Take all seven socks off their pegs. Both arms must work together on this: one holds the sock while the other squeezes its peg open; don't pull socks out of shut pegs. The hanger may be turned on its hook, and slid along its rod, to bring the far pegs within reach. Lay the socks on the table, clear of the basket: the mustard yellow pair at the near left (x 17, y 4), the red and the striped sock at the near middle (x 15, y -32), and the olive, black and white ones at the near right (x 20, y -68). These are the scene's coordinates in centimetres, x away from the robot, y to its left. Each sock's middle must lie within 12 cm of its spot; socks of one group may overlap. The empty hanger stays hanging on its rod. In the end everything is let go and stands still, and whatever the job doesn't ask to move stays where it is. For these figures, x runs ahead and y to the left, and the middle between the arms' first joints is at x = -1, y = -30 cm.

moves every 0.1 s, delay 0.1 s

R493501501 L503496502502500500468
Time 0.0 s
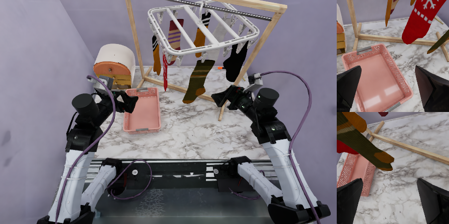C561 R561638348461525589586544525089 L459631344542513590590481460089

R487501502502500501500 L505493504504500500468
R473502503504500501500 L510485509509499500478
R464502506506501503500 L514477514513499500500
R468496509507503503500 L512475516514498500500
R470492514509507504500 L510470519517496500500
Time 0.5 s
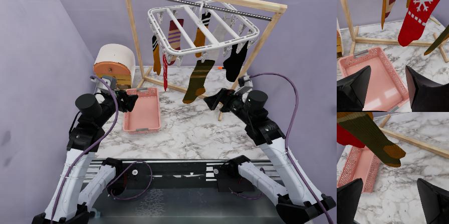C561 R551642346455526586584544531089 L463629345545510589589483457058

R471489516511509505500 L510467520519495500500
R465490516512509506500 L513464520521495499500
R472489513511508506500 L509467517518495499500
R474487515511511507500 L508465517519494499500
R473483515513513508500 L508463517519494499500
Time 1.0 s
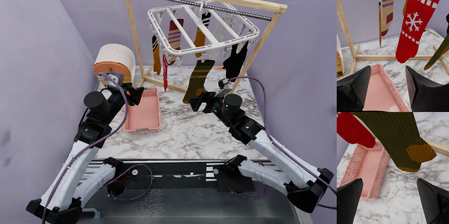C561 R535646349456522587585542532089 L469622351544497590589490456058

R464485514513513508500 L512460517521495499500
R472488512511512507500 L508465514518495499500
R474487514511515508500 L509462514520494499500
R475484514513518508500 L509458513521494498500
R467485513513518508500 L513454514523494498500
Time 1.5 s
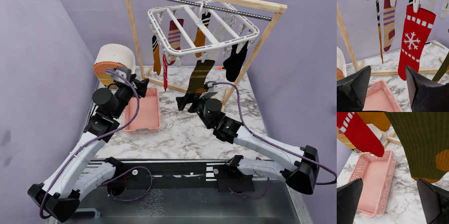C561 R521648352463513592587541529089 L475616357542484589590498457058

R464486513514521507500 L514449515525494497500
R471478514515523508500 L513446514526493497500
R476468514516523510500 L511443512526493496500
R489465510513518510500 L504447504522494495500
R494467508511517510500 L500444499521495494500
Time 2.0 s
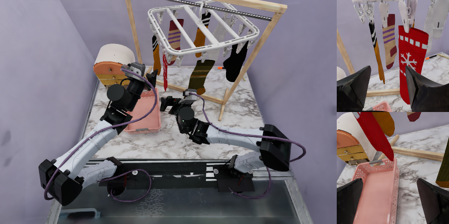C561 R505653356479503598591537518089 L483611366540470587592508461058

R496471506509515508500 L498446497520495494500
R491477505508514507500 L501451499518496495500
R490484503507512504500 L503460500515496496500
R492485502506510503500 L502466499513497496500
R496483501505508504500 L499468497511497496500
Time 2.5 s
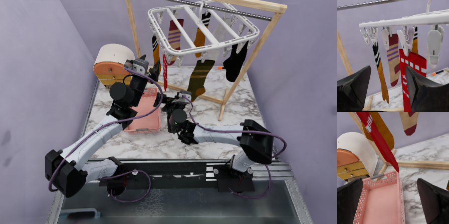C561 R501650358494493600591540508089 L486603368536457583593512465058

R496482501504507504500 L498468496511497496500
R495484500504507503500 L499468496510498496500
R492487500504506502500 L500469497510498496500
R491491500503506501500 L501471497509498496500
R494491499502504501500 L500475496508498497500
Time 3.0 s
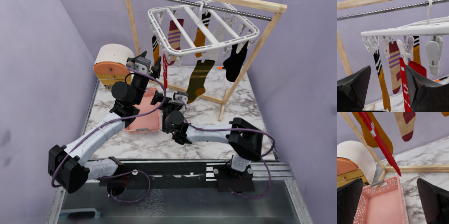C561 R499649359502489599591541503089 L487599370535452580594514468058

R497488499502503502500 L498476495507499497500
R498487498 L497477494506499496500
R498488498 L496478494506499496500
R496490498 L496478495506499496500
R496491498 L496479495505499497500
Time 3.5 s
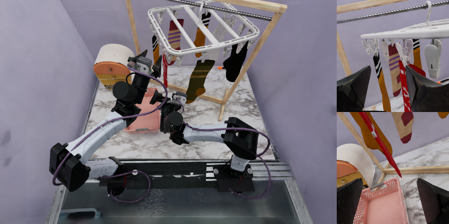C561 R499648360506488599591542500089 L487598370534450579594514469058

R496493498 L497482495504499497500
R497497499 L498489497503499498500
L500496499
L500500500
L501502501
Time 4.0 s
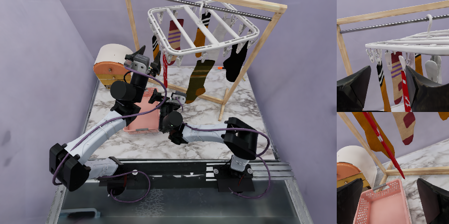C561 R498646359506487599591542500089 L486592368531445577595513470058

L501503501
L502503501
L501502501
L501502500
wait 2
R500500507
R500500514
R500500526
R500502534
R500503531
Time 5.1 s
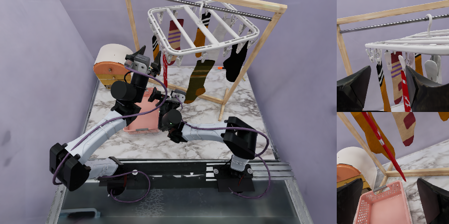C561 R498645364507487599590543499089 L487593368532445577595513470058

R498504527499497499500
R496504521499496499500
R495503520500496500500
R496504519500497500500
R498505518
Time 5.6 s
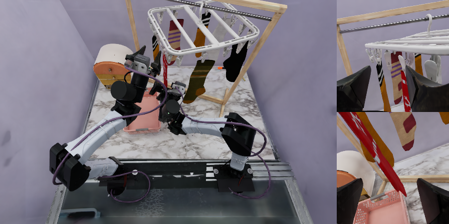C561 R498645371507487599591542499089 L487593368532445577595513470058

R498503515
R498501513
R499500513
R500501513
R500502511
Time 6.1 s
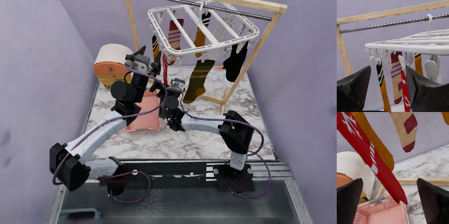C561 R498646376507487599591542499089 L487593368532445577595513470058

R500503508
R499502506
R499501505
R500501505
R500501505
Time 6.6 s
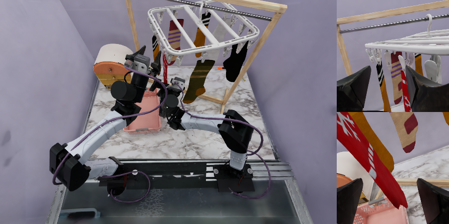C561 R498646377506487599591541500089 L487593368532445577595513470058

R501501504
R500501502
hold
hold
hold
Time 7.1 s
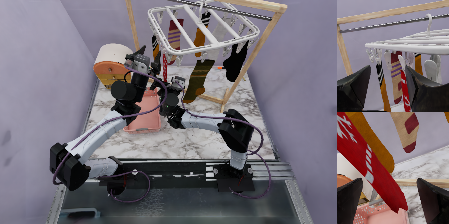C561 R498646378505487599591542501089 L487593368532445577595513470058

hold
R500500500500500500460
R500500500500500499460
R500500500500500499460
R500500500500500500460
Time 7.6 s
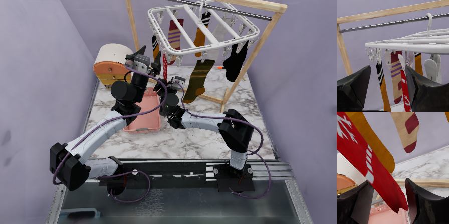C561 R498646378505487599591542501049 L487593368532445577595513470058

R500501500500500500460
R500500500500500500469
R501501500500500500489
R501500500500500500489
R501500500500500500489
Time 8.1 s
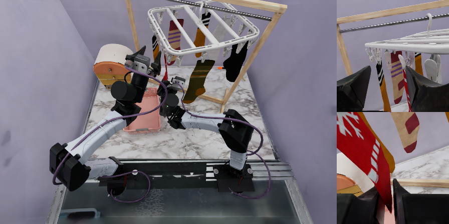C561 R498646378505487599591542501012 L487593368532445577595513470058

R501500499500502500490
R501500499500504500490
R502500498500511500490
R505498498500519500490
R506496495500522500490
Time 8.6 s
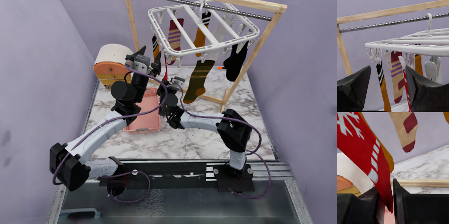C561 R498647379509488599591542497012 L487593369532445577595513470058

R507495492500523500490
R510495491500517501490
R511494493499512501490
R511495493499507501490
R507494494499504501490
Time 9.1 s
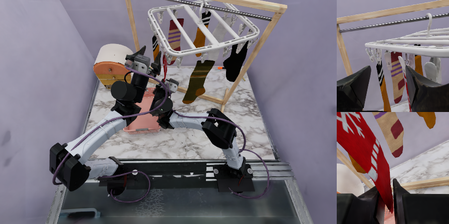C561 R498647379528486595589541480012 L487593368532445577595513470058

R504495495
R502496496
R501496496
R500496497
R499496498
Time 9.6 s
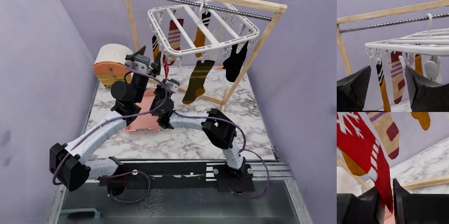C561 R500647378531487594588541477012 L487593368532445577595513470058

R500496499
R500496500
R501497500
R501497500
R501498500
R500498500
R500498500
R500498500
hold
R501498500
R500498500
hold
L510500503
L521499505
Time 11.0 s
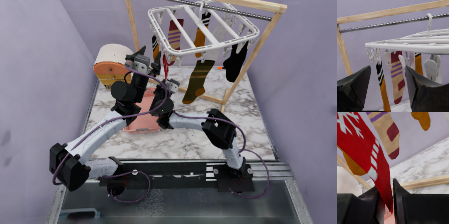C561 R499646377531487594588541477012 L487593368532445577595513470058

L527499510
L526496515
L518490515
L508484509504499497500
L504481507505499496500
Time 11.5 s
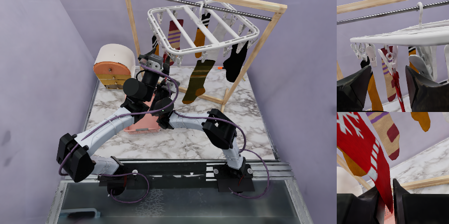C561 R499646377531487594588541477012 L496598372535450579594515469058

L502481507505500496500
L502482509505500496500
L502485510504500497500
L501486509504500497500
L501484507504500497500
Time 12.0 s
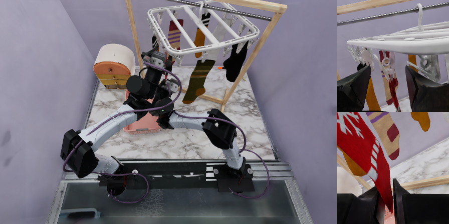C561 R499646377531487594588541477012 L499597375534449579594515469058

L500482505504500496500
L499481505504500496500
L498481505504500497500
L498484505503500497500
L498487505503500498500
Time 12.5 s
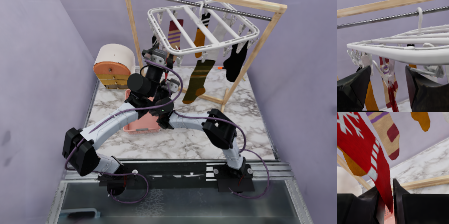C561 R499646377531487594588541477012 L499595375534448578594514469058

L499489505
L499491505
L499490505
L499490505
L499492504
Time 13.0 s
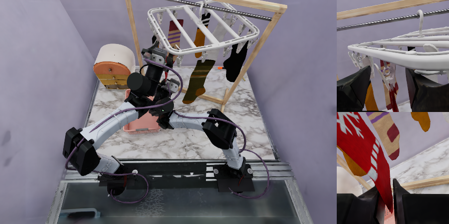C561 R499646377531487594588541477012 L499593376533447578594514470058

L500495501
L500496499
L500497499
L500497499
L500497499
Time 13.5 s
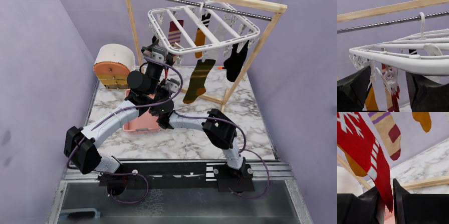C561 R499646377530487594588541478012 L499592377533446578594514470058

L500498499
L500498499
hold
hold
hold
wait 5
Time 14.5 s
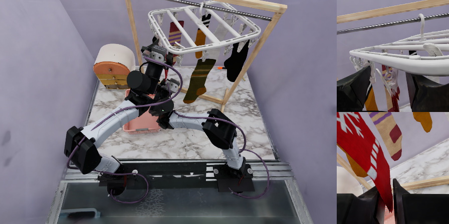C561 R499646377530487594588541478012 L499592377533446577594514469058

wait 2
L499500500499499500460
L499500500499500500460
L499500500500500500470
L499502501499499500494
L500503501
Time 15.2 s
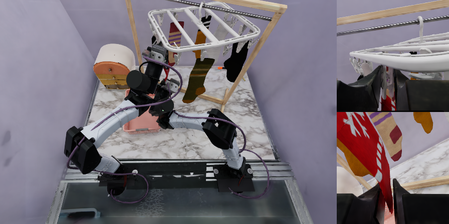C561 R499646377530487594588541477012 L499591377533445577594513469019

L500503501
L499503501
L499503501
L500503501
L499503501
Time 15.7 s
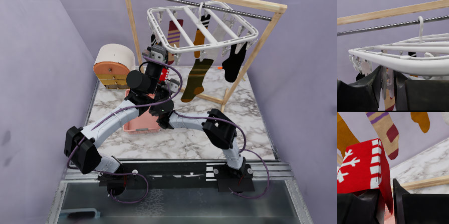C561 R499646377530487594588541477012 L499591377533445577594513469019

L500503501
L500503501
L500503501
L500503501
L500503501
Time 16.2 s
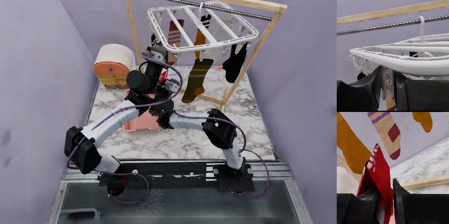C561 R499646377531487594588541477012 L498591377532445577594513470019

L501503500
L501502500
L501502500
L500502501
hold
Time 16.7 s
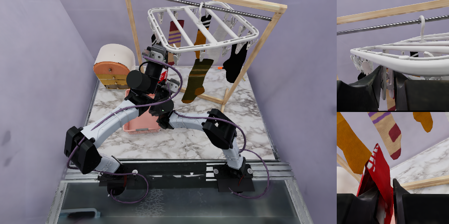C561 R499646377531487594588541477012 L498591377532445577595513470019

hold
L501502500
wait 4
R500501497500498500490 L501501500500501500529
R499503494500496500490 L501501500500501500529
R497505487500490500490 L501501499500501500522
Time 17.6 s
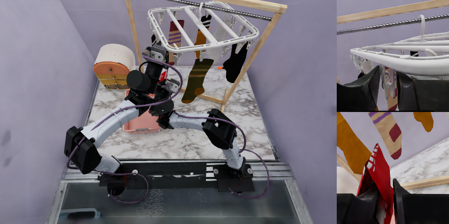C561 R499646377530487594588542477012 L498591377532446578595513470036

R496506480500484500490
R493506470500477501490 L499501493499500500500
R491507464500473503490 L496501488499500501500
R491512459498472504490 L492503480497500501500
R492518457496472504490 L490501472496500501500
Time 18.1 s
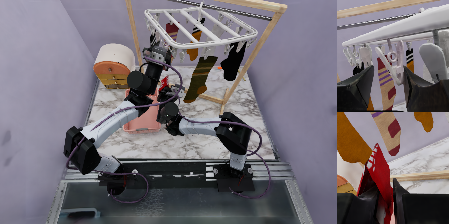C561 R501649368513489599591541493012 L498594377533449579594514470047

R493518465495477503490 L490498473497500500500
R495520464494479503490 L490498475497500500500
R497522463493480503490 L491503479496499501500
R500525462492481502490 L494509483495499502500
R502524459491481502490 L496508486495499502500
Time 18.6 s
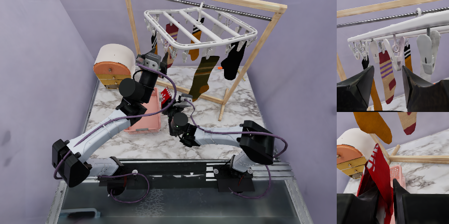C561 R501654354486495599589544514012 L495594367534452581594513468047

R503523459491481503490 L496505489497499502500
R503524462491482502490 L496503492497499502500
R503526461491481501490 L498502495
R503528460490480500490 L499501497
R503527464491483499490 L500500498
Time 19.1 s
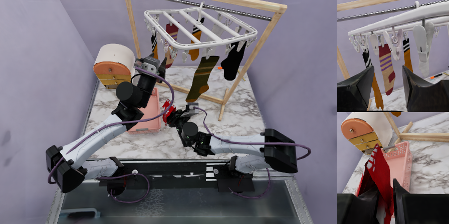C561 R503661338463505593582549530012 L493597364535456583594514468047

R504528463491482499490 L500499498
R504529462490480498490 L500498497
R505528468491483497490 L500497497
R505528465490481497490 L500497497
R504529463490480497490 L499497498
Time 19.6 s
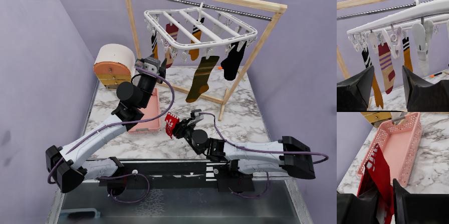C561 R506667327445514582575552541012 L494597363535457583594514468047

R504529468492483496490 L499497499
R505530467491482496490 L499498500
R505531466490480496490
R511540469487481496490
R515545476485483497490
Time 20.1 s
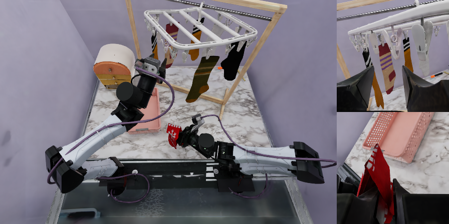C561 R508675315429524566566555552012 L493597363535457583594514468047

R518548492483490499490
R519548503483494501490
R514537505486496502490
R512528511488498505490
R510519514490498508490
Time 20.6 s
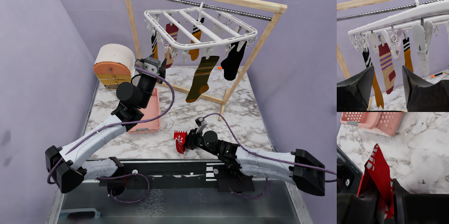C561 R518693314426540555566562544012 L493597363535457583594514468047

R510517518491499509490
R506510513495499508490
R502504509497498508490
R500501507499497508490
R504502511499499507490
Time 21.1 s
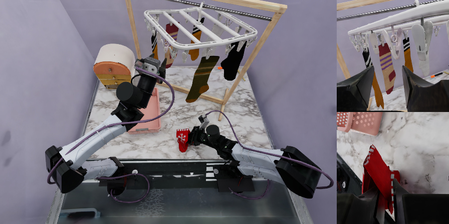C561 R522700320426544551564569534012 L493597363535457583594514468047

R506505511499500505490
R504503508500499505490
R502501505501499504490
R502502505502499504490
R502502505502499503490
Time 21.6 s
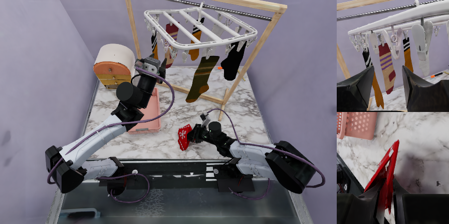C561 R525702324425544550562573530012 L493597363535457583594514468047

R504503507501500503490
R504503507
R503501505502500503490
R501500503503500502490
R500499501503499502490
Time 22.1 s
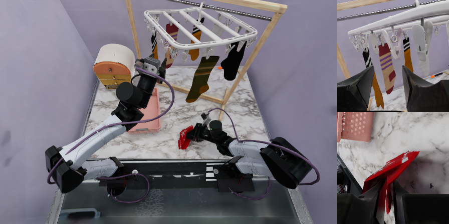C561 R526704325425544549561574527012 L493596363535457583594514468047

R500499501503500502490
R500499501503500502490
R501499501503500501490
R501499502
R500498502
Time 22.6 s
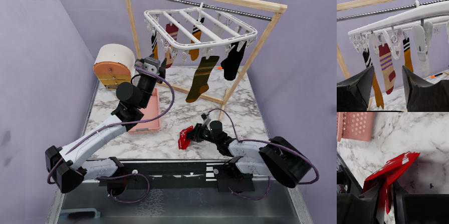C561 R526704325424543549560575528012 L493596363535457583594514468047

R500498502
hold
hold
hold
hold
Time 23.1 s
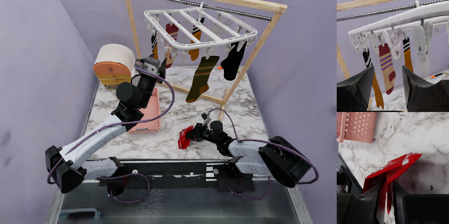C561 R526703326424541550560575529012 L493596363535457583594514468047

hold
R500501500500500500540 L501504495501499499510
R500501500500500500540 L502508489501499499510
R502497499501499499540 L507515478501497500507
R505494498501499498540 L511523468500496501500
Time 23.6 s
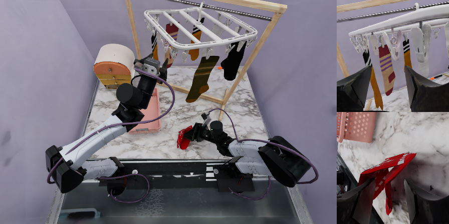C561 R526703326424541550560574530051 L495597361534455583594513468056

R505493497501499497538 L508518471501495501500
R507488495502498495525 L507509470502493500500
R509486493502497493500 L507503470502491499500
R511483494503496492500 L512503467501491499500
R508475496505495492500 L520500470500492501500
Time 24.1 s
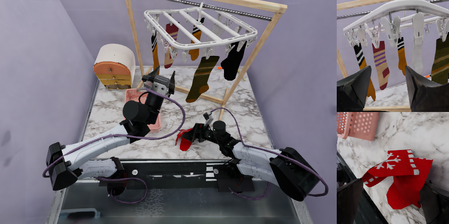C561 R529699324424540551561571535088 L501599348532453582595512470056

R506473495506494492500 L523498478500490503500
R504472493507494492500 L527492481500490503500
R504481493504495493500 L517487486501492501500
R503478499508495496500 L522476489501492500500
R502475505512495499500 L531469492501491500500
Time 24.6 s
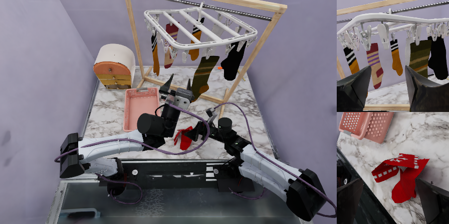C561 R531689324424538552563563546088 L513598339528453584596514476056

R505472513516495503500 L541468500501492500500
R508467521519495507500 L546480507501493503500
R508467524519495509500 L538492515500493506500
R510465525519494511500 L532496521500494506500
R511464524518493512500 L528498526501495505500
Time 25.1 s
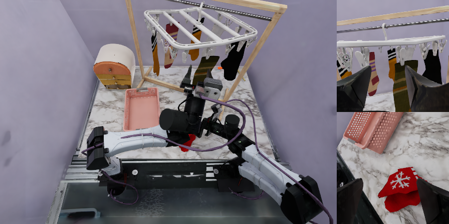C561 R535682331422527556560557556088 L528587339519450584598510483056

R513466523516494512500 L525502530500495505500
R511461520516494511500 L523506527500496507500
R509455517516493511500 L522509522500498508500
R509447517516493511500 L519509518500499507500
R506452514513494510500 L514506513500500506500
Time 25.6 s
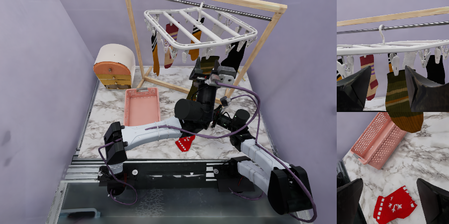C561 R542674341419510558553554565088 L534587348513449585599509490056

R506449515512495510500 L512504509500501506500
R507448515512496510500 L511504505500502506500
R510445519512497510500 L510503503500502506500
R510452517510498509500 L510503503501502505500
R509454515509498508500 L509503503501502505500
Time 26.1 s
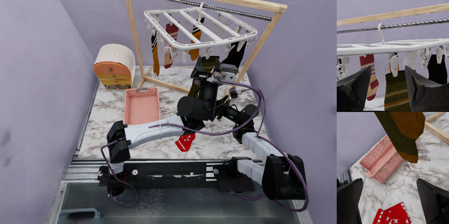C561 R547659349418492556546549574088 L536588351513450586599510491056

R507458512508497508500 L509502502501502504500
R508460514507498508500 L507502502500501504500
R508464513507499508500 L505502501
R506469510505499507500 L503501500
R505471508505499506500
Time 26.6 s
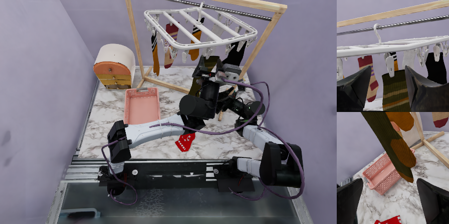C561 R551650354418482554541546579088 L538588351516450585598515490056

R504474507504499505500
R504477508503499505500
R504480508502500504500
R504481508501500504500
R504481508501500504500
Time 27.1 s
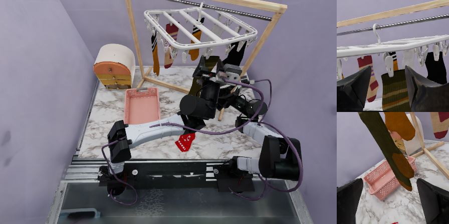C561 R552645355418477552540543581088 L538588351516450585598515490056

R503483507501500504500
R502487507500500504500
R502489505499500503500
R501489505499500503500
R501489505499501503500
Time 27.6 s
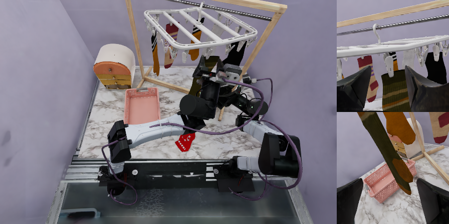C561 R553643356418475551539542582088 L538588351516450585598515490056

R501490505499501503500
R501492504498501503500
R501495504498501502500
R501498503498501502500
R501499503
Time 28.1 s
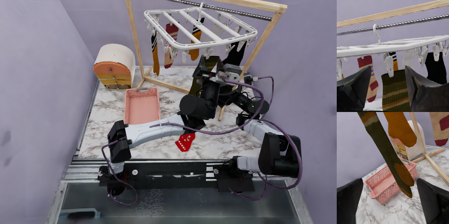C561 R553640357418473551538542583088 L538588351516450585598515490056

R501501503
R501501502
R501502502
hold
hold
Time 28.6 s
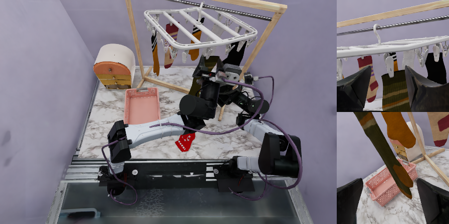C561 R553640357419473552538544582088 L538588351516450585598514490056

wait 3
R493500503
R487500507
R478500515
R472500519
R477500517
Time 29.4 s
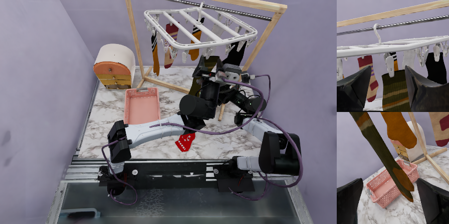C561 R549641360419473551536545581088 L538588351516450585598514490056

R481501516501503498500
R485500514502503498500
R485500514502502498500
R486501512502502498500
R488501509502502499500
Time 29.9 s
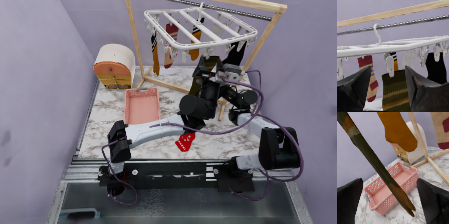C561 R542641365419474552537546581088 L538588351516450585598514490056

R490499507503501499500
R490498506504501499500
R491497506504500498500
R490497504504500498500
R491497503504500498500
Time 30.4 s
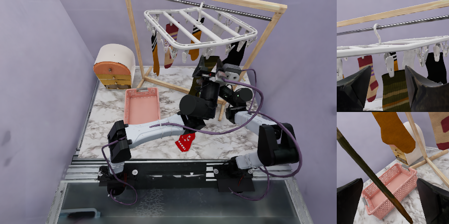C561 R538642368420474554538547580088 L538588351516450585598514490056

R494498501503500499500
R496498500503500499500
R497498500503500499500
R497497499503499498500
R497498498503499498500
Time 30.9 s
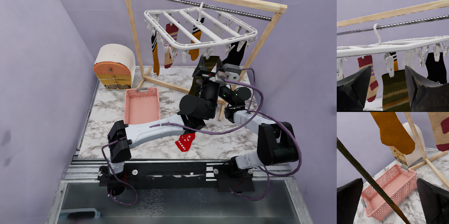C561 R537642369420474554539547580088 L538588351516450585598514490056

R497498498503499499500
R497499497
R498499498
R499499498
hold
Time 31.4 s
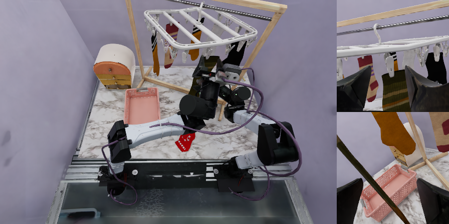C561 R536641369419474553539545580088 L538588351516450585598514490056

hold
hold
hold
hold
hold
hold
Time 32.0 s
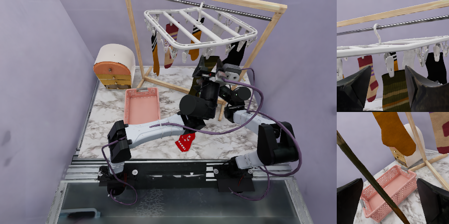C561 R536641369420473553539544581088 L538588351516450585598514490056

hold
hold
R500502500499499499460
R500502500499499499460
R500501500499500500460
R500501501499500500460
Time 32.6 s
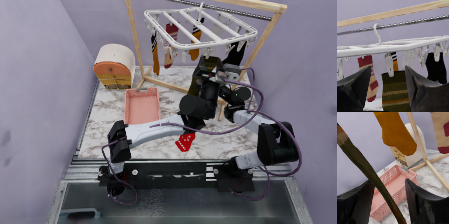C561 R536641368419473552538543582048 L538588351516450585598514490056

R501501501499500500460
R501501501499500500469
R501501501499500500489
R501501501499501500490
R501500501500501500490
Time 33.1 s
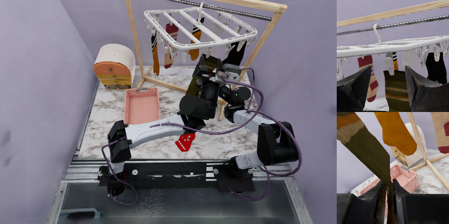C561 R536641368419474552538543582012 L538588351516450585598514490056

hold
R501500501500502500490
R501500501500504500490
R501500500500512500490
R501499499500520500490
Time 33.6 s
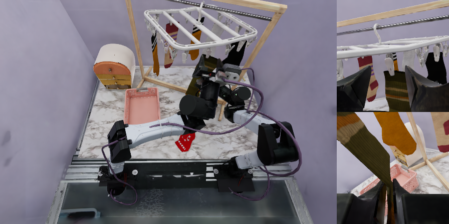C561 R536642369420474554540544580012 L538588351516450585598514490056

R501498496501525500490
R503498498501529500490
R507501504500531500490
R510506507499533500490
R512508507498534499490
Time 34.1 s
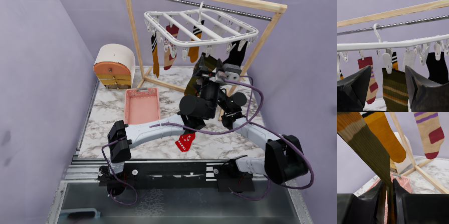C561 R533639366434473570557543570012 L538588351516450585598514490056

R514508506499534499490
R515506504499534499490
R517504503500535499490
R518504502500535499490
R519503501500535499490
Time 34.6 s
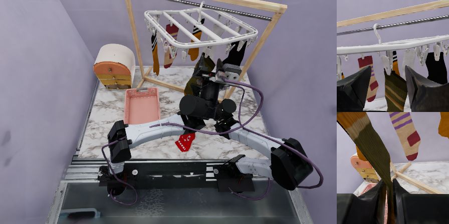C561 R532640366460475588577542547012 L538588351516450585598514490056

R520501502500535500490
R519500502501535500490
R518495501502534501490
R517488499504534503490
R517483497505531504490
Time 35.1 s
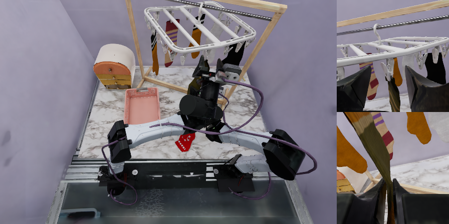C561 R533645367492478597591538516012 L538588351516450585598514490056

R517483496505529505490
R516485495504520505490
R514486495503513505490
R511488495503507504490
R506489496502503503490
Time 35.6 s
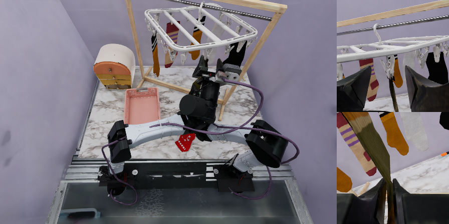C561 R536643367519475595592538492012 L538588351516450585598514490056

R502491497502501502490
R499493498
R499493498
R498494498
R499496499
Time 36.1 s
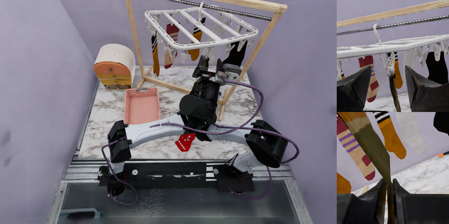C561 R538641366522474594591540490012 L538588351516450585598514490056

R499497499
R500498500
hold
hold
hold
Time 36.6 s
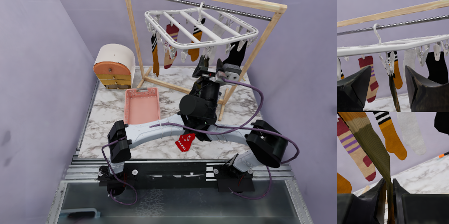C561 R537641366522474594591540490012 L538588351516450585598514490056

hold
hold
hold
hold
hold
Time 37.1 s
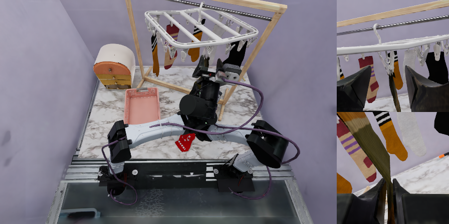C561 R537640366522474594591540491012 L538588351516450585598514490056

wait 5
R499501500500494500490 L500500509501499499500
R499501500500488500490 L500500519502497499500
R499501500500484500490 L500500526502496499500
R499507500499483499490 L500500529502496499500
R494514501498484498490 L501499524
R491520501496488497490 L502497514
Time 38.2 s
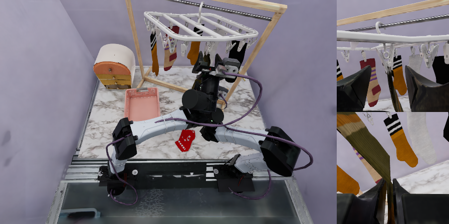C561 R538635365508470595590543506012 L537589360510450586599514497056

R491521501496492497490 L503497510
R495519501496496497490 L503497509
R499516500497498498490 L504498510
R502515500497500498490 L504500512
R503514500 L505501509
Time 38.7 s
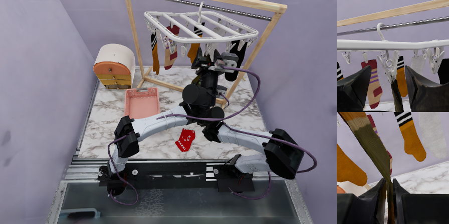C561 R535637365500472596590541512012 L537588363509449586599513497056

R504512501 L506500507
R503507501 L505497505
R502503501 L505495504
L504494504
L504496503
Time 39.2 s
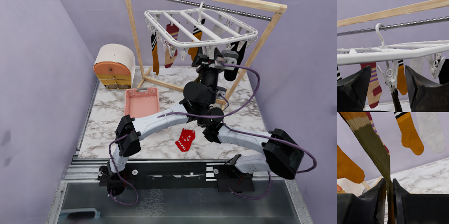C561 R536640365500474596591540511012 L537587365510449585599513497056

L504499503
L504501503
L504501503
L503501502
L502500501
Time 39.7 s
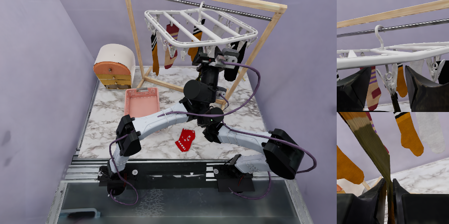C561 R536640365500474596591540511012 L538587366511449585599513496056

hold
hold
hold
hold
hold
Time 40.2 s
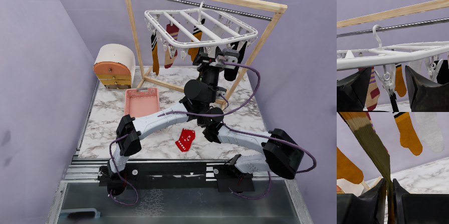C561 R536641366501474597591540510012 L539587366512449585599514495056

hold
hold
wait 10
L499500500500499500460
L499500500500499500460
L499500500500500499471
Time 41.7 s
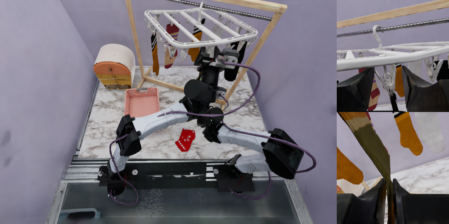C561 R536641366501474597591541510012 L538587366512449585599514495034

hold
hold
hold
hold
hold
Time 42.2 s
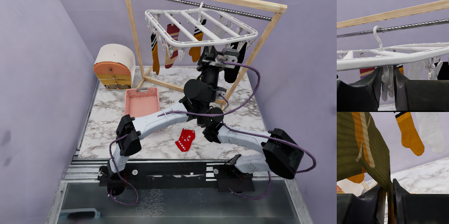C561 R536641366501474597591541510012 L538587366511448585599513495019

hold
hold
hold
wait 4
R500502493 L501502500500500501492
R500505487 L501502500500500501492
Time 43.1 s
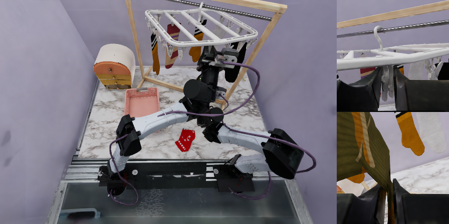C561 R536641366501474597591541510012 L538587366511448585599513495019

R505511475498499501490 L497502499500501502493
R509515464497499501490 L493501498499502503490
R512508467498500502490 L493500498499503503490
R518508468496500503490 L484490495501505502504
R521513469493500502490 L476482492502507501500
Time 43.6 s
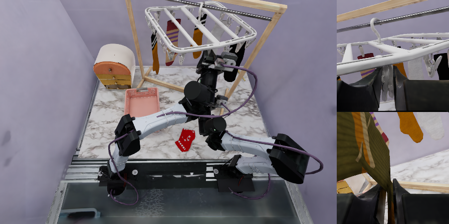C561 R537645356498477597590542512012 L538592367513451586598516494018

R524522465490499501490 L472481491502509503500
R517520473491499501490 L478481492502508501490
R518527477488498500490 L479482493503509502490
R520535478485497498490 L479487496503511504504
R525541473482496497490 L477494499503512507500
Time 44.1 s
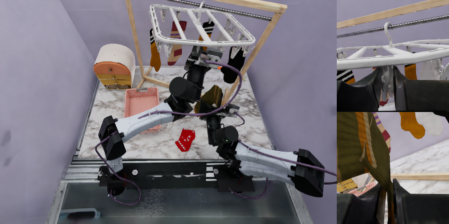C561 R545647345498482598587548511012 L528588367518450585598518489018

R520534478485497498490 L483492496503511505500
R519542482482497495490 L480486497504511503490
R520552486479496493490 L478485499505512502490
R525554484478495493490 L476490502504513503504
R531551488477494496490 L474490505505514501500
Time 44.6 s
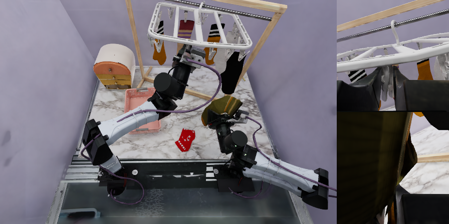C561 R556656337493498600584553507012 L518589370531450581594525479018

R531551492476493497490 L471489508505513498500
R526551496475491496490 L475490508505513497490
R520546498476489499490 L478494509504513495490
R514540499477486503490 L480495511503513493504
R509533501480485505490 L480495511503513492500
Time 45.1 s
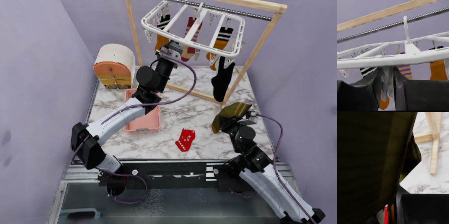C561 R572670338497521598585552491012 L508589377538449577592525471018

R506532502482486507490 L479495516503513491500
R502531502485487508490 L479495520503513489490
R498523501490488507490 L482494519503511490490
R503523498493496508490 L483496526502511490504
R508526495495502508490 L484495531502512491500
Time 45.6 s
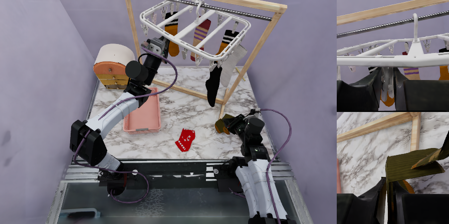C561 R581684339493543590579557479012 L500591386544446571589518459018

R508520495497504506490 L487491525502510492500
R516520494498510507490 L488486529503511493490
R521517493499514508490 L491484530504512494490
R518514494500513507490 L493482524505510495504
R523515493499516507490 L497484528505511496500
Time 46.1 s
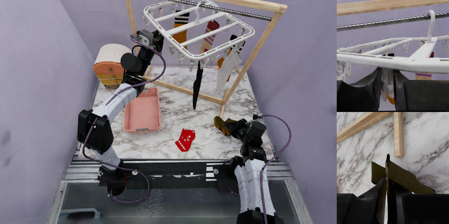C561 R587692337499547588572562468012 L495592399548442566585512449018

R524516491499517507490 L500485531505512497500
R522517491498515506490 L501483526506510497490
R525522489496516506490 L503485523505510498490
R522525488495515507490 L505489517504509499504
R521527487494514507490 L504485516505508499500
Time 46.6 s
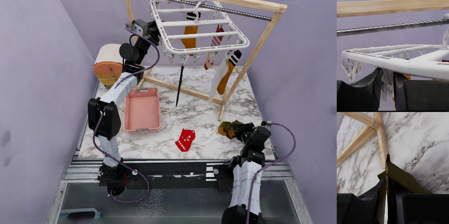C561 R597694335514544589560568457012 L494589411552438559580512442018

R513523489495510506490 L504488510504507499500
R509515492497508505490 L504493506502505500490
R508514494497507504490 L504495504501504500490
R510515493497508504490 L503493503501504500504
R510516493497508504490 L503493504501503500500
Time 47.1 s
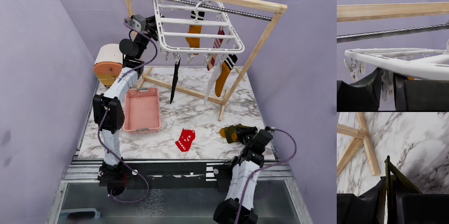C561 R602698333523547585549570448012 L494587416554435553577513438018

R510516493497507503490 L504495504501503500500
R507515494497505502490 L504497504500502500490
R508516493496505502490 L503498504
R508516493496505501490 L502499503499502500504
R508517493495506501490 L502499502
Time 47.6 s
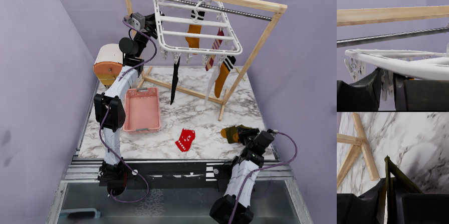C561 R605699332527547584543572446012 L494586416555434551576514437018

R506516493495504501490 L502499502
R505516493495503500490 L503499502499501501490
R504516493495503500490 L502499502
R503515494495502500490 L502500501499500501504
R502515494495502500490
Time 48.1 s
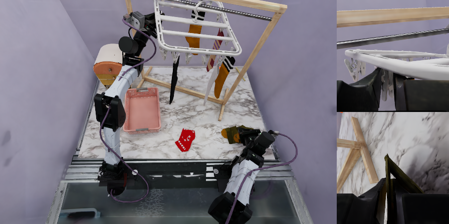C561 R606699332529546584541573445012 L494585417555434551576514436018

R502515494495502500490
R501514494495502500490 L500501501500500500490
R501514493494502500490
R500513493494502501490 L499500500500500500504
R500512493494501501490
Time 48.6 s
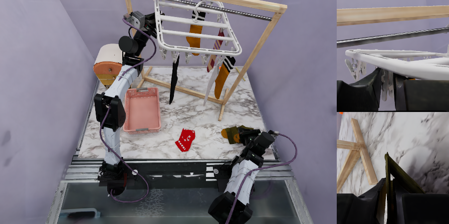C561 R607700332530546584541573445012 L494586417556435552575514436018

R499512494495501501490
R498511494495501501490 L500499499500500500490
R498511495495500502490
R498509495496500501490 L500499499500500500504
R498509495496500501490
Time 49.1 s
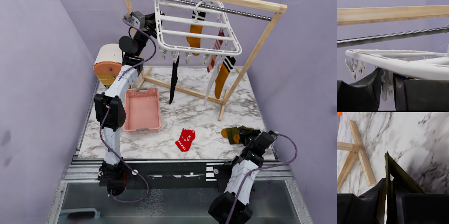C561 R608700332531546583541572444011 L494586417556435552575514436018

R497509496496500501490
R498509496496500501490 L500499500500500500490
R498509495496500501490
R498509495496500502490 L500499500500500500504
R498508496497500502490
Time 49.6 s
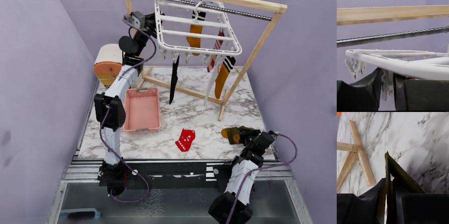C561 R608700332532546583541572444011 L494586417556435552575514436018

R497508496497499502490
R497508496497499502490 L500499499501500500490
R497508496497499502490
R497508496497499502490 L500499499501500499504
R496508496497499502490
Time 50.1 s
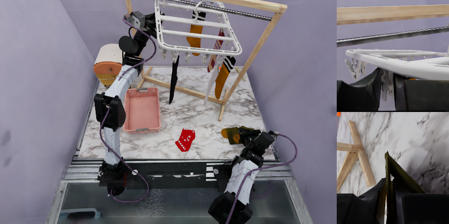C561 R608700332532547583541572444011 L494586417556435552575514436018

R496508496497499502490
R496508497497499502540 L499499500501500500533
R496508497497499501540 L499499500501500500533
R496505498498498502540 L499499499501500499526
R498494503502498500540
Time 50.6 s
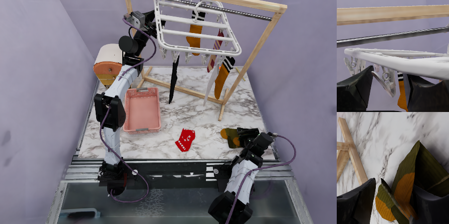C561 R608704330532551580539569440048 L494585417556435551575514436049

R498494503502499501539
R499497501501500501526
R500502498498501502505 L499502502
R500502498 L500502502
R499502498 L500503502
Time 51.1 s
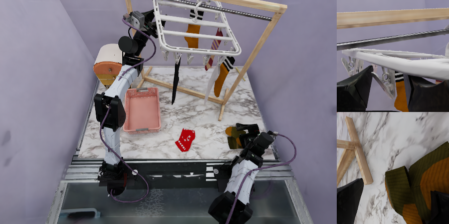C561 R607702332530548582542571443087 L494585417556434550575515436050

R499502498 L500502502
R499498495497501501500 L496504499498499501500
R499495492496500500500 L493506496497499502500
R498485486493498497500 L487512488496499504500
R498476481492497495500 L481510476496500505500
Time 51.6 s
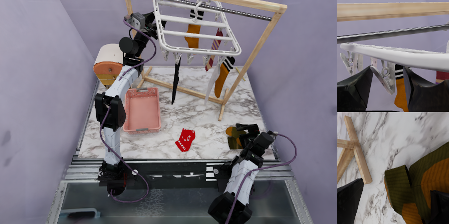C561 R607702330531549581543569442087 L495589418556437553575513435050

R496464484494494493500 L471497459500499504500
R495451492499491489500 L465482447505499503500
R496442503505489487500 L469476445508499501500
R496436514511488484500 L473478445509498500500
R496434521514487483500 L476487448509497498500
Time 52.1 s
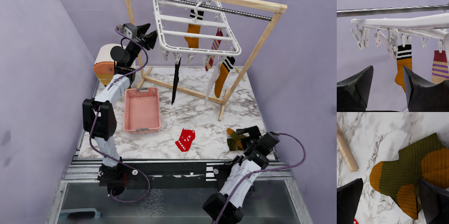C561 R606700321530563571547555431088 L484596409557443559576511437050

R494432526517486482500 L475495450508496498500
R499437525518490485500 L480492462508496498500
R498437528519491484500 L481485460509494496500
R495437531520491484500 L482481454510493495500
R490430537522488482500 L481486447510491494500
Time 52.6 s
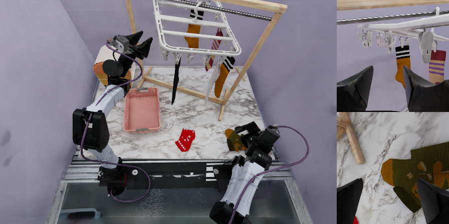C561 R602693323527561575563548439088 L478598396554440559579512440050

R496432534524492486500 L484482457510492495500
R504437529524498490500 L488479470510493497500
R499436531525498490500 L497481470508493497500
R488432537526493488500 L504489465505491498500
R487432536526493490500 L505491467504492499500
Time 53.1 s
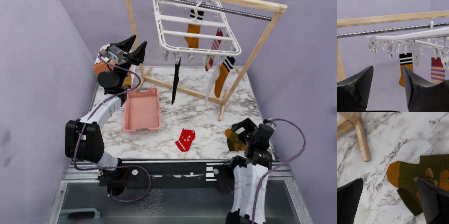C561 R599689327525557578575540447088 L474595385547433558584512447050

R494435531526497495500 L500487474504493499500
R497432532528500496500 L497488476504491499500
R495434530527499497500 L498499486500493500500
R483430534528494496500 L509500479499491500500
R485433530527496498500 L507497483499493501500
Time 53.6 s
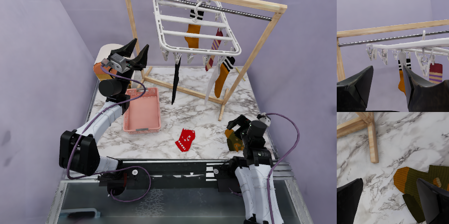C561 R595686331524551583583533455088 L476590375542429556587513452050

R479428533529494497500 L514496477499491501500
R485431529528497500500 L506499485498492502500
R479427532529495499500 L513501482497490502500
R485431528527497502500 L508503488497492503500
R488433525526498504500 L504506493497493503500
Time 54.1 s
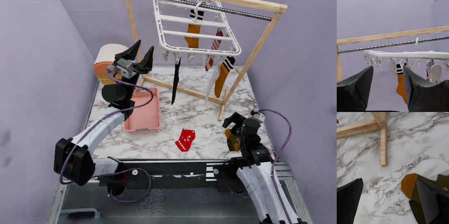C561 R590682335521545587590527464088 L482586366538427557589513457050

R490436522525499506500 L499507498497494503500
R480431524527496505500 L509508492495492503500
R479433523527496505500 L510507491496493503500
R467428525528493504500 L520505482495492504500
R477432523527496507500 L510504488496492504500
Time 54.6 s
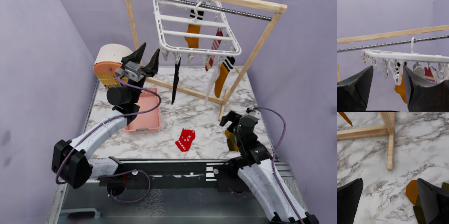C561 R586679338519539590593522470088 L487586363536429560591513460050

R470428524528495506500 L515504484495490505500
R478432521526497509500 L509503488497492505500
R479433519525497510500 L506502490497493504500
R470431518526495511500 L509501488497492504500
R474433517525496512500 L505499489498493503500
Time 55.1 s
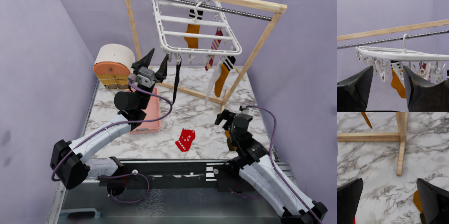C561 R580676341516532593596517477088 L494588358535432565592514464050

R462430517527493511500 L514499483497492504500
R472434516524496513500 L507497488499493503500
R465430516526495512500 L513497485497492503500
R472435514523496514500 L508496490498493503500
R475436512522496515500 L507496492499494503500
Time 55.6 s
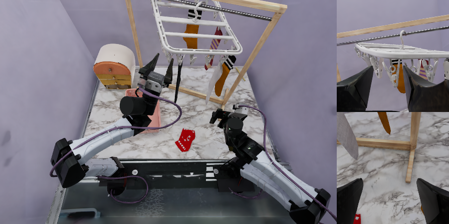C561 R572671343511524597598512486088 L500589353532435569594514469050

R469434511523496516500 L506499494499494504500
R458431510525494516500 L509501492498494504500
R460435510523493516500 L510499492499496503500
R458434509523493517500 L510498491499496503500
R470435508521496519500 L504496494500496502500
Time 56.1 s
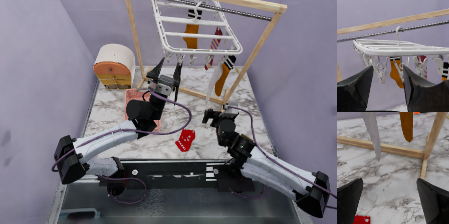C561 R561668345505516599600506494088 L504591351531439573595516473050

R461433507522494520500 L502493494501497501500
R453433505522493520500 L499492495
R460437505520494520500 L498491496
R457435504520493521500 L498491495
R468434504519495523500 L499490495
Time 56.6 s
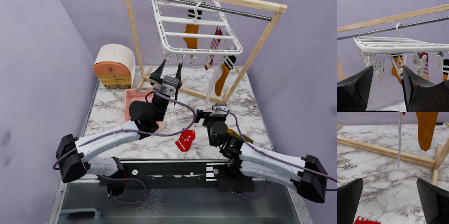C561 R551666346500508600600501500088 L505592350529441575596516475050

R459431502520493525500 L499491495
R467436502517493524500 L499493496
R459437501518492524500 L499497498
R455436501518491524500 L500498498
R459438500517492524500 L500499499
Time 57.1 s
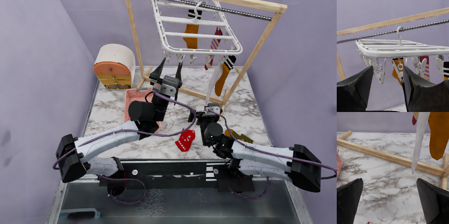C561 R541662346495500600600500505088 L505590349529439574596517476050

R468440500515493525500
R468438499515492526500
R457437498516491526500
R445441497516489524500
R452444497515489524500
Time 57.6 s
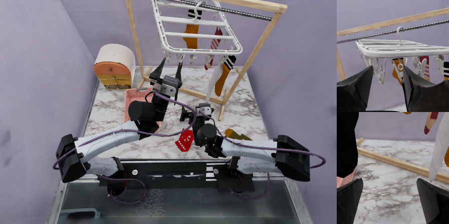C561 R527659346489494599599499511088 L505590349529439574596517476050

R459442497514490525500
R466440497514491526500
R465442496513490526500
R467447495512490524500
R471449495511491524500
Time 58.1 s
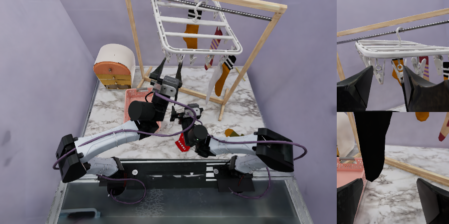C561 R518657347485489598599500515088 L505590349529439574596517476050

R474448495511491524500
R476449495511491523500
R477450495511491523500
R477450495510491523500
R476450495510490523500
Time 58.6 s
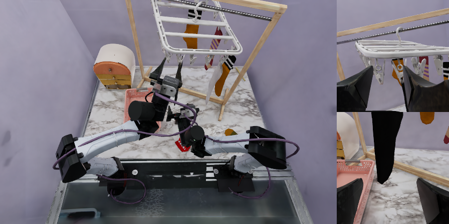C561 R514656347484486598599501516088 L505590349529439574596517476050

R477450494510490522500
R480451495510491522500
R482453494509491522500
R484453495509491522500
R484452495509491522500
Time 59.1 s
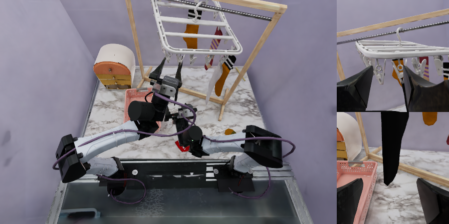C561 R512656347484485598599502517088 L505590349529439574596517476050

R485452495509491522500
R485452495509491522500
R486456495508492520500
R491466495507493517500
R496477496505495512500
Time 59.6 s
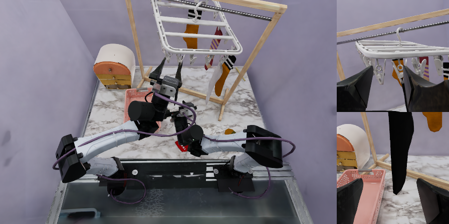C561 R508648346481479596597511521088 L505590349529439574596517476050

R500486497503497508500
R502491499501499505500
R502495499
R502498500
hold
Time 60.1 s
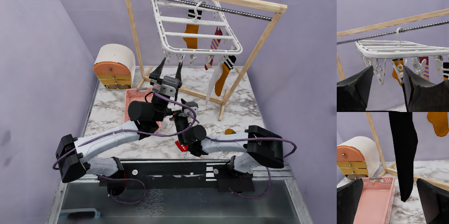C561 R507643345480474594595519526088 L505590349529439574596517476050

R501503501
R501503501
R501503501
R501503501
R500503500
R501503500
R501503501
R501502501
R505504503 L511504502499497500500
R510505505 L523508504498495501500
R514507507 L527509516498495501500
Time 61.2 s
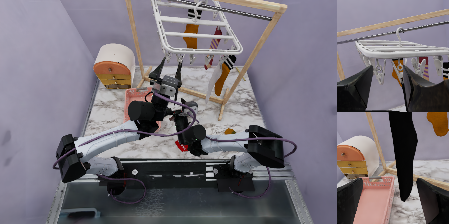C561 R507643345480474594595519526088 L506590349529439574596516476050

R517510508 L525509529498494502500
R511512514 L513506535499495501500
R503511518500498497500 L504500534500496499500
R496510524500498497500 L501495523
R492509526500497497500 L503493513
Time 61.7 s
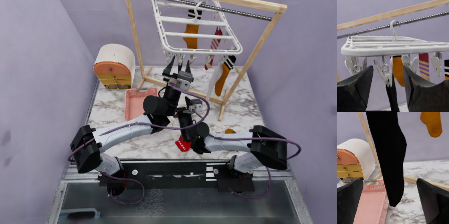C561 R512644350483474595595521523088 L513594358527441576596518480050

R488507526500497498500 L506494506
R486507522500496498500 L506496505
R487507518500496498500 L507498505
R489507515500496498500 L507499506
R491506514500497499500 L507500506
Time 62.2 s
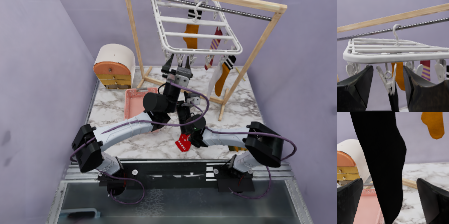C561 R511644358482474595595520523088 L513591359525439575597515480050

R492506514 L507501507
R492506513 L507502507
R492506513 L508502507499500503500
R493506511 L507502508499500503500
R494505509 L507502508499500503500
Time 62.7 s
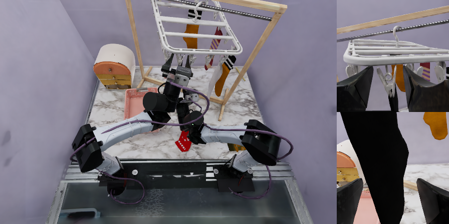C561 R510645361481474595595520524088 L513590359525439575597515480050

R495506506 L507503507499499503500
R495506505 L507503507499499503500
R496506505 L507503507499499503500
R496506505 L505504506499499503500
R497505504 L503503504
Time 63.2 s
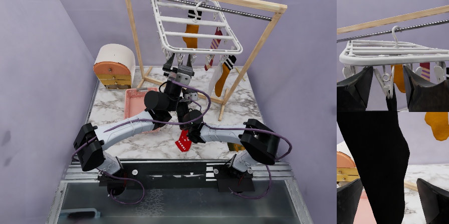C561 R509645362480475595595519525088 L514590360526439575597515480050

R498502502 L501501502
hold
R500498500
hold
hold
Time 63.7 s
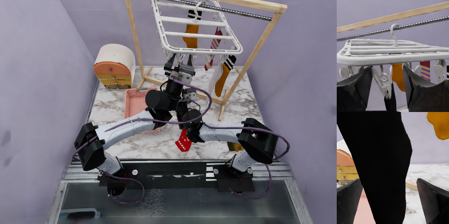C561 R508646363479475595595519526088 L515591361526440576596517480050

hold
R501499500500500500460 L500500500500500500482
R501499500500500500460 L500500500500500500482
R501499500500500500460 L500500500500500500486
R501499500500500500460
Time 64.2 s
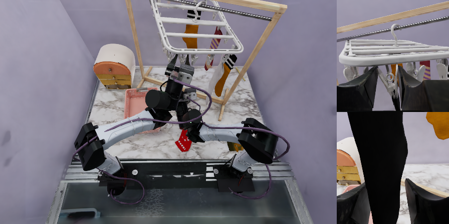C561 R508646363479475595595519526046 L515591361526440576596517480033

R501499499500500500460
R500499500500500500470
R501499500500500500490
R500499499500500500491
R500499500500500500491
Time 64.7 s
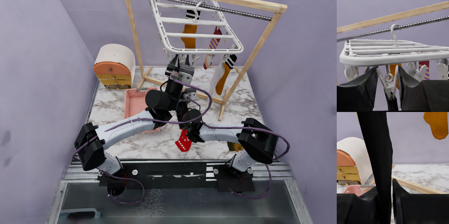C561 R508646363479475595595519526011 L515591361526440576596517480032

hold
hold
hold
hold
L500500500500500499485
L500500500500500499485
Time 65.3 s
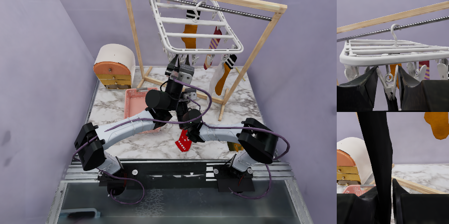C561 R508646363479475595595519526011 L515591361526440576596517480030

L500500500500500500488
hold
hold
hold
hold
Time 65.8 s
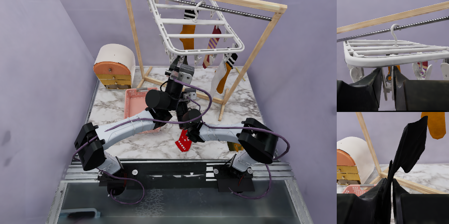C561 R508646363479475595595518526011 L515591361526440576596517480018

hold
hold
hold
hold
hold
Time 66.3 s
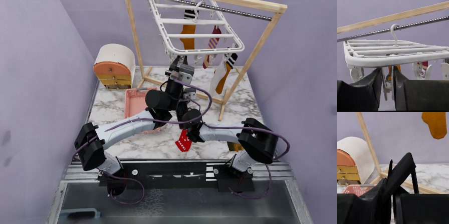C561 R508646363479475595595518526011 L515591361526440576596517480018

hold
hold
hold
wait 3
R502501493 L500500500500500500493
R503504488 L500500500500500500493
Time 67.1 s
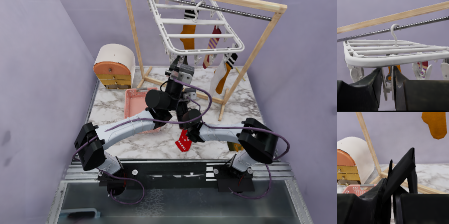C561 R508646363479475595595518526011 L515591361526440576596517480017

R510510476499500501491 L500500500500500500494
R517519467496500501491
R517522471495501499491
R523522474493502501491
R529525476491502502491
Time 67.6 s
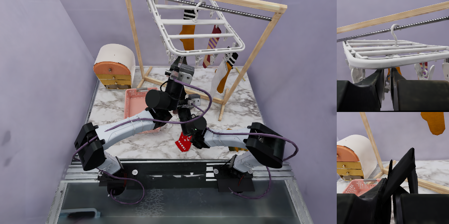C561 R512646355478475594594522527011 L515591361526440576596517480013

R534534472488501501491
R537536473486500501491
R537538476484500500491
R539544479482500499491
R527544485484500496491
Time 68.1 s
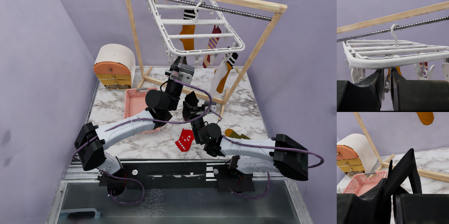C561 R524648346479482596591533526011 L515591361526440576596517480013

R528549487483500495491
R530554489481501493491
R538558487479500493491
R530549490483500494491
R529552492482499494491 L497499500
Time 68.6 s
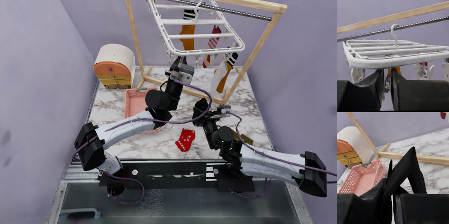C561 R537652340479493597588543522011 L515591361526440576596517480013

R528558494480499492491 L494497501499499501500
R535564494477498492491 L492496502498499502500
R527555494481498493491 L492496502
R526554494480497495491 L486492504497498503500
R526556497478497495491 L480490506496497504500
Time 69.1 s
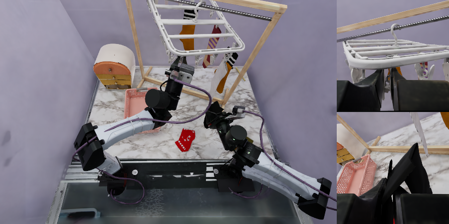C561 R551658339480505598586549515011 L514591361527441576596518480013

R532561499475497495491 L475488508495497506500
R524551497480497496491 L479491507495498505500
R518549496479494499491 L480492507495499505500
R516548496479493501491 L482493507495501506500
R526548500478496502491 L482492507495502506500
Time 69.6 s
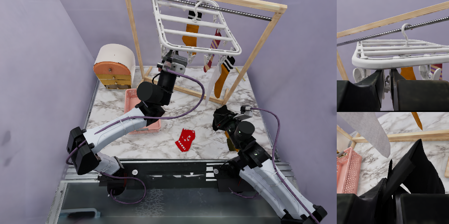C561 R564668340483522596586551504011 L507587364526444579596522483013

R528550499479499505491 L482493507495502506500
R520552496480498507491 L486495506495502505500
R510546495483496506491 L493498503496503504500
R511548491485501507491 L497500501497503503500
R514548490487506509491 L499502500497503502500
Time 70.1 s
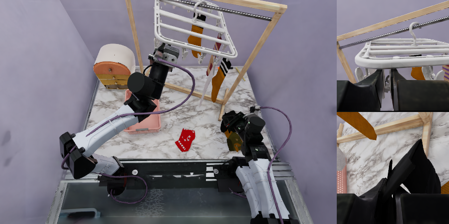C561 R578679341488537592580558487011 L501583366529448580595526482013

R523550487488514510491 L500502499497502502500
R530548487489519511491 L500502499498502501500
R532541487492521510491 L500502499
R534539487492522510491 L500503499
R523532490493516508491 L500503499
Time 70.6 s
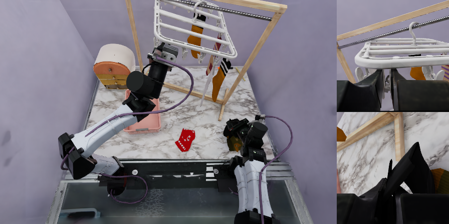C561 R589690337502543590569564467011 L501583367530449581595526481013

R521530490493514508491 L500502499
R518529491494513507491 L500502499
R520530490494514507491
R515527492495511506491
R512524493496509505491
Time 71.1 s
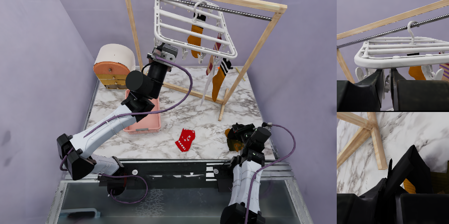C561 R598696335516547587556568453011 L501584366532450581594527479013

R511522494496508504491
R511521495497508504491
R511519496497507504491
R510518496497507503491
R507517497497505503491
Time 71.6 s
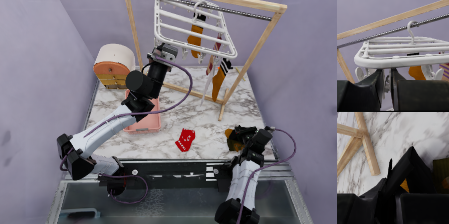C561 R602698333523548585549570447011 L501584366532450581594527479013

R506518497497504503491
R508520496497505503491
R508520496497506503491
R505519496497504503491
R502516497497502502491
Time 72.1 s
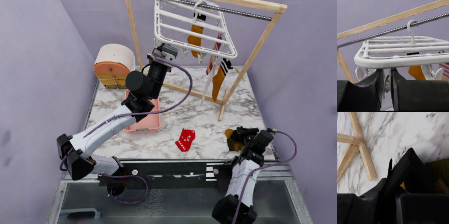C561 R605700333527548583545571445011 L501584366532451581594527479013

R502515498497502501491
R500515498497501502491
R500516498497501502491
R501516497496501502491
R500514497496501501491
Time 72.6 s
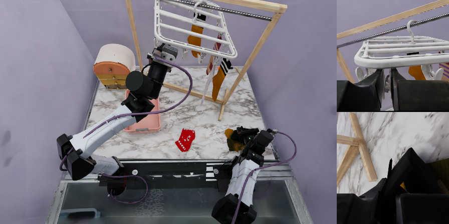C561 R605701333527549583543571444011 L501584366532451581594527479013

R500508498
R501503499
hold
hold
hold
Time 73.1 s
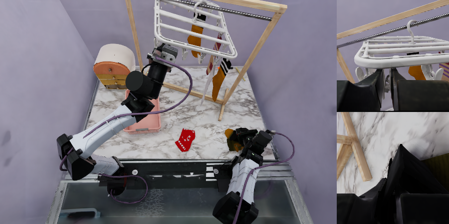C561 R605703332527551582542570442011 L501584366532451581594527479013

hold
hold
hold
hold
hold
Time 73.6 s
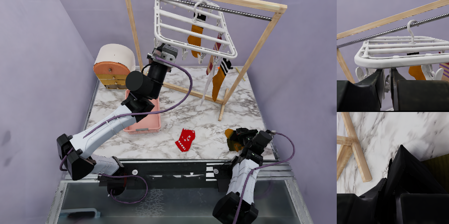C561 R605703332528551582542570442011 L501584366532450581594527479013

R499500500500500500540 L501499500500500500540
R499501500500500501540 L501499500500500500540
R500501500500500501540 L501499500500500500529
R500502499500500501540
R500501499500500501539
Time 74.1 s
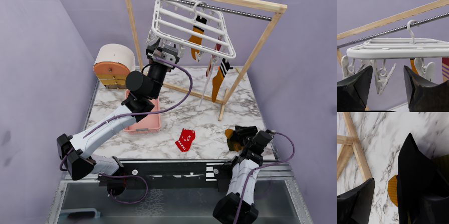C561 R605703332527551582543570443057 L501584366532450581594527480052

R499501500500500501526
R500507496497501501500
R501508495496501501500
R501508495496501501500
R500508496496501501500
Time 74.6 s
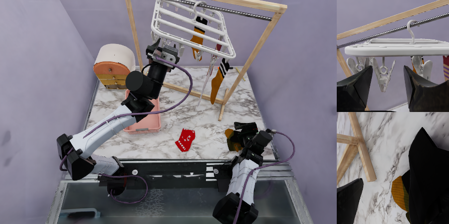C561 R605701333526548584544572446088 L501584366532450581594527480052

R500504493495500500500 L499501496499500500500
R500500490494500499500 L498502492498500501500
R499490484492498496500 L495505482495500502500
R498481480490496494500 L492508471493500503500
R495466482492492490500 L496512463493501503500
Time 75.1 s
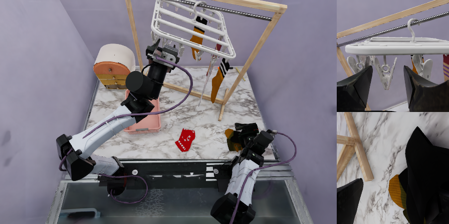C561 R606701329528553580544567440088 L500585364532453582594527479052

R494452488496489486500 L501514462493501503500
R490444499502485482500 L517519474495502503500
R488444507506484481500 L533525485497502504500
R488453510508486483500 L533526495498501504500
R485458513511487484500 L539523500501502503500
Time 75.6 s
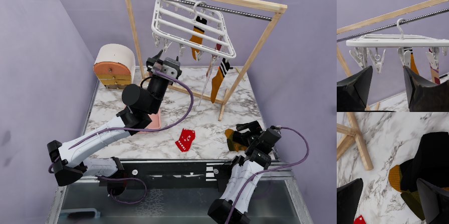C561 R603691326527555579558556441088 L505586352535455582593526474052

R484459515514490484500 L539517501503502500500
R481457517516490484500 L542511499505504498500
R487459516515494488500 L532505498505503497500
R488459517518497489500 L531500497506504496500
R486457519521498490500 L531492495508504493500
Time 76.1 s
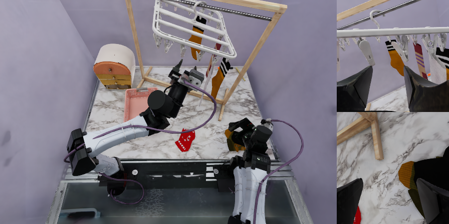C561 R595687328520550584575548454088 L521597354540458581591531471052

R477454522524496490500 L537489494509505492500
R483460519522498494500 L531490493507505494500
R484463519522501495500 L532493494507505495500
R481462520524502495500 L531491493507506494500
R475461520524499495500 L530487493508506493500
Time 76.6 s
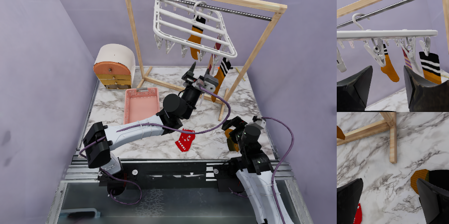C561 R585682333515535592587540471088 L535599354541451577591528470052

R470457521525499496500 L528492492507506495500
R475455522525502497500 L522494493506505497500
R475455520524501498500 L515490493505504497500
R470451519525498498500 L509487492505504496500
R469447519526498499500 L506487492504503497500
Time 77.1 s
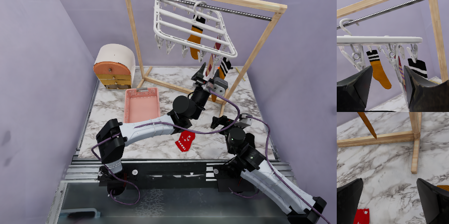C561 R573677338509520598594532485088 L543601354542448574591528468052

R467446518525497500500 L504489493503503498500
R463445516525495501500 L504491493503503499500
R464442515526495502500 L505493494503503499500
R464441513526495504500 L505493494503503499500
R474447508522496506500 L504494495502502499500
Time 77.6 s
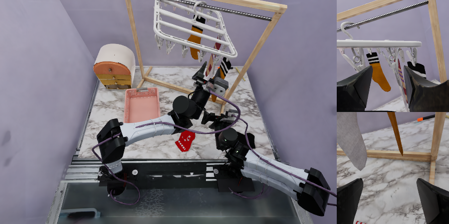C561 R559669345504500600598519496088 L543599353542446573591527467052

R478447505520496507500 L503496496
R481447504519496508500 L502498498
R480448504518495509500
R479452504517495508500
R480454503515494508500
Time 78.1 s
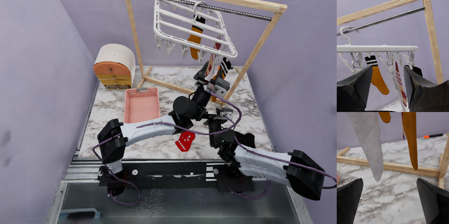C561 R554664348502490599599514500088 L544598352543445571590526466052

R483454501515494510500
R483454500514494510500
R482457500513493509500
R480460500512493508500
R481460501512493508500
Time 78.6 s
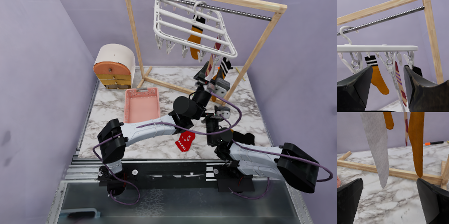C561 R551661349502484599599512500088 L544598352543445571590526466052

R482462500512493508500
R484465499511493508500
R486466498510493509500
R487467497510493509500
R487468497509493509500
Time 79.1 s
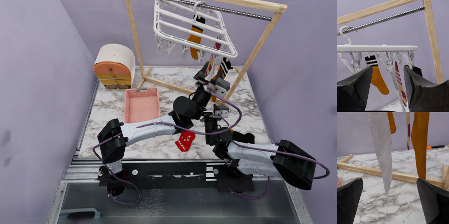C561 R550659350501482598599511501088 L544598352543445571590526466052

R487468497509493509500
R489472498508494508500
R494480498506496506500
R498489498503498503500
R499496499
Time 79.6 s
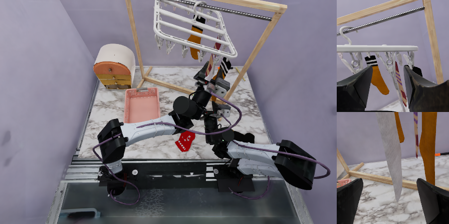C561 R546652350497475597598518508088 L544598352543445571590526466052

hold
R500502501
R500503501
R500504501
R500504501
R500503501
R500503501
R500503501
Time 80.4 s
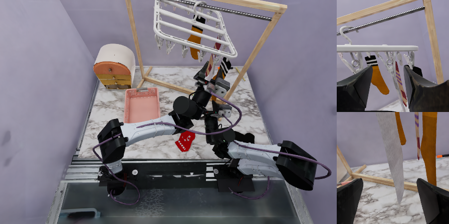C561 R546650349497473596598519509088 L544598352543445571590526466052

R501503501
R501502500
hold
hold
hold
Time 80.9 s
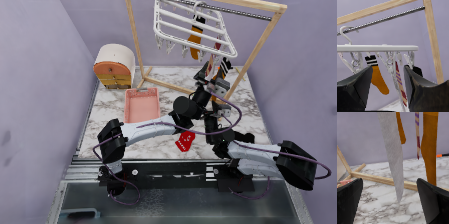C561 R546651349496474597598518509088 L544598352543445571590526466052

hold
R500497506 L503498508500502501500
R499494512 L505495516500503501500
R498493524 L509496524500504502500
R496494531 L511500527500504502500
R494499526 L511505522500504503500
R492501523500496501500 L512508516499504503500
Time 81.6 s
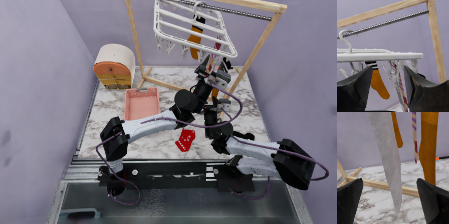C561 R547649356500474597598518505088 L545595358543444571590526466052

R492501519501495502500 L511506510499504502500
R493500520501496502500 L508502509500504501500
R495499518501497502500 L505501510
R495496512501497503500 L503502509
R495496510501497503500 L503502506
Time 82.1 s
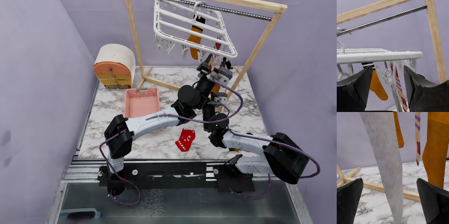C561 R546650364498475597598516506088 L548596362545445570589527464052

R496497509501497503500 L503501504
R497498511501498502500 L503499503
R497499511 L503498503
R497499509 L503500503
R498498505501498502500 L503500504
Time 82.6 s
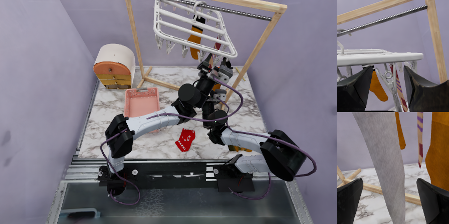C561 R545650367497475597598517507088 L548596362546445570589528463052

R498497503501498503500 L503499505
R499497502501498503500 L503499504
R499497501501499503500 L502500504
R499497501 L502502504
R499497501 L501502503
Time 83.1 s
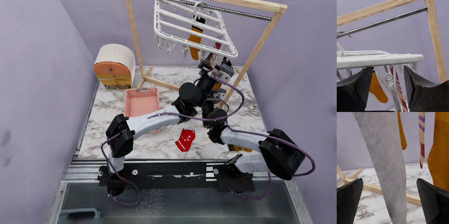C561 R545650368497475597598517508088 L549595363546445570589528463052

R500497501 L501502503
L501502503
L501501502
hold
hold
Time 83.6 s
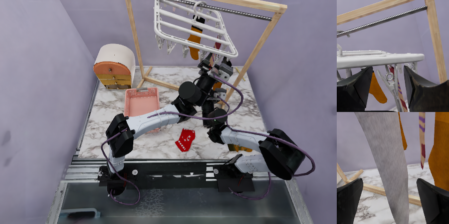C561 R544649368497475597598519508088 L549595364547445569588528462052

hold
hold
hold
hold
hold
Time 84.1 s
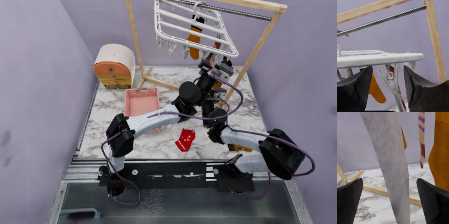C561 R544649368497475597598519508088 L550595364547446569588528462052

hold
hold
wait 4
R500500500500500499460 L499500500500499500480
R500500500500500499460 L500500500500499500480
R500500500500500499460 L500500500500499500485
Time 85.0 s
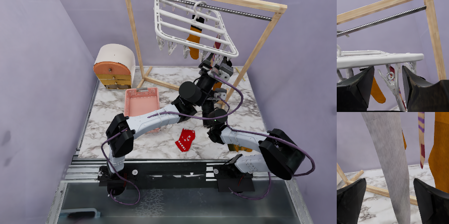C561 R544649368497474597598519509064 L549595364547446569588528462040

R500501500500500500460
R500500500500500500460
R500500500500500500470
R500500500500500500489
R500500500500500500489
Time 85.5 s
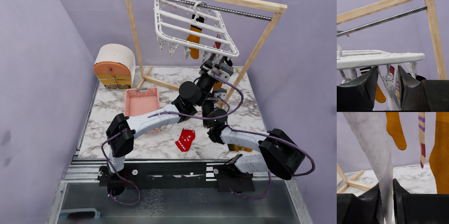C561 R544649368497474597598519509012 L549595364547445570588528462032

R500500500500500500489
hold
hold
hold
hold
L500500500500501500485
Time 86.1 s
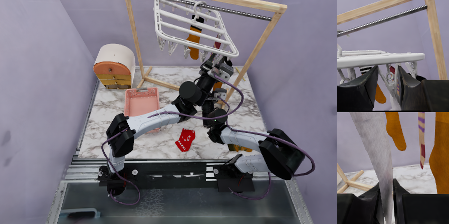C561 R544649368497474597598519509012 L549595364547446570588528462032

L500500500500501500485
L500500499500501500488
L501500498
L501500498
L501500498
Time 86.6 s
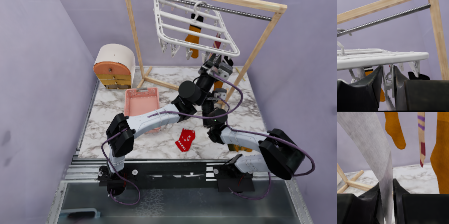C561 R544649368497474597598519509012 L548595365546446570589528464019

L501500498
L501500498
L501500498
L501500498
L501500498
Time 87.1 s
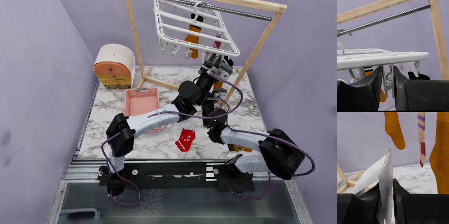C561 R544649368497474597598519509012 L548595365546446570589528464019

L501500498
L501500498
hold
hold
hold
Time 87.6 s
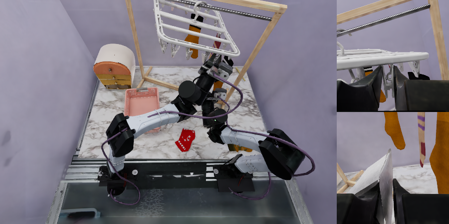C561 R544649368497474597598519509012 L549595365546446570589528463019

hold
hold
hold
L500499498
L500498498
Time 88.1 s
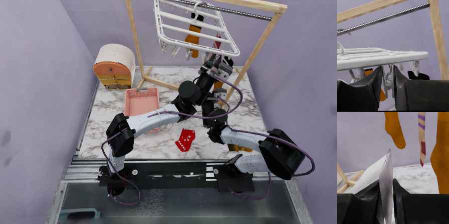C561 R544649368497474597598519509012 L549596365546446570589528463019

L500499499
hold
hold
hold
hold
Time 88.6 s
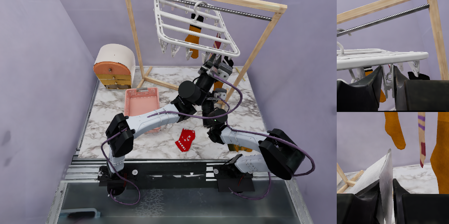C561 R544649368497474597598519509012 L549595365546446570589528463019

hold
R500503494 L501500500500500500492
R501505487 L501500500500500500492
R505511475497500501490 L500500500500500500494
R510519464495500502490
R518524458491500504490
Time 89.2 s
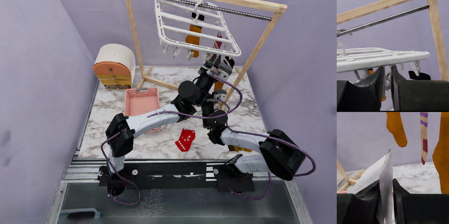C561 R544650365495475597598520510012 L549595365547446570588528463013

R524529460487501506490
R523533469485501506490
R524543475481501505490
R524554478478501504490
R524560480476500503490
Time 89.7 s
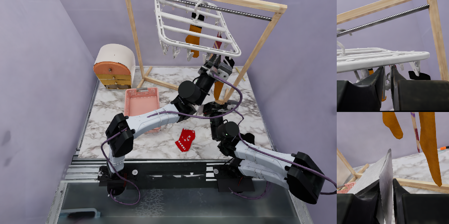C561 R552652352496481598594531510012 L549595365547445570588528463013

R527563481475501504490 L500499499
R530566484475501504490 L500497498
R530569484474500504490 L500496497500499499500
R532569484473499504490 L499491494
R532565485472499505490 L497487491500499498500
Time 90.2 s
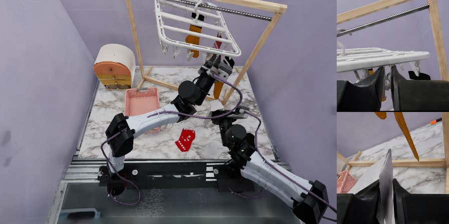C561 R564663346500499600590543501012 L549595365547446570588528463013

R529560485473498506490 L497484489
R529556486472497507490 L494478485500499497500
R528546486473496510490 L491473482500499497500
R523534487478496510490 L490473484500499497500
R519525487481497514490 L481471484500500496500
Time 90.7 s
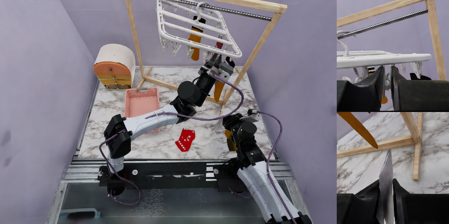C561 R582678343507525596585548481012 L548592362546446570589527462013

R516523487483498516490 L473470485500502496500
R508519490487497513490 L477476488500501497500
R509522489490502513490 L469483492500504498500
R506524488494505513490 L464491497500506499500
R506520490496506511490 L472502502500505501500
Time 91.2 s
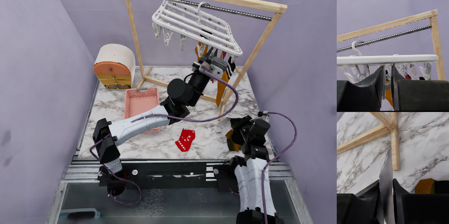C561 R592685339507542590576556468012 L539584356547444569588524460013

R515529488496513512490 L470503505500506501500
R518536486495516513490 L467502507501505499500
R524538484495519514490 L469508510500504500500
R527534485496521512490 L473506509
R521527488498517510490 L480501508
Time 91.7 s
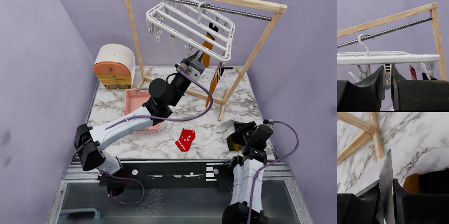C561 R600693335519546586561564452012 L529587356555447565583527452013

R515523491499513508490 L487500508
R514519493500511507490 L491500507
R513516494501510506490 L492498506
R510514496501509505490 L492497506501498498500
R507514497500507504490 L492497506501498498500
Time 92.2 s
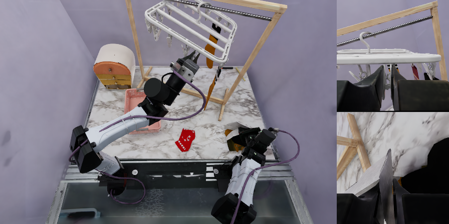C561 R607699332530549582546567442012 L527588357556447564582527450013

R504512498500505503490 L492496506501498497500
R506512497500505503490 L492496506500497497500
R507513496500506503490 L492496506500497497500
R508515495499507503490 L492496505500497497500
R506514496499506503490 L494497504500497498500
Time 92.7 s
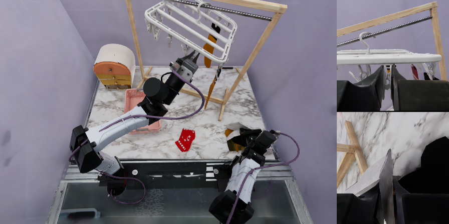C561 R609700331533549580541569441012 L526588357556447563582527450013

R504513497499504503490 L496498502
R503511497499503502490 L498499501
R502510498499503502490
R500510498
R500510498
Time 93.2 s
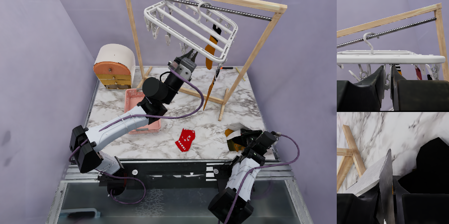C561 R611701331535550579538570439012 L525587358554445564583526451013

R501510498
R500508498
R500505499
R501502499
hold
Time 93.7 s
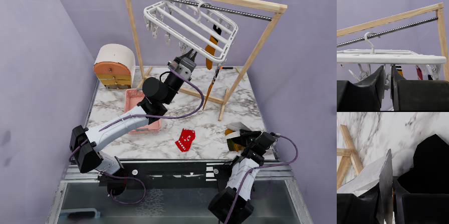C561 R610703330535551579536570439012 L524587358553446565584525452013

hold
hold
hold
hold
hold
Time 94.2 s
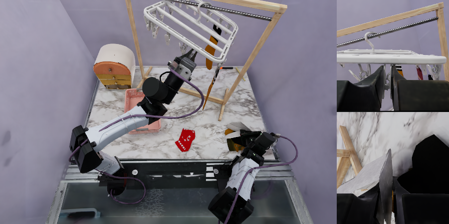C561 R611703330535551578536570438012 L524587358553446565584525452013

hold
hold
hold
hold
hold
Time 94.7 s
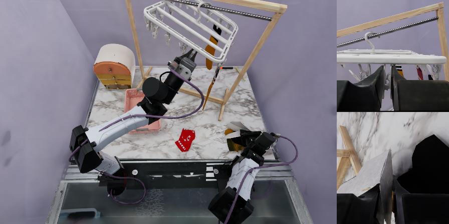C561 R611703330535551578536570438012 L524587358553446565584526452013

hold
hold
hold
hold
hold
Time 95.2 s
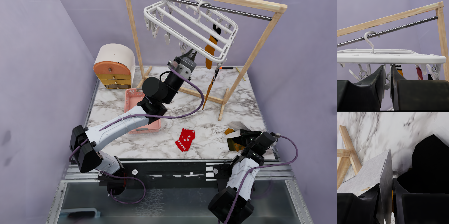C561 R611703330535551578536570438012 L524587359554446565584526452013

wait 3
R500500500500499500540 L500500500501501500535
R500501500500499500540 L500500500501501500535
R500501500500499500539 L500500500500500500526
R499501500500499500507
hold
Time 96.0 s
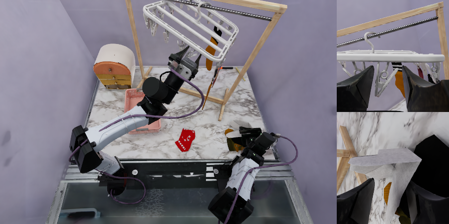C561 R611703330535551578536570438052 L524587358554446565584526452047

hold
hold
hold
R500496498499499499500 L497502496
R500492495498499498500 L495503493499500501500
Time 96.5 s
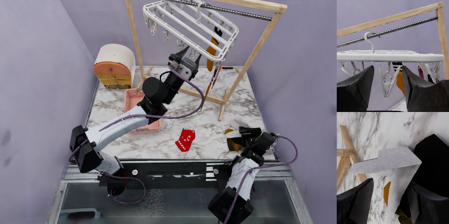C561 R611703330535551579536570439054 L524587358554446565584526452047

R499483489495498496500 L489508484497500503500
R497472485493496493500 L483513476494500504500
R496457486494493489500 L484525470491500505500
R494452487493490487500 L488534469489500505500
R491457492495489487500 L501548480487499503500
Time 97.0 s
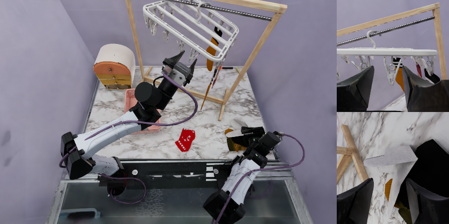C561 R611693327537550578546563437054 L518587349555448566583524450047

R489460497497489486500 L513560491485498503500
R489467501499490488500 L518561500486497502500
R488468503501491487500 L521559503486497499500
R492465504503493486500 L521555504488497495500
R494463505505495485500 L522553503488497493500
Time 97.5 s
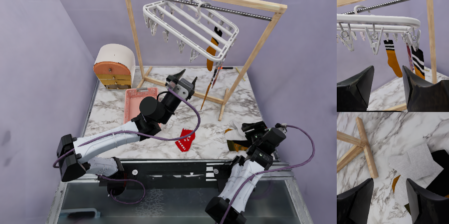C561 R607683328533547582562556444054 L523603346555459573583521449047

R497467504505497487500 L517543502491498493500
R497466504507499487500 L516541501491498492500
R497463505508500486500 L515540500491498490500
R496457506511499484500 L518545499490498489500
R500459505511501486500 L517542499491498492500
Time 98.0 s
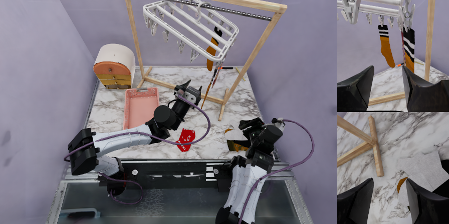C561 R603677330529540587574549453054 L530617347550464579586510450047

R502457505512503486500 L517544500491498492500
R501456506513503486500 L515542499492498491500
R497451507514501484500 L517546499491498489500
R501454505514503487500 L515542498492498492500
R503449505515504486500 L515544498492498492500
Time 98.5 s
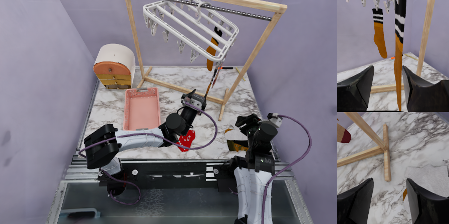C561 R598669333527529592583540463054 L538632347545468583588499452047

R501446506516505486500 L515542498492497490500
R498444507517503485500 L515541498492497489500
R495440508518503485500 L516540498492498490500
R499438509519505485500 L513530497493498490500
R501441507518506487500 L509516497495499490500
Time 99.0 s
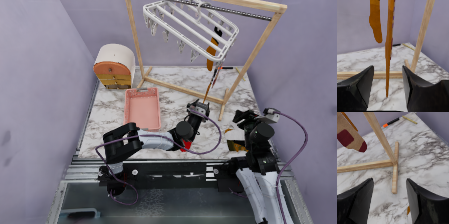C561 R593657337525512596591530473054 L544649347541475588589491456047

R498438507519505487500 L506505497497499491500
R498436507519506488500 L503501497499500493500
R496437506519505489500 L502500498499500494500
R494436506519504490500 L503501498499501496500
R493435505519504491500 L503503497499501497500
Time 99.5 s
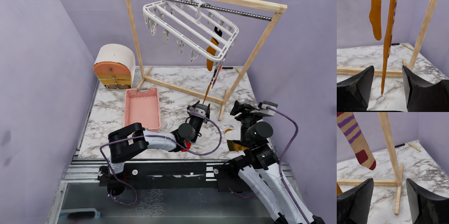C561 R588643342523492597596516478054 L545651347538474589589484458047

R491434504520504492500 L504504497
R487433504519503493500 L503503498
R485435503519503494500 L503503498
R484434502518503495500
R492446498515503498500
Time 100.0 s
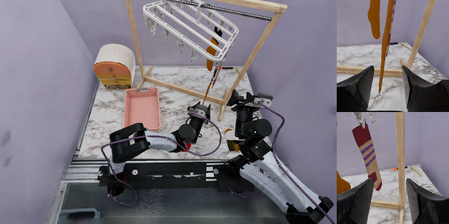C561 R579626348519471594598505481054 L546652346538474589589482457047

R490449497513503499500
R487451496512503500500
R477447498512502500500
R482459499509502500500
R482463498507503501500
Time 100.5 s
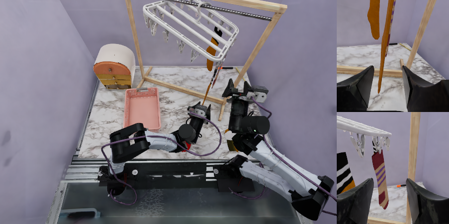C561 R569612350516460590598501483054 L546652346538474589588481457047

R481464495506503502500
R475460494507502504500
R482465494506502504500
R485473496503503504500
R487479496501502503500
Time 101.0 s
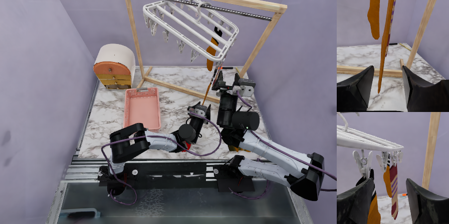C561 R559605351516456588598499482054 L546652346538474589588481457047

R488476494502501505500
R489479495501501504500
R490484496
R492487497
R493488497
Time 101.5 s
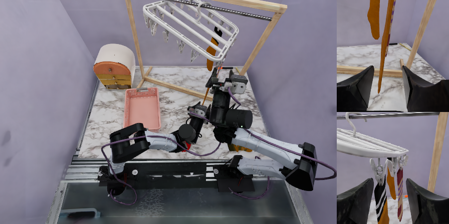C561 R553601351517455587598501481054 L546652346538474589588481457047

R494488497
R493488497
R491488497
R493489497
R495490497
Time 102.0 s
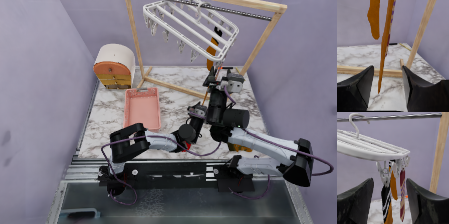C561 R550600351518455587598501480054 L546652346538474589588481457047

R498491497
R499491498
R498491498
R498492498
R498494498
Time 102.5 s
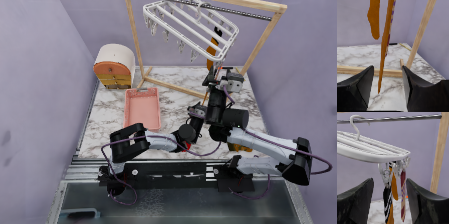C561 R550598350519454587598503480054 L546652346538474589588481457047

R497498500
R498501501
hold
hold
hold
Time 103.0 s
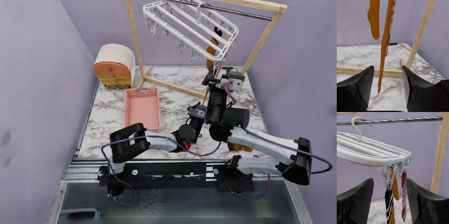C561 R549598350519455587598502480054 L546652346538474589588481457047

hold
hold
hold
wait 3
R501499510499501502500 L500500500500500500540
R502498520497503503500 L500500500500500500540
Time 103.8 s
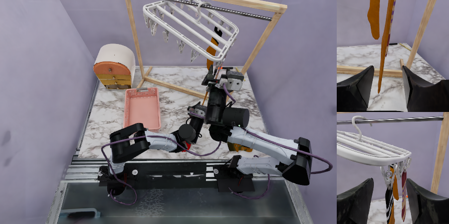C561 R549598350518455588598502480054 L546652346538474589588481457053

R504500530497504503500 L498498502500500500530
R503507538496503501500 L497497504
R499511530496501499500 L496495505
R494507521497498498500 L495493507
R491500511499496498500 L499493512
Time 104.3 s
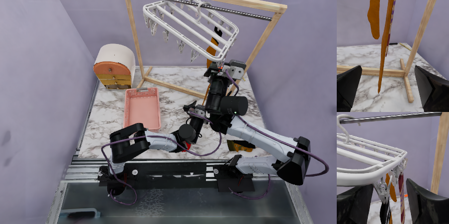C561 R553598359526459588596506474054 L546652346538474589588482457088

R492496508501496498500 L502492517
R493497506501497497500 L506491525
R495498506501498497500 L508495528
R495499505 L511503527
R496498504 L511509522500502503500
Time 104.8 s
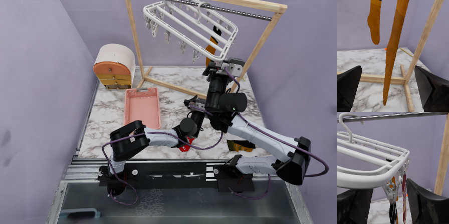C561 R552597361524460589597505476054 L547648353536472589588479458088

R496499504 L510509518499503503500
R496499504 L508506515500503502500
R496499504 L507504514
R497500503 L506503513
R498500501 L506505513
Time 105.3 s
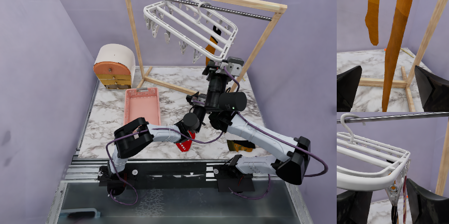C561 R551597362522459588597504477054 L550649358537473589588481457088

L505505512
L504505511
L503504509
L502504507
L501504505
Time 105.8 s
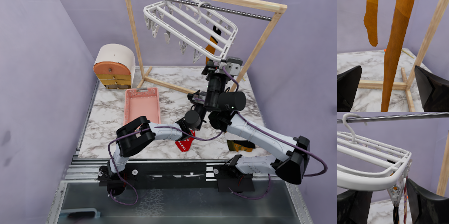C561 R551597362522459588597503478054 L551649361538473589588481457088

L500504505
L500504505
L500504505
L500504503
L501502501
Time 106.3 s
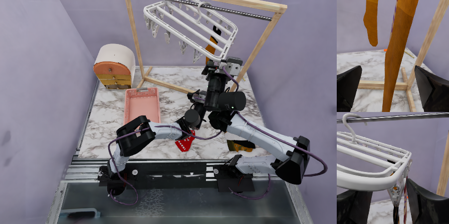C561 R551597362522459588597503478054 L551650363538474589588481456088

hold
hold
hold
hold
R501500500500501501478 L500499499500499500460
R501500500500501501478 L500498499500499500460
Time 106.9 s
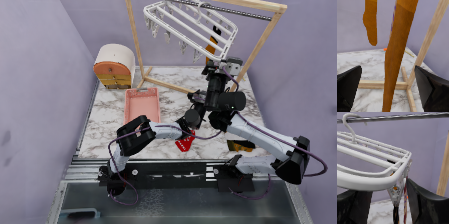C561 R551597362522459588597503478052 L551651362539474588588482456083

R501500500500501501484 L500499499500499500460
L499500500500499500460
L498501501500499500460
L498501501500499500469
L499501500500499500489
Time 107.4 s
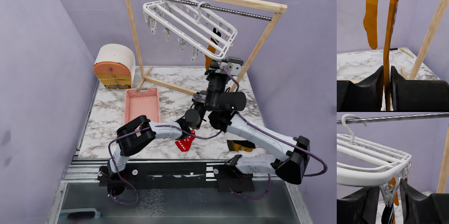C561 R551597362522459588597504477033 L552650363539474588588481456011

L499501500500499500490
L499500500500500500490
L499500501500500500490
hold
hold
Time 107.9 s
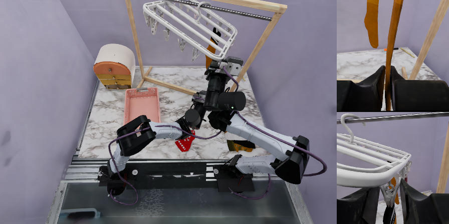C561 R551597362523459588597505477033 L551650363538474589588481457011

hold
R500500500500500499484
R500500500500500499484
R500500500500499499488
hold
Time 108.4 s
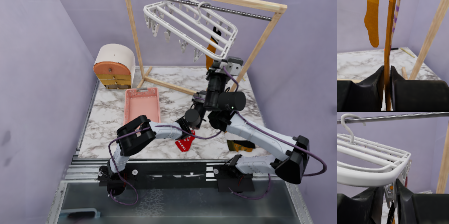C561 R551597362523459588597505477019 L551650363538474589588481457011

hold
hold
hold
hold
hold
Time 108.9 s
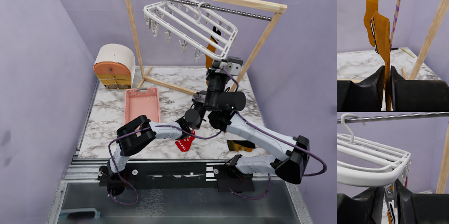C561 R551597362523459588597504477018 L551650363538474589588481457011

hold
hold
hold
hold
hold
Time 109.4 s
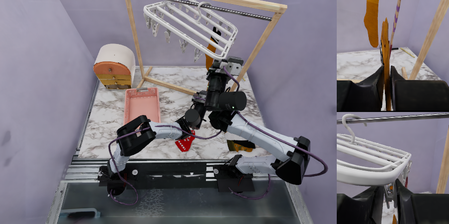C561 R551596362522459588597504478018 L551650363538474589588481457011

hold
hold
hold
hold
hold
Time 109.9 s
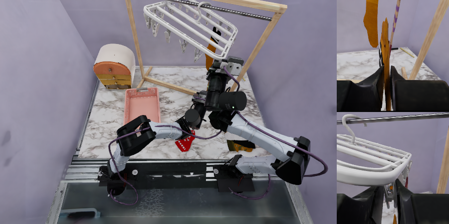C561 R551596362522459588597504478018 L551650363538474589588481456011

R499501500500500500540 L498502494
R499501500500500500540 L496504488
R499501496500500500540 L486505482499498501490
R498501491500500500533 L476501479499497500490
R499501483500499501529 L463488482498495499490
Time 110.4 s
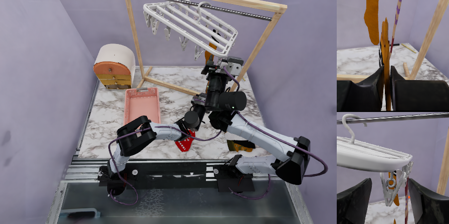C561 R551597362522459589597503478073 L550658360540479589589485456011

R501500476500498503516 L452471488499493497490
R505498474500499505500 L452465495499493495490
R509498476499498507500 L452469502498492497490
R510500478498497508500 L453480508496492500490
R509503479497495509500 L451490513494492504490
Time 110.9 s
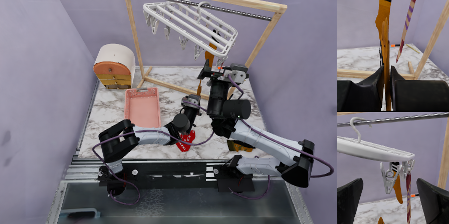C561 R550596354518458589598507483088 L537647356536477590590482460011

R505505485497496507500 L460496511494493504490
R502506490496494508500 L460494509494494503490
R499507494496492508500 L460494507494495503490
R497508495495490509500 L455496508493494504490
R497507495496491508500 L462495507494495503490
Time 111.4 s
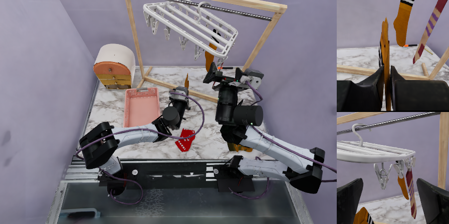C561 R553595349515459590598518491088 L521643360529483594593483468011

R494505497496490509500 L462496505494496503490
R490505499497489508500 L462502504493496503490
R488504500497488509500 L456506504492496504490
R490501499498490507500 L463504503493496503490
R492498499498489509500 L463504501493497503490
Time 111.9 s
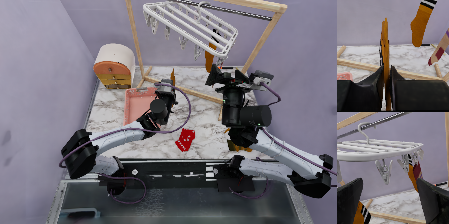C561 R553596347509463593595531503088 L503638363522489597596483476011

R494495499498489510500 L462506500492497503490
R496493498498488512500 L455510501491496503490
R497490498499490511500 L462509500493496502490
R498488497499490512500 L463508499493496502490
R498488498499489512500 L463511499492497502490
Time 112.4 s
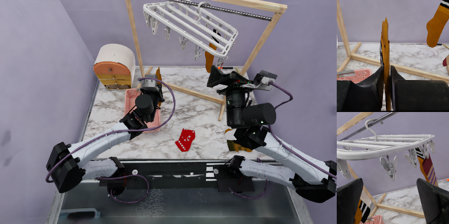C561 R552596346502466594591540513088 L490637364518494598597483482011

R498488498499488513500 L456513500491496503490
R499489498499490511500 L462511499492496502490
R498488497499489512500 L464511497492497501490
R498488498499489512500 L465515496492498501490
R499487499498488514500 L458518497491497501490
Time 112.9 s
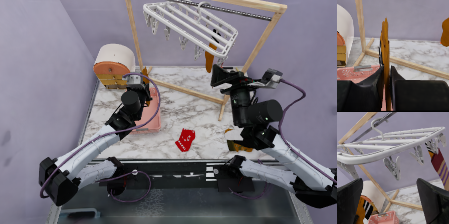C561 R552595346495468595584550522088 L475637364513501599598483488011

R500487498499490512500 L465515496492497500490
R499486497499489513500 L467515494493498500490
R499486498498489513500 L468518493492498499490
R501484499498488514500 L461522493491497499490
R501484498499490512500 L467519494493497499490
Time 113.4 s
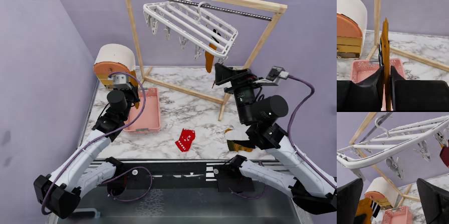C561 R552594347488470595574561529088 L460640363508508599598482494011

R501484497499489513500 L469519493493498499490
R500485497498488513500 L470521493493499498490
R502482498498488514500 L463523492492498498490
R502482498499490513500 L469519493493498498490
R500482497499489513500 L473519491493499497490
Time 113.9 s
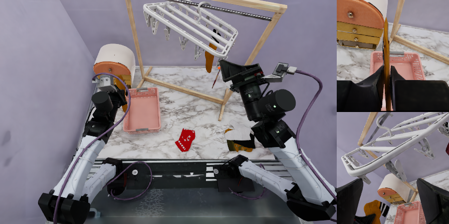C561 R554593348481473594560573533088 L441646360499516599598480504011

R500482498499488513500 L475522490493500496490
R503480499498488514500 L468527489493499496490
R503479498500490512500 L474523490494499497490
R501479496500489513500 L478523489494500496490
R501480498499488513500 L480524488494500495490
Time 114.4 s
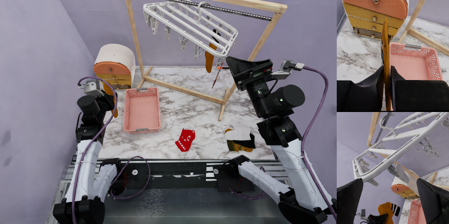C561 R556591348475474593548581535088 L430652357496523597597476510011

R503479500498487514500 L474529485494499494490
R503479501499490512500 L479525487495498496490
R500480500499488512500 L486527485495499494490
R500480500499487513500 L489529482494499493490
R503477501499488513500 L487533479494498491490
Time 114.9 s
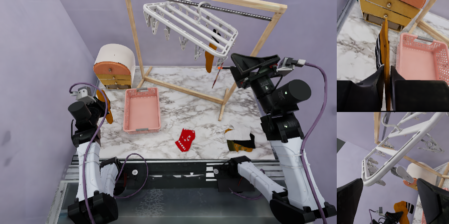C561 R558591350465477591530589534088 L421662351494530595594470516011

R506475502499489513500 L495537475493496488490
R503473500500488513500 L509538474494496485490
R502474498501489511500 L517534476494497485490
R501474497503491509500 L522532477495495483490
R500474497504493507500 L524532478495492481490
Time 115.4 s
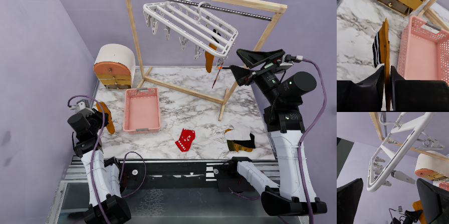C561 R561591354458482589513596525088 L421673341492536593588458523011

R501473496506496505500 L521531482494492483490
R501472495508498503500 L512534482494487482490
R502473495509500502500 L500536484494482482490
R502475497509501501500 L487543483494477481490
R503476498509502501500 L479544484494475482490
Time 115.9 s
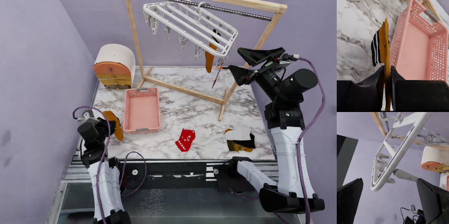C561 R560590353453482587507597524088 L427683335492541591576443532011

R503477499509503500500 L480531489495481487490
R503479499508503500500 L477525491497481489490
R503485499505503500500 L479521493499483491490
R503493501503503500500 L478522492499483492490
R503499502 L483515495500487495490
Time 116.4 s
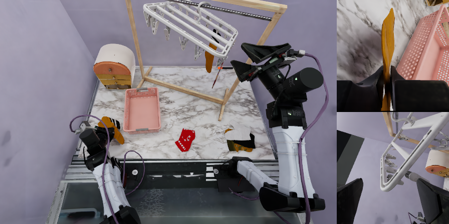C561 R560584352454476585507595531088 L421695330480549585556435551011

R502503503 L484508498502489497490
R501504503 L485505500503491498490
R500505502 L484507499503490498490
R500505502 L486507499502491498490
R500505502 L489506500502493499490
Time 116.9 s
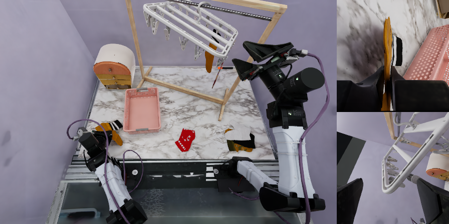C561 R561583352456474586507594532088 L417700328473551581545432558011

R500505501 L490503501502494500490
R499505501 L490504500501494499490
R499505501 L489505499501493499490
R499504501 L488506499501493499490
R500504501 L490506499500495499490
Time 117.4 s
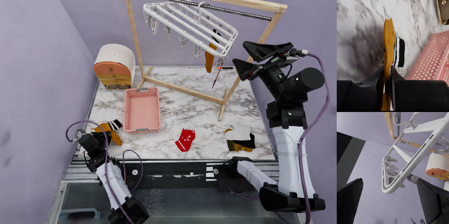C561 R561583352456474586508594532088 L415702328470551581540430559011

R500504501 L492504500500496500490
R500504501 L494502501
R500504501 L496500501
R500503501 L496500501
L496501501
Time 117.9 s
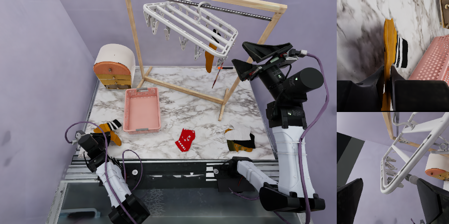C561 R561584353456475586508595531088 L414703327468552579538430561011

L496501501
L497501500
L498501500
hold
hold
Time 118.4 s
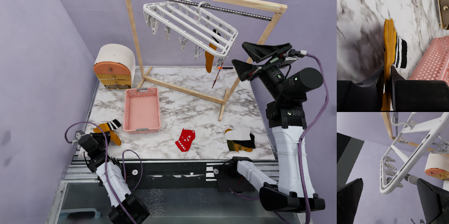C561 R561584353456475586508595531088 L413703328467550580538430560011

hold
hold
hold
hold
R496502501501500500500 L500500500500500500540
R494504503503501500500 L501500500500500500540
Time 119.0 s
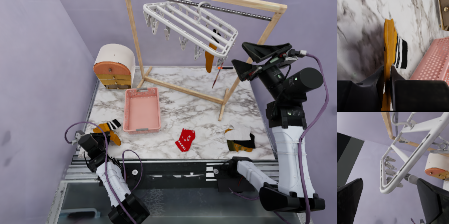C561 R561584353456476586508595531088 L413703328467551580538430560014

R488507508506502500500 L500500500500500500540
R484506512510504500500 L500500500500500500509
R481499517513505499500 L500500500500500500506
R481494522515507499500
R486487523517508498500
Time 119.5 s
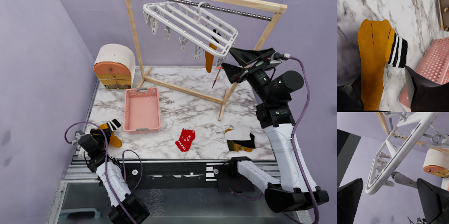C561 R553591356453475585508594533088 L413703328466551579537430561056

R489485521518509496500
R496481512521509493500
R499478503523509490500
R501476496522508487500 L500496497499501501500
R501475492519507484500 L501493494498501502500
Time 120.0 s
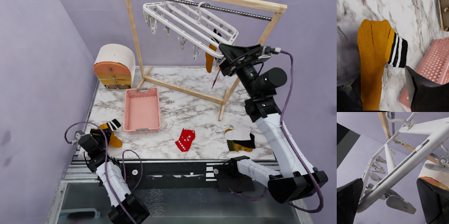C561 R549590363455465582518587547088 L413703328466551579537430561056

R495476491513506482500 L502483488495503504500
R488473488510506481500 L503472484493505507500
R476475487507509483500 L504457485493508511500
R468484489505513485500 L508451487494512514500
R477491495503513489500 L510466490494511511500
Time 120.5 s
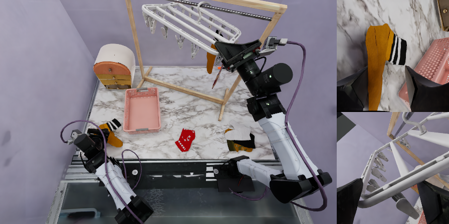C561 R541584359451464580538573556089 L412693324464551578545436563056

R481496504503518492500 L512468496497512512500
R483497510503523494500 L514467502499514513500
R487494510503523496500 L512467504500512513500
R482491509505524497500 L513458509503513516500
R487486512507527499500 L514457511504513517500
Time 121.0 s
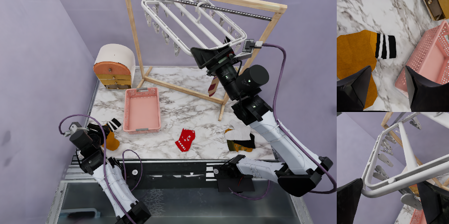C561 R527588358456470585552568551089 L415683325468548582560443557056

R493480511508525501500 L512463510504511514500
R488481511508525501500 L512460512506510515500
R490482514508527502500 L512459514507510516500
R493480511508524503500 L511460514507509515500
R492482513508523504500 L514454516509510516500
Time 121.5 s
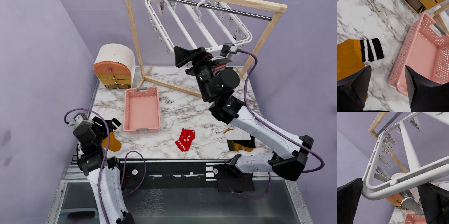C561 R514591364478467592569561538089 L424672330479540589578452539056

R495482514508523505500 L514452517511508516500
R495479511508521506500 L513454515511507515500
R497482509507518508500 L517451516512508514500
R501483506506516511500 L516450515513507514500
R503482503506513513500 L517450515514507514500
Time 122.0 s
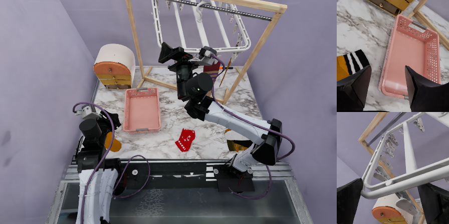C561 R508592370496462592576559527089 L432663335487531594589461525056

R504483494505509515500 L522449515515508513500
R506486488503506515500 L522449515515506512500
R508487482502504515500 L524447515516506512500
R509489477502502513500 L526447514516505511500
R508494474501500510500 L526448512516505510500
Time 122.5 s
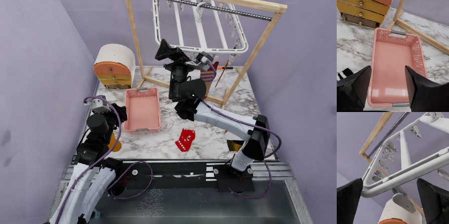C561 R507590368510459591569568523089 L444652341500518598596472505056

R508500472501499508500 L526447511517504509500
R508502477500499505500 L517454508515502506500
R516502478501498502500 L518455508515502505500
R522504479502497500500 L522455508515503504500
R526509477502495498500 L530451508515505505500
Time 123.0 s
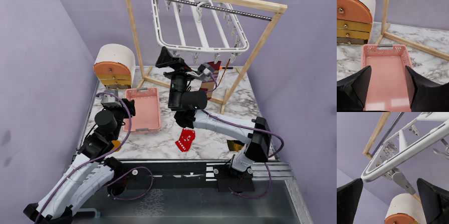C561 R508594361511460591565572524089 L455642345508507599598482493056

R520503480503495499500 L526456506513504504500
R519507484504492498500 L525456506514503503500
R518514487505489495500 L526456505514503502500
R521525489505486492500 L532453505515505502500
R517516492504488493500 L526457504513504501500
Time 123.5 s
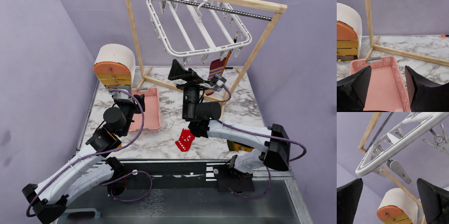C561 R518602355505459591568568527089 L468634348517497599598490483056

R515515493504487493500 L526458504514504500500
R511520494504485492500 L528457503514504500500
R514534495502484488500 L535454503515505500500
R510527496502486491500 L529457503513504499500
R509524495501485491500 L529459503513504499500
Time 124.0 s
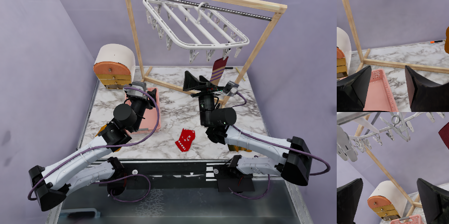C561 R530612354492457590572560535089 L482627351525488596597497474056

R508526495501483491500 L529459502513504499500
R512535496500483488500 L535453501515505498500
R510528496499485491500 L528457500513505497500
R506527495499484491500 L529460501512504497500
R505529496498482490500 L531460500512505497500
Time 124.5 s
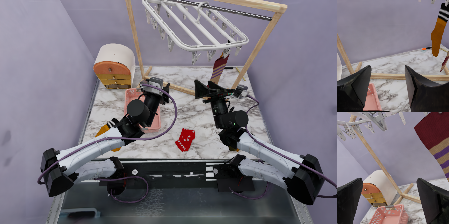C561 R540622354478458588575551543089 L496621354531480593595502469056

R510537497497482488500 L539457500514506497500
R508529497497485491500 L532463499512505498500
R504527494497483491500 L532464499512506498500
R503527495497482491500 L534462498512506497500
R510532497497482489500 L541457498513508496500
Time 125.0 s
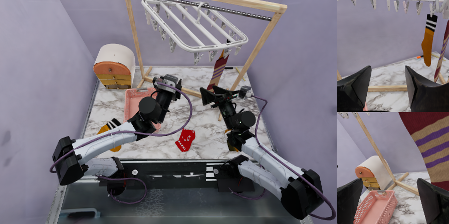C561 R547633355462464585575542551089 L509616356535472589594506465056

R508526496497485491500 L535463497512507497500
R503523494497483491500 L535467497511507498500
R502522494498482491500 L536466496512507498500
R508526497498483490500 L541462496513508497500
R508521497499486492500 L536467495511507497500
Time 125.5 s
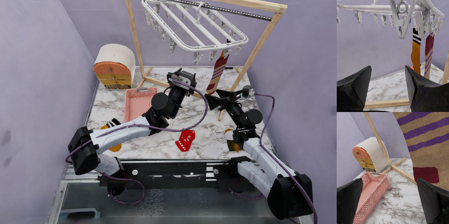C561 R556645357447476582574535558089 L525609359541462583591508459056

R504516494501485492500 L532470494510506498500
R502509493503485492500 L526470494509506497500
R504509495503487492500 L524468493509505497500
R505508497503490493500 L521472494509505497500
R503503496504491494500 L519475493508505498500
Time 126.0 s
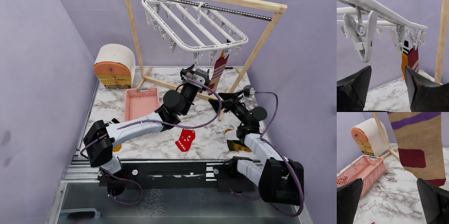C561 R560654357437484576569532565089 L535606359544457579589509456056

R501498496505493495500 L513478493506504499500
R502497498505494495500 L511479493506504499500
R502497500505495495500 L509478492505503498500
R504498502504496495500 L510479493505503498500
R505498503504497495500 L511480493505503499500
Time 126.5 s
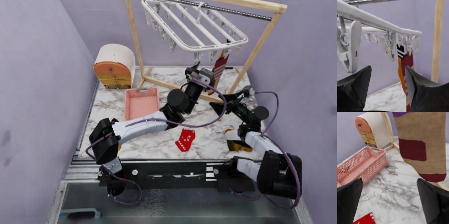C561 R561657356430487570565529570089 L539604360545454577588510454056

R506496503505497495500 L511481494505503499500
R505494503506497496500 L509481494505503499500
R504491504506498497500 L506481493505503499500
R502488503506499498500 L504482492504503499500
R501486503506499498500 L503482492504503499500
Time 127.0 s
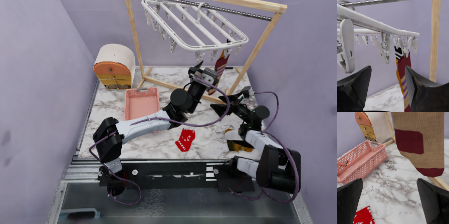C561 R563660356428490568564527572089 L542604360545453576588511454056

R501486504505500498500 L503482492504503499500
R502487504505500499500 L503482492504503499500
R502488504504501499500 L502484493503502499500
R501493502 L501489495
R500497501 L500496498
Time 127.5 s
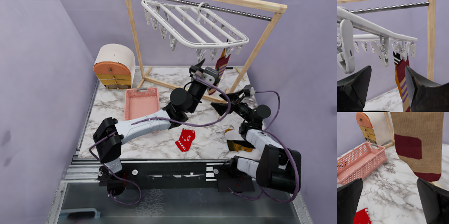C561 R563657357427488567564523574089 L543600358546450573587511452056

hold
hold
hold
hold
hold
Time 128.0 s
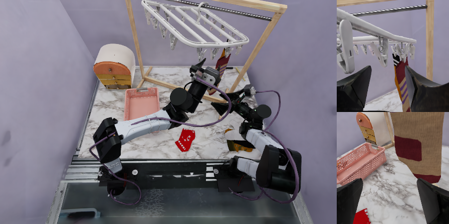C561 R563657357427487567564522574089 L543599358547450573587511452056

R501501501
R501501501
hold
L498499500
L498498500
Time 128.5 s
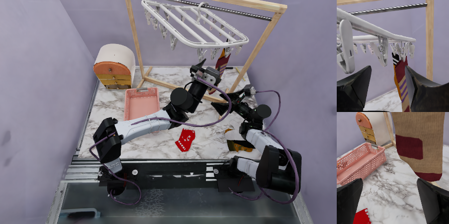C561 R563657357427488568564523573089 L543600358547450573587512452056

L498498500
L498498500
L498498500
L498498500
R499500501501503500500 L499495494500499499493
R499500502501507500500 L500493488500498500493
R497500504500515500500 L506487481501495501495
R495503505499521500500 L512482476501492503500
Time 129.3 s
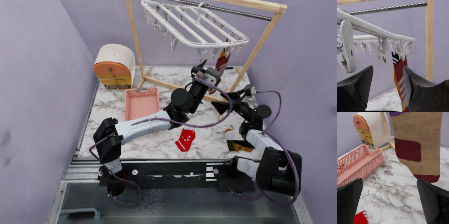C561 R563654358431486571568520570089 L544599356547451574587513453050

R496509506497526501500 L521481488501488504500
R501518509494529501500 L530492504500485507500
R507525513491530501500 L538516527498485510500
R509526514491530501500 L543537541496486514500
R511525512492527500500 L538541540496490514500
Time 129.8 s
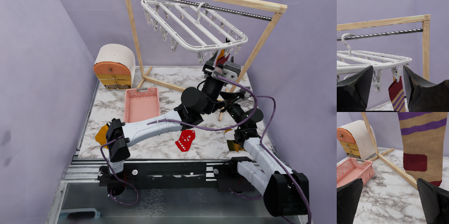C561 R558651359451483586584520551089 L552588354537447576592512464050

R511523510494528500500 L529533535497492511500
R511519509495529499500 L519524533498494508500
R508516508496531499500 L512516524499495505500
R509515509496533499500 L509516516498497504500
R511512510497534499500 L509519510498498505500
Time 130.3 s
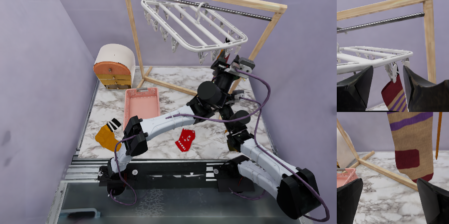C561 R556655360474487596594521528089 L558592362535450579594517470050

R513502510501535500500 L509520508498499505500
R514490510504534501500 L509519508498499504500
R513483509506533503500 L509518508498499504500
R515483518506526504500 L508517507498499504500
R516487524506519504500 L506514506499499503500
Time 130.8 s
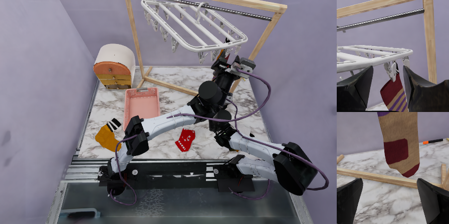C561 R556659364509492599598516493089 L560594363536451580593519470050

R514490520505511504500 L502506504
R510493520504506503500 L498499501
R505493519503501502500 L497496500
R502494521503499502500 L498496499
R500498520502498501500 L498496498
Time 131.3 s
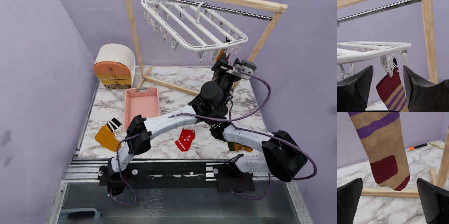C561 R562657372524489596596518478089 L561598365537453581593522470050

R495500517502496501500 L498496498
R493500515502495501500 L498496499
R493498513502495502500 L498497499
R494497513503495502500 L498497499
R494497513503495503500 L499497499
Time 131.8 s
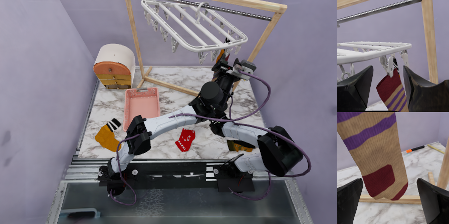C561 R564657377526490596596517476089 L561598365536453581593522471050

R493499513502495502500 L499497499
R492499509502495503500 L499498499
R492498507502495503500 L499498499
R492500505502495503500
R492500504502495502500
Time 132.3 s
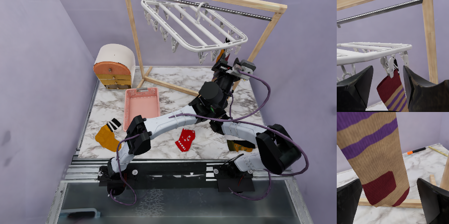C561 R564656379526489596596517476089 L561597365536453580593521471050

R492500504502495502500
R493500504502495502500
R494500504502496502500
R496499502501498502500
R497498501
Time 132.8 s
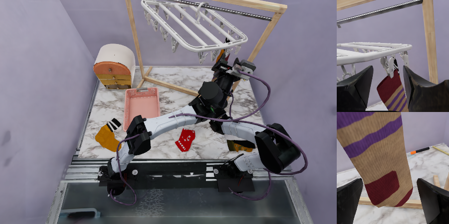C561 R563657380523489597596518480089 L561597365536453580593521471050

R499498500
hold
hold
hold
R500500500500500500460
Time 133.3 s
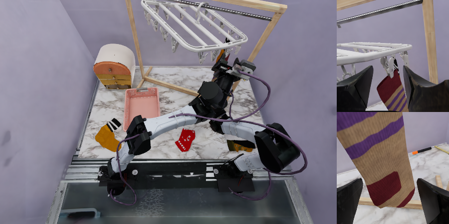C561 R562657381522488597596519480089 L561597365536453580593521471050

R500499500500500500460
R501500500500500500460
R500500500500500500460
R500500499500500500460
R500500499500500500469
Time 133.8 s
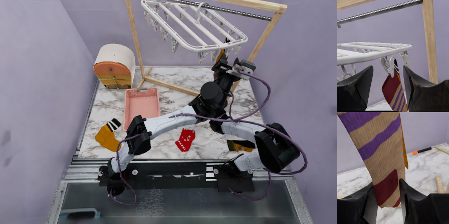C561 R562656381522488597596520480022 L561597365536453580593521471050

R501500499500500500489
R501500500500500500490
R500500499500500500490
R501501500500499500490
R502502500500498500490
R505503501500495500490
R507505501500493500490
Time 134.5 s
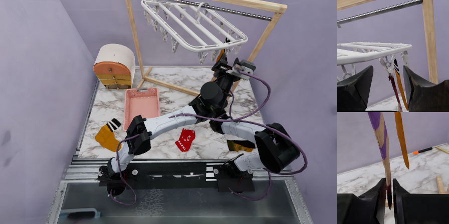C561 R562656381521488597596520481012 L561597365536453580593521471050

R508507501500492499490
R505509498499493499490
R500510497498494499490
R498509496498496499490
R499508495498497499490
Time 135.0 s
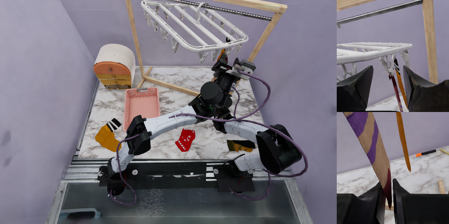C561 R564656382515487598597521488012 L561597365536453580593521471050

R501509495
R502509495
R502508496
R502507498
R501505499
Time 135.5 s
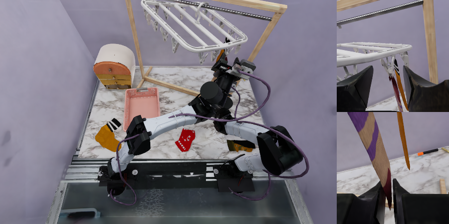C561 R564657381513487598597520490012 L561597364536452580593521471050

R501503500
hold
hold
hold
hold
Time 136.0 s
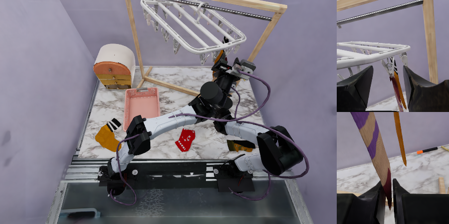C561 R564658381513489598598519489012 L561597364536453580593521471050

hold
hold
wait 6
L502504510500501499500
L504507521499502497500
L506510530499502496500
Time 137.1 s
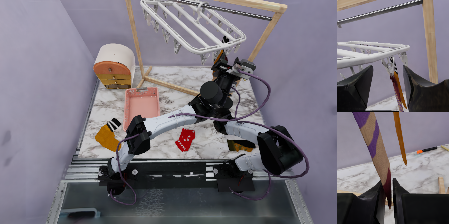C561 R564658381513489599598519489011 L560597365536452580593520471050

L509512534499503495500
L513517533499503496500
L514520526499503499500
L513518523
L513515519
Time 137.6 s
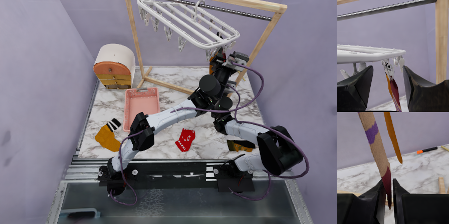C561 R564658381513489599598519489012 L560598374534451580594515470050

L514512516
L515515515
L515517516
L514518514
L513516512
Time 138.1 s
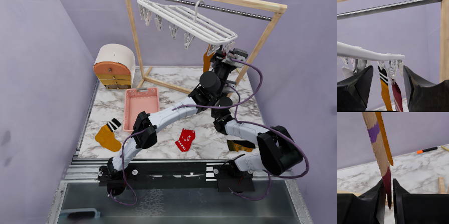C561 R564658381513489599598519489012 L561597378534450580594514469050

L512514511
L512511510
L512510510
L512513510
L511516509
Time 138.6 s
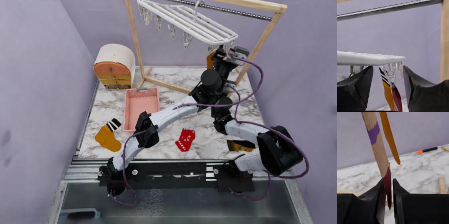C561 R564658381513489598598519489012 L562596379534450580594514469050

L510516508
L509515508
L509515508
L509514507
L507512505
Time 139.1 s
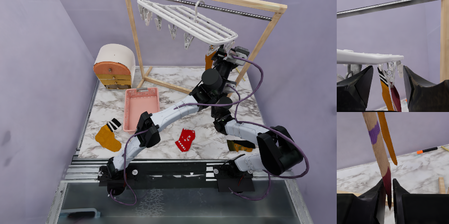C561 R564658381513489598598519489012 L563598381535451580594515468050

L504505501
L500498498
L498494498
L497494498
L497494498
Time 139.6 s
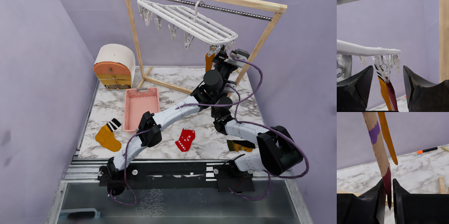C561 R564658381513489598598519489012 L565602382536453580593516468050

L498494498
L498495498
L498495498
L498496498
L498496498
L498496499
L497497495
L495498493
L492501485
L487500478
R499500501500498500490 L480496466
R499500502500496500490 L475490455502499495500
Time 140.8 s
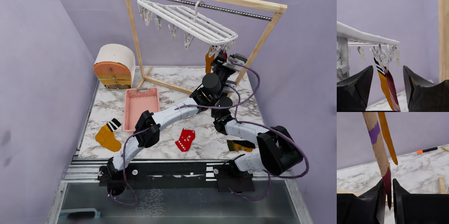C561 R564658381513489598598519489012 L564607381538455581592519467050

R498501503500491500490 L473497454500499493500
R495502504500486500490 L472506459497499493500
R493503503500486500490 L476509473497498494500
R490505502499483500490 L478522483493498494500
R488507501499481500490 L481531488491498494500
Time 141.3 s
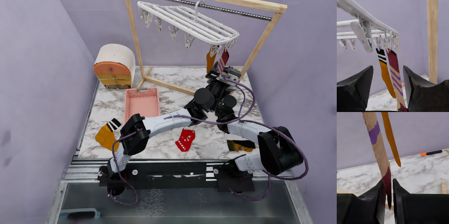C561 R566657384504487599598520499012 L557610365537455581593514465050

R488509501498479500490 L482543488488499494500
R489509499498483500490 L487530489491499495500
R486511498497482500490 L487528489491500493500
R486512499497482500490 L485529490490500492500
R488513500497480499490 L482538489488500492500
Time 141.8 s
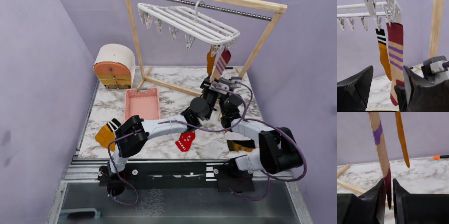C561 R565657385488486598597521514012 L554623363536463586593509464050

R490513501497484499490 L485532491489499493500
R487513501497483500490 L486533490489499492500
R485510502498481500490 L486535490489499492500
R487507503499480500490 L484542488487499492500
R490504503500484500490 L486534490489499493500
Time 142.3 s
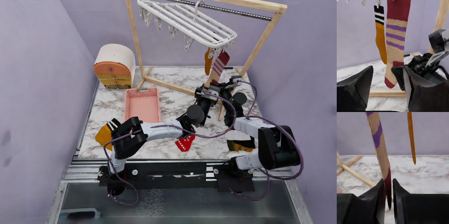C561 R564660386471489595593521531012 L549638360535473590593499464050

R489503501500484501490 L487530491490499493500
R488503499500485501490 L487527492491499493500
R490503500500486501490 L487526492492498494500
R492504500500489500490 L489524492493498495500
R492504500500490500490 L490520492494498495500
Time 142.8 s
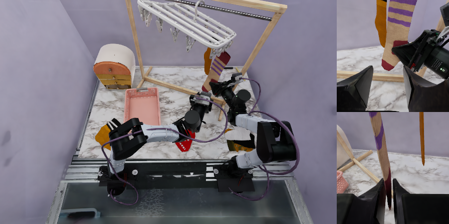C561 R563660387456488589587522545012 L545650358533482593593489465050

R493503499500493500490 L492514493495499496500
R495503500500494500490 L492512494496499497500
R496504500499495500490 L492510494496499497500
R497504501499496501490 L492511494496498498500
R497504501499496501490 L492512494496498499500
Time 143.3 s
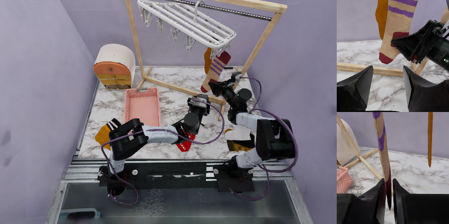C561 R561660387450488586583521551012 L545654357532484593592484465050

R498504501499497501490 L492512494497498499500
R499502501 L492514494497498500500
L492512495497498500500
L494507495
L494505496
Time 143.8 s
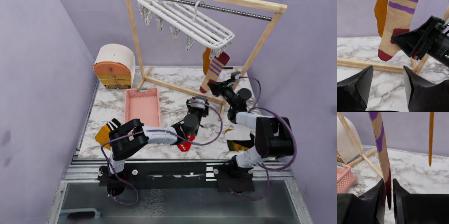C561 R560661387447488584581523554012 L544657357532486594592481466050

L495505496
L495505496
L495505496
L495504496
L496502497
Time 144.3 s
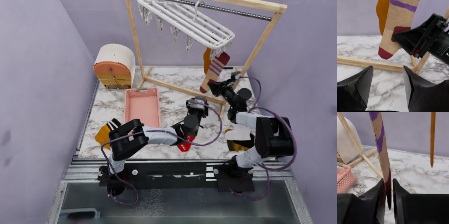C561 R560661387447488584581522554012 L543658356531487594592481467050

L497500499
hold
hold
hold
hold
R500500500500500499540 L501501500500501501539
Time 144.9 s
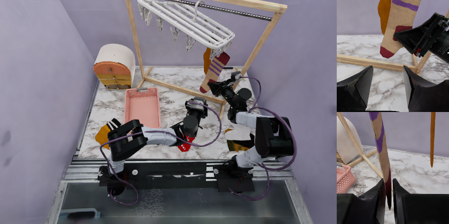C561 R560661387447488584581522554012 L542658355530487594593481468050

R500500500500500499540 L501501500500501501539
R500500500500500500539 L500501500500501501528
R500501500500500500507 L500501501
hold
hold
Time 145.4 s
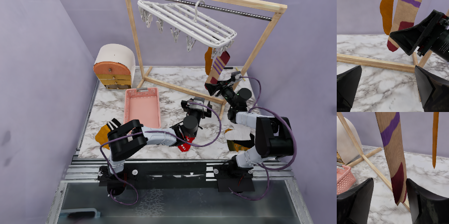C561 R560661387447488584581522554054 L542658355530488595593481468088

hold
hold
R502501496
R504500492
R509499482500502500500
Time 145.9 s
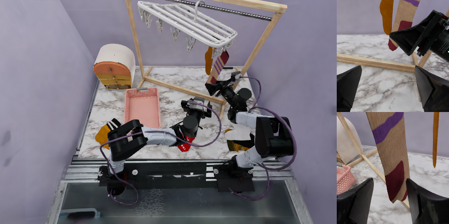C561 R561661387448488584581522554054 L542658355531488594593481468088

R513497471501503500500
R515491460502505501500
R516484456504505501500
R512488464502504501500
R510486470501505503500 L503499503500499499500
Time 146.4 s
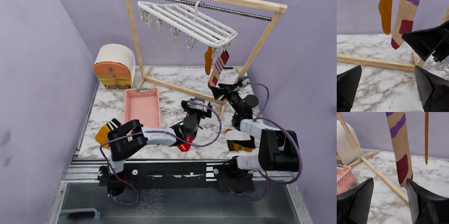C561 R566656377452483586584519550054 L542658355531488594593482467088

R507485474499505504500 L506500505500498499500
R507487475498506504500 L508500507
R507479481499507505500 L514502512500496499500
R507478487499508505500 L519507517500495500500
R506478494498509506500 L523515521499494502500
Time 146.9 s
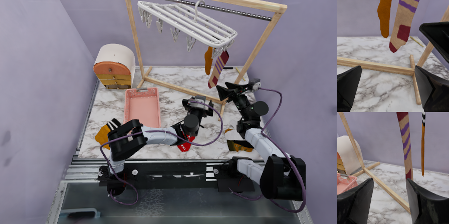C561 R568642368457473586586515548054 L544655356530486594592479467088

R506483498498507505500 L517520519498494504500
R503473502501507505500 L517520522498493504500
R503469506502507504500 L519518526499491503500
R502461509503508505500 L525517530499490502500
R502468507502507504500 L520520525499492504500
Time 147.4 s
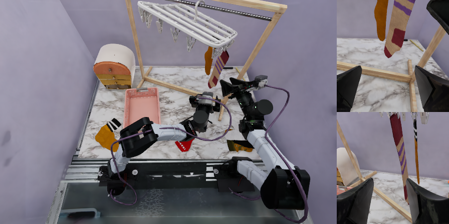C561 R570630368465468588589517542054 L553656363526485596593477472088

R503471512502507503500 L516524522498492506500
R504475518501507503500 L514521520498492506500
R503471522502508502500 L516517522499492504500
R502476518502507501500 L513519520498493504500
R502479515502506501500 L508522516498494505500
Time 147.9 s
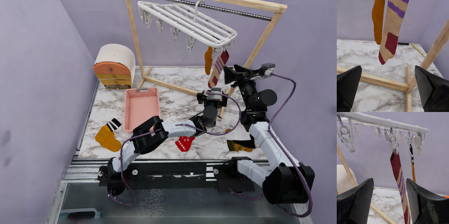C561 R570615373472460587591517537054 L561657369520485597595477477088

R502483514501506500500 L505523513498495506500
R501485515501505500500 L504520511498495505500
R500487513500505500500 L504518510498495504500
R500490511500504500500 L504518510498496504500
R500494508499504500500 L503518509499496504500
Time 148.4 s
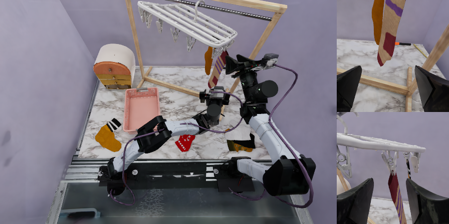C561 R571607378477456587593517533054 L563658372517486598595478480088

R500495507499503500500 L501519508499497504500
R499497507 L500519507499497504500
R499497507499502500500 L500518506499497504500
R499497508 L500517506499497504500
R498498507499502499500 L500518506499497504500
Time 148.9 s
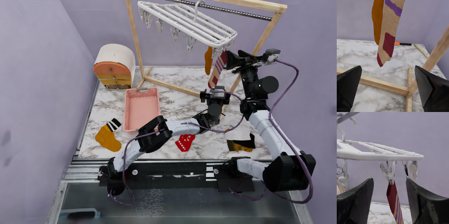C561 R571604381479454586593517532054 L564659373516486598596479481088

R498498504 L500516505499497503500
R498500502 L499510504
R498502501 L499501502
R498502501 L500494500
R498502501 L500493499
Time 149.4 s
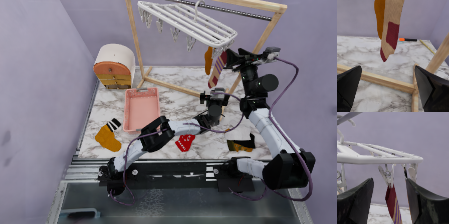C561 R571603382479454586594516531054 L563664374514488598597483484088

R498502501 L500496499
R499502501 L500498499
L500498499
L500498499
L500498499
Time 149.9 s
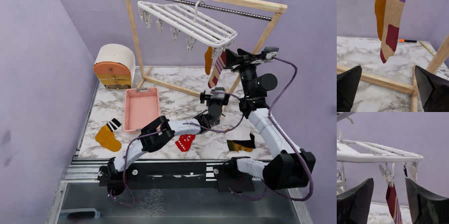C561 R571604382480455587594516530054 L563664374514487598597482484088

L500498499
L500498499
L500498499
L500498499
L500498499
L500498499
R497494504502503500500 L502494504
R493489509503506499500 L503491509
R490492518502506499500 L506489521
R491499525501505499500 L507491531
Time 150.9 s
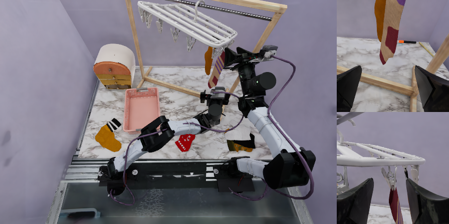C561 R568601384481454587594515529054 L564660375513486598597480484088

R498505521500504500500 L507501529
R500506517501503500500 L507519528497502505500
R500500510502502500500 L510528523496503508500
R498495507504501500500 L512526521496503507500
R497494506504501500500 L512521518497503505500
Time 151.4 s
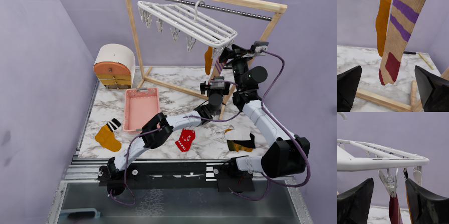C561 R566604391483456588595515526054 L564656385511484598596478485088

R498496504503501500500 L509518514497503504500
R500496503 L507517513497502504500
R501495502 L507517512497502504500
R501494501 L508517513498502504500
R501495502 L507518513498502504500
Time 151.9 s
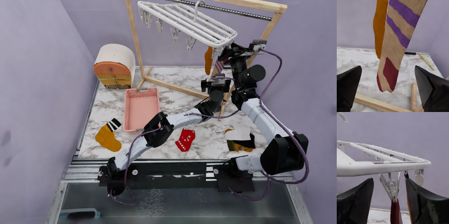C561 R566603392483455588596515526054 L565656389512485598596478485088

R501497502 L506519511497502504500
R501497503 L505519508497502504500
R501496504 L505518505497502504500
R501497503 L505516504498502503500
R501499503 L505515504498501503500
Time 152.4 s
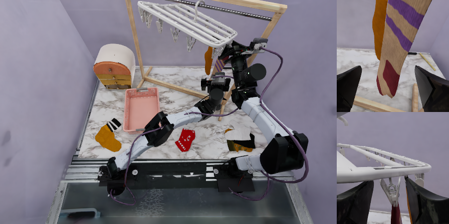C561 R566601393484454587596515526054 L566657392513486598597479484088

R501502502 L505515504498501503500
R500502502 L504514503498501503500
R500502502 L502512502
R500502502 L500506501
R500502502
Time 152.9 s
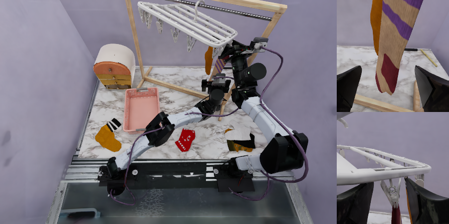C561 R566601393484454587596515525054 L567661392515488598597482483088

hold
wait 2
R501498499
R501498499
R501498499
R501498499501500500478 L500500500500500500460
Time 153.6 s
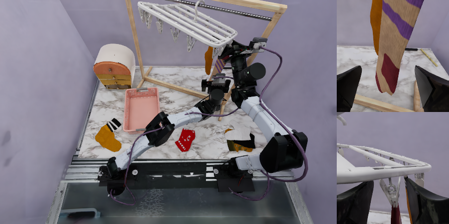C561 R566602394484454587596515525054 L567661392515488598597482483088

R500498499501500500478 L500500500500500500460
R500498499501499500484 L500500500500500500460
L500500500500500500460
L500500500500500500460
L500500500500500500470
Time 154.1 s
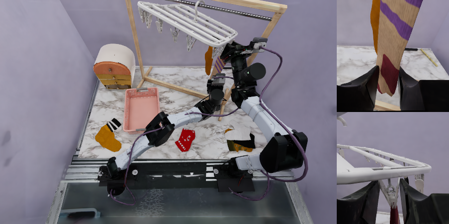C561 R566601394484454587596515525033 L567661392515488598597482483012

L500499500500500499488
L500500500500500500489
L500500500500500500489
R499500500500500501484
R499500500500500501484
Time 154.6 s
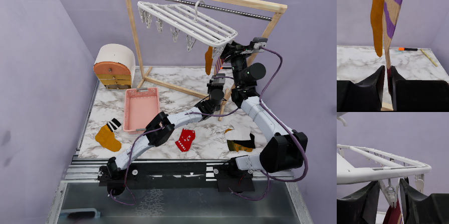C561 R566601394484454587596514525030 L567661392515488598597482483012

R499500500500500501488
hold
hold
hold
hold
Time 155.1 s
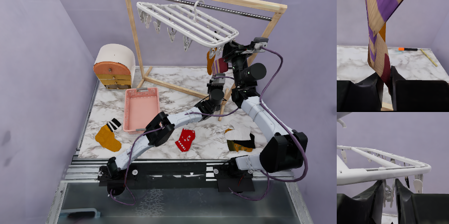C561 R566601394484453587596514525019 L567661392515488598597482483012

hold
hold
R499502500
R499501500
hold
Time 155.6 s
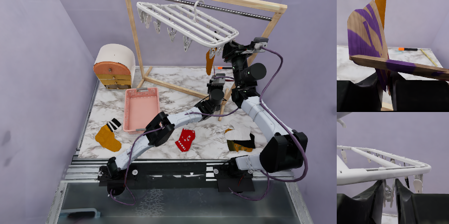C561 R566601394484453587596515525019 L567661392515488598597482483012

hold
hold
hold
hold
hold
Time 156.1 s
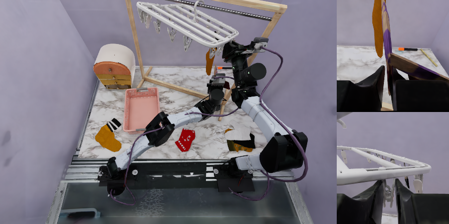C561 R566601394485453587596515525018 L567661392515488598597482483012

hold
hold
hold
hold
hold
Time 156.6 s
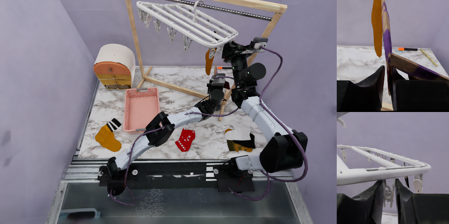C561 R566601394484454587596515525018 L567661392515488598597482483012

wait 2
R500500500500500499493 L499502494
R500500500500500499493 L499504487
R500500500500500499494 L498507473499501498490
L496497462500501494490
L497478461502501491490
L500460455503503485490
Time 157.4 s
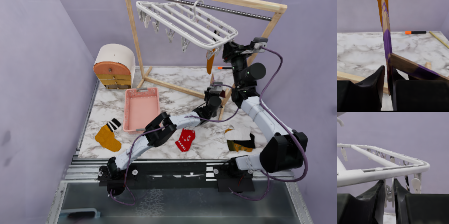C561 R566601394485454587596515525014 L565677388516496599598491483012

L499454455502503481490
L494461453500502481490
L494466463500501483490
L494473462499502484490
L494478460498502484490
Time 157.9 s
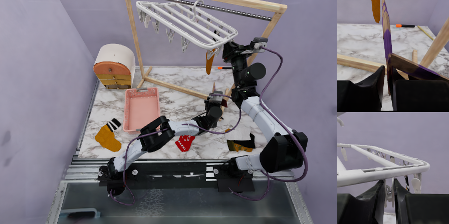C561 R566602394485454588596515525014 L565674372522497598596482478012

L491482455496503484490
L494476462497502484490
R500498497 L494474461497502483490
R501498496500501501500 L492476461496502483490
R501498494 L487483457495502485490
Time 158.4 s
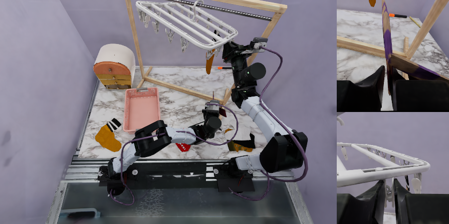C561 R566602394484454588596515525014 L563677357527501596593473474012

R501498494 L490482464496501486490
R501497489500503503500 L490483463496501486490
R501497485500504504500 L487486462495501487490
R501497482500505506500 L482491458494501488490
R502501485500505505500 L486488466495501489490
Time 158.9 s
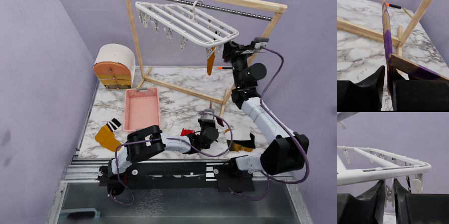C561 R565599391486453587596516524014 L559679343532506595589463472012

R501504484499506506500 L486488466495501489490
R500507484498506506500 L484491465494500489490
R500507481498508507500 L479498460493500490490
R503506484498507507500 L483495466495500491490
R501502482499508507500 L481498469494500490490
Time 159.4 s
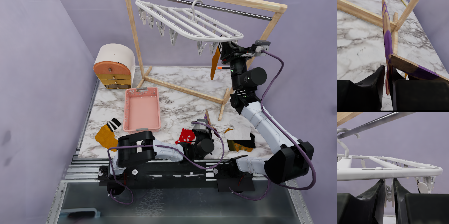C561 R561595383489450586595520524014 L554681326539510592583453470012

R499501482500509506500 L477503473493499489490
R496501481500509506500 L473507473492498489490
R489499480502508504500 L471511477491498488490
R486496480504508503500 L469514484490497486490
R489497483504508503500 L471513492491496487490
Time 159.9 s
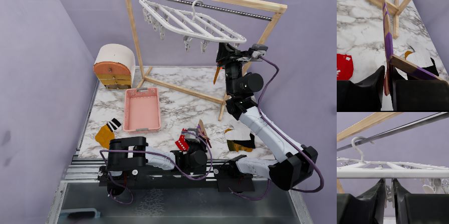C561 R553591375493446584595523523014 L545688317542516589578443474012

R489499486504507502500 L470514500491495487490
R490501491503507501500 L470512504492495485490
R490504495502507500500 L472510507493496486490
R490507498501506500500 L470510509493497486490
R493507500500506500500 L472505513494497486490
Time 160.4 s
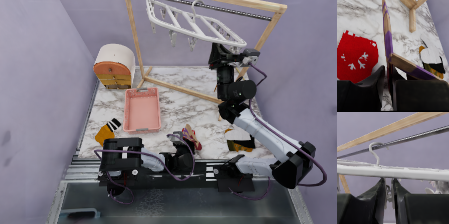C561 R546588370494442581595521522014 L533698317540522589575436483012

R497507501500505501500 L474500513495497485490
R500506502499504501500 L485493509497498486490
R503506503499504502500 L488494507498498489490
R504505503499503502500 L489496505498499491490
R503505503499503502500 L487498506498498493490
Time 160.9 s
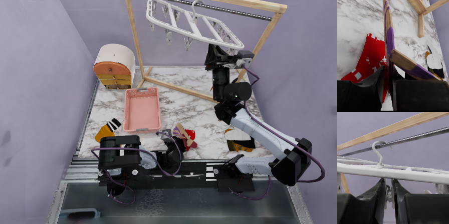C561 R544588369494441581596519521014 L524702321540524589568427489012

R503505503499502502500 L486499507499498494490
R503506503499502502500 L488499506499498496490
R502506502499502502500 L490499505500498497490
R501506502 L490500504
R500506502 L489501504500498499490
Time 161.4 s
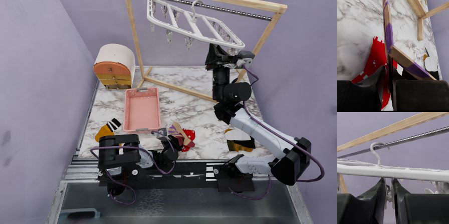C561 R545588370497441580596521519014 L521702322541523588563423491012

R499505501 L489502505
R499505501 L489503505499498500490
R498505501 L491502504
R498505501 L493502503
R498504501 L494502502
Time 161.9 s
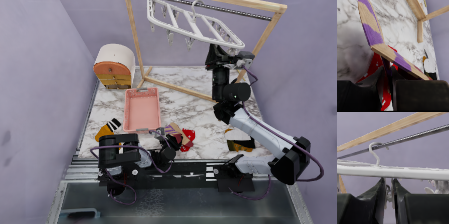C561 R545589370498441581596522518014 L519703323541523588561421493012

R499502501 L494502502
L494502502
L494502502
L494501502
L495501501
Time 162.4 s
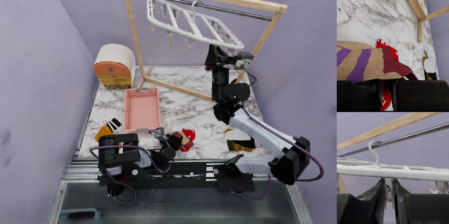C561 R545589370498441581596522518014 L518703323541524588561421493012

L496501501
L497502501
L498502501
L498502501
L498501501
L498501501
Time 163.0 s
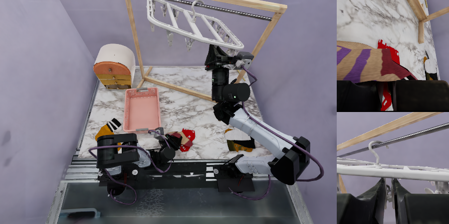C561 R545589370498441581596522518014 L518703323540524588561421493012

hold
hold
hold
hold
hold
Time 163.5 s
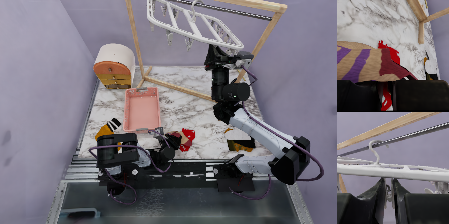C561 R544589370498441581596521518014 L517703324540524589562422494012

hold
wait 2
R500500499500500500540 L500501499500501500540
R500500499500500500540 L500501500500501500540
R500500499500500500530 L500501500500500500540
L505495500500500496540
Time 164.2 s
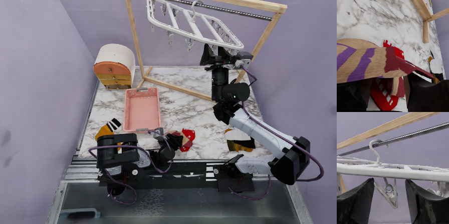C561 R544590370497442581596521518052 L516704324539525589565425493050

L507493499500500495537
L507493499500500494524
L503501498
L502503499
L502503499
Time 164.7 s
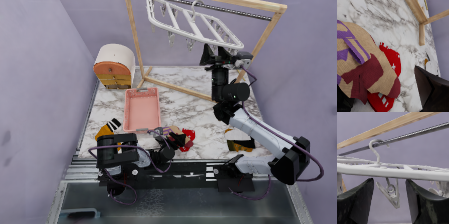C561 R544590370497442581596521518053 L517702324539523589562422493087

L502503499
L501502495
L499501492
R501501495499500501500 L495498484
R502503491498500501500 L491496475
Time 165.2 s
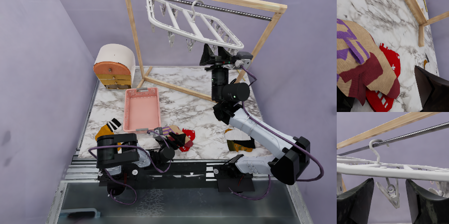C561 R544590370497442581596521518053 L516702324538523590561421494087

R503506480495500501500 L486491466500502502500
R506508471493501501500 L479486465
R509510467493499500500 L478474471504499504500
R512512469493497500500 L479466478506499506500
R513513481495493499500 L481460489509499511500
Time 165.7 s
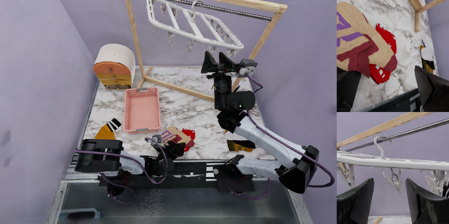C561 R545591360495445583595522521053 L514698310544524587562422490088

R509513491496489498500 L485455496512500514500
R503511499498487498500 L490460501512500514500
R500511503499482497500 L493459505514502517500
R498511503500477497500 L495458508515503519500
R496509502500478498500 L497461507513503517500
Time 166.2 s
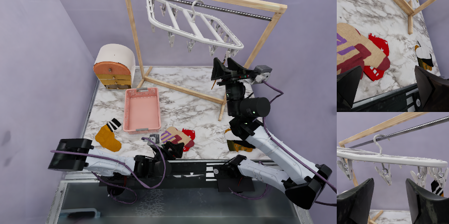C561 R553594357484445582593519530053 L511683308544520588573434479088

R496509498500474498500 L500455512514504516500
R494510494500470497500 L500454517516504518500
R493510495499475497500 L500464515513504515500
R496512492497473497500 L503459515514505516500
R494513487497470497500 L505454515515507516500
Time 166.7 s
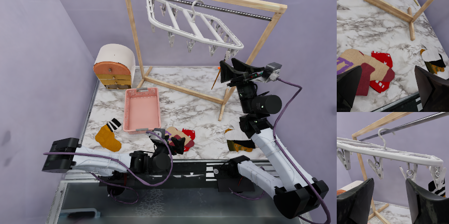C561 R557597358467446577586515548053 L511672312543516589582452469088

R497511489497476498500 L505459513512506512500
R500511487497477498500 L505454514514506512500
R495511484497474497500 L505452514515507514500
R497509487497479497500 L505459512513506510500
R501509491496483498500 L505453514514506511500
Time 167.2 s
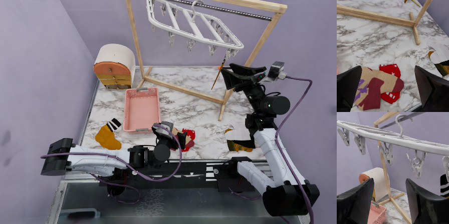C561 R560603355445452568572514568053 L512660319545512589588476459088

R497507489497484499500 L505451515515506513500
R498503490499488500500 L505455513513505509500
R500501495499493501500 L506451514515505510500
R498499497499496501500 L506454515516505514500
R500497499 L505461512514505511500
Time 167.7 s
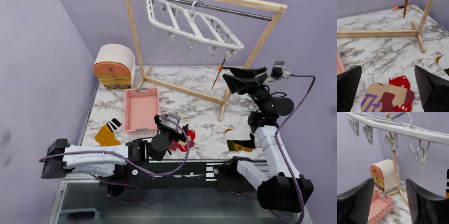C561 R559605352435455562563514576053 L513650324547507588588494453088

R501497500 L505454514515504512500
R502497501 L505452515516505514500
R501497501 L505457513514504510500
R502497502 L504453514515504511500
R502498502 L504453514517504513500
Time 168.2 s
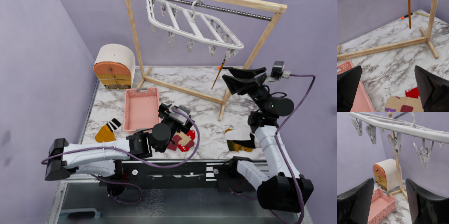C561 R558605351434455561561514578053 L515638330548503588586517452088

R502498502 L504458512514504510500
R502498502 L504452514516504511500
R502498501 L503451515518504513500
R501498501 L503457512515503510500
R501497501 L503453513517503511500
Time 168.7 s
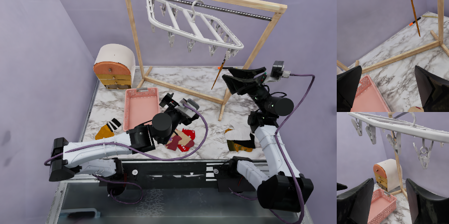C561 R559605352434455561561515578053 L517626337550498587580540455088

R501497501 L503450513518503513500
R501498500 L502455511515503510500
L502450513517502511500
L502449513518502512500
L502455511516502510500
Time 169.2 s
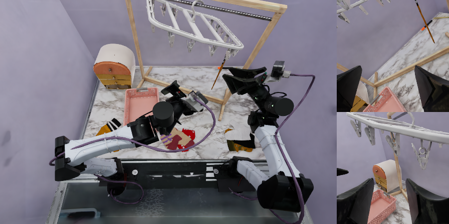C561 R559605352435455561562516577053 L518616342551495586572557461088

L502451513517502511500
L501449513519502512500
L501453510517502509500
L500450511518501510500
L501448511519501512500
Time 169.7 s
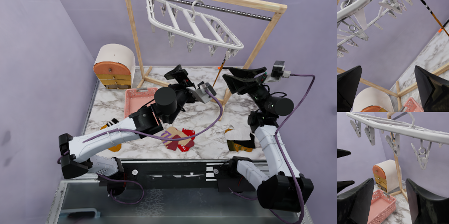C561 R559605352435455561562516577053 L520604348553490584559575472088

L500452509517501509500
L499451510518501509500
L499455508517501509500
L499453509517501509500
L498460505514501505500
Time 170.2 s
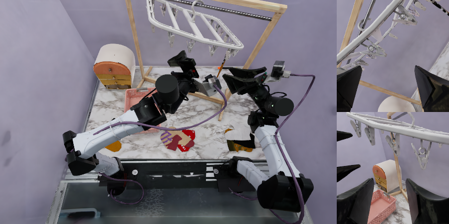C561 R559605352435455561562516577053 L522594354554486583548586483088

L497463502513501504500
L497466500512501503500
L497464501512501502500
L496465501511501501500
L495467500510501501500
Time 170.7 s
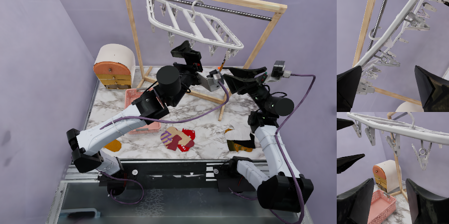C561 R559605352435455561562515577053 L523588357555483582540591492088

L495470499509501500500
L495471498509501499500
L495471499509501499500
L495470499509501499500
L494471498508501498500
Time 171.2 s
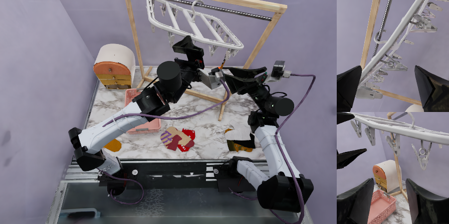C561 R559605352435455561562515577053 L524585359556483581535594496088

L493473496507501497500
L493476495506501496500
L493476495506501496500
L493476495506501495500
L493477495506501495500
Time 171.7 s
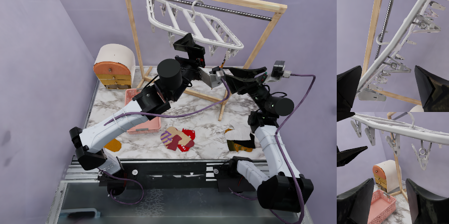C561 R559605352435455561562515577053 L524584359556482581533595498088

L493478495505501495500
L494482496504501495500
L494484496503501495500
L495488497503501496500
L496493497
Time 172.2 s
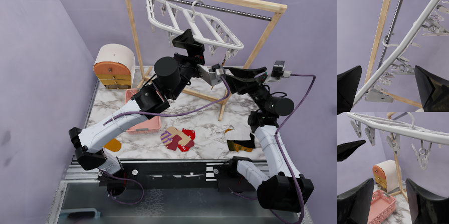C561 R559605352435455561562515577053 L523580359557478579535594501088

L497496497
L497498498
L497500498
L498502499
L500504500
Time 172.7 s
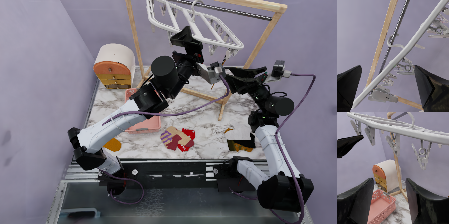C561 R559605352435455561562515577053 L522577358556474579538592503088

L502506501
L504508502
L504508502
L504507502
L503505502
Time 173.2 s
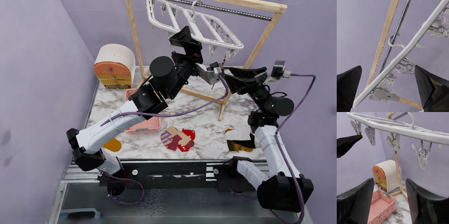C561 R559605352435455561562515577053 L522577358556475579538593503088

L502504501
L502504501
L504503505498499501500
L505501508497498502500
L508500518496497502500
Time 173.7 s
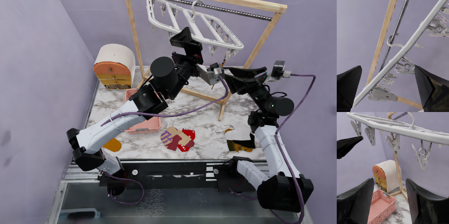C561 R559605352435455561562515577053 L522578358556475579537593502088

L511500526494496502500
L512504535493495501500
L513509538493496500500
L511512534494496496500
L508512528496497491500
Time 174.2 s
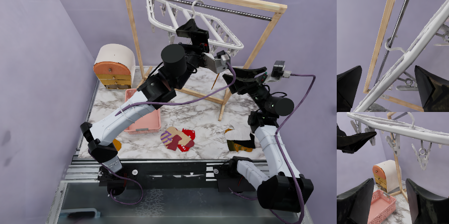C561 R559605352435455561562515577053 L526577368553479582536593501088

L503506517497497484500
L498495509500497477500
L493491505500498472500
L491493504499499471500
L486496503498505472500
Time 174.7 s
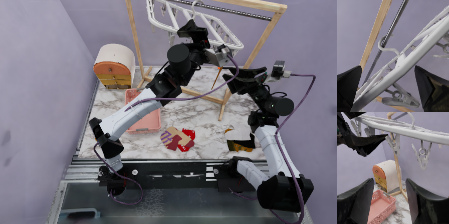C561 R559605352435455561562515577053 L528580374547473584550586499088

L480496503498509474500
L471497503500516477500
L465489501502521478500
L463484499505526478500
L465481500506529478500
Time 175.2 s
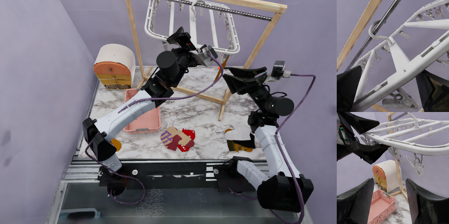C561 R559605352435455561562515577053 L520588379550469581566575488088

L469484504505530480500
L474490509503531483500
L480494514500529486500
L484498518498528489500
L496500511498522493500
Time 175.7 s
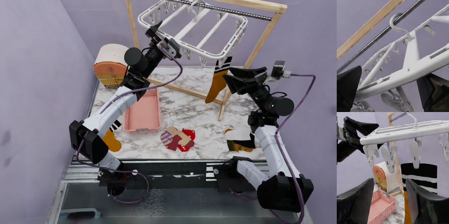C561 R559605352435455561562515577053 L503586387562455565574561472088

L501506519497518497500
L500505525498514499500
L500498519500511498500
L497497523504507500500
L496499525508505503500
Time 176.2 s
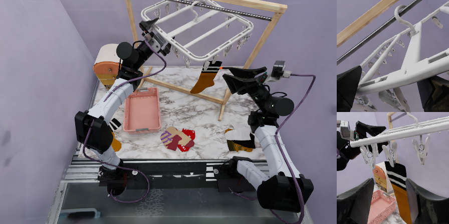C561 R559605352435455561562515577053 L500589396570455555570559459088

L495494522513503506500
L493495517516501508500
L487496500517500509500
L482492485517501509500
L474492474514501506500
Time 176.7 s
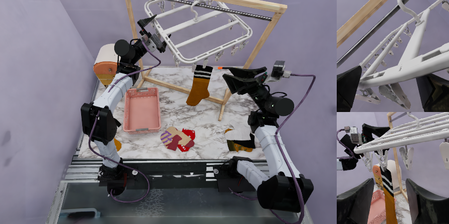C561 R559605352435455561562515577053 L496590402576454545563570467088

L469496466510502505500
L476489468508502502500
L484488465505505500500
L492495467500508499500
R498500502500497501500 L502516473490512498500
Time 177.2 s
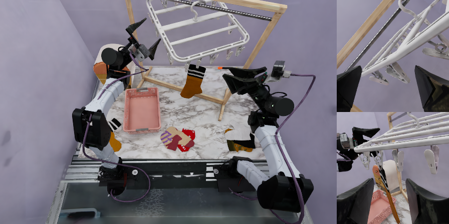C561 R559605352435455561562515577053 L487591394579454540559576472088

R496499503501495501500 L509526477484515498500
R491498506502490503500 L516531481480516497500
R487495507503486504500 L521534481477518497500
R483492506504482505500 L523533480476518496500
R480490502506479506500 L526532478476519496500
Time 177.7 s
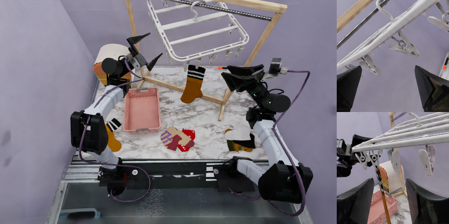C561 R558606356432454557556517581053 L490603387585460535553568450088

R482489497506482505500 L527532477476519497500
R485489493506485504500 L527531477475518497500
R490490489505490503500 L527533478474517498500
R493490489504493502500 L527536479474517499500
R495495492502495501500 L527537480473517500500
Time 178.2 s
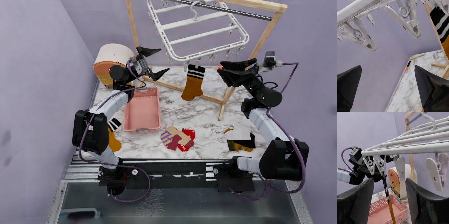C561 R553603358426448542542514590053 L500619379591468526539547421088

R496498496500497501500 L526538482473517500500
R497500498499497501500 L520530489479512500500
R497501500498497501500 L521535490477511501500
R497501500 L522540490475512502500
L519533492479509502500
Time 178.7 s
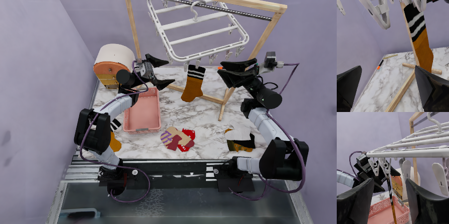C561 R552603357425447540539514591053 L507628372595473518525528407088

L521538492477510502500
L522541491476511503500
L519535493479509502500
L520537491478509503500
L519534491479508503500
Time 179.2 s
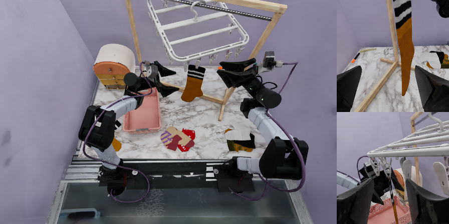C561 R552603357425447540538515591053 L513639369597479511513508401088

L518531490480508503500
L518531491481508504500
L515530493482506504500
L513527495484505504500
L512525496485504503500
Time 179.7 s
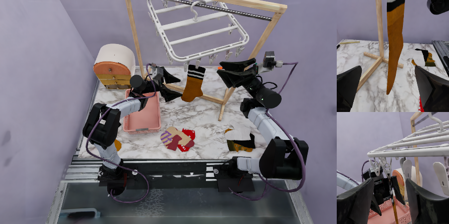C561 R552603357425447540538515591053 L518645365598482506505496400088

L511524497485504503500
L509521498487503503500
L508519498488502503500
L508518498489502503500
L509520497488502503500
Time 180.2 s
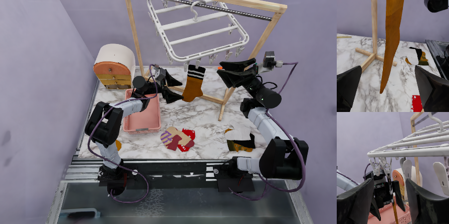C561 R552603357425447540538515591053 L520649364599484504502488401088

L509521498488503503500
L508520499489502503500
L506517500491501503500
L505513500492501503500
L505511500493501502500
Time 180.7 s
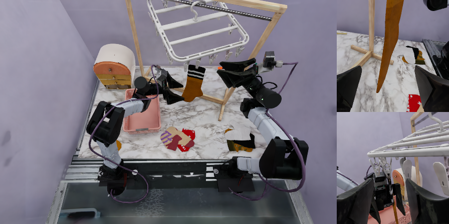C561 R552603357425447540538515591053 L521651363599485503500483401088

L505511500493501502500
L504510500494500502500
L503508501495500502500
L501504501
L500501502
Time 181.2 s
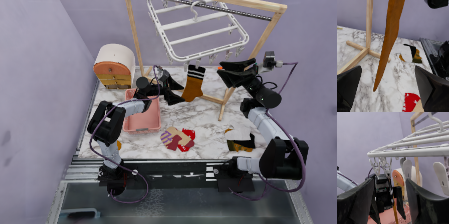C561 R552603357425447540538515591053 L522654363599488502500477403088

hold
L500499502
L500498502
L500498501
L500497501
L500497501
L500497501
L500497501
L500497501
R488499499501506500500 L506497502501498499500
R476498499502512500500 L512497502502497499500
R464496499503519501500 L523496504501496499500
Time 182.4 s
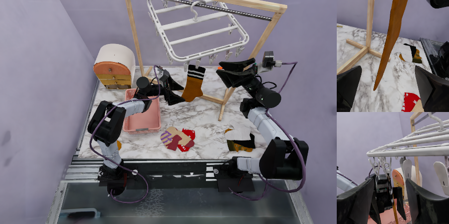C561 R548602356425447540539514591053 L523654363599487504501476403088

R464499504502525502500 L529496505502495500500
R477509517498526502500 L526496507502495500500
R485519535494523501500 L523498509502494500500
R491524543493519499500 L519498510501493500500
R491521540494514499500 L518498511501494501500
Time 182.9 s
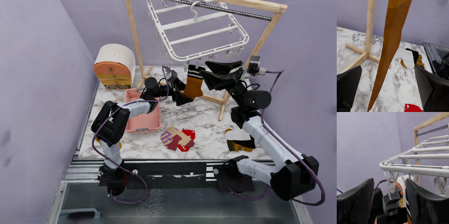C561 R534598352432443546550509586053 L532654363599487507504476403088

R493513527497510500500 L513497508501496501500
R495501517500507501500 L507497506502497500500
R498494512503505502500 L502498505502498500500
R496493511503504502500 L501498504
R495497511502503501500 L501499502
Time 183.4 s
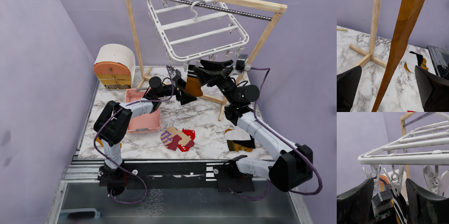C561 R531603361435447555557513581053 L536654365599488512509476403088

R497497507502503501500 L501498502
R499493505503503502500 L501498501
R501490503503503502500 L501497501
R500489504502502502500 L501497500
R500489504502502501500
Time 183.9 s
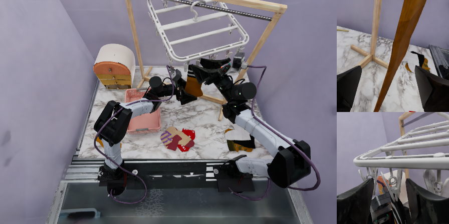C561 R529602363435447555558512580053 L536654365598488512509477403088

R500493504
R500498504
R500501504
R500501504
R500500503
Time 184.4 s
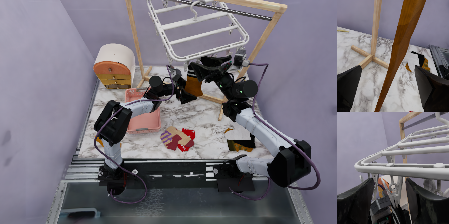C561 R529600363436447555558512580053 L536653365598488512509477403088

R501499503
R501498501
R502497500
R501497499
R501497498
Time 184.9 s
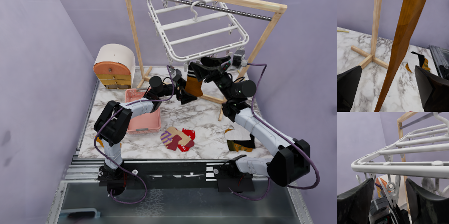C561 R529601364436447556559512579053 L536653365598488512509477403088

R501497498
R501497498
R500498499
hold
hold
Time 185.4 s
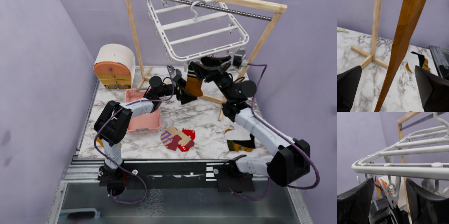C561 R529600364437446555560512579053 L536653365598488512509477403088

hold
hold
hold
R500500500500500500479 L500500500500500500460
R500500500500500500479 L500500500500500500460
R500500500500500500484 L500500500500500500460
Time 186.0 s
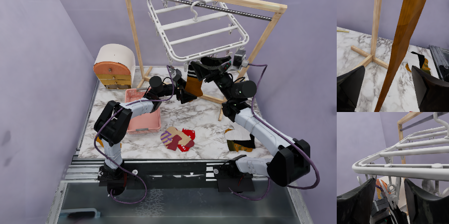C561 R529600364437446555560512579041 L536653365598488512509477403064

L500500500500500500460
L500500500500500500460
L500500500500500500470
L499500500500500500489
L499500500500500500490
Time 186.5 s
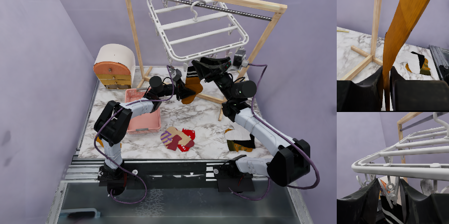C561 R529600364437446555560512579033 L536653365599488512509477403011

L500500500500500500490
hold
R500500500500500500485
R500500500500500500485
R499500500500500500488
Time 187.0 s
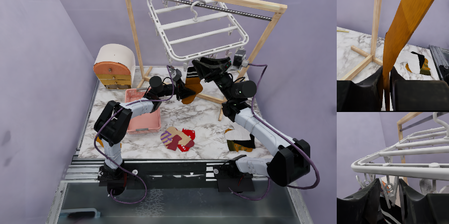C561 R529600364437445556560512579025 L536653365599488512509477403011

R499501499
hold
hold
hold
hold
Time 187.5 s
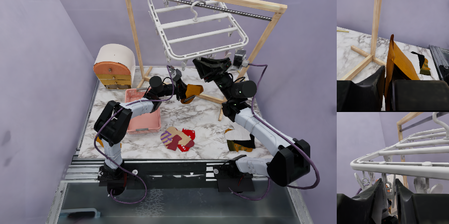C561 R529600364437445556560512579019 L536653365599488512509477403011

hold
hold
hold
hold
hold
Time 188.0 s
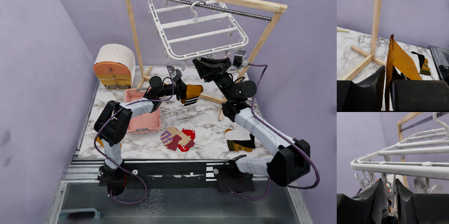C561 R529600364437445555560512579019 L536653365599488512509477403011

hold
hold
hold
R500501500499499500529 L494502497
R500501500499499500529 L489504494
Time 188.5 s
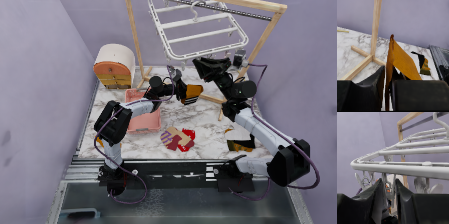C561 R529600364437445555560512579022 L536653365599488512509477403011

R501501500499500500522 L476502490499497500490
L463499487498494501490
R505503498499500499500 L453483488499491500490
R508504495498500498500 L448465493501488498490
R511505493497500498500 L449461496501487498490
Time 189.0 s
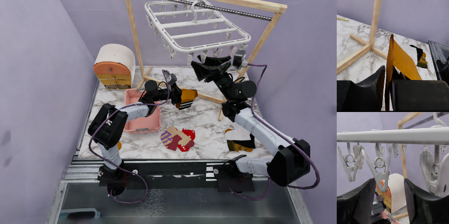C561 R529600363436445555559511580047 L526654362598491518515474405011

R515509489496500497500 L452469498498486499490
R519514488494501495500 L454479501494486501490
R520519488493500494500 L454484504491485501490
R515518491493500495500 L463490504491487501490
R513522492492501495500 L463491502491487501490
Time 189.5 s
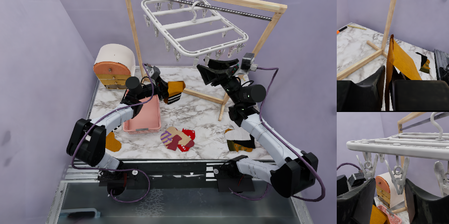C561 R535599358436448556561509579047 L511642362595489531527475407011

R511526493490502494500 L461491501490487501490
R514531493490504492500 L455490501490485501490
R513526496491505493500 L461491500492487501490
R511528498492507492500 L462491498492487501490
R509533501492509491500 L461494498490486501490
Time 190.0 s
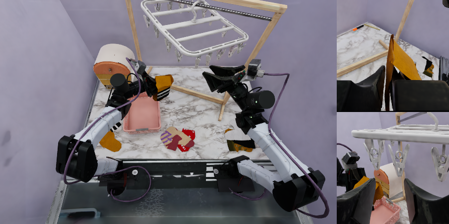C561 R540603352434454560563510577047 L497634362589492545540470414011

R510539502491512489500 L455492499490484500490
R510534504492512491500 L461491499492486500490
R510532504493513491500 L461488497493486499490
R510534505492515491500 L460488497493486499490
R510540505491517489500 L454485498492484499490
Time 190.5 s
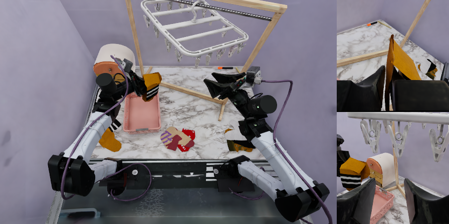C561 R542610350436463568571507570047 L484631362581497558553463424011

R510534506492514491500 L463483497495487499490
R511533507493514491500 L463484494495487499490
R512532508493515491500 L461488492494486499490
R511534506493515491500 L454490492492484499490
R510529504494513492500 L451491490492482499490
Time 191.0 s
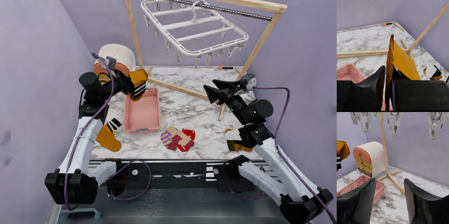C561 R543619348443474578580504560047 L466627361568502573567457439011

R511525505495512493500 L452492488492483499490
R510521506495510494500 L456497487492484498490
R507518506496508495500 L456503486491483498490
R506515505497506496500 L458508485491483498490
R505512505497504497500 L464508485492485498490
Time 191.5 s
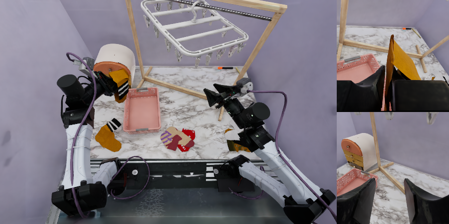C561 R545623348449479583585501553047 L448626358549509587578451461011

R504511504498503498500 L465513484492484498490
R503510504498503499500 L466519483492484498490
R503508504499503499500 L469522485492485499490
R503507503 L472533484491484499490
R502503502 L475543485490485498490
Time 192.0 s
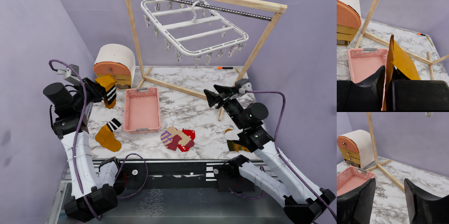C561 R546626349450481585586501551047 L435629352531515594583448481011

L476548485489484498490
L478549485490484499490
L481549486491485499490
L483552486491485500490
L486540489493488500490
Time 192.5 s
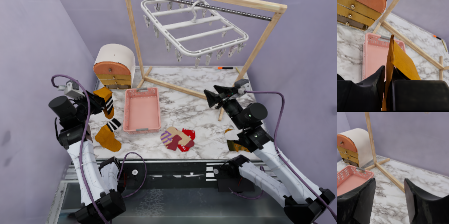C561 R546626349451482585587501550047 L430644347517525595583444500011

L488539490494489500490
L490541490494489500490
L491551488493488499490
L492540491495489499490
L493538492496489499490
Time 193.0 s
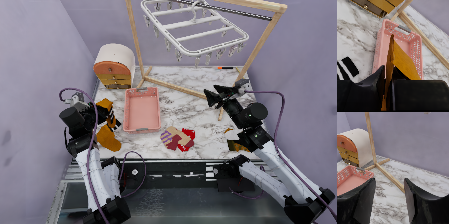C561 R546626349451481585587501550047 L427659342504534594582445516011

L495538493496489499490
L495545491496488499490
L495534494497490499490
L490531493498488498490
L487532493499486496490
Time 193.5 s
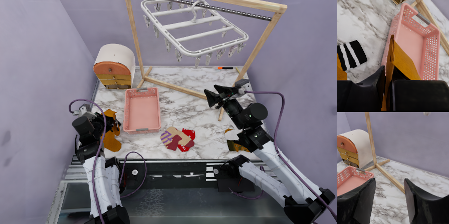C561 R546626349451481585587501550047 L427675338496541591578445529011

L488534492499486495490
L483536490499483493490
L477534489500480491490
L480523492501484493490
L476522490502481492490
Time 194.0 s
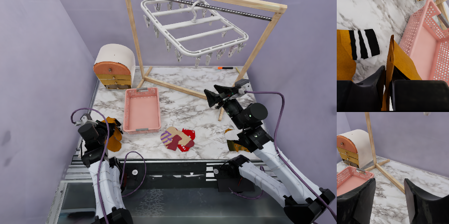C561 R546626349451481585587501550047 L423688333485547587567441544011

L474520489503480492490
L470525486503477491490
L469524486502477491490
L475518490503482493490
L478513493504485495490
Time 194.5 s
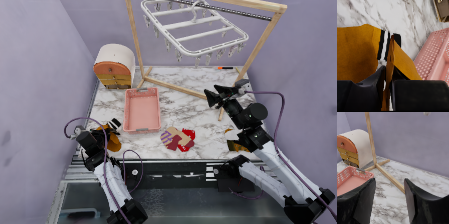C561 R546626349451481585587501550047 L414697328468551580547435560011

L482511494504488497490
L484510495504490498490
L487508497503492498490
L489507498504493499490
L492505500503495499490
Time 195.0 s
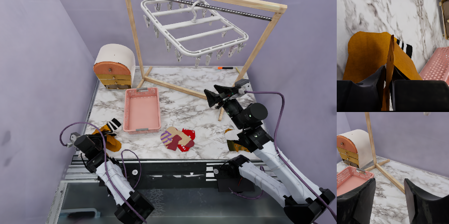C561 R546626349451481585587501550047 L408700324459552575534433566011

L493507499503495499490
L492506498502495499490
L490508497502494499490
L491508497502494499490
L493507499502496499490
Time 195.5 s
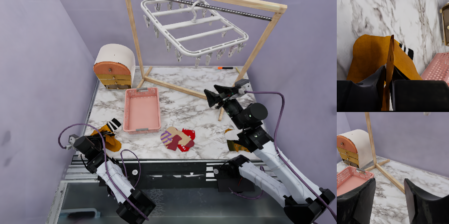C561 R546626349451481585587501550047 L406701324455551573529431566011

L496506500
L496504500
L497504500
L497504500
L498504500
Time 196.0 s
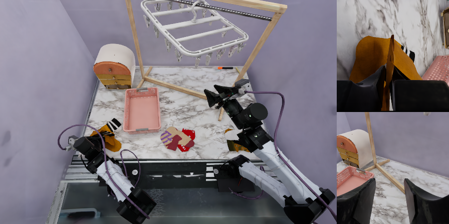C561 R546626349451481585587501550047 L405702323454551573527430566011

L499502501
hold
hold
hold
hold
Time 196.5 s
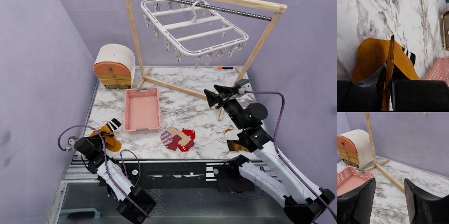C561 R546626349451481585587501550047 L404703324453550573527430566011

hold
L501500500499501500540
L501500500499500500540
L501500500500500500540
L500500499500500500509
L499500499500500500505
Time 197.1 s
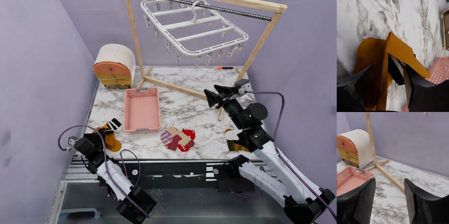C561 R546626349451481585587501550047 L404703324453551573527430566054

hold
hold
hold
hold
L501496497498500501500
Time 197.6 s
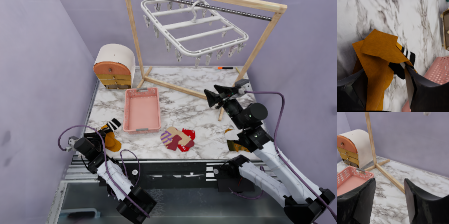C561 R546626349451481585587501550047 L404703324454550573527429566055

L502492494497501502500
L503483488494503504500
L504471484492504506500
L505457486491507510500
L510453488490511513500
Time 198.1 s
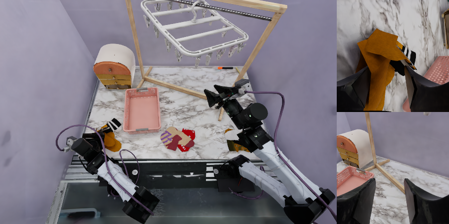C561 R546626349451481585587501550047 L404696320452551571531434568055

L511454495492514516500
L510455500494515518500
L508458504495515521500
L506457507497514524500
L502459505497512526500
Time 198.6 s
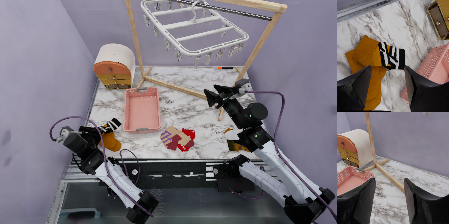C561 R546626349451481585587501550047 L406681321454545576553445565055

L497460503498509528500
L493460502499506528500
L492459502500505529500
L492462502501504525500
L492465501502502521500
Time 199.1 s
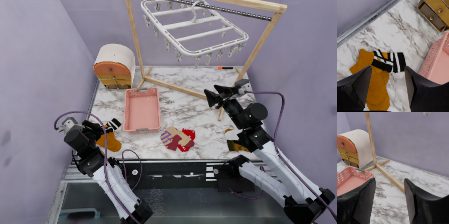C561 R546626349451481585587501550047 L407671323454536581575466557055

L493471499503500515500
L495475499503499511500
L497479499504499508500
L497480500504499507500
L498480500504499506500
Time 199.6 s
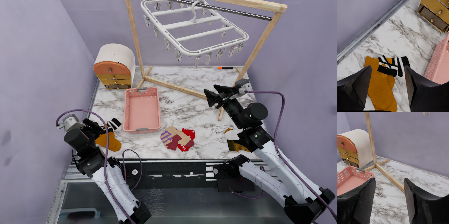C561 R546626349451481585587501550047 L406669323452533582578473556055

L498481500504499506500
L498483500504499505500
L498488500503499504500
L498495500
L500499500
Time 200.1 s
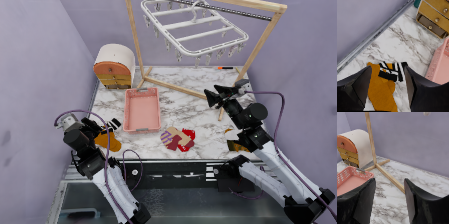C561 R546626349451481585587501550047 L405664323450527582579475556055

hold
hold
hold
hold
hold
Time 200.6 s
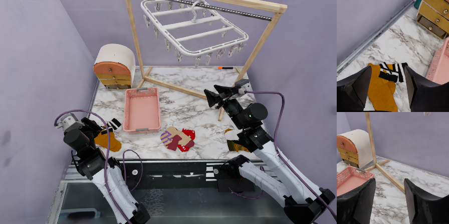C561 R546626349451481585587501550047 L405664323450526582579476556055

hold
hold
hold
hold
hold
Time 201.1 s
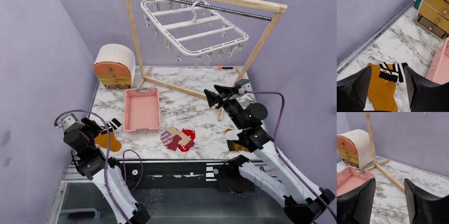C561 R546626349451481585587501550047 L405664323450526582579476556055

hold
hold
hold
hold
hold
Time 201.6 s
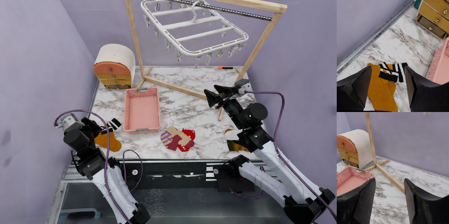C561 R546626349451481585587501550047 L405664323450526582579476556055

done
